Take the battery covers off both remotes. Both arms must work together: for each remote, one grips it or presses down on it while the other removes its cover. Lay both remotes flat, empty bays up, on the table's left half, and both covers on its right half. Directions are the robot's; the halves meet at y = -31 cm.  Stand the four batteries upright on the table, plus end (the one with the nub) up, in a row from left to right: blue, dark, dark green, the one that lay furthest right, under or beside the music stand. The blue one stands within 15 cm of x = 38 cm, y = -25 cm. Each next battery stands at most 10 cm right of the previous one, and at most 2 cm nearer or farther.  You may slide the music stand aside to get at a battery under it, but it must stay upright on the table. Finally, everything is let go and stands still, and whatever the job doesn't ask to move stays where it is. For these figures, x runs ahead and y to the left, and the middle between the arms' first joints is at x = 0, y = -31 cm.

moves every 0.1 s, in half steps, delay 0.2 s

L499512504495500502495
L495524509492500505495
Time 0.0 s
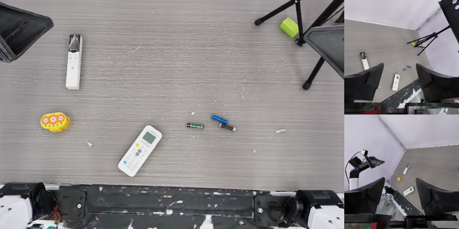C576 R543573294436511576564562545086 L451593309553532578579448468086

L491552518481500512491
L486574527474500518495
L488566521479500518500
L484570522477500521495
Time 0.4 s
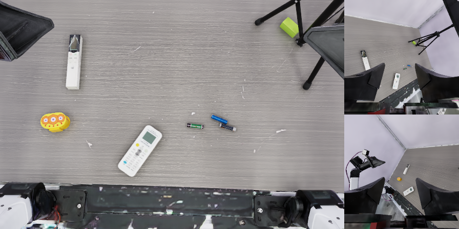C576 R543573294436511576564562545086 L450598310552539576581448472077

L484574522475500523495
L486566516479502522500
L486574520475502523494
L484576522474502525494
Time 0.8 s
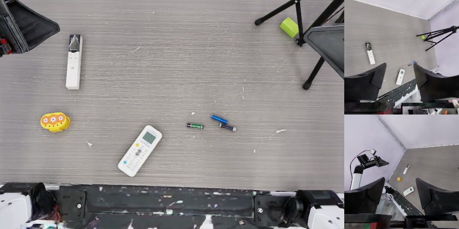C576 R543573294436511576564562545086 L447610315547555569585451481073

L484568520477504521500
L484570522475504523494
L483570524475504523495
L486560520479504522500
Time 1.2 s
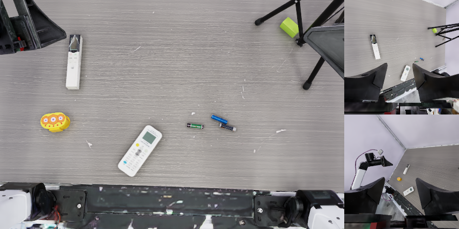C576 R543573294436511576564562545086 L445623318541569560590457488066

L485560524479504522495
L484558526478504524495
L485548524482504521500
L485554529479504522500
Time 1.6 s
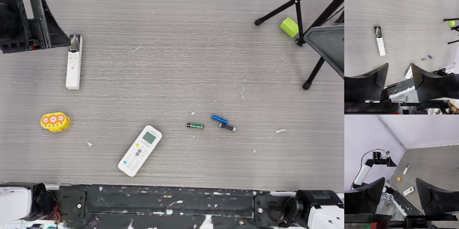C576 R543573294436511576564562545086 L443636321534581548593465494058

L483560528477504523500
L486548527480504520500
L483556528477504521500
L482560525475502523500
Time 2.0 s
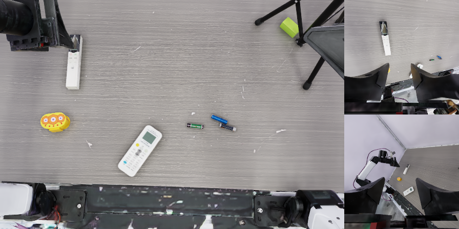C576 R543573294436511576564562545086 L440647325526590535596473498058

L484550526480502520500
L484556526477504521500
L483556524475504521500
L485550524477504521500
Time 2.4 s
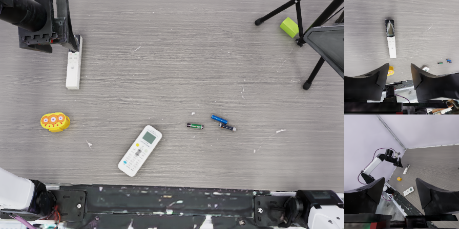C576 R543573294436511576564562545086 L438660329516597520599484502058

L486548520478504520500
L489538513481504517500
L490526511484504513500
L492518510487504512500
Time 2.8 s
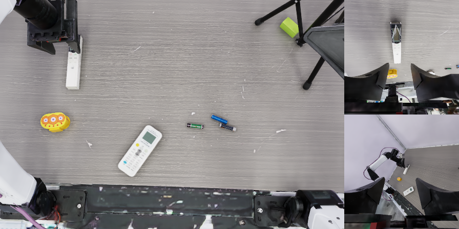C576 R543573294436511576564562545086 L436669333508599510600491503058

L493512506488504510500
L497508503490504509500
L497506501491504507500
L497504501491502507500
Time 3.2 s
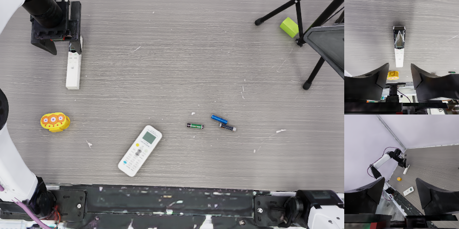C576 R543573294436511576564562545086 L435673335504600504600496503058

L496504505492502505500
L496508505490502505500
L499504502492502505500
L500498500494502504500
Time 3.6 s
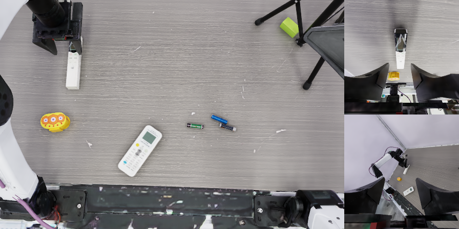C576 R543573294436511576564562545086 L434675336502600502600498503058

L500492496
L501488496
L503488497
L503488497
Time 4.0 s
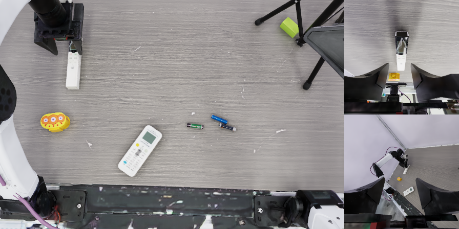C576 R543573294436511576564562545086 L434677336501600500600499503058

L503488499
L501492498
hold
hold
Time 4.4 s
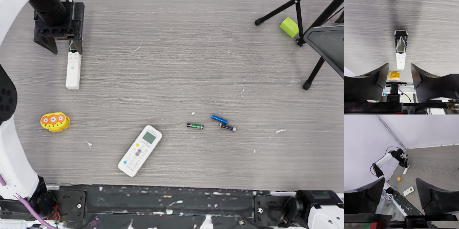C576 R543573294436511576564562545086 L435675336501600500600499503058

hold
hold
hold
L500508494
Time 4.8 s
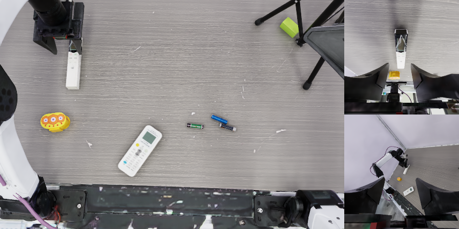C576 R543573294436511576564562545086 L434675336500600499600500503058

L503512486500502500500
L504528478
L505538470
L504534478
L505522493509502499500
L504510506513502499500
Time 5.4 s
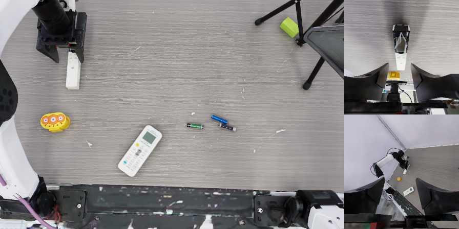C576 R543573294436511576564562545086 L435683330500600492600501502058

L503504510513502499500
L504504508511502498500
L502504505510502497500
L501502503509502499500
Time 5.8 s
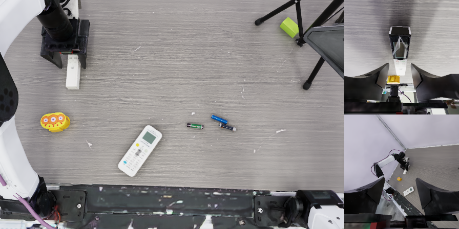C576 R543573294436511576564562545086 L435686330500600495600500502058

L502504501507502498500
L502504501507502498500
L502502501507502498500
hold
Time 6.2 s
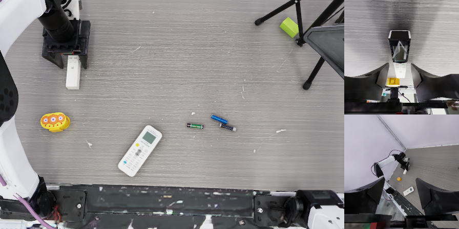C576 R543573294436511576564562545086 L435687331500600496600500502058

L503496499
L501494498
L501494496504502500460
L501492496504500500460
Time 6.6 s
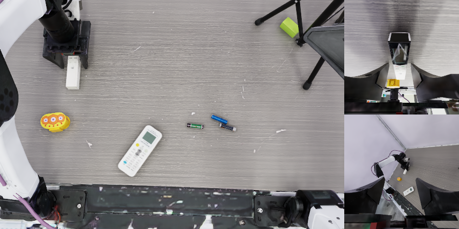C576 R543573294436511576564562545086 L435688331500600496600500501058

L501488503504500500460
L500488504504500500472
L500492504503500499472
L501494503502500501472
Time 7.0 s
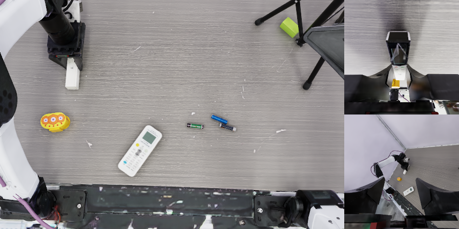C576 R543573294436511576564562545086 L435688330500600497600500501029

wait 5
R495504502496498500500 L499488502
R490508505489498502500 L499478502
R479518511477494504493 L504456500504504500490
R467524515466492507493 L508436501509506499490
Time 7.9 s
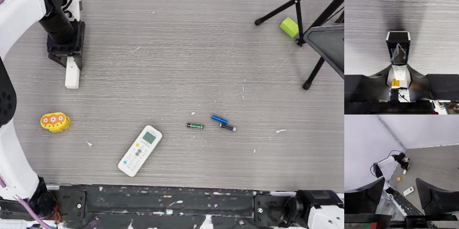C576 R543574294436512576564563544086 L435687331500600498600500501029

R458526515459490508492 L520424499520516499490
R457528514454490509500 L527420495528524500490
R457530512452492510494 L533430491533532502490
R457530512450492509495 L535446481533536504490
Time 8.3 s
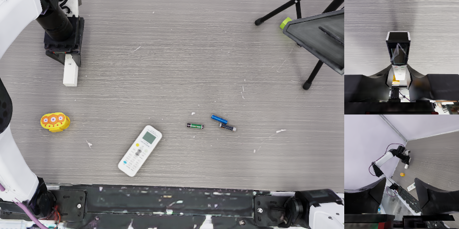C576 R537580299431525568559573534078 L437677330501600506600500496029

R456524505452490510493 L533458486535538504490
R454522504452490510500 L532464493537538503490
R451524505449488511494 L532462499539538504490
R450526503448488513500 L535458502542538503490
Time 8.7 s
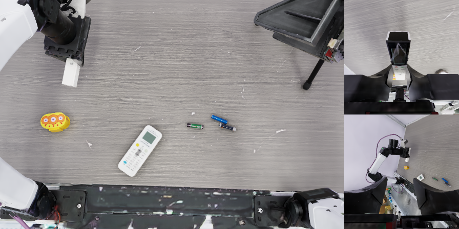C576 R531586304428539557556581516070 L443667325502597523597503477029

R449522500448486513494 L538456507544538503490
R448520498448486515500 L538456507544538501490
R446516497450484516494 L538456507544538503490
R446516497450484516500 L540454508544538503490
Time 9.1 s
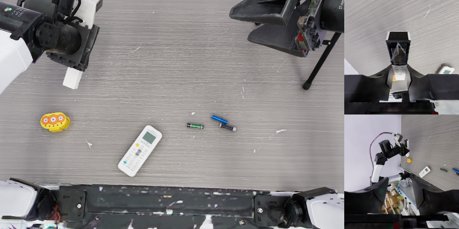C576 R524593308424550542553585495064 L449659322508591541591510460029

R446516495448482515500 L541452511544538503490
R446514495447482517500 L543452511546538502490
R446514495447482517500 L543452511546536502490
R447514493445482516500 L543450510546536502490
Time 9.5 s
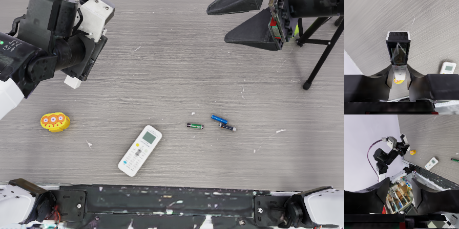C576 R517600312420554524549584476060 L454651319517581556582520446029

R447512493445482516500 L547446511546538502490
R445510493444484518500 L548446513546538502490
R448510491444484518500 L549446512546538502490
R448508490443484517500 L549446512546538502490
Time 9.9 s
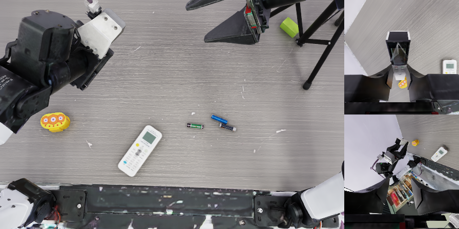C576 R509606315416554506547578458060 L460643316529569567570532436029

R448504491446484519500 L552444510547538500490
R450502490449484517500 L550444510543536499490
R461494484458486515500 L544454514535528498490
R465486479467490514500 L542462513530524498490
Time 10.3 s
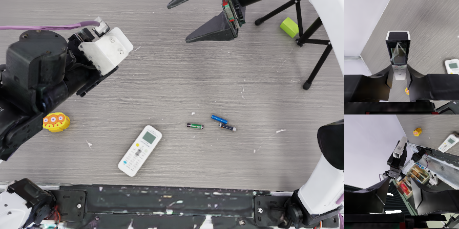C576 R502613318414549488546567442060 L464635314540556573558547433029

R469482474476492513500 L539470514526522499490
R472480473481494510500 L538476512522520498490
R472486477484494509500 L536476513520518497490
R475490482486494510500 L534478512518516496490
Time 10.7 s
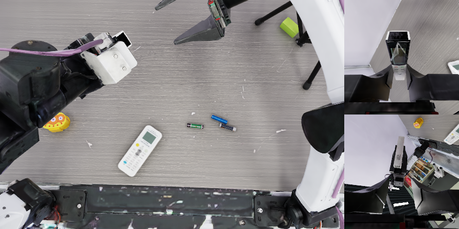C576 R498614318413545481546562436060 L467631313546548575551555433029

R476492485488494509500 L532480512517516495490
R475496487490496509500 L530482511515516495490
R473500486491496507500 L530482511515514495490
R478498485491496507500 L527486512512512496490
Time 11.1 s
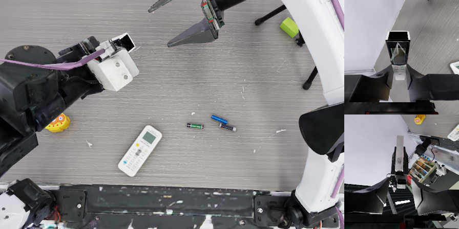C576 R495615317413544479546560434060 L469628313551543575546559434029

R484484486495496507500 L525490513510510495490
R490478486497496508500 L523494513506508496490
R493480485497496508500 L523496513506506496490
R495480485497496508500 L520496514504506495490
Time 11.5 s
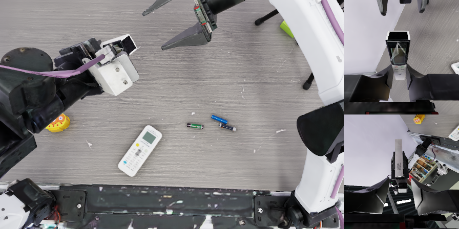C576 R493616317413544478546558433060 L470627313553541574544561435029

R493480485497496508500 L520496514504504495490
R495482485497496508500 L519498513504504495490
R496484488498496506500 L515500512
R499488491 L508502507
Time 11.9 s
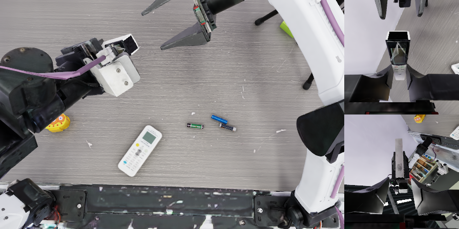C576 R492615316412542477546558433060 L472626313554539574544562435029

R502490494 L505500504
R503492497
R503494497
R503494497
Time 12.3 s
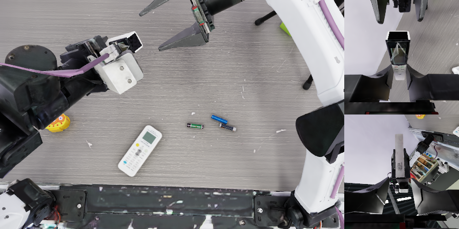C576 R492614315412540475545559433060 L473626314556538574544562435029

R503494497 L498502499
R503494497
R503494499
R503494499
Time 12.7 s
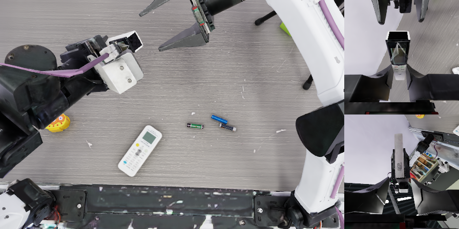C576 R492614315412540475545558432060 L473626314556538574545562435029

R502494501
hold
hold
hold
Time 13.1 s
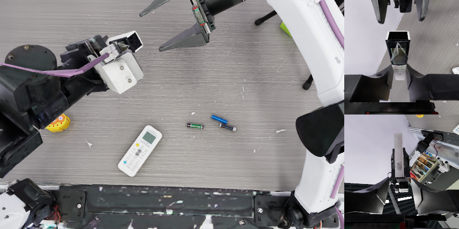C576 R492614315412540475546558432060 L473626314556538574544562435029

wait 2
R495500496502502501500
R488498491504502500500
R474500484
R462506482504504500500
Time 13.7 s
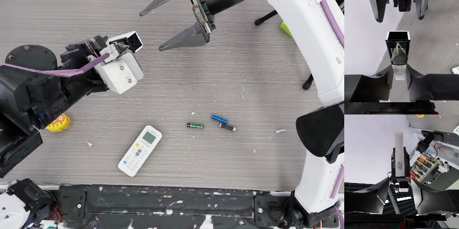C576 R492613314412540476545559433060 L473626314556538574544562435029

R456518486
R459526496501506496500
R465526508501508496500
R472528513501508496500
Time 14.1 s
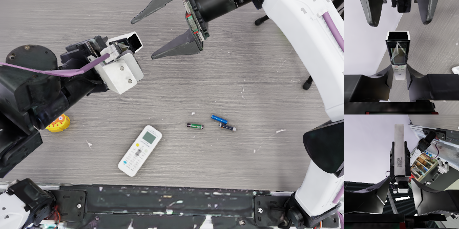C576 R488611309411539475545561435060 L473627314555539574544561435029

R472528511500506496500
R474524507501506496500
R475524506
R477526504500504496500
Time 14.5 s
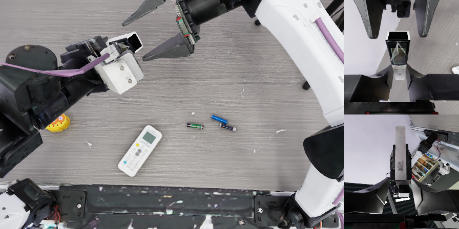C576 R484613309411539477544562435060 L473627314555539574544561435029

R483524506
R486522508
R490522509500504496460
R490522509500504496460
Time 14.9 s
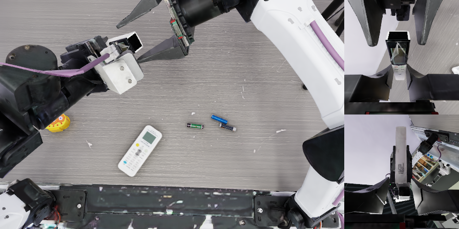C576 R483613309411539477544562435060 L473627314555539574544561435029

R491522507500504496460
R490522509500504496473
R490520509500504496473
R492518510501504496473
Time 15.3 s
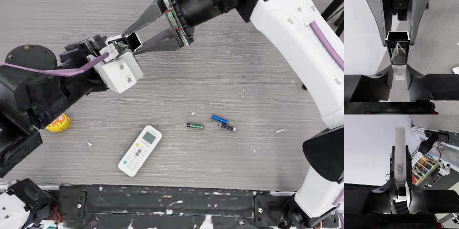C576 R483613309411539477544561434028 L472627314555539574545562435029

R493516508 L504496500
R495514509 L504496500
R495510507 L506492500
R497508508 L509490499504504495490
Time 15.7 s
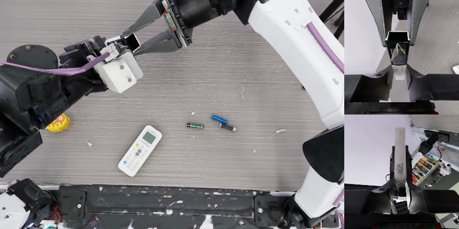C576 R482615309411539477544561434028 L472628314553540574544561435029

R498508506 L509490499504504495490
R498508506 L509490499504504495490
R498508506 L509490499503504497490
R498508506 L509490499504504495490
R498508506 L509490499504504495526
R498508506 L509490499504504495526
R498508506 L509490499504504495524
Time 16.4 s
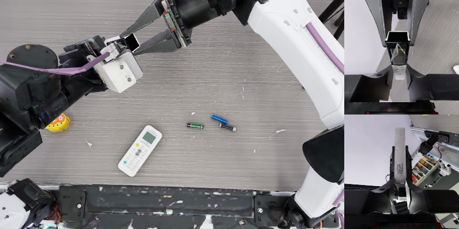C576 R482615310411541479544561434028 L472627315554539574544562435040

R503498497
R505494491494494504490 L490508498
R505494491493494506490 L487512500496494505500
R505494491494494504490 L487512500496494505500
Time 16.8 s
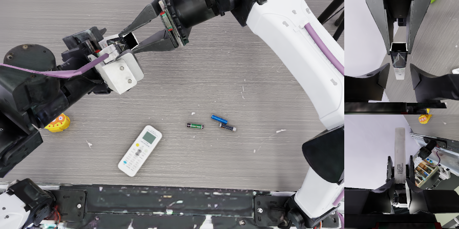C576 R481617311412543482544562435028 L474625314558536573544562435054

R505494491492496504490 L484510492496494505500
R505496493494496504490 L478506484496496505500
R504498495 L469498469494494504500
L462492458493494502500
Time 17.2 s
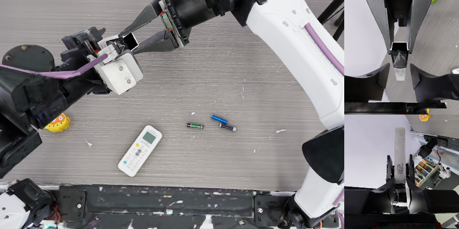C576 R481616310411542480544561434028 L473624314557536574544562435054

R503508499503498499490 L463498463485484499500
R502516501510496497490 L467504473481476495500
R504530501524492494490 L478512490472464490500
R506544502535488492490 L482512504469456486500
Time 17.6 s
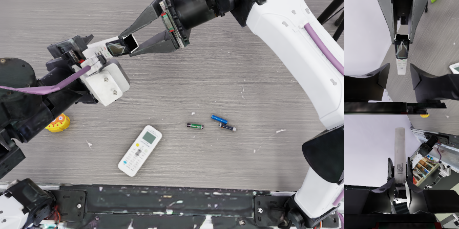C576 R482616309411541478545562436028 L469622308554537575548560436054

R506558507547484489490 L484512513468450484500
R507564509554484488490 L484514515468446482500
R509566512560484488490 L482520515466446481500
R509566512562482487490 L480524514466444481500
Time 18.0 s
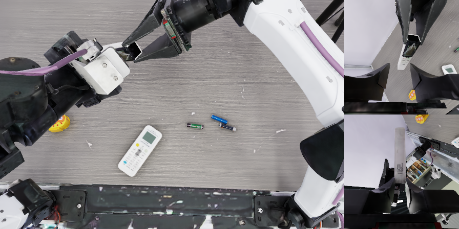C576 R483622309414546478551571451028 L468624309542544579564547439054

R509570510562482487490 L481516512470444478500
R508572507564480487490 L483518513470444478500
R506572507564480487490 L483524511469444480500
R503562510568480489490 L483528511469444480500
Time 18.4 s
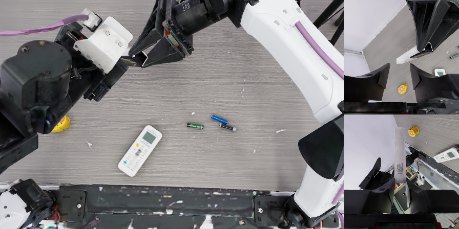C576 R485633309419555481558577472028 L468626311528552580580533450054

R501550513574480491490 L482528508470444483500
R503540514577480494490 L480530508470444483500
R505532517579480495490 L478530507470444483500
R504526518580480497490 L478534509470444483495
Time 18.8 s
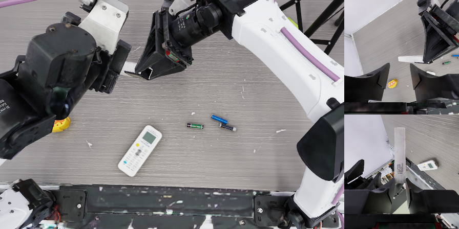C576 R486644307424562484564577493028 L468629313518560578591521464054

R502524524580480497490 L476536508470444483495
R501526526580480497490 L476538508469442485500
R500526530580480497490 L476538506469442485500
R499526532580480497490 L478540507469444485500
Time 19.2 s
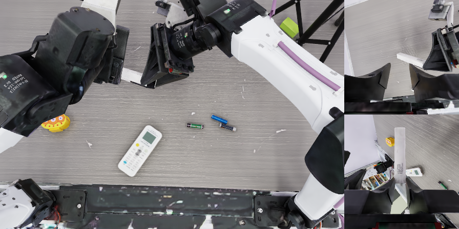C576 R488654306427568493565572524028 L468635314506571570599506485049

R498524533580482497490 L477544504469444485500
R497520537582482498490 L478546502468444484500
R494518538581482500490 L482548502468446484500
R493516542581482500490 L485548501468446484500
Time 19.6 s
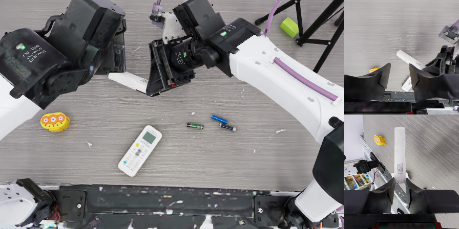C576 R490663304430572501563560549028 L466641317496579561600498509049

R492514544581482500490 L485550499468448484500
R492512546581482500490 L488552498466448481500
R490508545582482502490 L488552498466448481495
R489506547582482502490 L488554498466448483495
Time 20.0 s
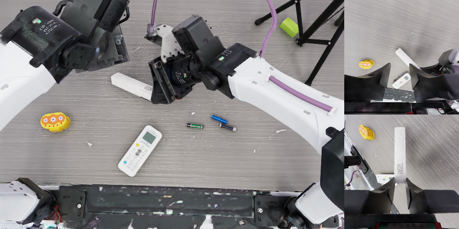C576 R492672304432573509558546567028 L466647318491586550595492530049

R488504549582484502490 L489556496466448483495
R491510548578486501490 L491558497466448483500
R494514547568490501490 L489560496466448483500
R495514543558496500490 L491558497466448483500
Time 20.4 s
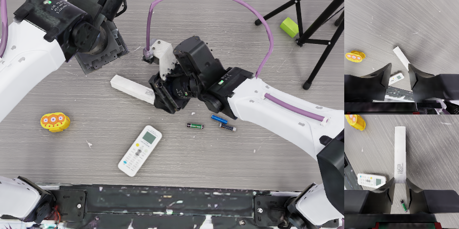C576 R492678304430568520548524584028 L465655320490593535585489552043

R494514538544500501490 L491560497466448483500
R493518536532504501490 L493562495464448482500
R494518534523508500490 L493562495466450483500
R495516530517510500490 L494560493467452486500
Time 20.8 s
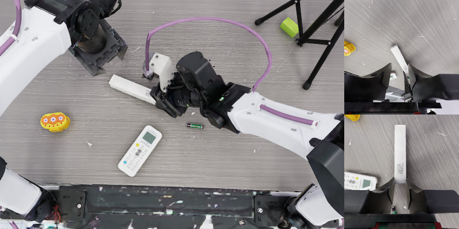C576 R492682306428563527542509590028 L465664322493598521570490571043

R500512523513510499490 L496548494472462490500
R501508520511510498490 L496542492476468491500
R502506518510510497490 L495538492479474492500
R502506518510510497490 L495534492482478496500
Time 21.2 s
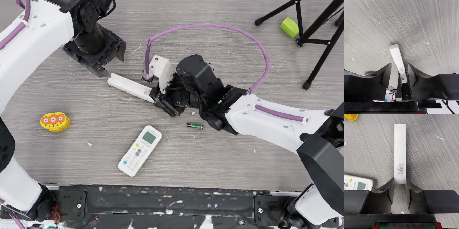C576 R491684307426561529541507591028 L465671322497600508556495583043

R502506518510510497490 L491532490484482498500
R502506518510510497490 L488536485483484500500
R503504516508508496490 L487532483482488502500
R503504514506508496490 L486534480482488502500
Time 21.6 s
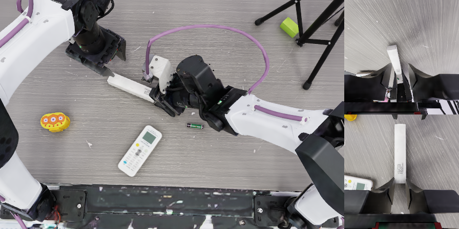C576 R491684308427561531542505591028 L466674324501600507549494587043

R505502510503506497490 L483536477482490504500
R504500506 L483538477482490504500
L482534474483492505500
L482532474483492505500
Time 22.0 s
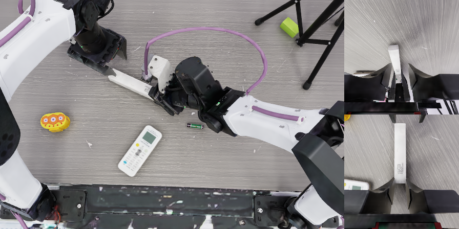C576 R491685310429561535545502589028 L466675325502600506547494588043

L482526474483494505500
L482524474483494505500
L482524474483494506500
L482524474483494506500
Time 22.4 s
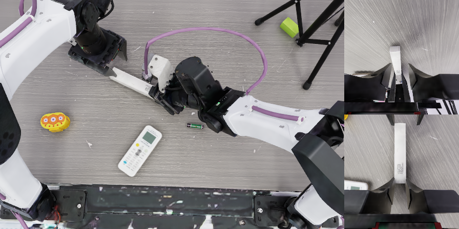C576 R491685310429561535546501589028 L466676325503600506547493588043

L484522473485496507500
L487514476487496506500
L492506482492498504500
L495498492
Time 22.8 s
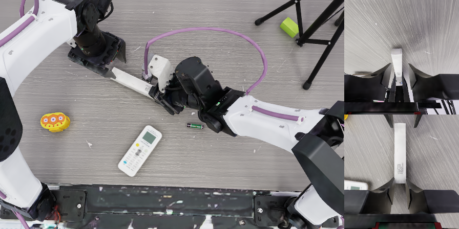C576 R491685310429561535546501589028 L465679323501600501545499590043

L497498497
hold
hold
hold
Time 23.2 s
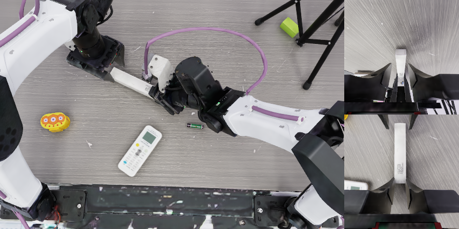C576 R491685310429561535546501589028 L464679322500600499544501590043

R501502498
hold
R500504500
R501504498
R500504500
R501504498
R501504498
R500504500
R501504498
R500504500
R499504497
R501504498
R501504498
R500504500
R500504500
R500504500
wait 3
R500504500
R503504499
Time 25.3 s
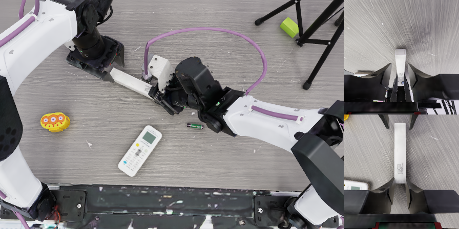C576 R491685310429561535545502589028 L464679322500600499544501590043

R503506499
R503506499
R503506499
R503506499
R502506501
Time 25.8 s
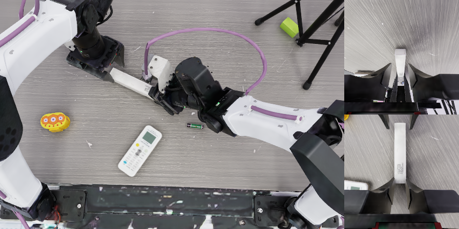C576 R491685310428560535545502589028 L464679322500600499544501590043

R502506501
R503506499
R503506499
R503506499
R503506499
R504504500
R503504499499500497506 L500504500
R500502500 L499508502
L499514502
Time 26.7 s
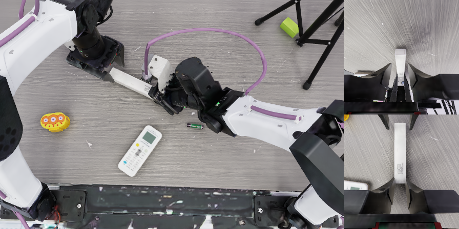C576 R491685310428560535545501589028 L464679322500600499544501590043

L499518504
L500520506
L500520506
L502518507
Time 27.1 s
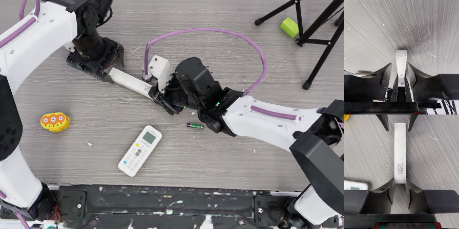C576 R491685310428560535545501589028 L464681322500600499544501590043

L501516503
L502514501
L500514500
L500514500
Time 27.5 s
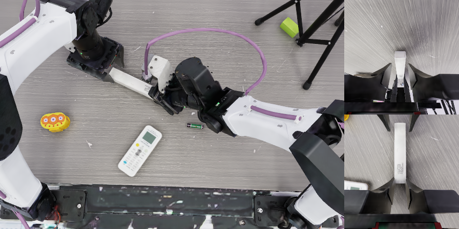C576 R491685310428560535545501589028 L464681322500600500544500590043

L500514500
L500514500
L500512500
L501512498
L499510497
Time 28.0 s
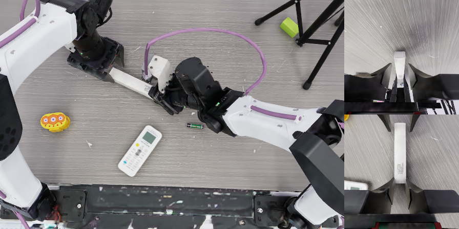C576 R491685310428560535545501589028 L464682323500600500544500590043

L501506498
hold
hold
hold
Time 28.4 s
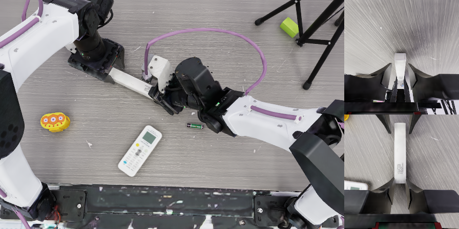C576 R491685310428560535545501589028 L464683322500600499544501590043

L500500500500500500472
L500500500500500500472
L500500500500500500480
L500500500500500500488
L500500500500500500488
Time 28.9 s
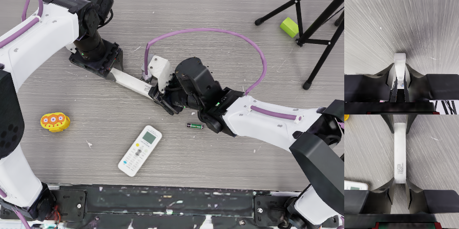C576 R491685310428560535545501589028 L464683323500600499544501590028

L500500500500500500488
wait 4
L495500502
L490500505
L477500511
L466500517
L453500523
L445500527
R503502497 L447500528504502508490
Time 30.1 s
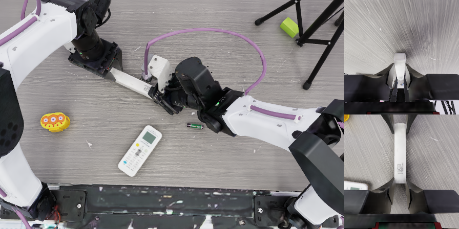C576 R490685310428560535545501590028 L463683323505600497544501590028

R506502496 L443498532507502511490
R508502496 L438498535507502515490
R508502496 L435498538509502516490
R508502495 L432496539510500519490
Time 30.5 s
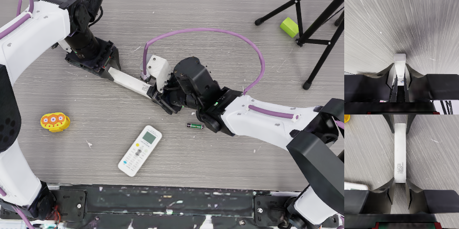C576 R490685310428559535544501590028 L462683323509599495544501590027

R508502495 L428496540512500519490
R511504493 L425496541511500521490
R511504493 L427496541511500521490
R511502493 L437494539511500521490
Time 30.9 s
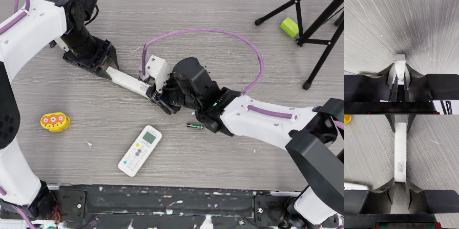C576 R489685310427559535544501590028 L459683324510599494545500590028

R510502495 L462496529507502515490
R508500496 L477494521507502511490
R508500495 L484494520507502511490
R508500496 L487496517505502510490
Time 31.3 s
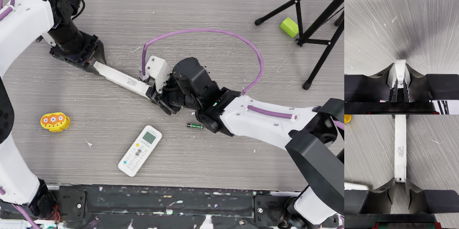C576 R489685310427559535544501590028 L452683327505600497544501590028

R505500498 L487496517505500510490
L487496517505500508490
L487496517505500508490
L490496516505500508490
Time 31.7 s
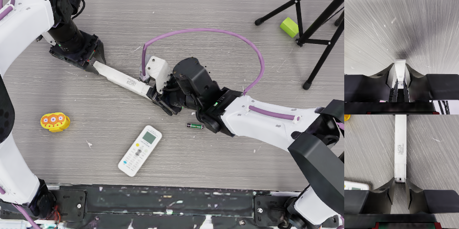C576 R490685309428561534544501590028 L452683328504600497544501590028

L491496512504500506490
L495498509
L498498506
L498498506
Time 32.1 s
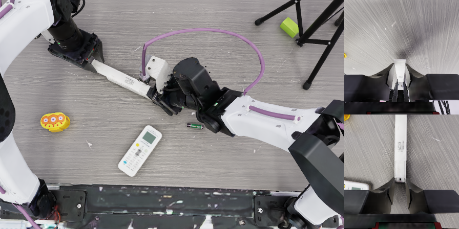C576 R490685309428561534544501590028 L451683328502600497544502590028

L498498506
L498498506
L498500506
L499500504
L499500504
L499500504
L499500504
L499500504
L499500504
L499500504
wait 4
R500498500 L499492504
R500494500 L496484505
R500492500500500500522 L496478505
R499488502500500500522 L494470504
R499486502502500501518 L498466499
R500486506 L505464487494500493490
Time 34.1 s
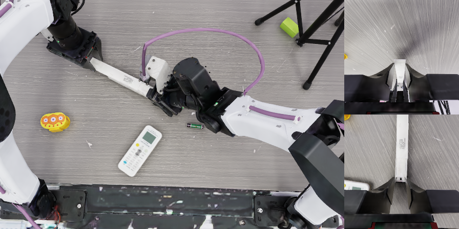C576 R490685308428562533543503590048 L449682331498600501544500590028

R502478507 L512468479493500491490
R504470506 L517474472489502490490
R515452499 L523476466487502489490
R523436496505504504500 L532470465487502489490
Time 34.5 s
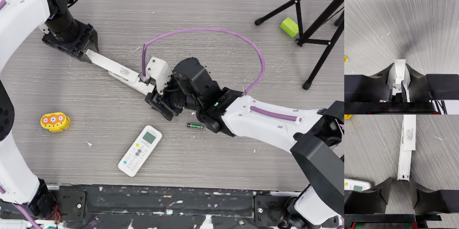C576 R491685308429563532543503590049 L448680334496600505543498590028

R537422486507508505506 L560466464488500487490
R541408481510512508506 L585464461488498487490
R523412489513510511500 L585470459488498487490
R525422490513514511512 L596478454485498488490
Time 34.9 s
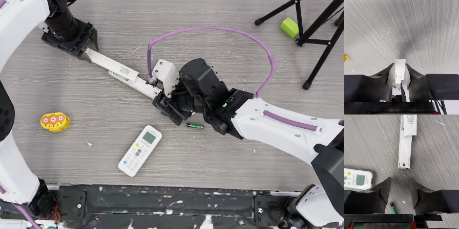C576 R499682303435569531547505588055 L450678335495600506543497590028

R531438486512518509512 L596484454483494489490
R544446473511522506509 L606488456483492489490
R545438470512522509513 L613494454483492489490
R542432473514524509512 L613502448480492491490
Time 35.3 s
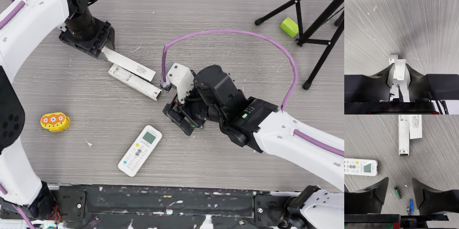C576 R508678297440572535554504584066 L463675334497600508544494590028

R541436470512524509509 L609502446479490492490
R542444466511524506508 L606500449479488492490
R545450463509524505508 L603500451479488492490
R548452462507524505506 L602500448479490494490
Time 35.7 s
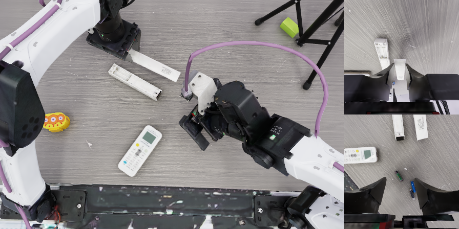C576 R519672290446572543564503577080 L479675333498600509543493590028

R545454465507522505500 L598502447478490496490
R543458469507522505500 L599502445476490495490
R541462468505522504500 L596502442475490497490
R532468476505518504500 L592508440475490497490
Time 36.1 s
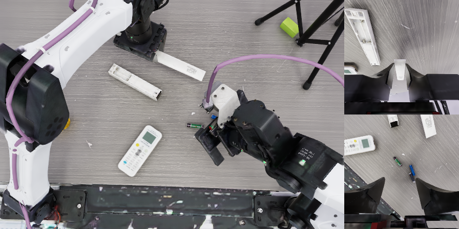C576 R529668282453574548572501569086 L495675333500600510541491591028

R521470484507514505500 L582514440475490499490
R508472495509510505500 L563516440475492499490
R494474504510506508500 L538528442474494501490
R483472513513504511500 L521534444476494502490
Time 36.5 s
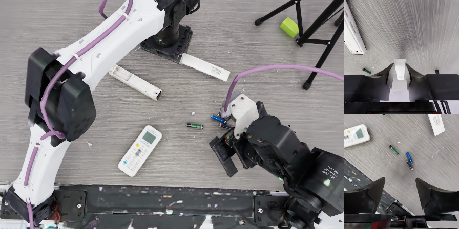C576 R536667276460577549578500563086 L509677332501599510538490592028

R476468519514502514500 L512534449477496500490
R472466519515500516500 L512534451477496500490
R471466521515498516500 L506538449477498500490
R468466522515498516500 L504542448477500500490
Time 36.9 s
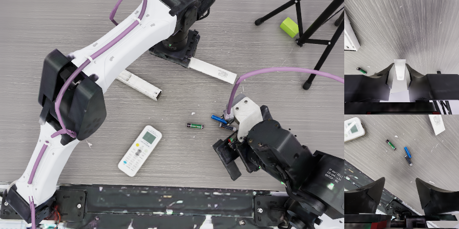C576 R538668275463579549579499561086 L511680331500600509536492593028

R468466522515498516500 L504540448477500500490
R471468521516498514500 L504536448477502500490
R473472520514498514500 L506532449479500499490
R479476518510500512500 L504534448477502500490
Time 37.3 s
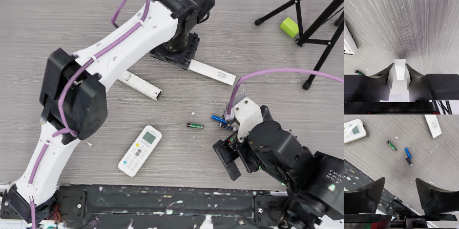C576 R536666276460576551578499562086 L512683331500600509535492593028

R486484514507500509500 L503534446477502500490
R493490508 L504522448477502500490
R497494503 L504520448477502500490
L503518446477502500490
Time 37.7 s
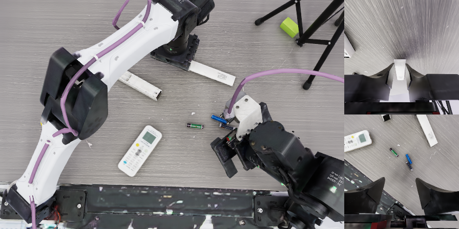C576 R534664278457572554578500562086 L512685331500600509535492593028

L503518446477502500490
L503518446477502500490
L503514450478500501490
L503510458481500499490
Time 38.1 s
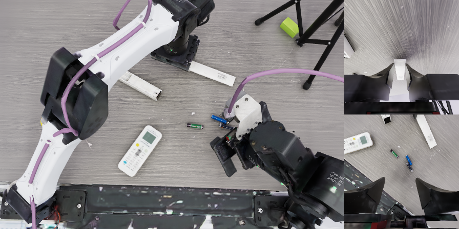C576 R534664278457572554578501562086 L512686329499600507536494593028

L500506470485500499490
L498504482492498499490
L496502492
L497498501
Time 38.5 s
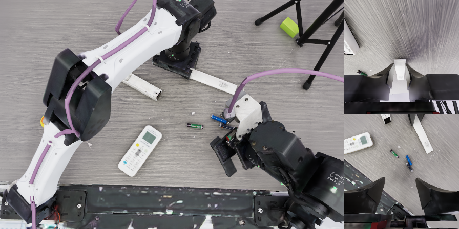C576 R534664278457572554578501562086 L512687324500600499536501593028

L500494506
L499492508
L499494508
L499494508
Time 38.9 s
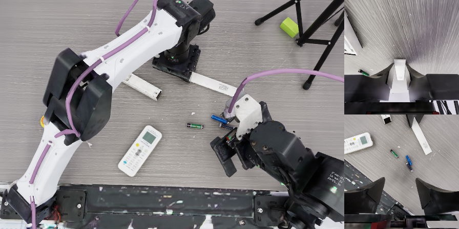C576 R534664278457572554578501562086 L512688324500600498535502593028

L499494508
L500494506
L500494506
L500494506
L500494506
L500494506
L500494504
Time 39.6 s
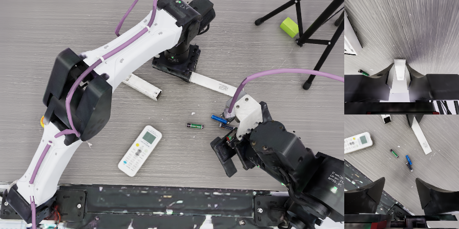C576 R534664278457572554578500562086 L512688324500600498535502593028

L500494504
L500494504
L500494504
L500494504503502499516
L501494503503502499516
L501494503501502498514
L505494498
L505494498
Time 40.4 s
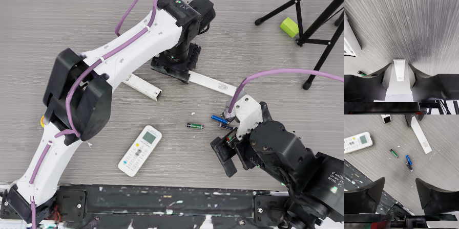C576 R534664278457572554578500562086 L512688325498600500535500593043

L506494496
L506494496
L506484496
L505474498
L501454496
L500434494499506497500
L492434482498516499500
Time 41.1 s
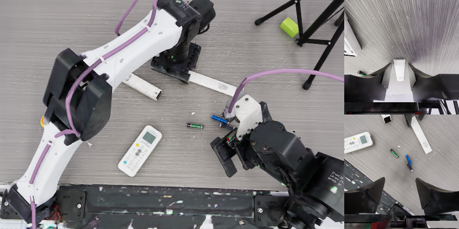C576 R534664278457572554578501562086 L512687325499600500536500593043

L483440470497526501500
L472458454497540501500
L466476447497548503500
L461494439494554504500
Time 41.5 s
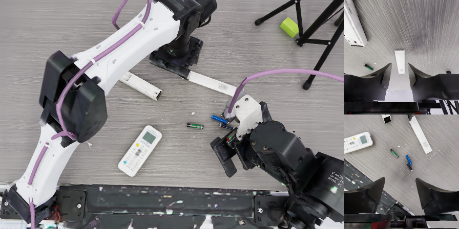C576 R534664278457572554578501562086 L512677324501600502543498590043

L466504443497558503500
L470510442497560501508
L474508444498562499508
L477502447501562498509
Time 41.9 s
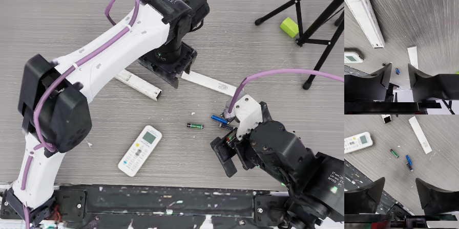C576 R534664278457572554578501562086 L504675315498600499564502577045

L478500449501562498500
L474502448501562498506
L475504446498562499500
L473508445498562499507
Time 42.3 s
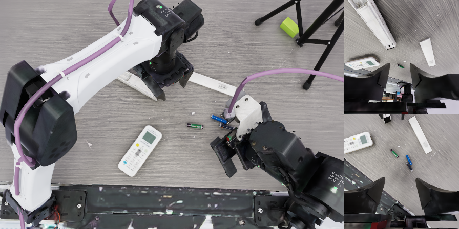C576 R534664278457572554578501562086 L500674307499600499582501557054

L472508447498562499505
L472508447500562500507
L472506447500562500500
L472506447500562500507
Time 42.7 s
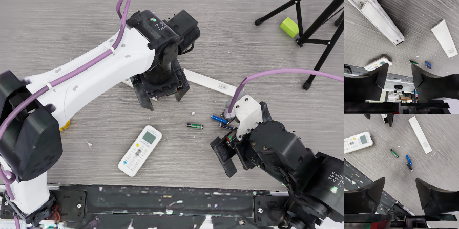C576 R534664278457572554578501562086 L495674299499600499595502532062

L472506447498562499500
L470508448498560499506
L470508448498560499500
L470508448497560501505
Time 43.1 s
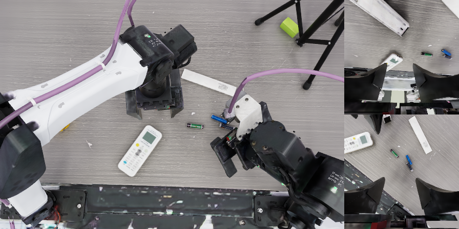C576 R534664278457572554578501562086 L490672291499600500600501504069

L472508449497562501500
L474510450497560501500
L472512454497554501500
L478512462497544501500
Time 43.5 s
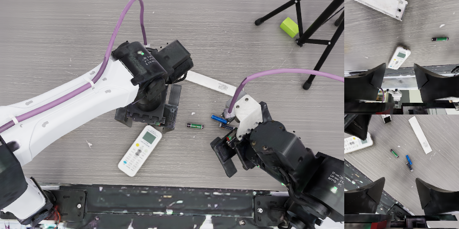C576 R534664278457572554578501562086 L486671284499600500597501477074

L483512470497538501500
L486512476497532501500
L487514476497528501500
L487514476497526501500
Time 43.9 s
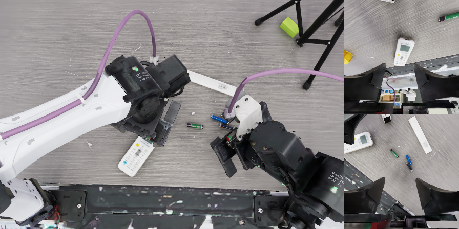C576 R534664278457572554578501562086 L483671279500600500591500458074

L490512479497522501500
L490512479497520501500
L490514479497520503500
L492516482497516503500
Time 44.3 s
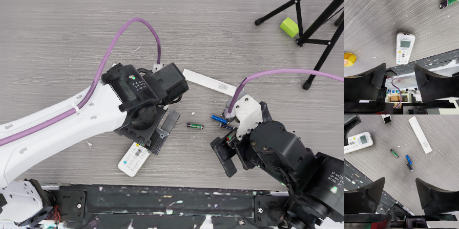C576 R534664278457572554578501562086 L481671276500600500586500449074

L496514488497512503500
L496514492497508503500
L498514493497504503500
L498514493
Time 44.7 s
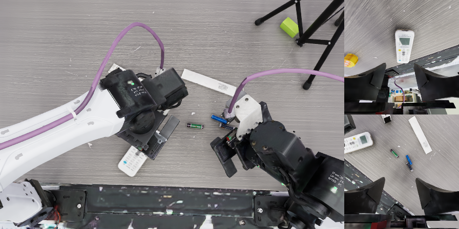C576 R534664278457572554578501562086 L480671275500600500583500445074

L498514493
L498514493
L500512496
L499510497
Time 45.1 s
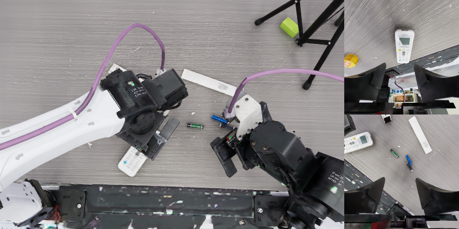C576 R534664278457572554578501562086 L480671275500600500583500444074

L501508498
L501508498
L501506498
L500506500
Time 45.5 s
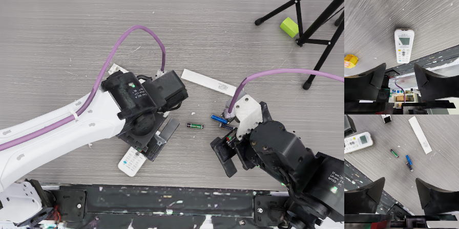C576 R534664278457572554578501562086 L480672275500600500583500444074

L498502499
hold
hold
hold
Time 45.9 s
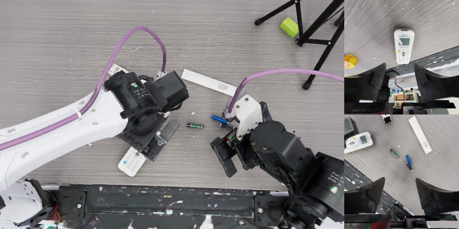C576 R534664278457572554578501562086 L480672274499600499583500444074

L501508496
L505518493
L506536489
L509544488
L510546491
L512534496
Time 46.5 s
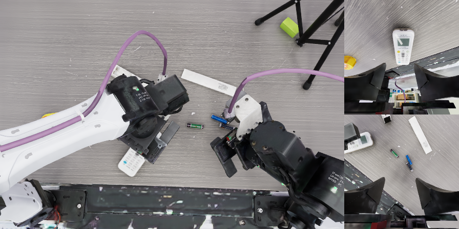C576 R534664278457572554578501562086 L480676273498600498581501442074

L515526501503496497500
L512522502503494497500
L510524502503494497500
L506524500501494498500
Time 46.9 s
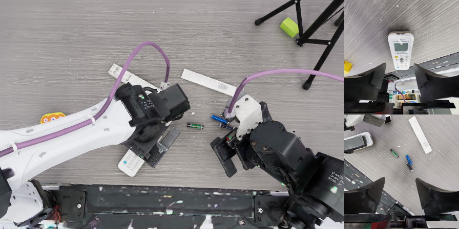C576 R534664278457572554578501562086 L481681272498600499581501441074

L506522500
L506518502
L506516502
L504516501
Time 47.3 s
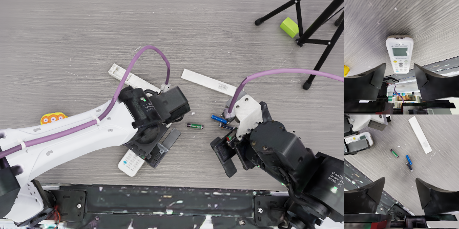C576 R534664278457572554578501562086 L481684272498600499581500441074

L504512501
L504508501
L504504501
hold
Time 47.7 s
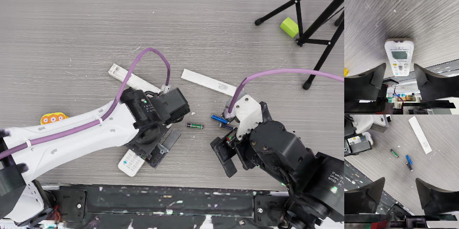C576 R534664278457572554578501562086 L481686272499600499581500441074

L502502501500494500460
L503502499500494500460
L502502501500496500460
L500500500500496500460
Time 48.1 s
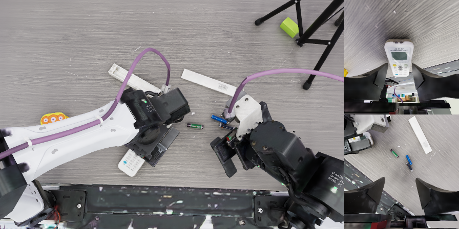C576 R534664278457572554578501562086 L481686272499600499581500442048

L500500500502498501460
L500500500500498500460
hold
hold
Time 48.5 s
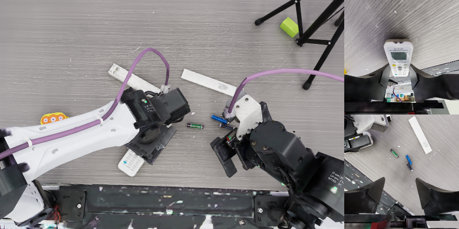C576 R534664278457572554578501562086 L481686272499600499582500443048

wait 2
L500492500
L500482500
R499496504496502500500 L500462504504502500490
R495494507490504503500 L504444508511504500490
R486484514478506507500 L508430520523508496490
R485478518467510509500 L514420531535512492490
R480478518455512511500 L515420542547514488490
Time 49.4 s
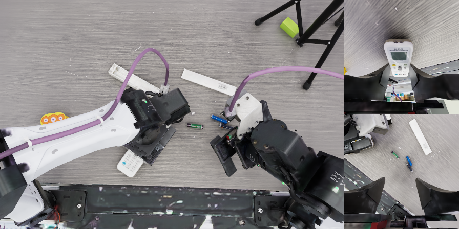C576 R533661279455572554579503561086 L481684271497600499582502442048

R476478513450512516500 L514424548555516488490
R476480506445510516496 L514430554559516490490
R475474504444510520500 L512436555560516492490
R474474501442510519495 L508440558560516492490
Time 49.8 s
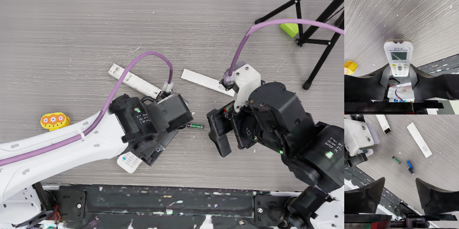C576 R530656286455578543583518553085 L483676274503598519578510438048

R475476497440510518500 L506442558562518493490
R474476495438512518500 L506442560564518494490
R475474493438512518500 L511438562565518492490
R475472493437512520500 L513434562565518490490
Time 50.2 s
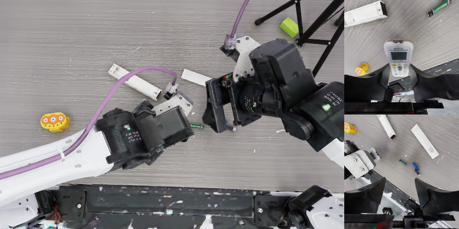C576 R525650292450582529584537541081 L483671279507591541574522436048

R477472492436512519500 L514430565566518488490
R477470492436514519500 L515428563568518489490
R477468492434514518500 L519424564569516487490
R476466491433514520500 L522420563569516487490
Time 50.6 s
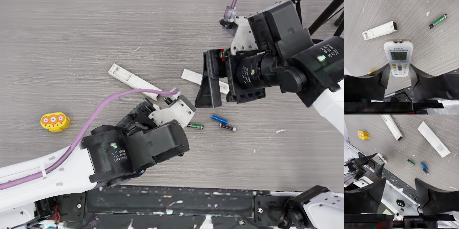C576 R521645297444582514582552525081 L484667285515579560568536436048

R476464491433514520500 L522418561569514487490
R476464491433514520500 L522412561569514485490
R476460491433514520500 L523410560570514483490
R476458491431514519500 L524406558570514483490
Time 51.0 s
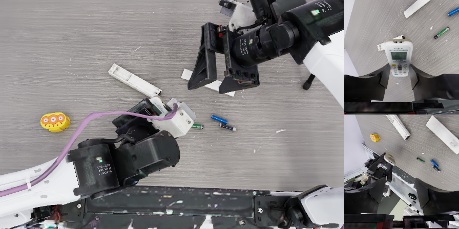C576 R517640301437578499578562506081 L485663291523561576563550440048

R475456493430516521500 L524400556571514481490
R473458492431516519500 L525396554567512480490
R474460490431516519500 L522394551566510477490
R471470485443512517500 L518398543555506478490
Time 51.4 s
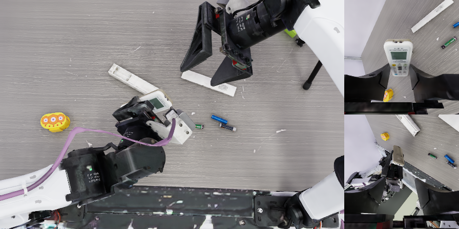C576 R512635306430571487572568486081 L487659296533540585557563448048

R475480480453510512500 L511410534544502480490
R479488475462506510500 L507424526532498482490
R479490477468504507500 L503440520524498486490
R480498478472504507500 L500454517517496489490
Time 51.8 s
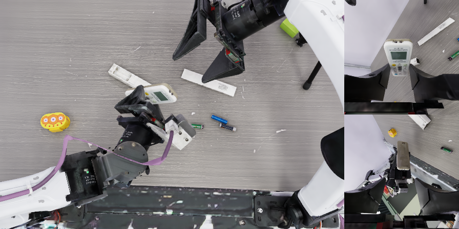C576 R509633307426564480567569471081 L490652300540521589558569457048

R479504477475502504500 L497462514514496490490
R477506475479500505500 L498466512512496491490
R482508474482498504500 L498468510509496493490
R487508476482498504500 L497470509509496493490
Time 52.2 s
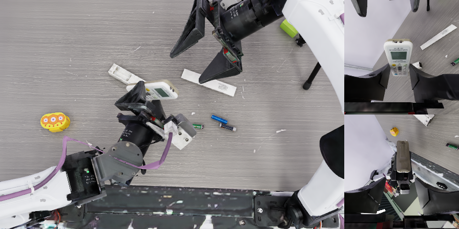C576 R507633307425562479565568466081 L490650301541517590559570460048

R491504478482498504500 L497474509507496492490
R493504478483498505500 L497478508505496493490
R493504478484498503500 L499484504504496495490
R493504478484498503500 L499490502
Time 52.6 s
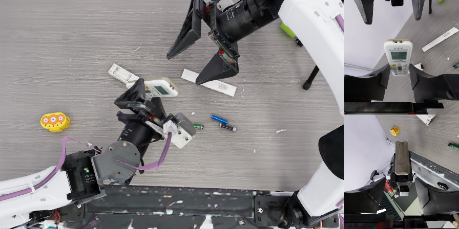C576 R506633306424562479565568466081 L490647302540514591561569462048

R494504481484498503500 L500492500
R497502484487500501500 L503496499
R500502489489500500500 L503498499
R502504494494500498500 L503498499
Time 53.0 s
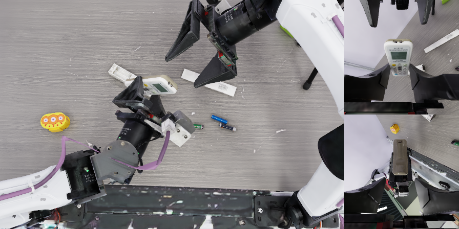C576 R505633305423559476564568464081 L489647302539512591562569464048

L503498499
hold
hold
hold
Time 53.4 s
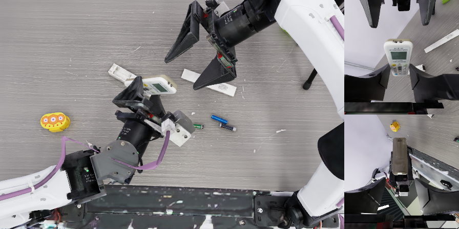C576 R505633304423559474564567462081 L489647302539512591562569464048

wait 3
R494504500
R487508500
R476516495
R470524495502500501500
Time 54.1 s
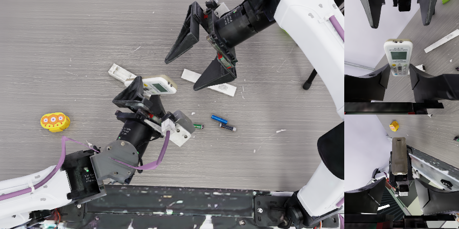C576 R505633303424559473564566462081 L489647302539512591562569464048

R469528497
R479518505508502503500
R482510508509502503500
R484506509509502503500
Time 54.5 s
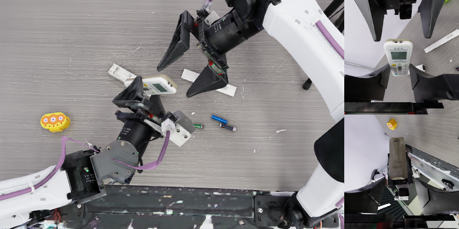C576 R501638301424559471565565461081 L489647302539512591562569464048

R483508506508502501500
R482510502508502501500
R484510503508502501500
R488510504508502501500
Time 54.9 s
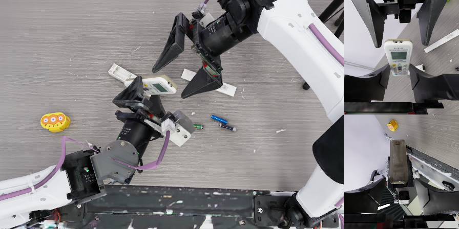C576 R499638301424558471565565461081 L489647302539512591562569464048

R489504507508502501500
R493502508508502501500
R495500507508502501500
R497502508508502501460
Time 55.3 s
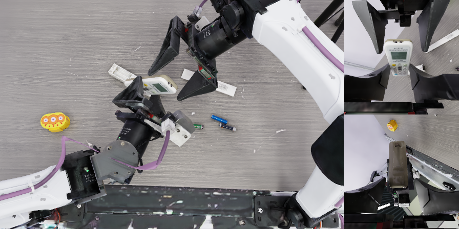C576 R497640300424558471565565461081 L489646302539512591563569464048

R497502508508502501460
R498502506508502501460
R500502504507502498460
R500502504507502498460
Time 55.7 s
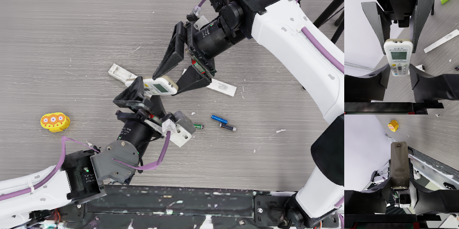C576 R497640301423557471564566461048 L490647302540513591562570463048

R502500505507502498460 L500496500
R502500505507502498490 L502494501
R502498505507502498490 L502494501
R502498505505502498490 L502494501
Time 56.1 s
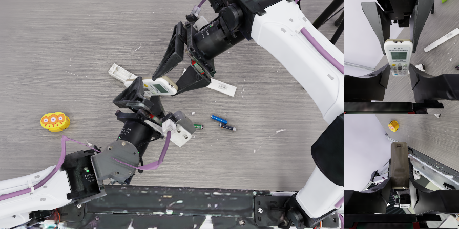C576 R496640301423557472564567461048 L489647302539513591561570463048

R502498505 L502496501
R503498503 L502496501
R501498503 L499496502
L500496500
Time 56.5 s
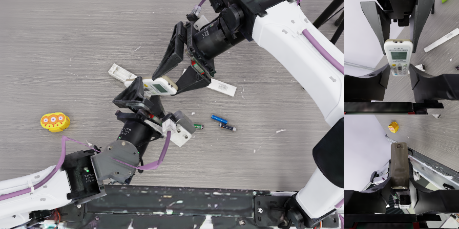C576 R496640301423558473564566462048 L489647302539513591562570463048

hold
hold
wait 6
L499498502501500498526
L499498502501500498526
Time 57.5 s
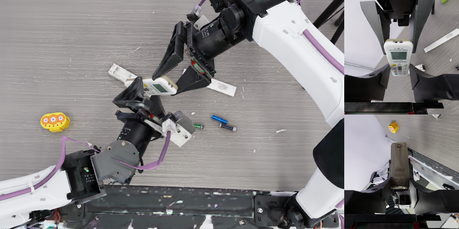C576 R496640301424559473564567462048 L489647302539513591562570464048

L500498500501500498525
R500494496 L501508498
R498492493496498505490 L499518497497502509500
R498492493496498505490 L496520499496502511500
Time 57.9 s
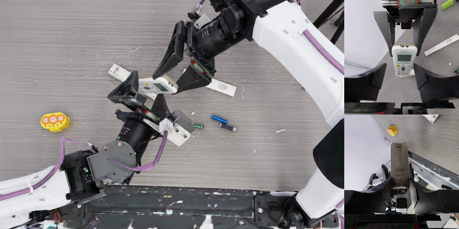C576 R497641302425561475566566463048 L490644303539509591566567465073

R496492492496498505490 L496520499496502511500
R498492493496498505490 L495518490497502509500
R498492493496498505490 L492512480497502508500
R500494496 L482506457498502506500
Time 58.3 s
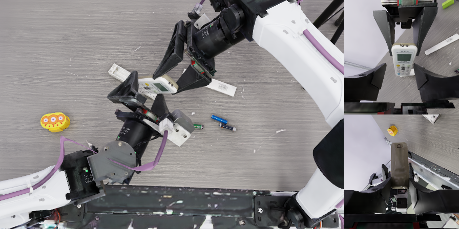C576 R497641302424560475565566463048 L490645302539511591564568464073

R500496496 L471502438
R498504493503498499490 L470508448
R499510491510498497490 L470526472495494507500
R497524486522496491490 L474540495494492511500
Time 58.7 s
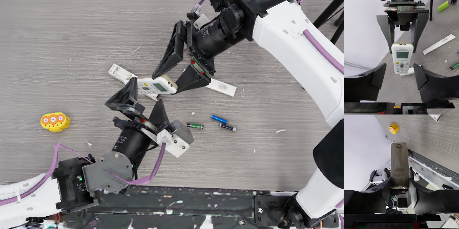C576 R496640301424559474564567463048 L489640295543508590565567463073

R495534483538494488490 L479546499493494512500
R490540479553492483490 L470540476492496510500
R487546483562492482490 L458538453490498509500
R488552491567494480490 L439538452482500508500
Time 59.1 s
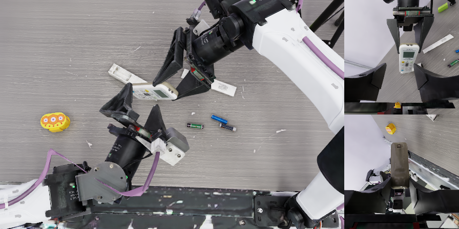C576 R496644296427564477568568472048 L487642293541510591564568464073

R489556500569496481490 L426532464473502503500
R488556509571498481490 L412548489460500504495
R487556512571500481490 L412570502450502509495
R486552516573500482490 L428584505442508513488
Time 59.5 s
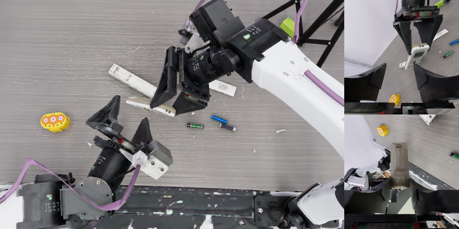C576 R495651290433573488574566491048 L479641288542515589567562458072

R485548518573500482490 L444580501436514511492
R484546520575500483490 L466570494435520504487
R484542522574502485490 L479562488434522499492
R483540524576502485490 L495558485436524496486
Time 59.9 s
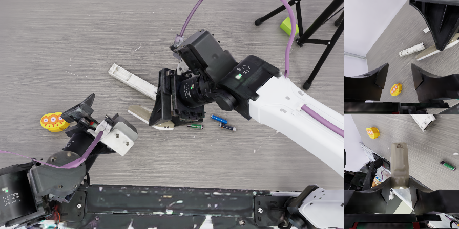C576 R494659285440580505580559512048 L465649293539538584567552446059

R484536526575502487490 L506552483436526494491
R481532529577504488490 L521548484435526491486
R481528529576504490490 L529546485436526489492
R480524531578504490490 L539538487440526489487
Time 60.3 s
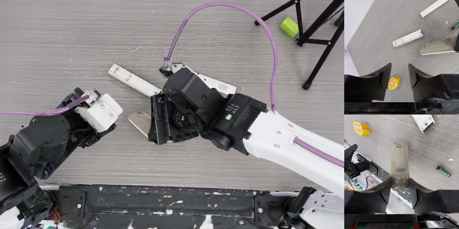C576 R494668280446581521583547532048 L460657294541560569566533432043

R480520531577506492490 L545534489443524488492
R479516533579506493490 L553528490445522486489
R483518530577508492490 L556526493445520486494
R485520529576508492490 L566522494446518484500
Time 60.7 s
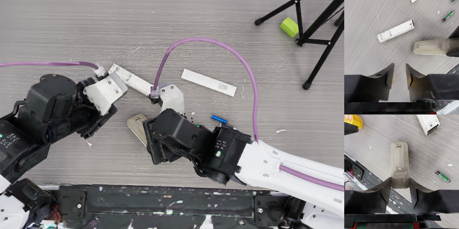C576 R492676276449575542582527550048 L464666294545579542562506421027

R485522529571510492490 L570520496448516485500
R488512534557514495490 L557514491460512487500
R494512534546514498490 L547514488466508488500
R498510533537516499490 L542510485472506490500
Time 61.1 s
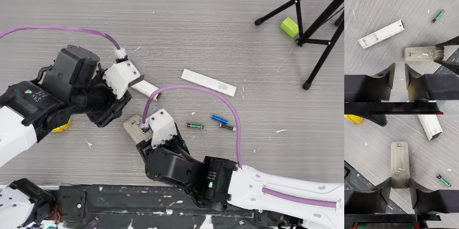C576 R490680274450566556580511559048 L472670296549584522557488419025

R500512530534514500490 L540510489474506490500
R499508525530514500490 L535510492477504492500
R502510524523512500490 L528508489482504491500
R504512523519512501490 L522502487486504491500
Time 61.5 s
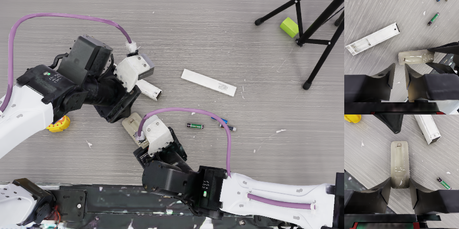C576 R489683275451560563580504559048 L475673296550585514557479420025

R504516523517512500490 L521500489490504492500
R507520522515512499490 L521500490491504490500
R508522520513512499490 L520500492492504493500
R511524517511512498490 L520498492493504491500
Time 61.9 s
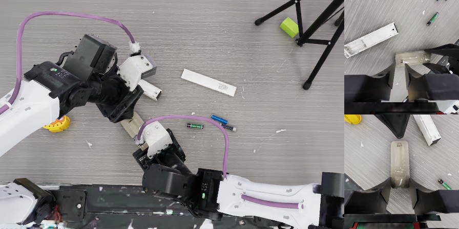C576 R488684276450557565581504559048 L476674296551586511557476421025

R513520516510512495490 L519496494495504492500
R515518516510512495490 L519494494496504492500
R516516514510512495490 L518494496496504492500
R516516514510512495490 L518494496496504492500
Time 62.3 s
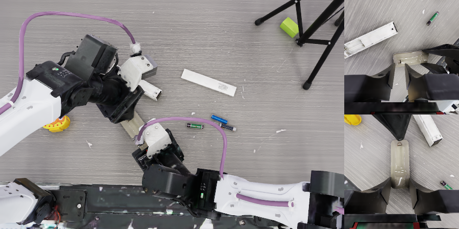C576 R487685276449556566581504559048 L476675295551586510557475421025

R516516514511512493490 L516494497496504492500
R516516514509512493490 L511494500498502495500
R517516513509510493490 L506496500
R519516511505508493490
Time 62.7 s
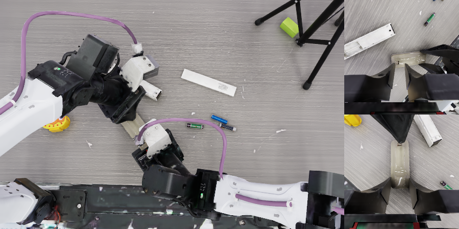C576 R487685277450554568582503558048 L478674295553584507555472421025

R520516509503508492490
R519516507503506492490
R518516504501504492490
R518514502499504491490
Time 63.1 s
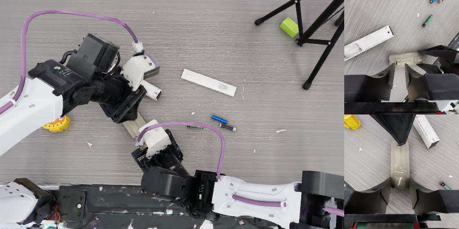C576 R487685278451552570583502556048 L478674295554584507554472421025

R517514500499502491490
R517514500499502491490
R509510499499502491490 L497508497
R501504498499502491490 L498514495500498500500
R501504498498502493490 L496514494
R498502499498502493490 L493522489499496502500
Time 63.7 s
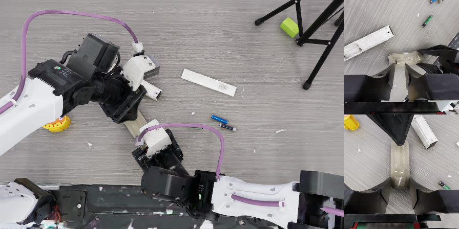C576 R487685278452552571583501556048 L478674295554584508554472421025

L490528486
L488534481497496503500
L485536482497494503500
L485532484497496503500
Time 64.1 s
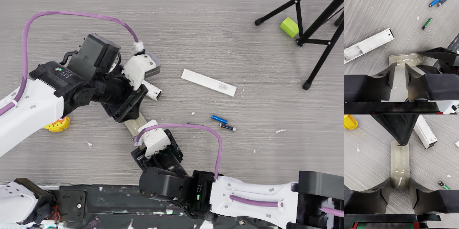C576 R487685278453552571583500555048 L479675295555583509555472421025

L486530486499496504500
L487526489
L486526486
L486524486498498506500
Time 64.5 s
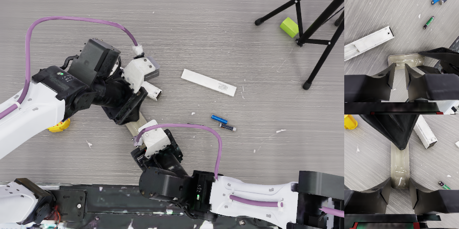C576 R487685278453552571583500555048 L479677295556583509555472422025

L486520486498498506500
L486520486498498506500
L484520486498498506500
L483520487497498508500
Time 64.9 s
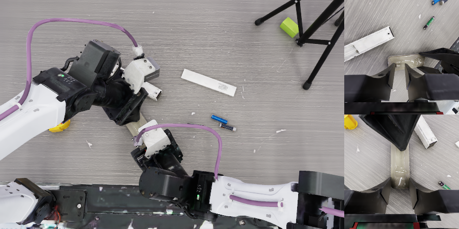C576 R487685278453552571583500555048 L479678295556582510555472422025

L485516488498498506500
L491506497
L494504498
hold
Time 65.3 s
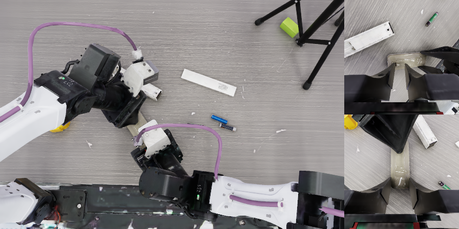C576 R487685278453552571583500555048 L478680293554584509556472422025

hold
hold
hold
hold
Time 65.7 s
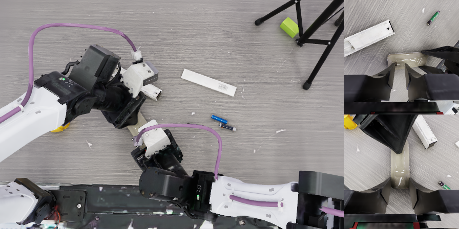C576 R487685278453552571583500555048 L478680293554584509557472422025

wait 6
L500504500
L500506500498502499500
L500512500
L500516500
L501518498
L503518499
L501516496
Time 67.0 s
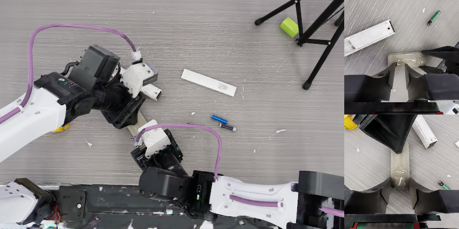C576 R487685278453552571583500555048 L478681293554584510557473422025

L501514496
L501514496
L501514496
L501514496
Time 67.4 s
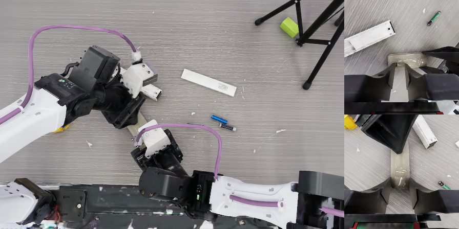C576 R487685278453552571583500555048 L478681294554583510557473422025

L501514496
L500510496
L498506493
L498504493
L500504494
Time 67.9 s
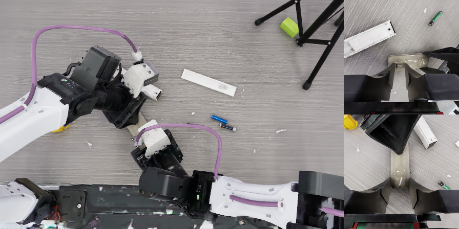C576 R487685278453552571584500555048 L478682294554584510556473422025

L498504493
L500502496
L500502496
L500502494
L500502496
L500502496
L500502496
L500502496
L497502497
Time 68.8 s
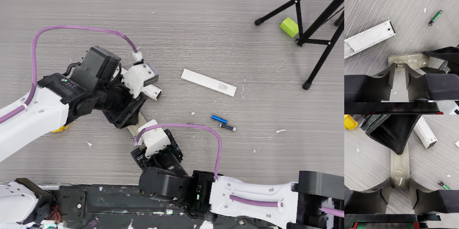C576 R487685278453552571584500555048 L478682294554583509556472422025

L497502497
L497502497
L497502497
L497502497
L497502497
L497502497
L500502496
L500500496
L503500491
L504498489
L507498488
L508498484
L508494484
L508490484
L510486484
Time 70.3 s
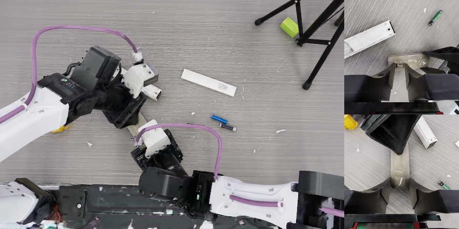C576 R487685278453552571584500555048 L478682294554584510556473422025

L513480488
L513478488
L514476490
L514476492
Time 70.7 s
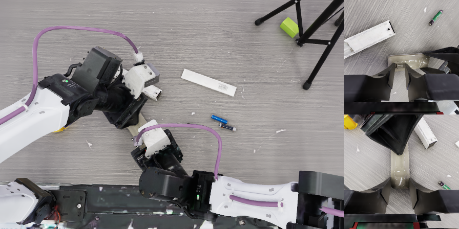C576 R487685278453552571584500555048 L478682293554584510556473422025

L512476491
L512476491
L512476491
L512476491
L512476491
L512476491
L511478493
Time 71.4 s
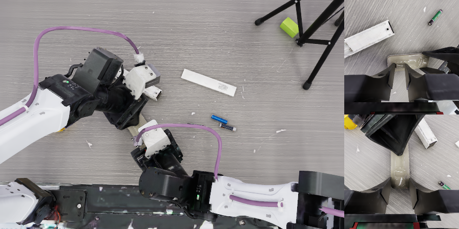C576 R487685278453552571584500555048 L478682293553584510556474422025

L512480496
L513482499
L513484500
L513484500
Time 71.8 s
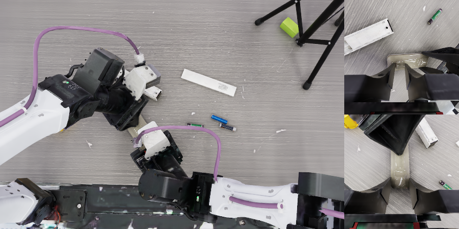C576 R487685277453552571583500555048 L478681292552585510557474422025

L513484500500502494500
L513482500500502494500
L513482500500502494500
L513482500500502494500
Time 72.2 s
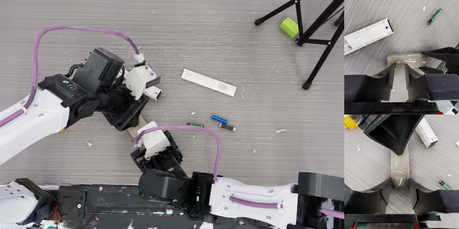C576 R487685277453552571583500555048 L478681292552585510558474423025

L513484500500502494500
L513486500502502494500
L513488500502502494500
L513488500502502494500
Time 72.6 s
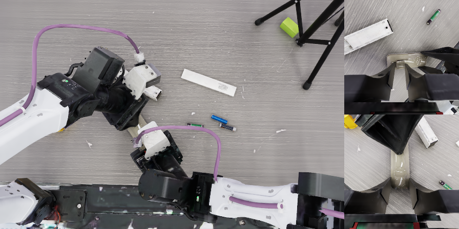C576 R487685277453552571583500555048 L478680292551585509558474423025

L512490502500502494500
L512492502500502494500
L512492502500502494500
L512492502500502494500
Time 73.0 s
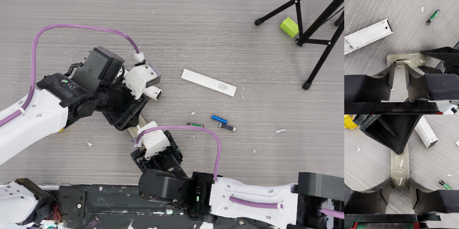C576 R487685277453552571583500555048 L478680292551585510558474423025

L512494502500502494500
L512494502502502494500
L510494502502502494500
L510494502502502494500
L502496507
L495500513
L487502523
L479504533
L477506534
L478512537506504502500
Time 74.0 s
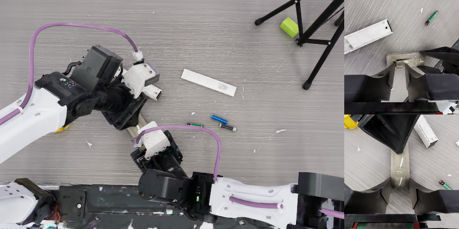C576 R487685277453552571583500555048 L478679292555584506557469424025

L480512537509504503500
L482510542513502505500
L484500543515500506500
L486494544517498506500
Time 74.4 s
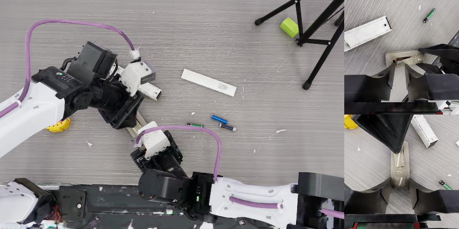C576 R487685277453552571583500555048 L477679291556583502555465425025

L487486542514490509500
L487480542510482512500
L489482541507470515506
L490488539503458520507
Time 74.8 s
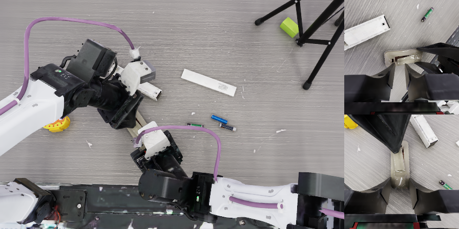C576 R487685277453552571583500555048 L477677290555583500557462427025

L489496534502452524508
L488500534501446526500
L488500538500444528505
L487502540500442528500
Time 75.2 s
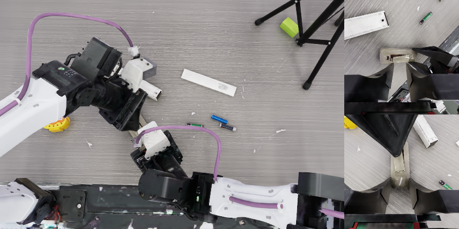C576 R487685277453552571583500555048 L479675288550587499569459440033

L489502543500442528506
L489508541500442530500
L488514538498442529505
L489518536497442531500
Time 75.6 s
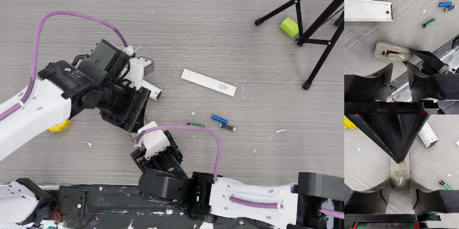C576 R487685277453552571583500555048 L480673286543590500583461461040

L487518536497442531505
L488518538497442531500
L488518538500442530500
L491518535498444529500
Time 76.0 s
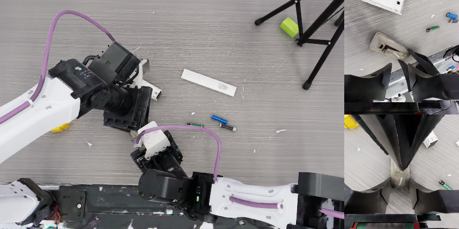C576 R487685277453552571584500555048 L482674283532595497594468490045

L491520535498444529500
L491520535498446529500
L489522534498446529500
L488524532498446529500
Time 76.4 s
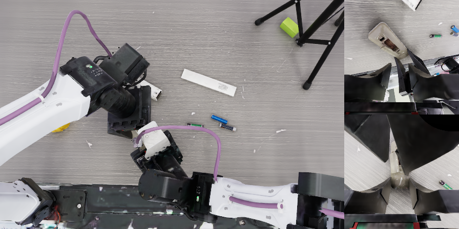C576 R487685277453552571584500555048 L483674281525597493596476512045

L488524532500448530500
L488526532500450530500
L487524536503462527500
L487526536504464525500
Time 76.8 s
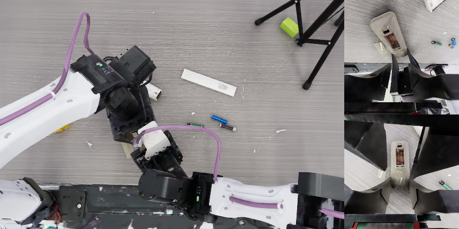C576 R487685277453552571584500555048 L485674279519597488592486536045

L485528535503464527500
L486528533504468523500
L488526534507472522500
L484522537511482517500
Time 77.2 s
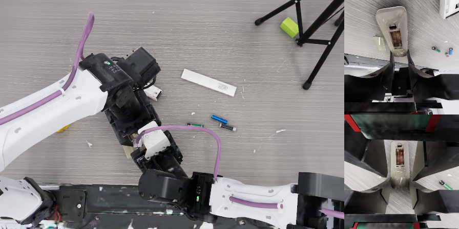C576 R487685277453552571584500555048 L486675278515597483585496552045

L484520539513490516500
L483520541517496513500
L485520541517500513500
L483522541517500511500
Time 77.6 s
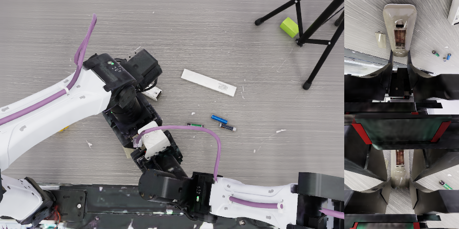C576 R487685277453552571584500555048 L486676277513597481581500558045

L483522541517502511500
L483520541517502511500
L485516535516502510500
L489512530514502507500
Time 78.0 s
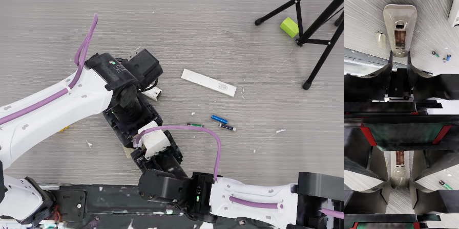C576 R487685277453552571584500555048 L486677278511598482581502559045

L489506524511502504500
L493504514508502503500
L495500507
hold
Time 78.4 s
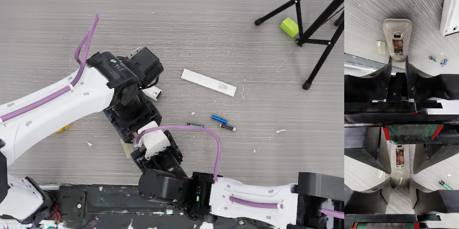C576 R487685277453552571584500555048 L485678282508599488581500558045

hold
L501498496
L501498496
hold
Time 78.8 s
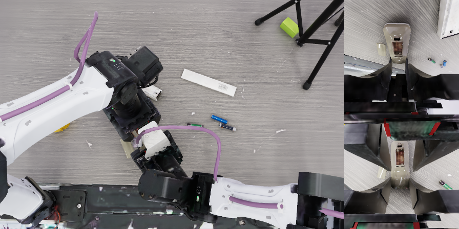C576 R487685277453552571584500555048 L485678282508599488582500558045

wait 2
R500498500
R500494500
R500492500497498497522 L493498495502504501492
R498488499497498497522 L488498493504506501492
R498486499497498497521 L470498483509516505489
R493486495496496499500 L454496475512522507494
R493478489496494500500 L440498467517528511500
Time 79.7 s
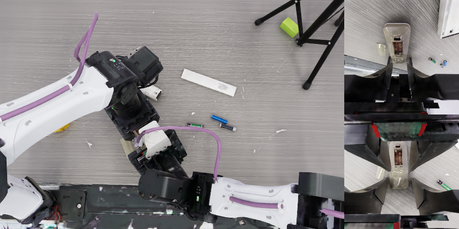C576 R488685278455552573585499553068 L484678282508599489583500556036

R497468486496494500500 L433500463519532511500
R508450477496492500500 L443504469515528512500
R520432473496492500500 L452508474511524510500
R538424478498488506500 L466510483507516509500
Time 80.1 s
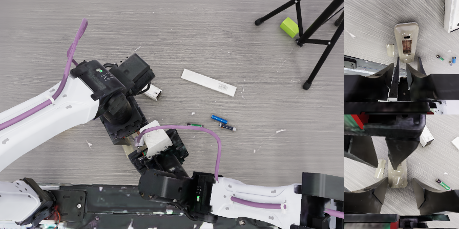C576 R491684277458555572585496553068 L477676278504600497589497545032

R552420485500484511500 L474512484503510510500
R550436493500484511500 L480510486502506507500
R552446504500480511507 L483510487500504506500
R552452515500480511507 L483510487500504506500
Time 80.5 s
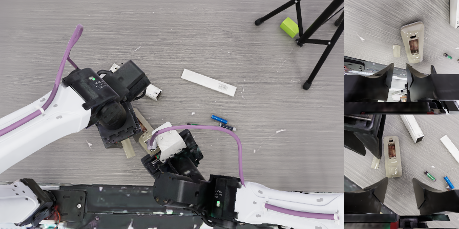C576 R500678274455556569582496557068 L475676277502600499591498541032

R564456517500476511505 L483510487500504506500
R539454510501478513500 L487508489
R533452508503474514500 L492504493
R536456507504472512500
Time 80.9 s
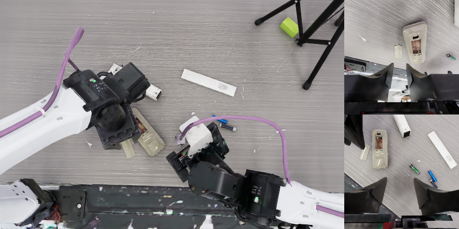C576 R513675277452557567580497560075 L473678276500600499592500540032

R558460511503472510500
R540458508505476510500
R537458503505470510509
R540466500504468506509
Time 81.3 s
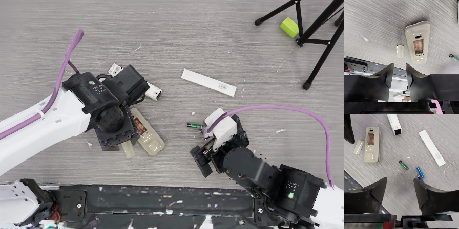C576 R524672280447556564577500564075 L473678276500600499592500540032

R558468504504466506506
R540464502505470508500
R534462495507462509500
R534464493507458509500
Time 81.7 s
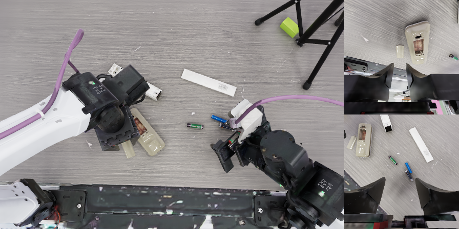C576 R537670283444556561575501567083 L473678276500600499592500540032

R551458500509458510500
R532446501515462512500
R515432501520454514500
R504430501523452513500
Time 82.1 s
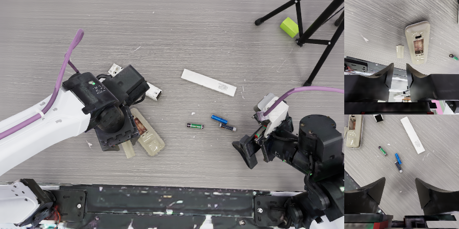C576 R549673284444560557574505567083 L473678276500600499592501540032

R514434509523458513500
R515436512524466511500
R505438510526466510500
R498440512528470510500
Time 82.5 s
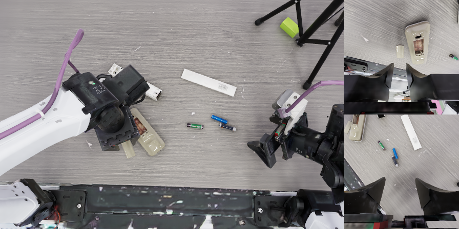C576 R554671283436560549565509575083 L473678276500600499592501540032

R499442515529474508500
R498444516527478508500
R501444520525480507500
R502444522525482507500
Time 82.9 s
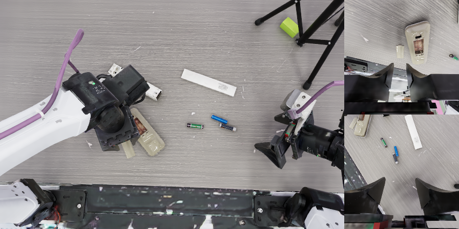C576 R557669283431558544559509580083 L473678276500600499592501540032

R504446523524484509500
R502448522525486507500
R497448520525488507500
R492450521525490507500
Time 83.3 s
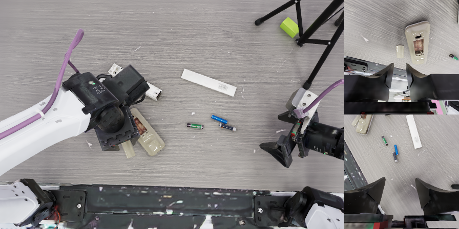C576 R559669283430558541556510582083 L473678276500600499592501540032

R490448522525492507500
R491448524524494509500
R491448524524494509500
R491448524524494509500
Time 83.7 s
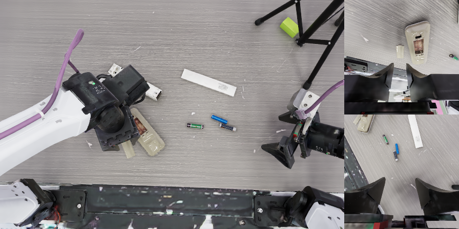C576 R559669282429558540554510583083 L473678276500600499592501540032

R492454523523494508500
R491468514515496506500
R493484506507498505500
R496494500
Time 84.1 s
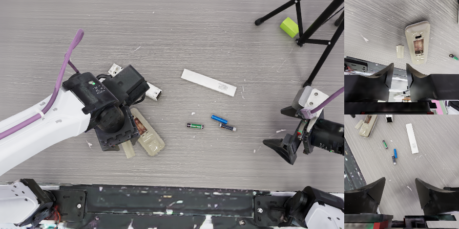C576 R558663285427552544553503585083 L473678276500600499592501540032

R497500501
hold
hold
hold
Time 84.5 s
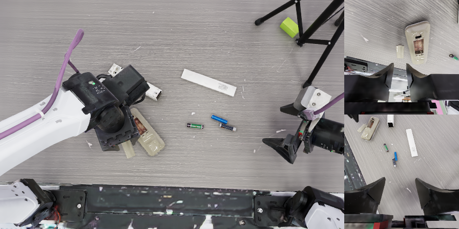C576 R558662285426551544552503585083 L473678276500600499592501540032

R504502501 L500506500
R504502501 L500512500
R504502501 L498526499498502499500
L500534500
L503532503501504498500
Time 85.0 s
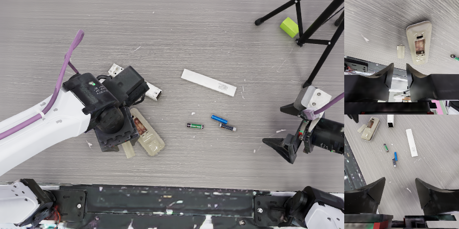C576 R558662285426551544552503585083 L472679275499600499592501540032

L504530506
L508524507
L506524507
L506524507
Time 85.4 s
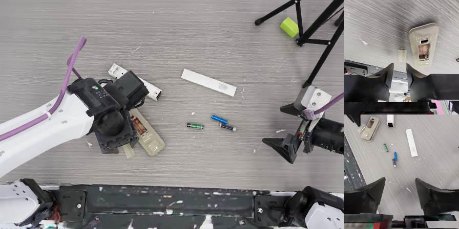C576 R558662285426551544552503585083 L472683275499600499592501539032

L505524504
L505524504
L505518504
L505514504
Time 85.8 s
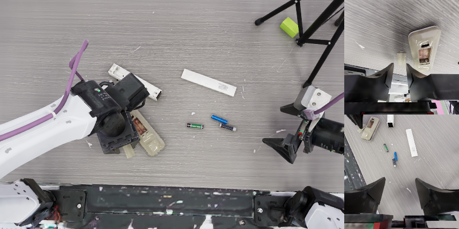C576 R558662285426551544552503585083 L472686275499600499592501539032

L505510504
L503508503
L501508503
L501506503
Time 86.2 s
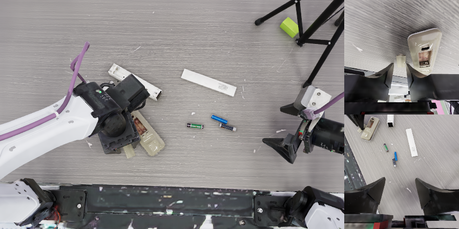C576 R558663285426551544552503585083 L472687275500600499592500539032

L502506501
L502506501
L502504501
hold
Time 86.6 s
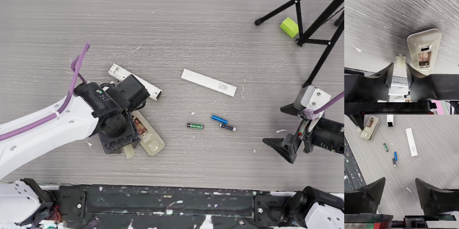C576 R558663285426551544553503585083 L472688275500600499592501538032

hold
hold
hold
L500500500
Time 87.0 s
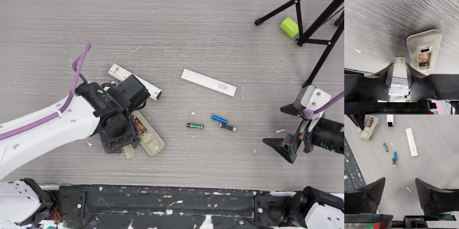C576 R558663285426551544553503585083 L472688275500600499593500538032

L500502500
L499504502
L500504500
L498504499
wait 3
L498502499500500500485
L498502499500500500485
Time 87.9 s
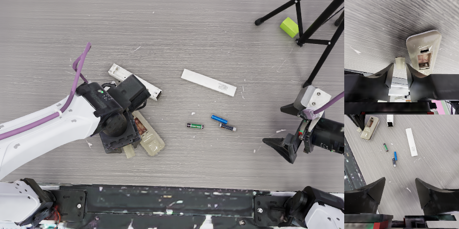C576 R558663285426551544553503585083 L472688275500600499593500538032

L496502499497500501489
L494502498499500502495
L495502496499500502495
L497502497499500502495
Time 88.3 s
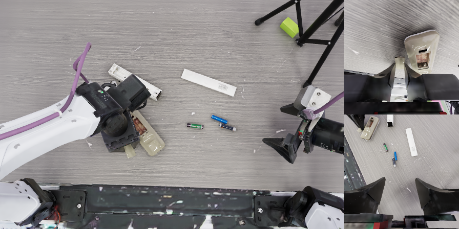C576 R558663285426551544553503585083 L473689276501600500593499538022

L495500496499500502505
L494502498
L496502499
hold
L496494499
L496486500
L495480502
L495472502
L494464504
L500458511
L513450517504498495500
L525442524507498494500
L553430530509494493500
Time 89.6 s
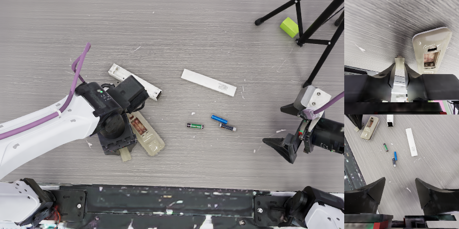C576 R558663285426551544553503585083 L470687274497600496593504537022

L572422531509490493500
L567432527507490494500
L574442519503486497500
L574452512500482500500
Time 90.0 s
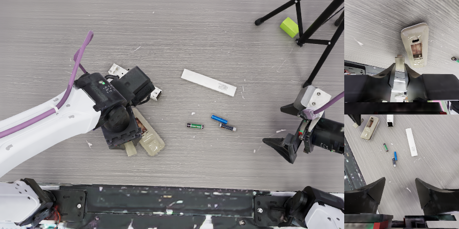C576 R558663285426551544553503585083 L478679277501600499593500537022

L590450512500480500500
L571456511503482499500
L572460507503480497500
L574464502503478499500
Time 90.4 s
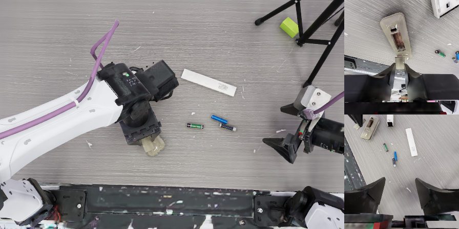C576 R558663285426551544553503585083 L489674279499600499591501541022

L595462503503478499500
L607468499503478497500
L605476494503476497500
L598480489503474499500
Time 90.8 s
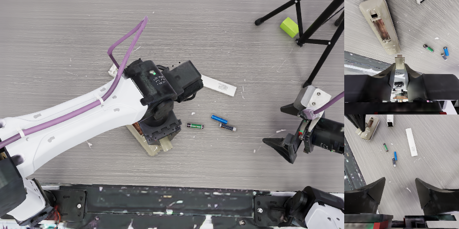C576 R558663285426551544553503585083 L500672278499600498589501546022

L597486485503474497500
L599492481503474497500
L596496476503476497500
L593506474503476497500
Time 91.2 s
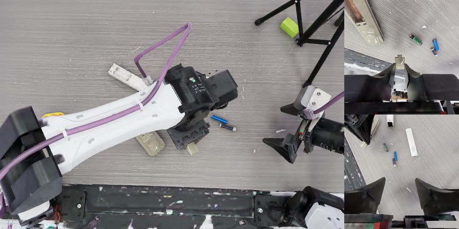C576 R558663285426551544553503585083 L514674275499600498585502552022

L586514474503476497500
L571514479503478497500
L555518488504482495500
L544516497505484493500
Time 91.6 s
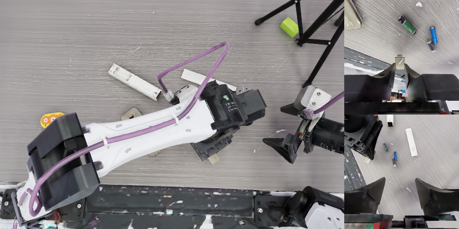C576 R558663285426551544553503585083 L526680269497600498582504558022

L537514503505486491500
L532506505503490491500
L526510503503492492500
L521514501502494494500
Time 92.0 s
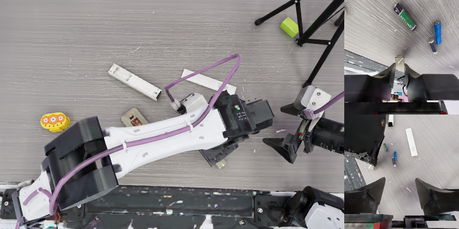C576 R558663285426551544553503585083 L529683269498600498579503561022

L517516500501494496500
L513518499501494496500
L513516499501494496500
L513514499501494496500
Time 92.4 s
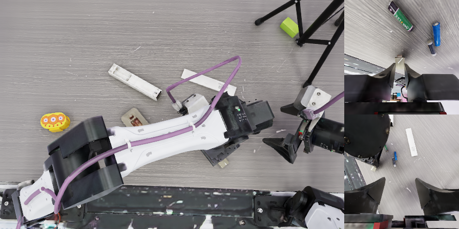C576 R558663285426551544553503585083 L530685269498600499579502561022

L515508499501494496500
L515508501501496496500
L513504499501496496500
L511500498
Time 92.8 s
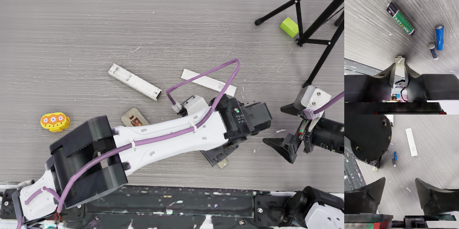C576 R558663285426551544553503585083 L530688269498600499579502562022

L511498500
L511496498
L511496498
L509496499
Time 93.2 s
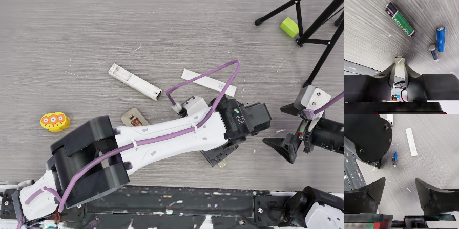C576 R558663285426551544553503585083 L530688269499600499579502562022

L509496499
L506496500
L504496501
L504496501
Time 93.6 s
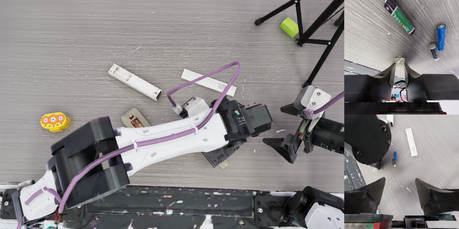C576 R558663285426551544553503585083 L531688269499600499578501563022

L504496501
L504496501
L504496501
L504496501
L504496501
L504496501
L504496501
L504496501
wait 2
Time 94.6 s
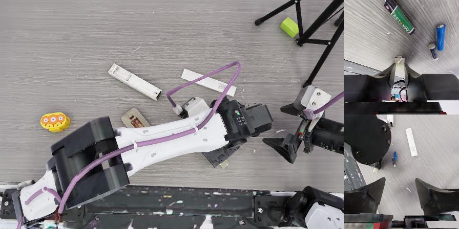C576 R558663285426551544553503585083 L531688269500600499578501563022

hold
hold
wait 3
L496502499499500502516
L496502499500500500516
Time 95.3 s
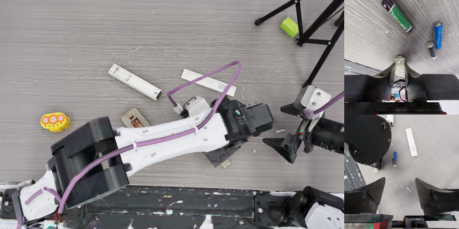C576 R558663285426551544553503585083 L532688269500600499578500563022

L496502499500500500513
L498500499
hold
hold
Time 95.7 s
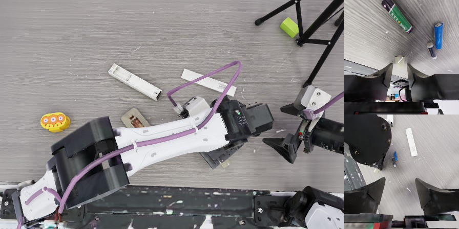C576 R558663285426551544553503585083 L531688269500600499578501563037

hold
L498492499
L498482499
R495502502497500497494 L493462502
R490506503495500492494 L489440502
R485510507488502481487 L467426509
R479514511483502470490 L449414517
R488512515487506472493 L451422518
R494510521488512470490 L432436522
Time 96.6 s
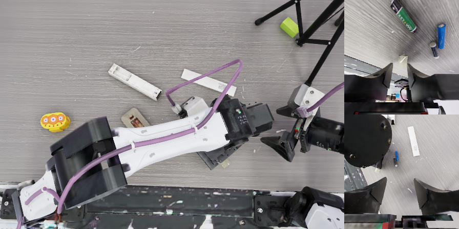C576 R554664285427557538549505587070 L529684268498600498578502563037

R500514523486516469491 L420456526
R494516523485514467493 L404472522
R491514524485512467490 L405468527
R493516525485514465491 L411460529504504495500
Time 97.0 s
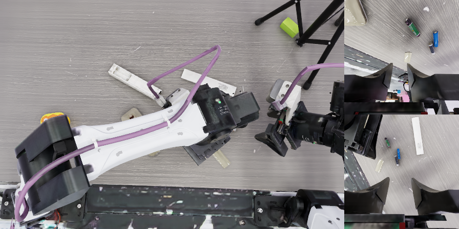C576 R551665285436569532549505587060 L518677271498600498577503564037

R495514526485516465493 L415458528505504493500
R492512527488514464490 L415462528504504495500
R492512527488514464491 L412468530504506495500
R492514523488514464493 L409472528503506497500
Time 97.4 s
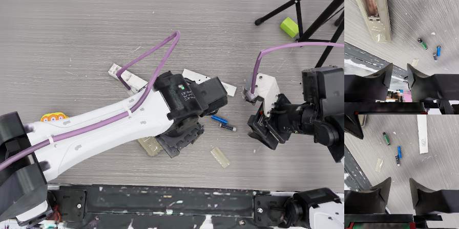C576 R547668288449583524551506586046 L503672276499600498576502565037

R494514517486512463491 L406474525503506497500
R493514512484512462491 L406472523503506497500
R495514509483512464493 L405472521503506499500
R495514507482512461500 L403472520500508500500
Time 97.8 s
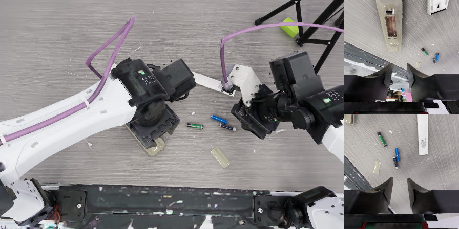C576 R544670291461590518552505585034 L491669280500600499576501565037

R496516505482510461500 L399474518500508500500
R494514504482510461500 L399478514499508502500
R495514502482508461500 L400478510499508502500
R498512499482508461500 L410480507499510502500
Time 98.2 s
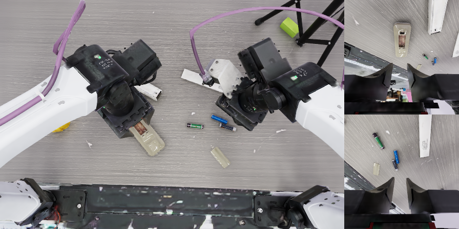C576 R540672293476596510554505584034 L478665285501600500575499566037

R501510498483508464500 L421484505497510501500
R507506494488506470500 L438488501497510501500
R502508494485506465500 L448492498497510501500
R500506494484504462500 L455492494497508501500
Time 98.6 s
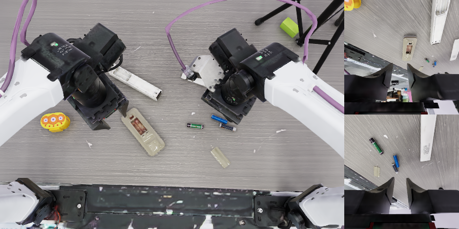C576 R536674295488599502556505583034 L466662288501600500576499566037

R495508496484504462500 L460492494497506501500
R501510492483504464500 L471494492
R510504489485504465500 L482496491
R510500491485504467500 L488498491
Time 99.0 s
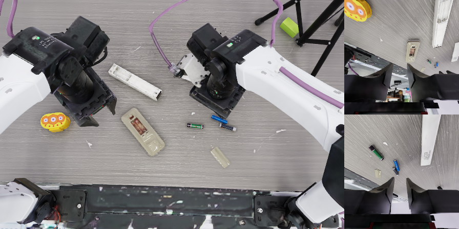C576 R533677297502600494557504582034 L462661289500600500577500564037

R508500490486502467500 L490498492
R509500488486502467500 L490498492
R512498485488502470500 L490498492
R516494485490500475500 L492498493
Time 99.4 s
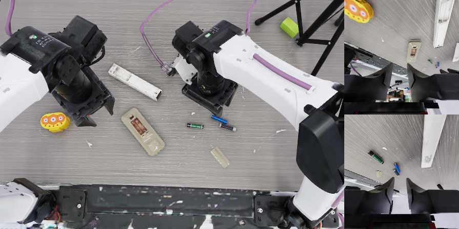C576 R531678298510599488559504581034 L461661289500600499578500563037

R521492484495500479500 L494498493
R523490485496500482500 L497500497
R520492486497500484500
R517492489499498487500
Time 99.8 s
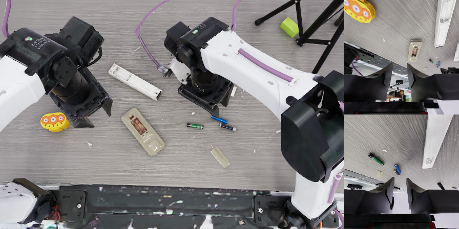C576 R530678297515598485559503580034 L460661288500600499578500563037

R517494489499498487500
R514494490498498489500
R511496493499498491500
R508498496
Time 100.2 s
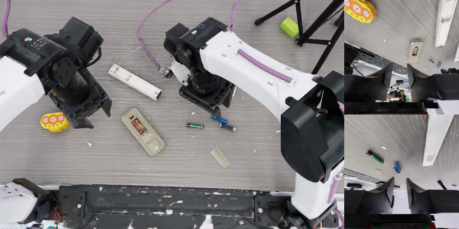C576 R532678296519597485559501581034 L460661287500600499578500563037

hold
hold
hold
hold
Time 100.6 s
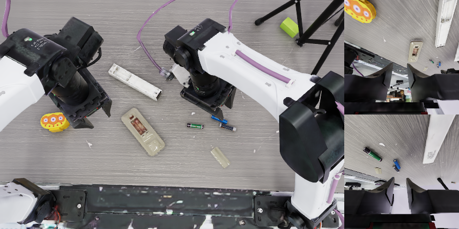C576 R533677296521596484559500581034 L460661287500600499578500563037

R496512499499502502500
R493522495499504502500
R492536493499506502500
R490546492499506502500
R491550490499506502500
R490546492500506504500
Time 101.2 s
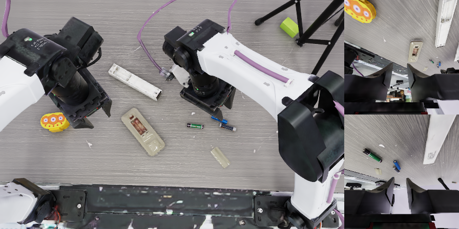C576 R533680295522596484560500580034 L460661287500600499578500563037

R491540497500504504500
R492536499500504504500
R491534501
R492536497
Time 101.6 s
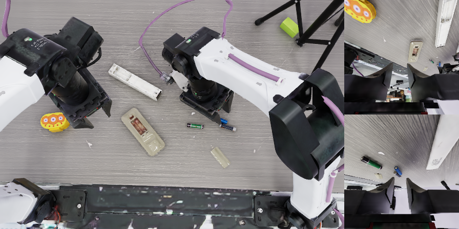C576 R532683295522596484561499579034 L460661287500600499578500563037

R495530496
R495526496
R494524498
R495522496
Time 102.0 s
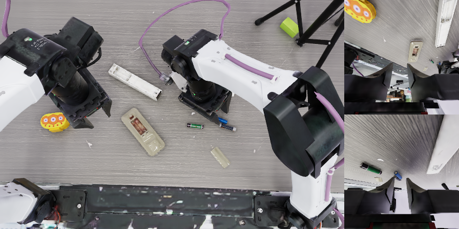C576 R532686295522596484562499579034 L460661287500600499578500563037

R495520496
R496516494
R496516494
R498514495
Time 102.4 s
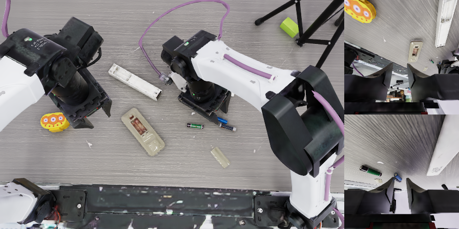C576 R532687296522596484562499579034 L460661287500600499578500563037

R498516495
R498512495
R497508497
R496504499
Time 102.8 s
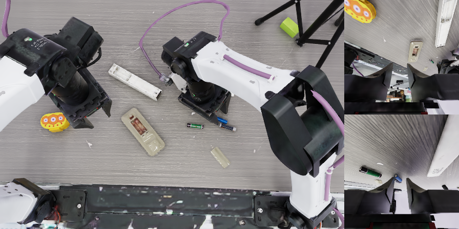C576 R532688295522596484562499578034 L460661287500600499578500563037

hold
hold
hold
R501500498500500500467
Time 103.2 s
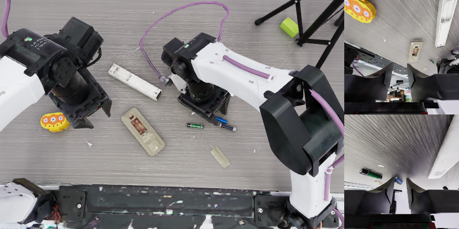C576 R531689295521596484562500578034 L460661287500600499578500563037

R501500498500500500467
R501500498499500502478
R498500499499500502492
R499500497499500502492
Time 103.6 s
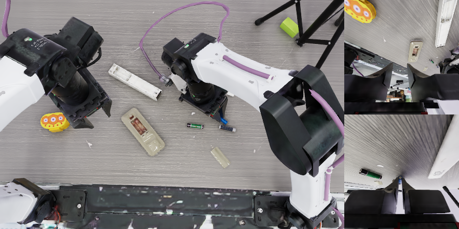C576 R531689295521596484562499578009 L460661287500600499578500563037

R499500497499500502492
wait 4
R498492499
R497484501501500503492
R493470508507500511492
R487458517510498519492
R479450528519498530492
R473444545528496540492
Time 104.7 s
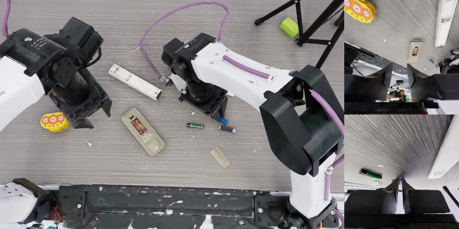C576 R531689295520597483562501578009 L460661287500600499578500563037

R469444555537496545492
R468450563538496548492
R466456569540496549492
R465460572539496551492
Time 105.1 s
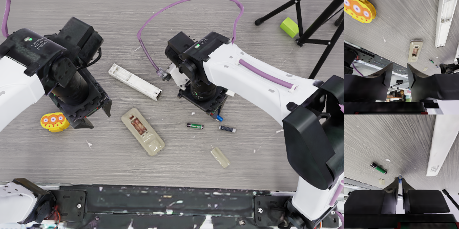C576 R527683298503600494561503579009 L460661287500600499578500563037

R462462575541496551492
R459458577543496552492
R456456580545494553492
R453454581546494553492
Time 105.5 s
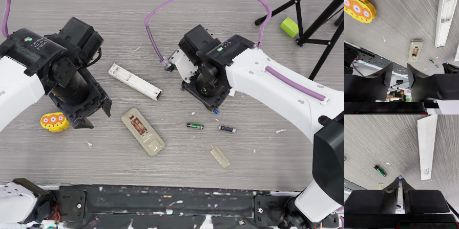C576 R524682303483598506561506579009 L460661287500600499578500563037

R452454585548494556492
R451452586550496557492
R451450588551496557492
R448444590551496557492
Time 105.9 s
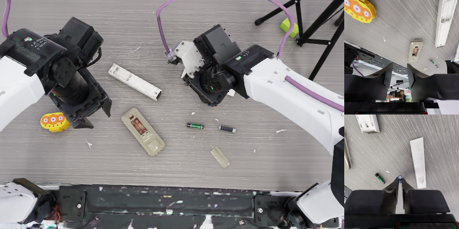C576 R520682308463591518559508581009 L460661287500600499578500563037

R447440591553496558492
R447436593555496559492
R448436594557496559492
R451438593555498559492
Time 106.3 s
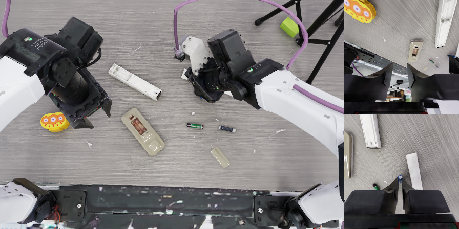C576 R516683314444577529556510582009 L460661287500600499578500563037

R452442591553498558492
R452446591553498558492
R456452586550498555492
R464458576547500551492
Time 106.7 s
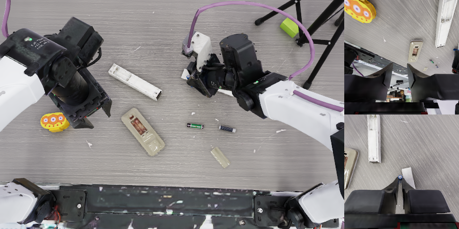C576 R509681323426553541553508585009 L460661287500600499578500563037

R478460560537502537492
R487470548530504528492
R494480538523504519492
R498482535520504516492
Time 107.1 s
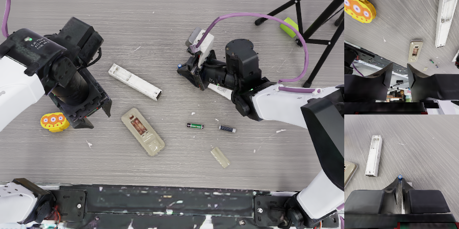C576 R505681328419536546551506586009 L460661287500600499578500563037

R503488531515504512492
R507494526511506506492
R511496523509506505492
R511502521508506503492
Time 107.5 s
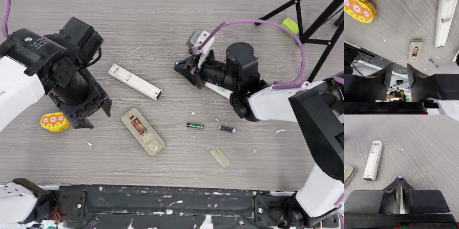C576 R504681329416529547550504587009 L460661287500600499578500563037

R511506521506506502492
R512510519504506501492
R513512517504506501492
R515512518503508499492
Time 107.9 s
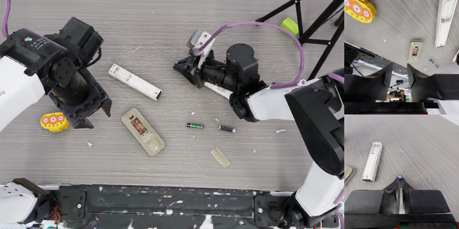C576 R503681330416527547549503587009 L460661287500600499578500563037

R515512516501508498492
R518512515499508497492
R518512515499508497492
R518512515499508497492
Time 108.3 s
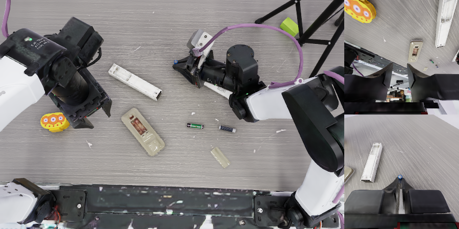C576 R503681330415525547549502587009 L460661287500600499578500563037

R516512514499508497492
R515510512499506497492
R512510509497506497492
R510510508497506497492
R509510505497506497492
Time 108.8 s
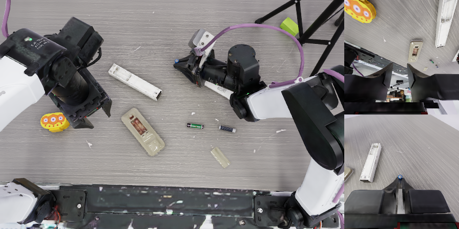C576 R504681331416524548550502587009 L460661287500600499578500563037

R509510505497504497492
R509510505497504497492
R509510505497504497492
R507510505497504497492
R504510501
R504510501
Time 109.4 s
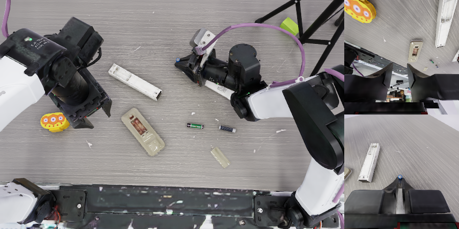C576 R504681332416524549551502586009 L460661287500600499578500563037

R504510501497502497524
R504510501497502497524
R502508501497502497521
R491484501506496502500
R492484499506496502500
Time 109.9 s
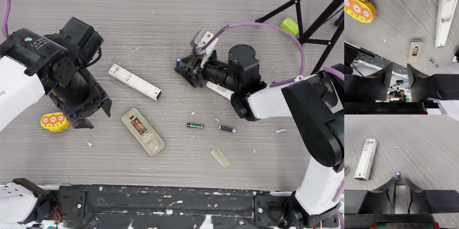C576 R506684332418528550553504585032 L460661287500600499578500563037

R492484499506496502500
R492484499506496502500
R492476499
R492466499
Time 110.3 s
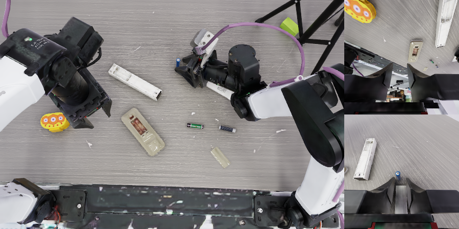C576 R506684332418528550553503585032 L460661287500600499578500563037

R494442500
R493420502
R499404491505496504500
R506392485511494506500
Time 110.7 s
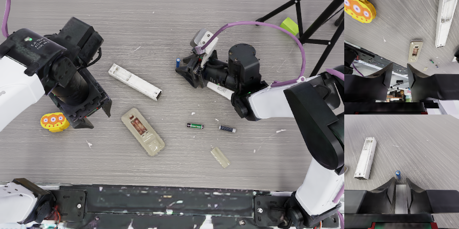C576 R507684331419532549554505584032 L460661287500600499578500563037

R522408468511492504500
R538436448509490503500
R544466439504488501500
R544480433504484501500
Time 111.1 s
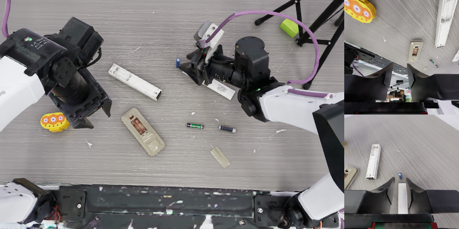C576 R511673328420532550554504584032 L460661287500600499578500563037

R540478432506482500500
R544476427508482501500
R545474425510480502500
R545474425509480503500
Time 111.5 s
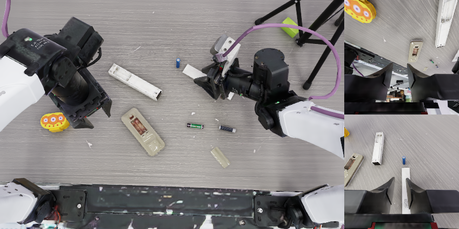C576 R521675316420538547553505585032 L460661287500600499578500563037

R543480422508480503500
R542484420506480502500
R543486418506478500500
R542490420504478500500
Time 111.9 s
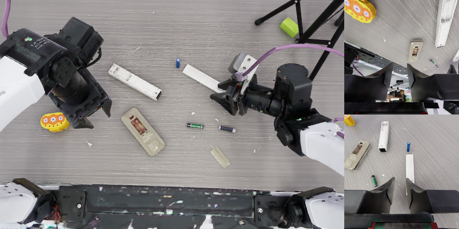C576 R531675306420540545550504586032 L460661287500600499578500563037

R525492437504480501500
R518496439501478503500
R513498441500480504500
R516498444500482504500
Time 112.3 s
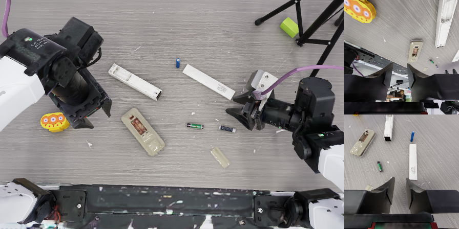C576 R538675298420543542547503588032 L460661287500600499578500563037

R512492449504482506500
R505490457504482506500
R501492462504484508500
R497490467504484508500
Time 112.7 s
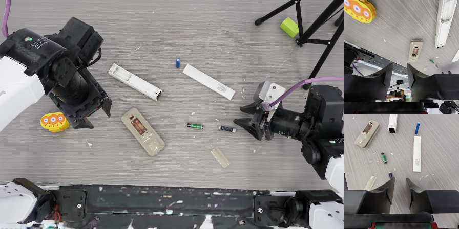C576 R542676293420545540546503589032 L460661287500600499578500563037

R496488471505486510500
R496486475505486510500
R496484477507488511500
R496484477507488509500
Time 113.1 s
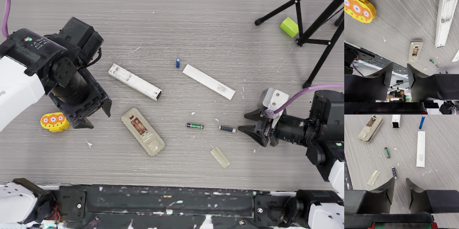C576 R544677289420547537544504590032 L460661287500600499578500563037

R491482484507488509500
R487482489507488511500
R485482494507488511500
R485478499508490514500
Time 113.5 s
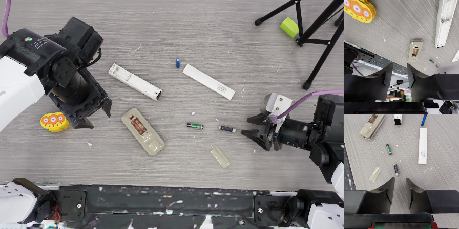C576 R546677287420548536543504590032 L460661287500600499578500563037

R485478501508492514500
R486476503508492514500
R486478503509492512500
R490482505507494509500
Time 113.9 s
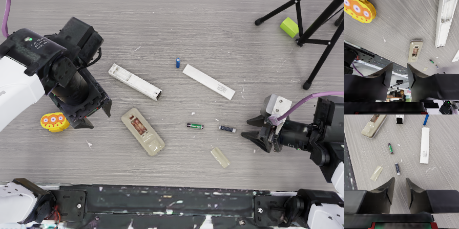C576 R545677286418546535541505591032 L460661287500600499578500563037

R493486506509496505500
R497490508506498502500
R500494506
R500498504
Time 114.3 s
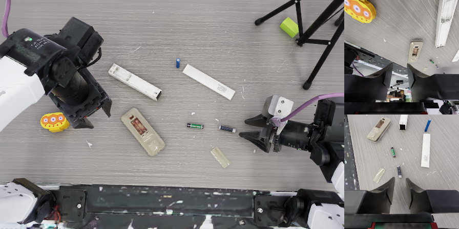C576 R544675286416542534539504592032 L460661287500600499578500563037

R501498503
hold
hold
hold
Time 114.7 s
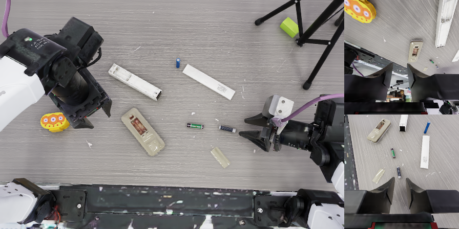C576 R544675286415541534539504592032 L460661287500600499578500563037

R501502503501496498500
R499502502501492498500
R496508500501482498500
R489516496498476499500
R477526494497474501500
R467532490497478503500
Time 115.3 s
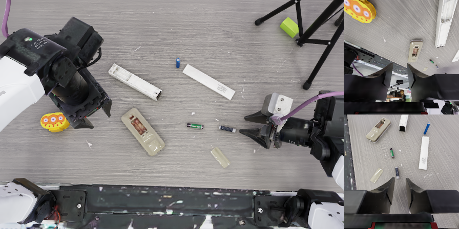C576 R544676288414543529533502594032 L460661287500600499578500563037

R470524489499484502500
R470520495503488503500
R474522497501494503500
R475530493
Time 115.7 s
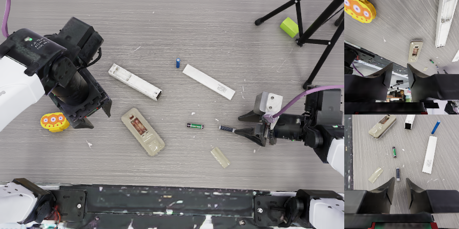C576 R540678289412542523525500597032 L460661287500600499578500563037

R477532487493500502500
R485526488494502500500
R491526490494502500500
R493530491494502498500
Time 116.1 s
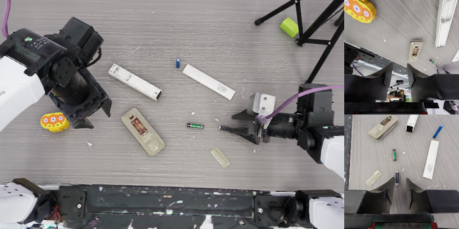C576 R537680289411540521523500597032 L460661287500600499578500563037

R493536489492502497500
R495532485492502497500
R497528486492502497500
R499526487493502495500
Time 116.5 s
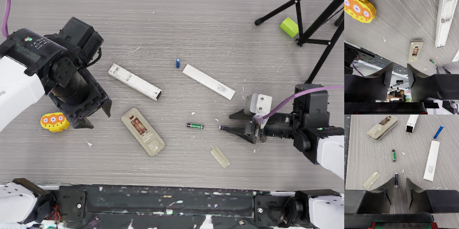C576 R536683290411540521523501597032 L460661287500600499578500563037

R499524485493502495500
R501524481491502497500
R501526479489502496500
R501526479489502496500
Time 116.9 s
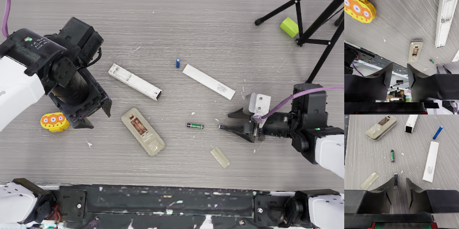C576 R536683291411539522523499597032 L460661287500600499578500563037

R502526477489502496500
R502524477489502494500
R501514485493502495500
R500508494
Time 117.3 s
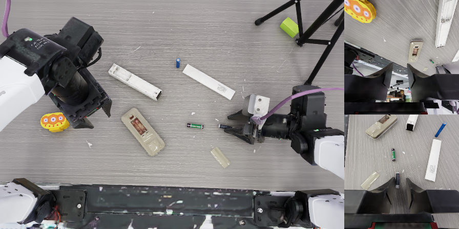C576 R536685289411540521524501597032 L460661287500600499578500563037

R503506492494502498500
R503506492
R503508492494502498468
R503506492494502498468
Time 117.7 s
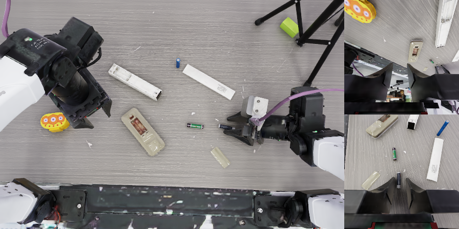C576 R535685289411541521523501597032 L460661287500600499578500563037

R503506491494502498479
R502506490494500500492
R503506492496500499492
R502504494496500500492
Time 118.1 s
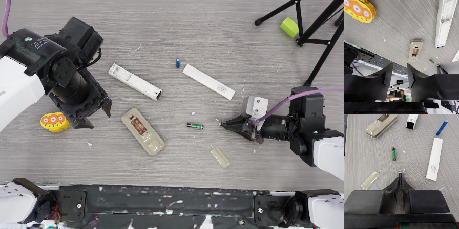C576 R536685289411541522524500597009 L460661287500600499578500563037

R502504494
R500504494
R500504494
R502506494
R502506494
R502506494
R502504494
R500504494
R500496496496500499492
R500488496
R497478503500494489492
R494466515506488483492
R489462534514480473492
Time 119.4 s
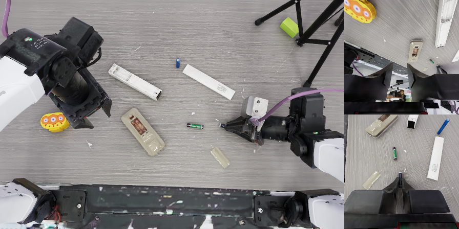C576 R536685287413544520524504597009 L460661287500600499578500563037

R486458550523474466492
R483458558531470462492
R483464558532468460492
R486474557530468460492
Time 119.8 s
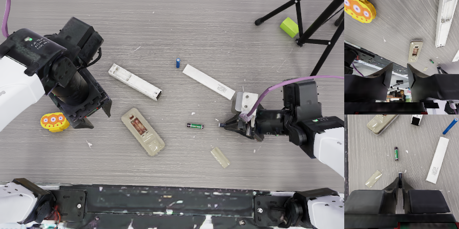C576 R533681291420558512513497599009 L460661287500600499578500563037

R487474559530468460492
R485474563532468460492
R483472564532468460492
R483472564532466460492
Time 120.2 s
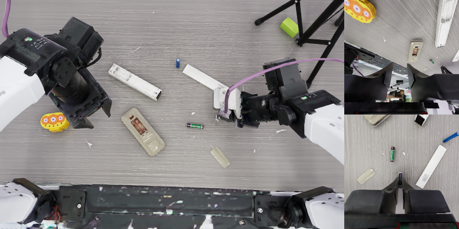C576 R532680295431572506498489599009 L460661287500600499578500563037

R482472566532466460492
R482472568531466462492
R482474568531466462492
R482476568531466462492
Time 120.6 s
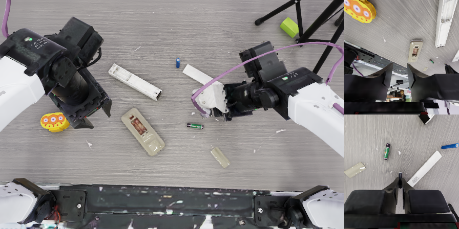C576 R530679301448585503479483596009 L460661287500600499578500563037

R480476567531466462492
R479476569531466462492
R476476570531466462492
R476478570528466464492
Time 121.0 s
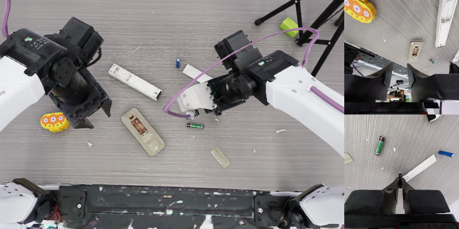C576 R528679306467594504460482590009 L460661287500600499578500563037

R476478570528466464492
R476480570528466464492
R476480570529464462492
R474482569529464462492
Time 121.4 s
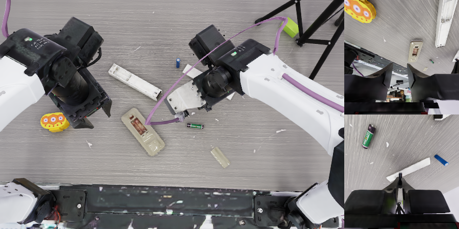C576 R526679313486599510444484581009 L460661287500600499578500563037

R474484569527464461492
R474484569527466461492
R474484571527466461492
R475488568526466465492
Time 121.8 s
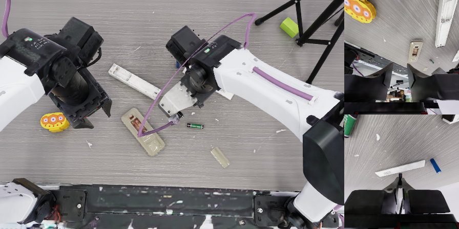C576 R524680319505598517429491570009 L460661287500600499578500563037

R476490566525468467492
R479496556522474474492
R479498552520480482492
R478494543516486491492
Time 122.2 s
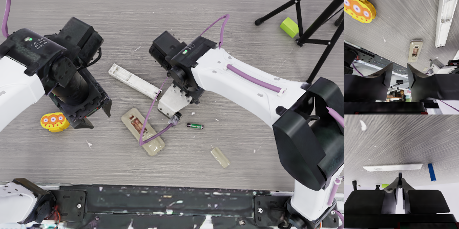C576 R523683324521594526419502559009 L460661287500600499578500563037

R474492542515490501492
R471492538513492505492
R469490538514492509492
R471492534512494509492
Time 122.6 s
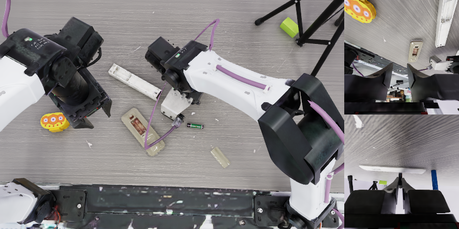C576 R524684325527592528417507555009 L460661287500600499578500563037

R471494532512494509492
R474496529510494508492
R474500529508494507492
R477504528508494507492
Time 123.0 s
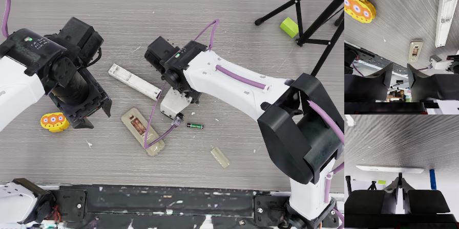C576 R523685326526592529417506555009 L460661287500600499578500563037

R478508526509494505492
R478508524508494507492
R479508522506494507492
R480508520504494506492
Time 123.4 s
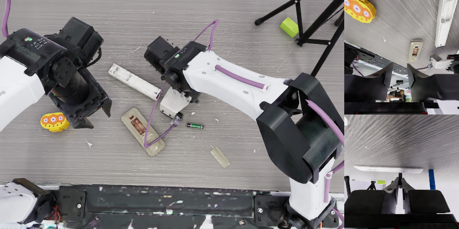C576 R523685327525592531417505555009 L460661287500600499578500563037

R480506518504494506492
R480508518504494506492
R479508518502496505492
R482506515502496505492
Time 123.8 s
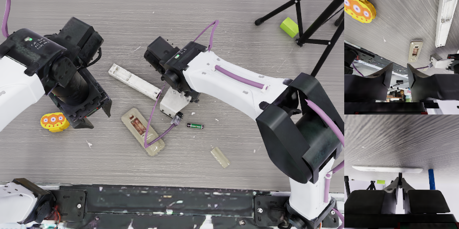C576 R523685328525591532416504555009 L460661287500600499578500563037

R483506511500496506492
R485506505500498506492
R489506502498498506492
R491506501496500505492
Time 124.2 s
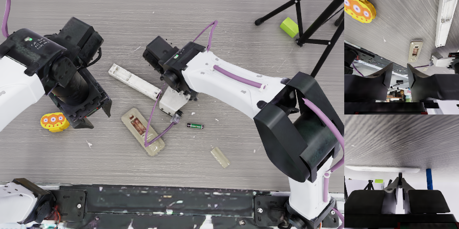C576 R522685329525590535415503553009 L460661287500600499578500563037

R492506499496500505492
R494506498
R498506495
R500506496
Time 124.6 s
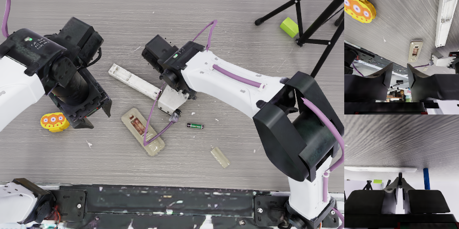C576 R521685330524590535415502553009 L460661287500600499578500563037

R500506496
R500506496497500503524
R500506496497500503524
R500504496497500503522
R509488503
R512478509508502495500
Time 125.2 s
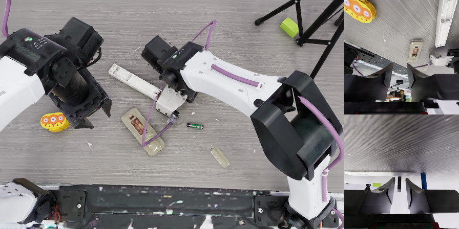C576 R519689328520593530415501552032 L460661287500600499578500563037

R512478507508502495500
R512478507508502495500
R511470506508502495500
R507460505505502498500
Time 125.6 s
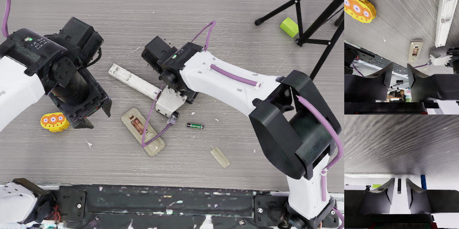C576 R520688329521593531415502552032 L460661287500600499578500563037

R502438505
R500414504
R496400499505506504500
R495400492504512506500
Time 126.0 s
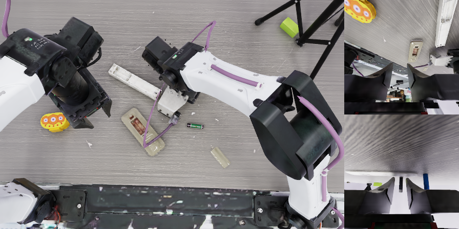C576 R520686328523592531415504552032 L460661287500600499578500563037

R497426473502526507500
R498454454497538508500
R493476438495548509500
R490488428494554511500
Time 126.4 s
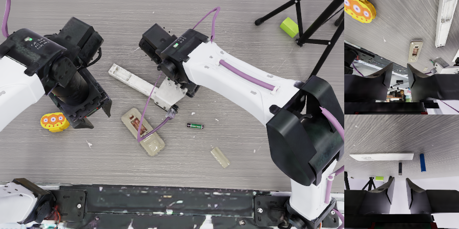C576 R520675328523592532419500559032 L460661287500600499578500563037

R489498426493558512500
R492508424491560514500
R492516423489562513500
R490518424487562512500
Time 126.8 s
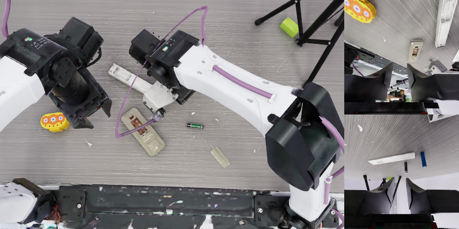C576 R519673318525594525438495578032 L460661287500600499578500563037

R488518423487562512500
R486518422487562512500
R485516420487562512500
R485516420487562512500
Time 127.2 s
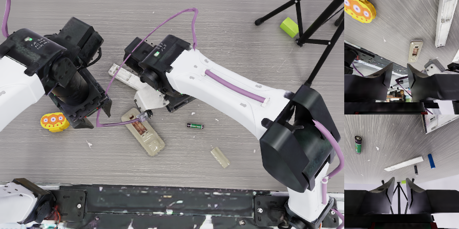C576 R518674311525595517458495591032 L460661287500600499578500563037

R484514422487560512500
R485514426488556510500
R487512436488548509500
R492510442489540507500
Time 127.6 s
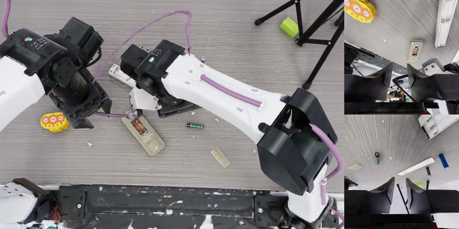C576 R516676303522597508484495599032 L460661287500600499578500563037

R495510445490534505500
R495508449490530503500
R493502455492526505500
R491498461493522506500
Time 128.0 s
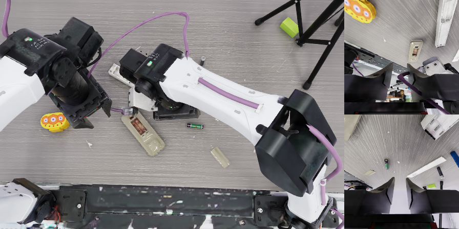C576 R515678297521598503501497600032 L460661287500600499578500563037

R493498461493522506500
R490496462493520506500
R488492468495516507500
R487490476497512508500
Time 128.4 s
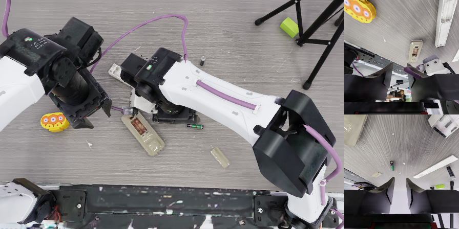C576 R516679294521598499510499599032 L460661287500600499578500563037

R488488481497508508500
R489486483497506508500
R488486485497504508500
R490486486500504506500
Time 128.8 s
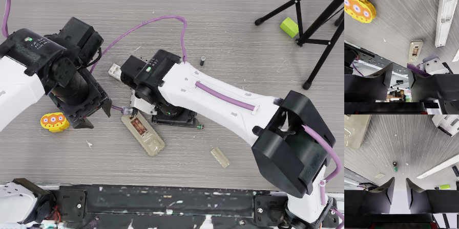C576 R515679292520598498513500599032 L460661287500600499578500563037

R491488488500502506500
R495492492
R498498495
hold
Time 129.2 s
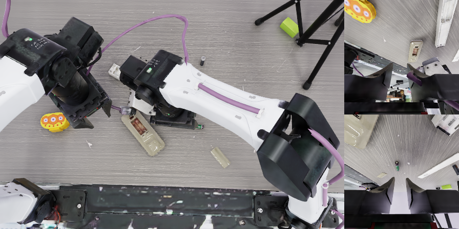C576 R514677291517599498514500599032 L460661287500600499578500563037

R502504501
R502504501
R502504501
R502504501
R502504501
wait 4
R501512498499504497500
R501522496499508497500
R500536494498512499500
R500546494498514499500
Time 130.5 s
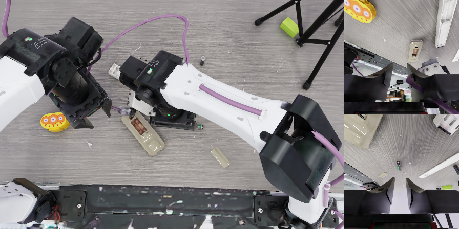C576 R514677290517599497515500599032 L460661287500600499578500563037

R497548497500514500500
R494544500500512500500
R493538502500508500500
R494534504500506500500
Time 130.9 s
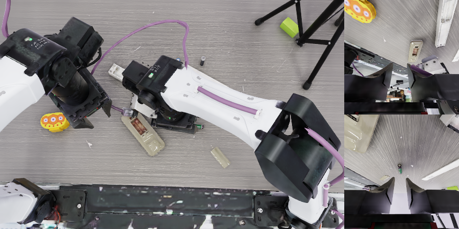C576 R515682289517598496520500598032 L460661287500600499578500563037

R495534502
R495534502
R497532503
R497528503
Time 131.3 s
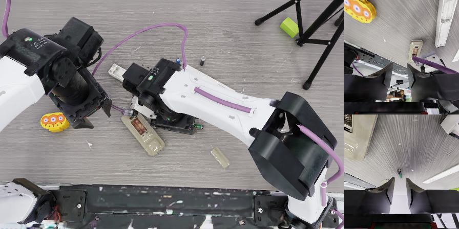C576 R514685289517599497521500598032 L460661287500600499578500563037

R497522501
R497518501
R500516500
R500516500
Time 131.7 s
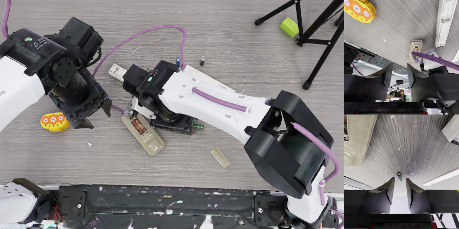C576 R514687290516599497522499598032 L460661287500600499578500563037

R500516500
R500514500
R500508500
hold
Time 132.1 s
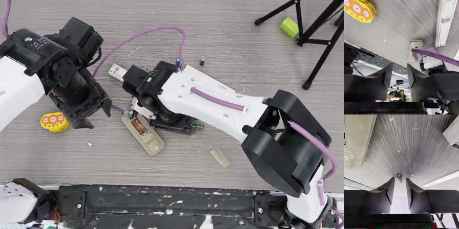C576 R514688290518598496522500598032 L460661287500600499578500563037

hold
R499500502499502502468
R499500502499502502468
R500500500499502502479
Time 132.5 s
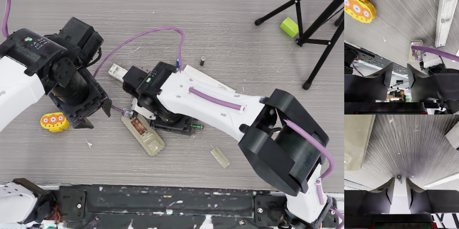C576 R514689290518598496522500598015 L460661287500600499578500563037

R498500499499500502492
R499500497499500502492
R498500499499500502492
hold
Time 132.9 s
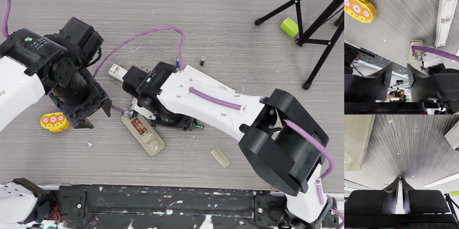C576 R514689290518598496522500597009 L460661287500600499578500563037

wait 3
R500492500
R500484500
R504470508502500511492
R506458517505502521492
R514450531509502533492
R516444550516502544492
R515444563522500551492
R509448567525498554492
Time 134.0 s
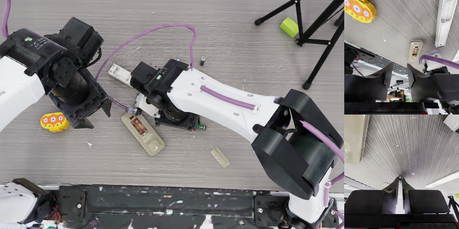C576 R518685291504600496527503596009 L460661287500600499578500563037

R506456566527498555492
R503460567526496556492
R502462569528496557492
R499460572528496557492
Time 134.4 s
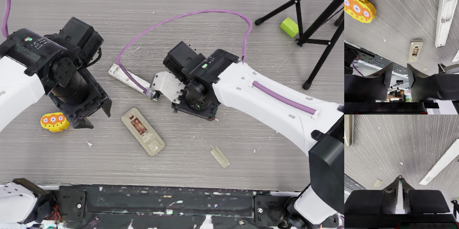C576 R522682297483599502530503595009 L460661287500600499578500563037

R497458573530496558492
R494458574532496559492
R497458573532496559492
R497456573532496559492
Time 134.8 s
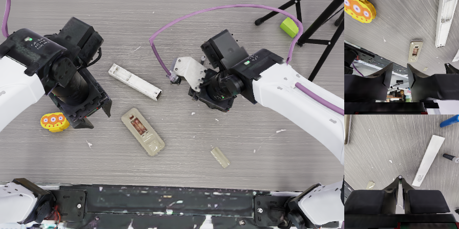C576 R526680304460591510533505594009 L460661287500600499578500563037

R496454575534496559492
R496454575536496560492
R498454574536496558492
R498452574538496559492
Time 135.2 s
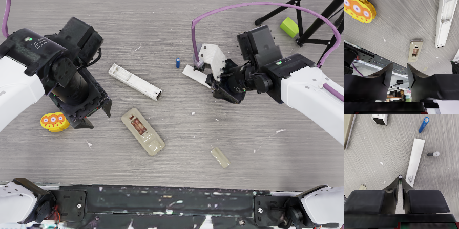C576 R529680311439577518536507593009 L460661287500600499578500563037

R500452577538496559492
R500458575538496559492
R503466573534496557492
R505472568532496557492
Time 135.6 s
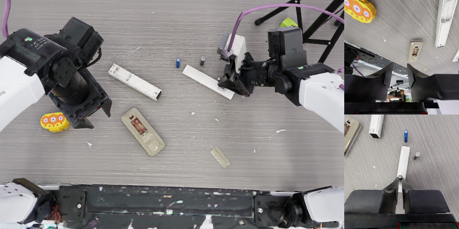C576 R532678319422556528537506593009 L460661287500600499578500563037

R506472566531498554492
R505470562533498550492
R501466549529498536492
R500468540528496527492
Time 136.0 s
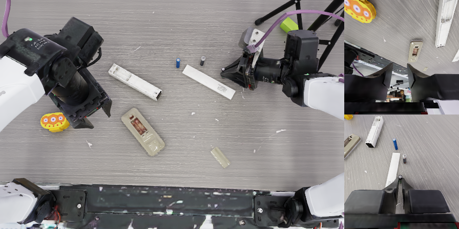C576 R534680326412533533538510592009 L460661287500600499578500563037

R501478532524498517492
R502484529519498513492
R505494521514500507492
R504496518511502504492
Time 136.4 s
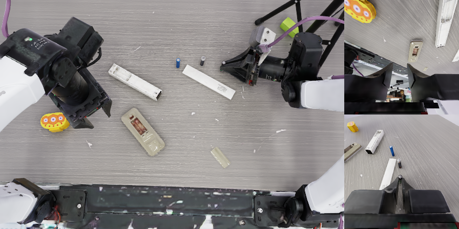C576 R534680329408520534536508593009 L460661287500600499578500563037

R503496516512502502492
R505502515508502501492
R503506514508502501492
R506508513506502500492
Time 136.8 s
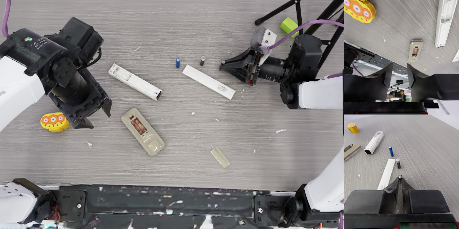C576 R534680330408518534535506593009 L460661287500600499578500563037

R506508513
R506508513
R508510514499506497492
R509508512499506497492
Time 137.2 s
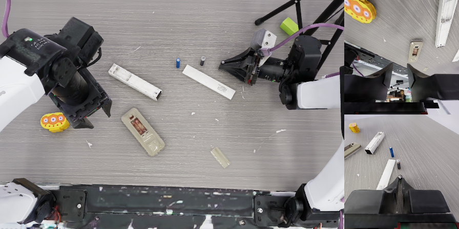C576 R534680330407516533534503594009 L460661287500600499578500563037

R509508512499506497492
R509508512499506497492
R507508511499506497492
R507508511499506497492
R507508511499506497492
R507508509499506497492
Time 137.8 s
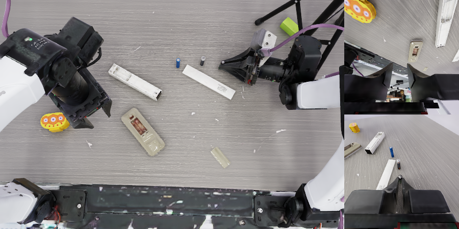C576 R534680330407515533534503594009 L460661287500600499578500563037

R505508508497506497492
R505508508497506497492
R505508508497506497492
R502508505496504499492
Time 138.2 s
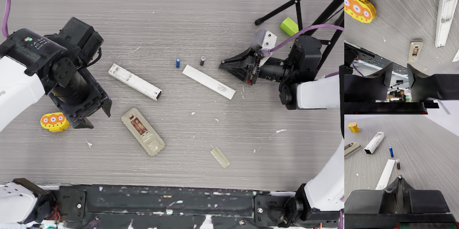C576 R534680330407515533534502594009 L460661287500600499578500563037

R498508499496504499492
R497508497496504499524
R500508496496504499524
R498508495496502499522
R493494489
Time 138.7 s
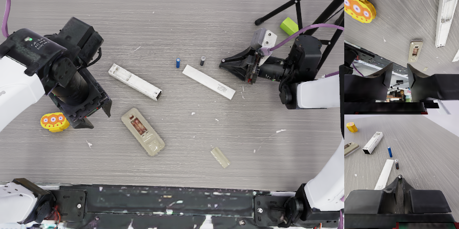C576 R535683332409518537539504592031 L460661287500600499578500563037

R490484488505492504500
R490480488507492505500
R490480488507492505500
R489470490508492503500
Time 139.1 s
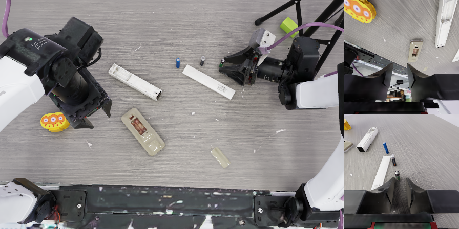C576 R535684332410520538540506592032 L460661287500600499578500563037

R490460492508492503500
R492434497508494503500
R494414498506496502500
R498404489502502501500
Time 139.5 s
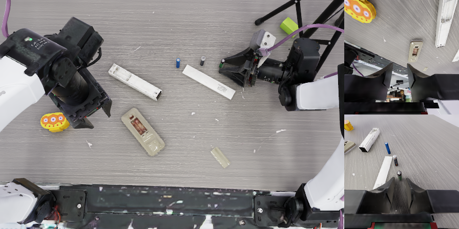C576 R535680331409518537538504592032 L460661287500600499578500563037

R499406480497508501500
R506422462492522499500
R513444447485536499500
R519460441479546499500
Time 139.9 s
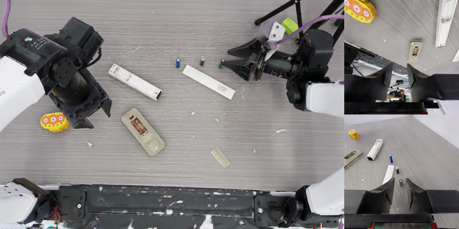C576 R536666328411517542543502590032 L460661287500600499578500563037

R524462447481552499500
R530466458482556498500
R539474463480558497500
R548484469477560498500
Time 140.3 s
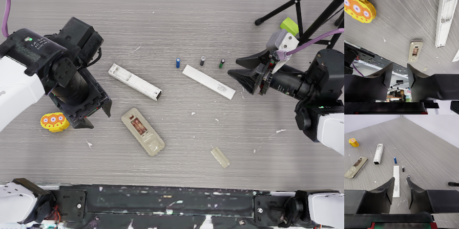C576 R539658318422520559561506579032 L460661287500600499578500563037

R553492471475562497500
R559504473473562499500
R563508474471562498500
R570512477471562498500
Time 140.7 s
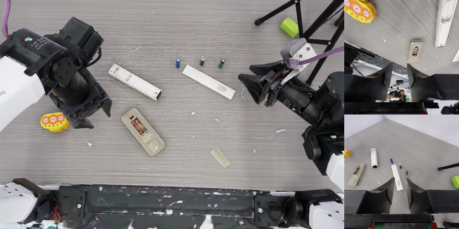C576 R544653313437523574577509563032 L460661287500600499578500563037

R576516479472562496500
R580512485474562497500
R583506490476562495500
R586496498480562497500
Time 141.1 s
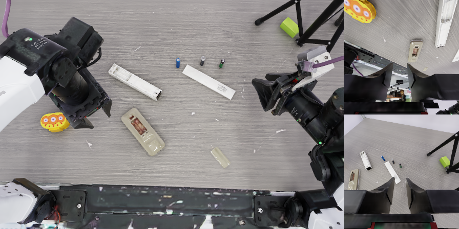C576 R553654309459532585591514539032 L460661287500600499578500563037

R589484503484562496500
R595480509489562496500
R600482513489562496500
R610484519491562495500
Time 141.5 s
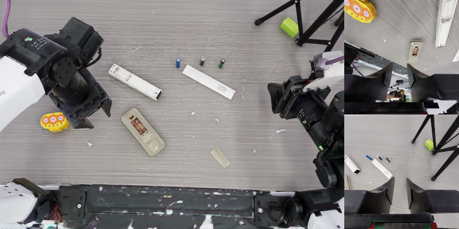C576 R565656308485544589598515509032 L460661287500600499578500563037

R613484522491562495500
R614488527491560495500
R610488530491558495500
R584478527498544495500
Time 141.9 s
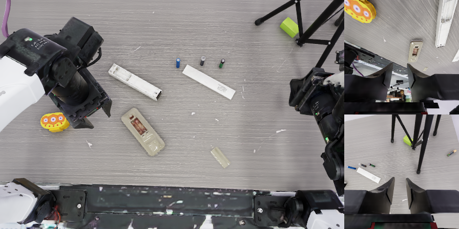C576 R578657309508550586598513484032 L460661287500600499578500563037

R583478530500542494500
R586476532503542492500
R586476534503540492500
R592476540503540492500
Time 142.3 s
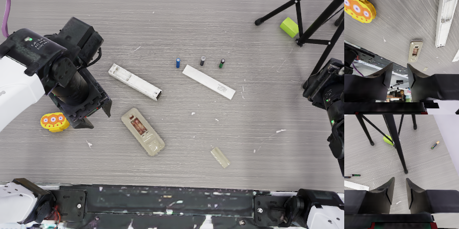C576 R590661312525557578593509464032 L460661287500600499578500563037

R593470547505540491500
R591466553508540490500
R594470556508540490500
R597474555509540488500
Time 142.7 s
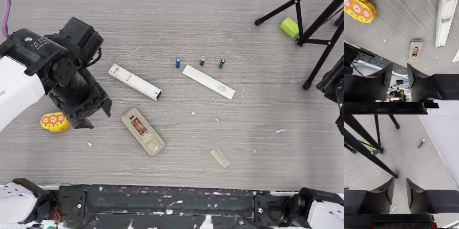C576 R602664316539563567584505446032 L460661287500600499578500563037

R605476558509542488500
R583470547510532489500
R580474549510530489500
R582478549509530488500
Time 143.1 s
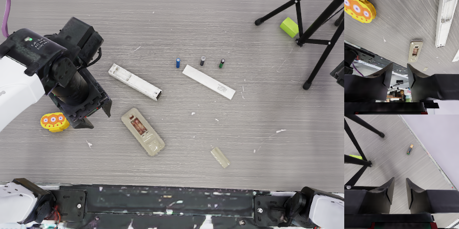C576 R613667321549565559576501435032 L460661287500600499578500563037

R580480549509530488500
R573490544509524488500
R561494537510520489500
R548484532512514490500
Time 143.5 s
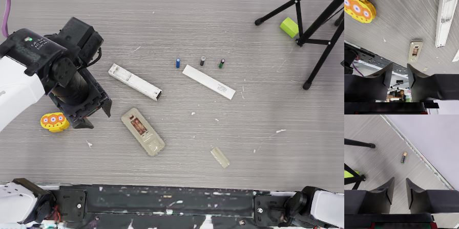C576 R621670325555565552569499428032 L460661287500600499578500563037

R543486535513512488500
R539484533513510488500
R539484533515508488500
R538488531512508490500
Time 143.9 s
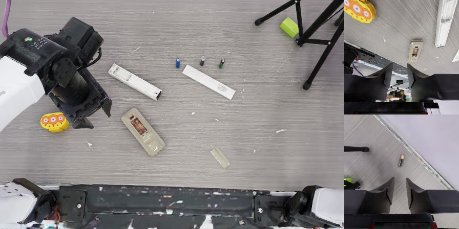C576 R624674327557565550567499426032 L460661287500600499578500563037

R536484528512508490500
R532486529510506489500
R530486528510506491500
R529482526510506491500
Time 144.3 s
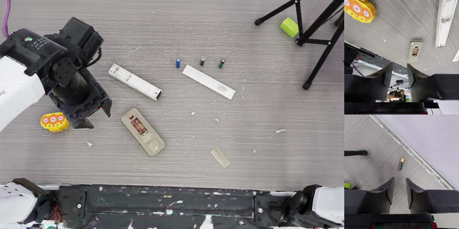C576 R626676328558565550566499425032 L460661287500600499578500563037

R530482524510506491500
R531480526510504489500
R529478526510504489500
R526476522510504491500
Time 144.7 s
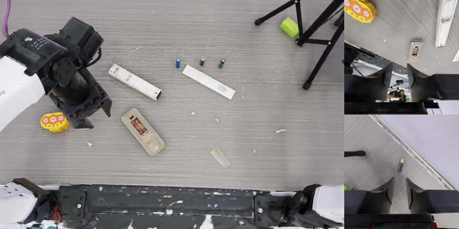C576 R627678329558564550566499425032 L460661287500600499578500563037

R522474521510504491500
R522472521510504491500
R520472520510504491500
R521474518508504490500
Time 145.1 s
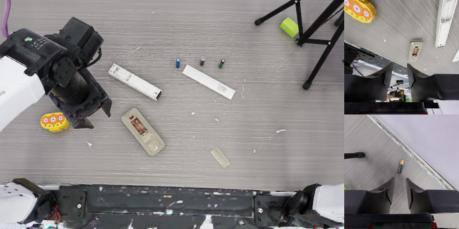C576 R627678330558564550566500424032 L460661287500600499578500563037

R520476516507504492500
R517480513505502493500
R511488504
R504496500
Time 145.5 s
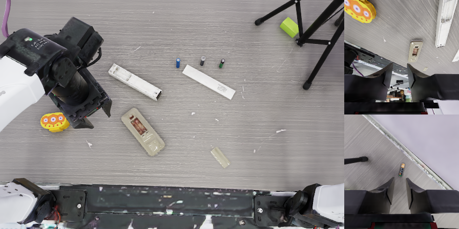C576 R630675332561560552565501424032 L460661287500600499578500563037

hold
hold
hold
hold
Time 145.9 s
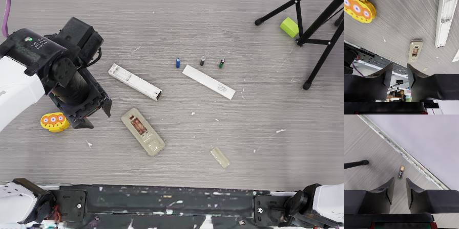C576 R630675332561559552565500424032 L460661287500600499578500563037

R498504499
R498504499
R498504499
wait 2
R502508501
R506514502
R514526509500502500500
R522532515
R520524516
R519516518
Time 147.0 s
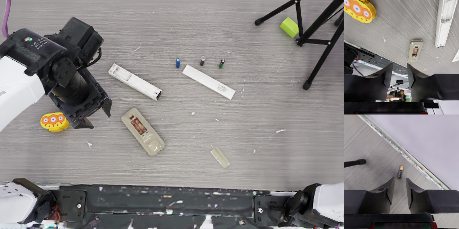C576 R631679332561561550564499423032 L460661287500600499578500563037

R518504521507500498500
R515502523509500499500
R514506520507500498500
R509502516506498500500
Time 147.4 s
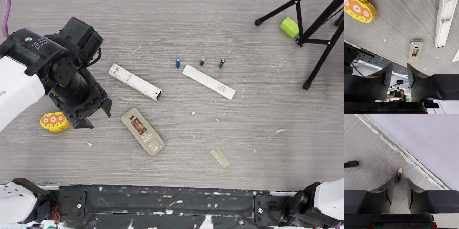C576 R634683333562561549563498422032 L460661287500600499578500563037

R507502515506498500500
R508502514506498500500
R505504515506498500500
R502504511
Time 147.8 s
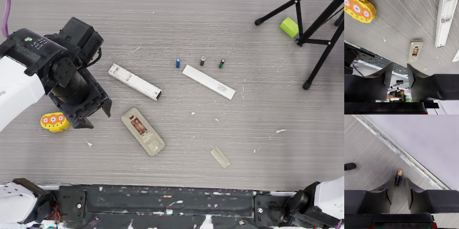C576 R635685334563561549563499422032 L460661287500600499578500563037

R501506509
R498506506
R499506504
R497506503
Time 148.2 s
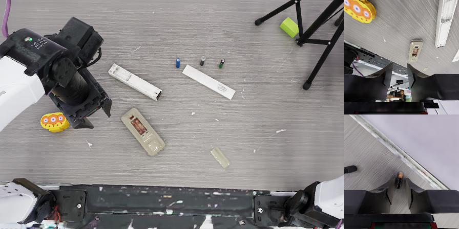C576 R636685335563559550563499422032 L460661287500600499578500563037

R497508501
R497506501
R497506501
R496506499
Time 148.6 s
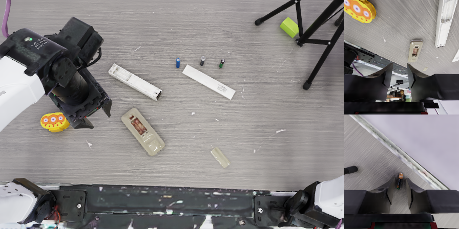C576 R636685336563559551563500422032 L460661287500600499578500563037

R496506499
R496506499
R496506499
R496506499
R497506497
R497506497
R497506497
R497506497
R497506497
R497506497
R497506497
R497506497
R497506497
R497506497498500499468
R497506497498500499468
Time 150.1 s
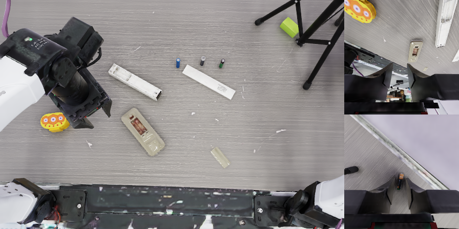C576 R636685336562559551563500423032 L460661287500600499578500563037

R497506497497500501479
R498506495497500501492
R498506495497500501492
R498506495497500501492
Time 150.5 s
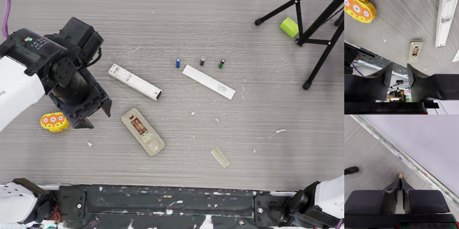C576 R636685336562559552563500423009 L460661287500600499578500563037

R498506495
R498506495
R498506495
R498506495
R498506495
R498506495
R498506495
R498506495
R496494494
R492482493
R478452485497494501492
R465420479497490501492
R441384468498484499492
R424352468505478498492
R406346466508472495492
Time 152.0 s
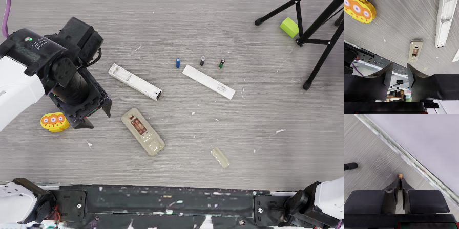C576 R631679333559563551566499425009 L460661287500600499578500563037

R397360456506468496492
R401398451501470496492
R406428448499472497492
R414446451499474497492
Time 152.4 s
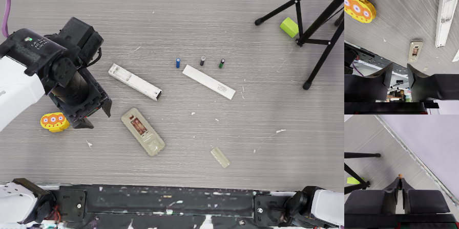C576 R617659328551560562577502436009 L460661287500600499578500563037

R441462463499480497492
R440466467503480497492
R436470466506480496492
R416474461506474496492
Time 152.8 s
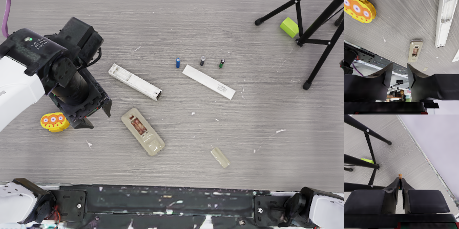C576 R606656322543563565583500444009 L460661287500600499578500563037

R436468472510480495492
R443476475510482495492
R444494473510482495492
R428508465508478496492
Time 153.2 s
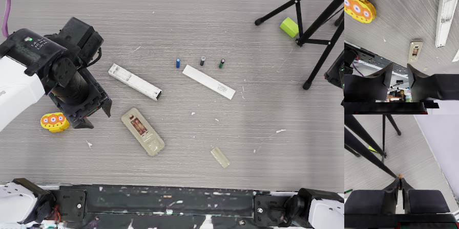C576 R595656317535563569589500455009 L460661287500600499578500563037

R446498474510484495492
R454498481514488497492
R458508482516490497492
R446524478516488497492
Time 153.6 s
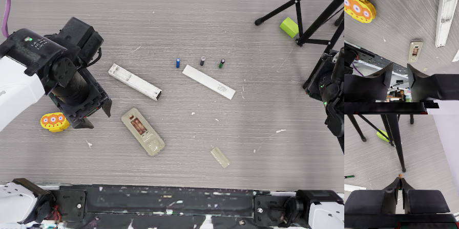C576 R586660313527565571594499465009 L460661287500600499578500563037

R459506491520492499492
R463500501524496498492
R465504508526496499492
R454522502525494501492
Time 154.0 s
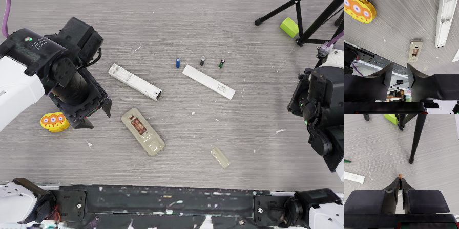C576 R578669306521568570597497474009 L460661287500600499578500563037

R466510507525496503492
R472504513526500503492
R475498521528502504492
R473506520526500503492
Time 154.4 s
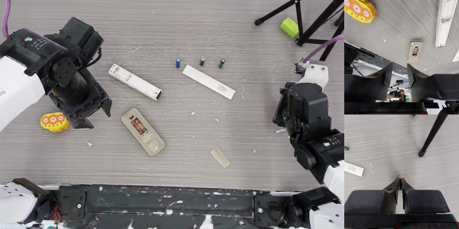C576 R571678302516568571598496481009 L460661287500600499578500563037

R477506517524500505492
R485498522524504505492
R488490527526504505492
R490486528526506505492
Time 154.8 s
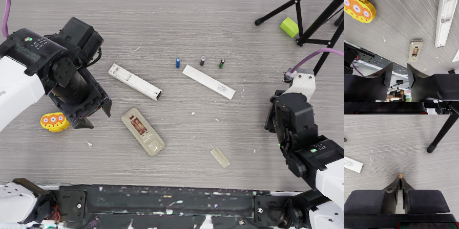C576 R568685300514568572599496485009 L460661287500600499578500563037

R493486525522506504492
R496490518518504504492
R498494512514504503492
R499500508512504502492
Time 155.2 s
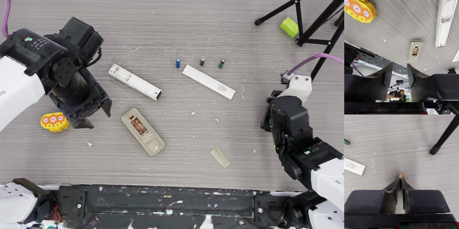C576 R567685303514563576599498484009 L460661287500600499578500563037

R500504506510504502492
R501506503508504501492
R503508499
R502508494
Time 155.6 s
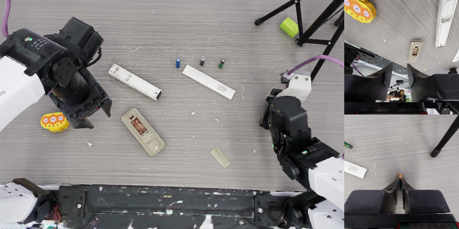C576 R566685305514560579599499483009 L460661287500600499578500563037

R503508491
R504508489
R504508489
R504508489
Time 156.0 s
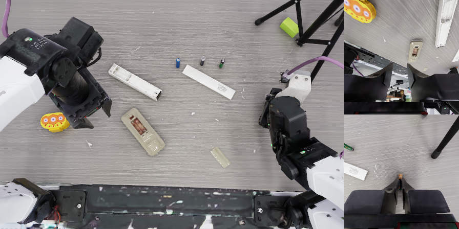C576 R566685305514559580598500483009 L460661287500600499578500563037

R504510489
R504508489
R504508489
R504510489
R504510489
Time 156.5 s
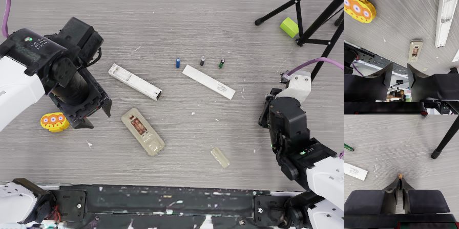C576 R566685305514558580598500483009 L460661287500600499578500563037

R501508492
R499508497
R499508497496500499520
R500508496496500500520
R500504496497500501518
R505508491
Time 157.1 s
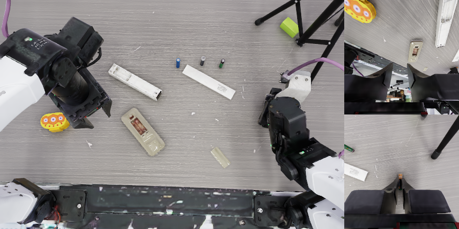C576 R565685306514557581599501483026 L460661287500600499578500563037

R506510489494502498500
R506508489494502498500
R505508491494502498500
R505500491494502498500
R505490493
R505478493489500500500
R504466495485500501500
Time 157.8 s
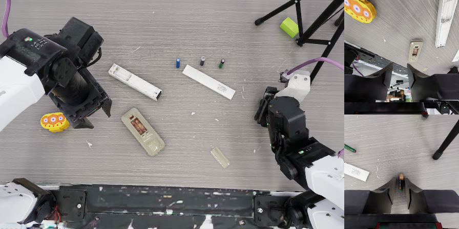C576 R566685305514559579598500483028 L460661287500600499578500563037

R500464500475500504500
R497462509469500508500
R493460519468500512500
R491466520465500515500
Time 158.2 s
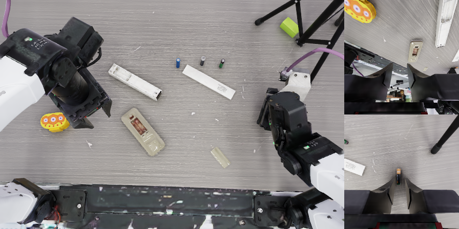C576 R567684302515572567598496483028 L460661287500600499578500563037

R489472517463500514500
R487472517463498514500
R487470519463498514500
R489470517463498514500
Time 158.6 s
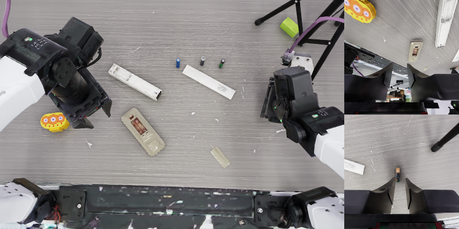C576 R567683302513586549598496482028 L460661287500600499578500563037

R491470518463498514500
R492472516463498514500
R492472516463496514500
R492472516463496514500
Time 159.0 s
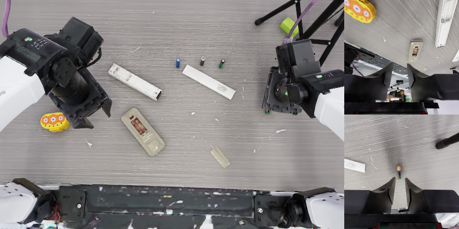C576 R566681302508597522598497480028 L460661287500600499578500563037

R494472515463496514500
R495474513462496512500
R496474511464496512500
R497476509465494513500
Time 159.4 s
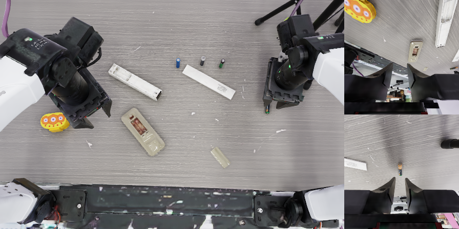C576 R565680303503600502598497480028 L460661287500600499578500563037

R497476508474494512500
R499478508482496508500
R498480510493496506500
R499482515502496505500
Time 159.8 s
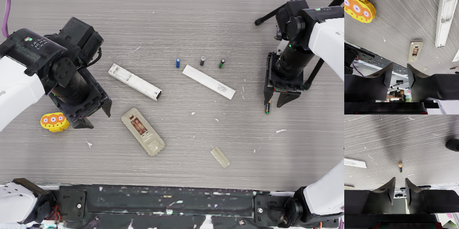C576 R565679302500598481598497480028 L460661287500600499578500563037

R501486520507496505500
R502486524511496504500
R500488528511496504500
R500490528511498504500
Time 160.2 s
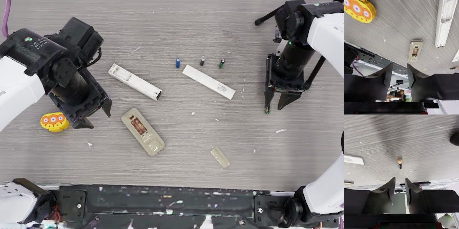C576 R565678301499597478598497481028 L460661287500600499578500563037

R499494521509498503500
R500498513506498502500
R500500506
R500500506
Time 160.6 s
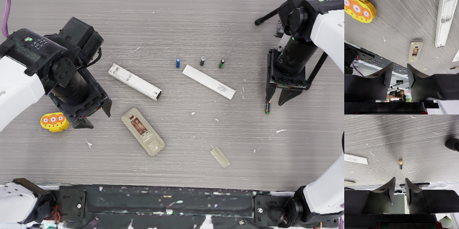C576 R565677303498598481598499482028 L460661287500600499578500563037

R500500506
R500500506
R499500504
hold
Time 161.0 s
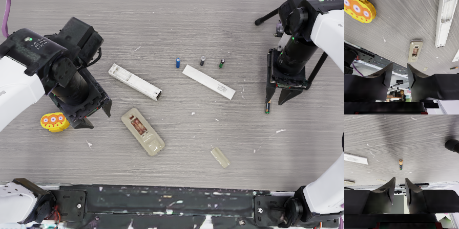C576 R565677304498598481598499483028 L460661287500600499578500563037

hold
hold
hold
hold
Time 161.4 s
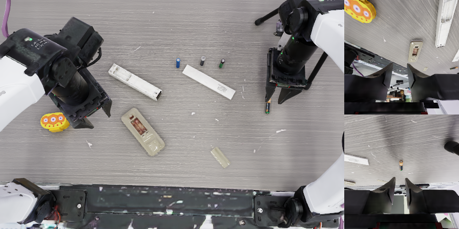C576 R565677305497598482598499483028 L460661287500600499578500563037

R501510498
R503520497500498500500
R504534495
R505544491498496499500
R506548489
R505544493
R505542493
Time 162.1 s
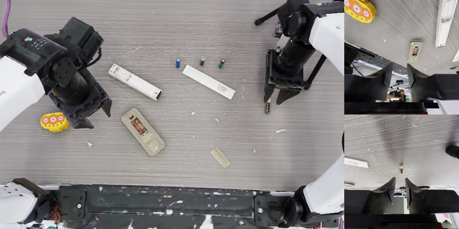C576 R565681305497599484599500483028 L460661287500600499578500563037

R505540493494498498500
R505542491492498497500
R506542489492498499500
R505536487492498499500
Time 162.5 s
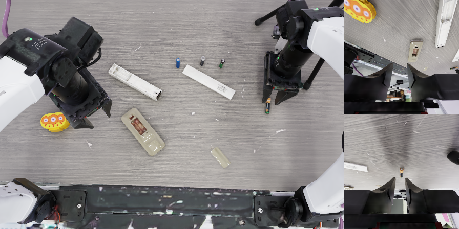C576 R565683306497599486599501484028 L460661287500600499578500563037

R505532487492498499500
R505530487492498499500
R505528487490498498500
R506528485490498498500
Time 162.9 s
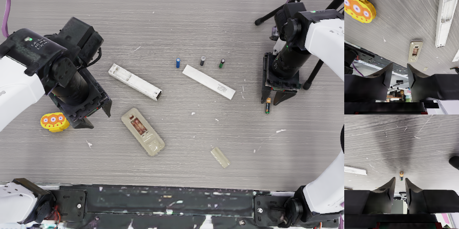C576 R565685306497599487599501484028 L460661287500600499578500563037

R504524482490498498500
R506522485491498497500
R504520482491500497500
R504520482491500497500
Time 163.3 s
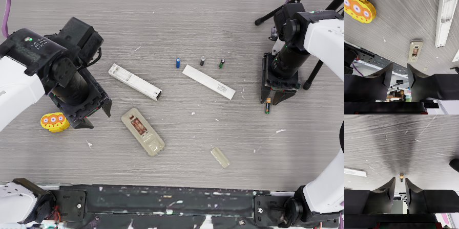C576 R565686306497599486599501485028 L460661287500600499578500563037

R504518484492500499500
R503512491
R501504496
hold
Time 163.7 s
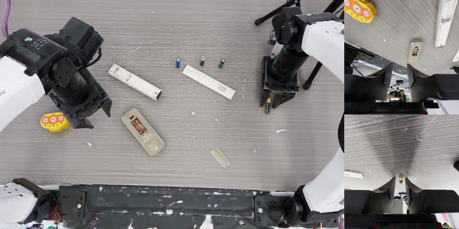C576 R565689304497598483599500485028 L460661287500600499578500563037

hold
R503502499500500500473
R502502501500500500473
R500502500500500500482
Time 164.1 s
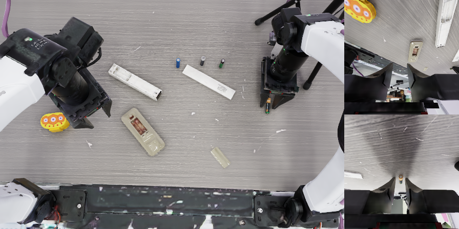C576 R566689304498598482599499485019 L460661287500600499578500563037

R497502501500500500492
R497502501500500500492
R497502501500500500492
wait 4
R499494502
R499486502502500501492
R495472509511500498492
R493460514520500497492
R489452524536500496492
R484442532549502495492
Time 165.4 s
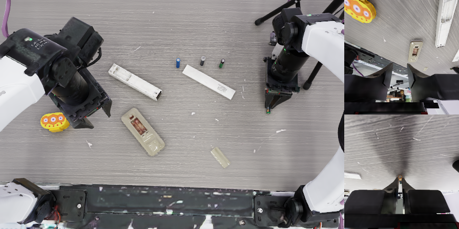C576 R566689304498599483599499484009 L460661287500600499578500563037

R481442540557502491492
R480446548562504489492
R483456551562504489492
R485460552562506489492
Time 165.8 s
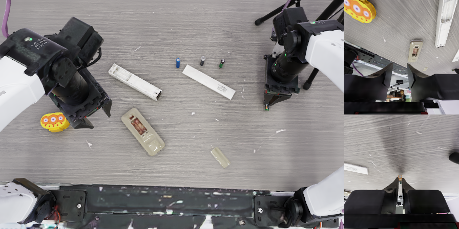C576 R563683306500600503599500485009 L460661287500600499578500563037

R488458557564506487492
R486454561568508489492
R485454565570508489492
R486454567572508490492
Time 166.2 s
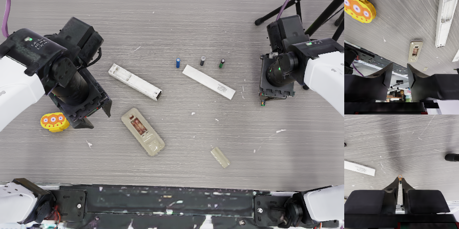C576 R561682309505597525599498486009 L460661287500600499578500563037

R485452571571508492492
R485450571573508493492
R484448573575508493492
R483444575577510494492
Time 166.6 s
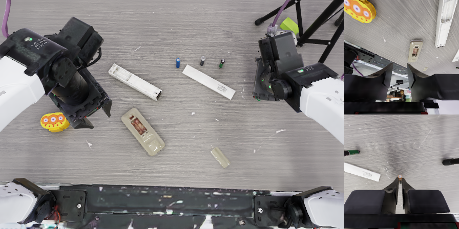C576 R558682314510586551599496486009 L460661287500600499578500563037

R483442577577510494492
R482438579579510495492
R481436576580510497492
R481436574580510497492
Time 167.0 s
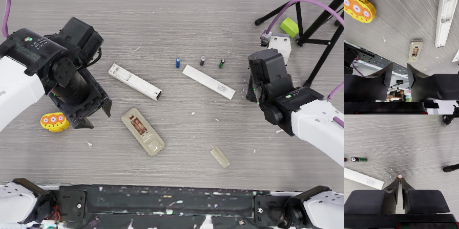C576 R556683318514572568599495485009 L460661287500600499578500563037

R481440574580508497492
R480442572579508495492
R481448563573508497492
R483456553567506497492
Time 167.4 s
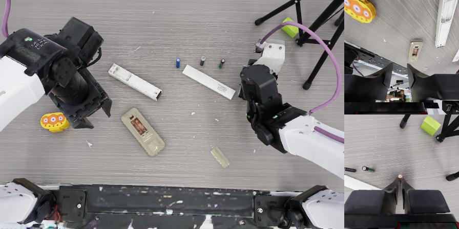C576 R554682325516549586599496483009 L460661287500600499578500563037

R487466540556506499492
R492474527542504501492
R494476515527502501492
R497482508516502502492
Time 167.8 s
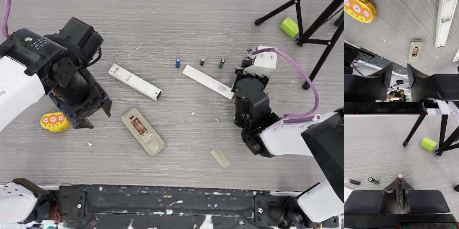C576 R552681331519525595598498481009 L460661287500600499578500563037

R496490505511502500492
R496492505510502502492
R497496503508502501492
R497502501
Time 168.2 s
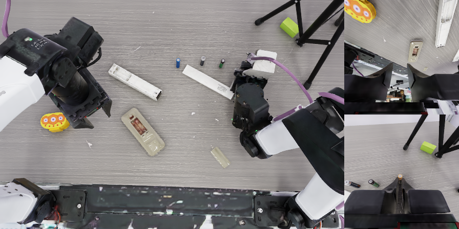C576 R552681332519520596598499481009 L460661287500600499578500563037

R498504499
R496506499
R497506497
R497506497
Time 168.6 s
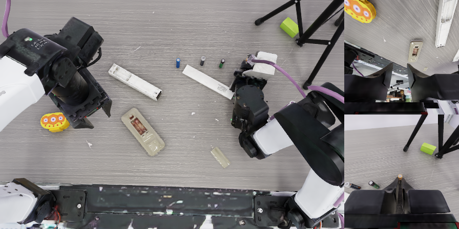C576 R552681332519517597598501480009 L460661287500600499578500563037

R497506497
R497506497
R497506497
R497506497
R499506497
R499506497
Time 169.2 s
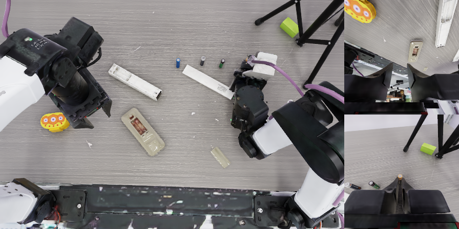C576 R552681332520516597598501480009 L460661287500600499578500563037

R501506498
R501506498
R501506498
R501506498
R501506498
R501506498
R501506498
R501506498
R501504498
R500504500
R500502500498500499524
R500502500498500499524
R500502500498500499522
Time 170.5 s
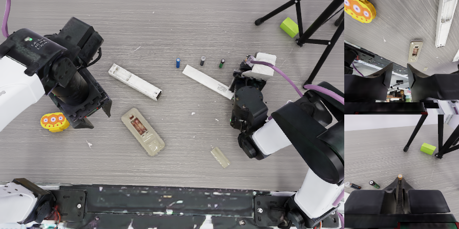C576 R552681332520517597598500480010 L460661287500600499578500563037

R495480507509500505500
R493480508509498505500
R493482508508498507500
R493482508508498507500
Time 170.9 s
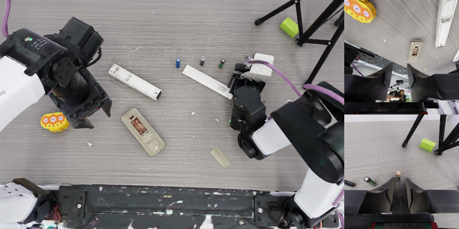C576 R553684331521521596598496479032 L460661287500600499578500563037

R493472508508498507500
R493464508509498505500
R493442506509498505500
R495422509509498505500
R489400500507498509500
R484384496509500512500
R477388470501500515500
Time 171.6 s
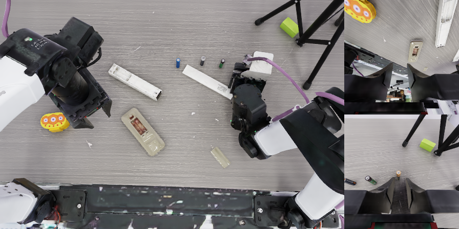C576 R552679330520524595598494481032 L460661287500600499578500563037

R472400449492502516500
R481420442488506515500
R495438449489510513500
R508460460492514510500
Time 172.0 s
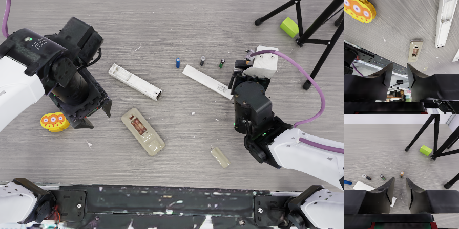C576 R547667323514530594599496486032 L460661287500600499578500563037

R512468468495514509500
R508460479502512511500
R500446494510512514500
R499438502515512518500
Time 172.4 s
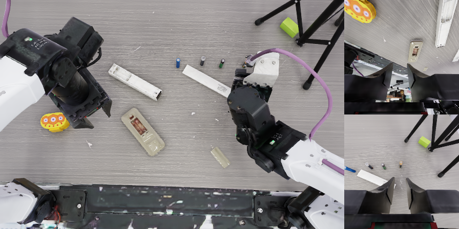C576 R548669314517541590599491486032 L460661287500600499578500563037

R496438505517512517500
R498436506519510518500
R495434507519510518500
R496434511521510518500
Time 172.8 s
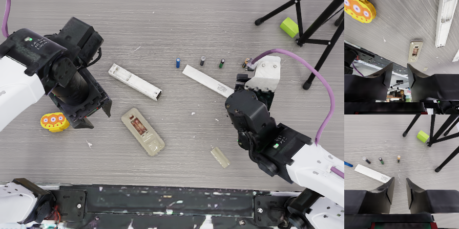C576 R549668310518545588598489485032 L460661287500600499578500563037

R494436517521510518500
R492440521523510519500
R491440524523510519500
R490438526525510520500
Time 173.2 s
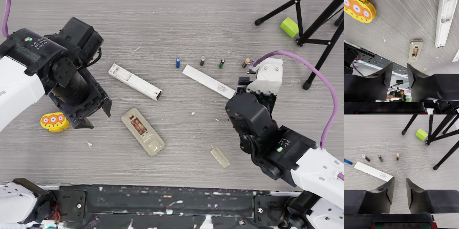C576 R550668309518546587598489485032 L460661287500600499578500563037

R488438526525510520500
R488436527525510520500
R488440526523508519500
R491456520518506515500
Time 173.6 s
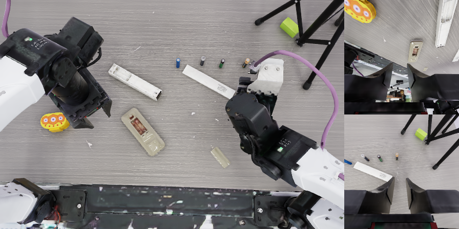C576 R550664310519543588598492483032 L460661287500600499578500563037

R493476514513504511500
R495490509507502505500
R496498505
R497502503
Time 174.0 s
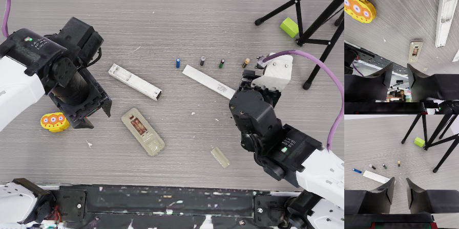C576 R549660312519538590598499480032 L460661287500600499578500563037

R498506499
R500508500
R501508498
R501508498
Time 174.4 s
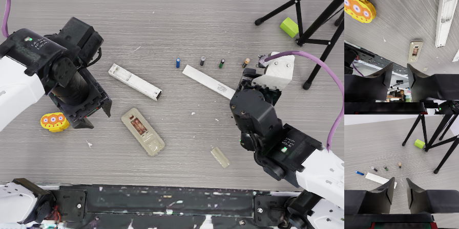C576 R549659312519537591598500479032 L460661287500600499578500563037

R501506498
R501504498
R501504498
R501504498
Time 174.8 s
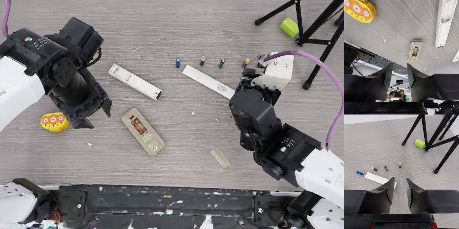C576 R549659312519537591598500479032 L460661287500600499578500563037

R501504498
R501504498
R501504498
R501504498
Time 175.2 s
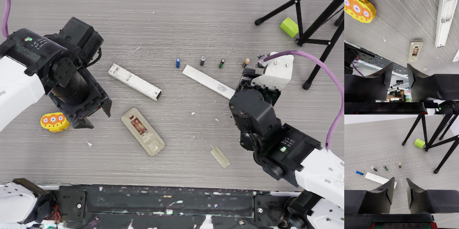C576 R549659312519537591598500479032 L460661287500600499578500563037

R501504498
hold
R501504498
R501504498
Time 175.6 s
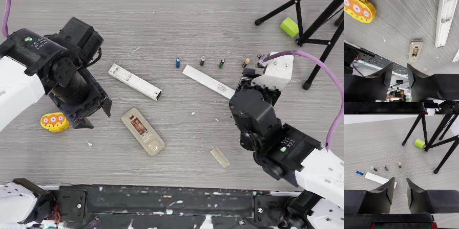C576 R548660312519537591598499480032 L460661287500600499578500563037

hold
hold
hold
hold
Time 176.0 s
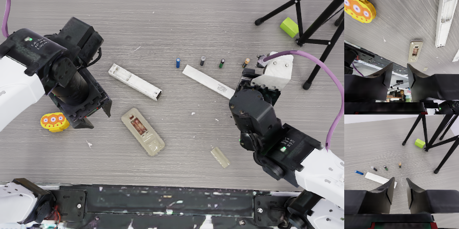C576 R548660312519537591598499480032 L460661287500600499578500563037

done
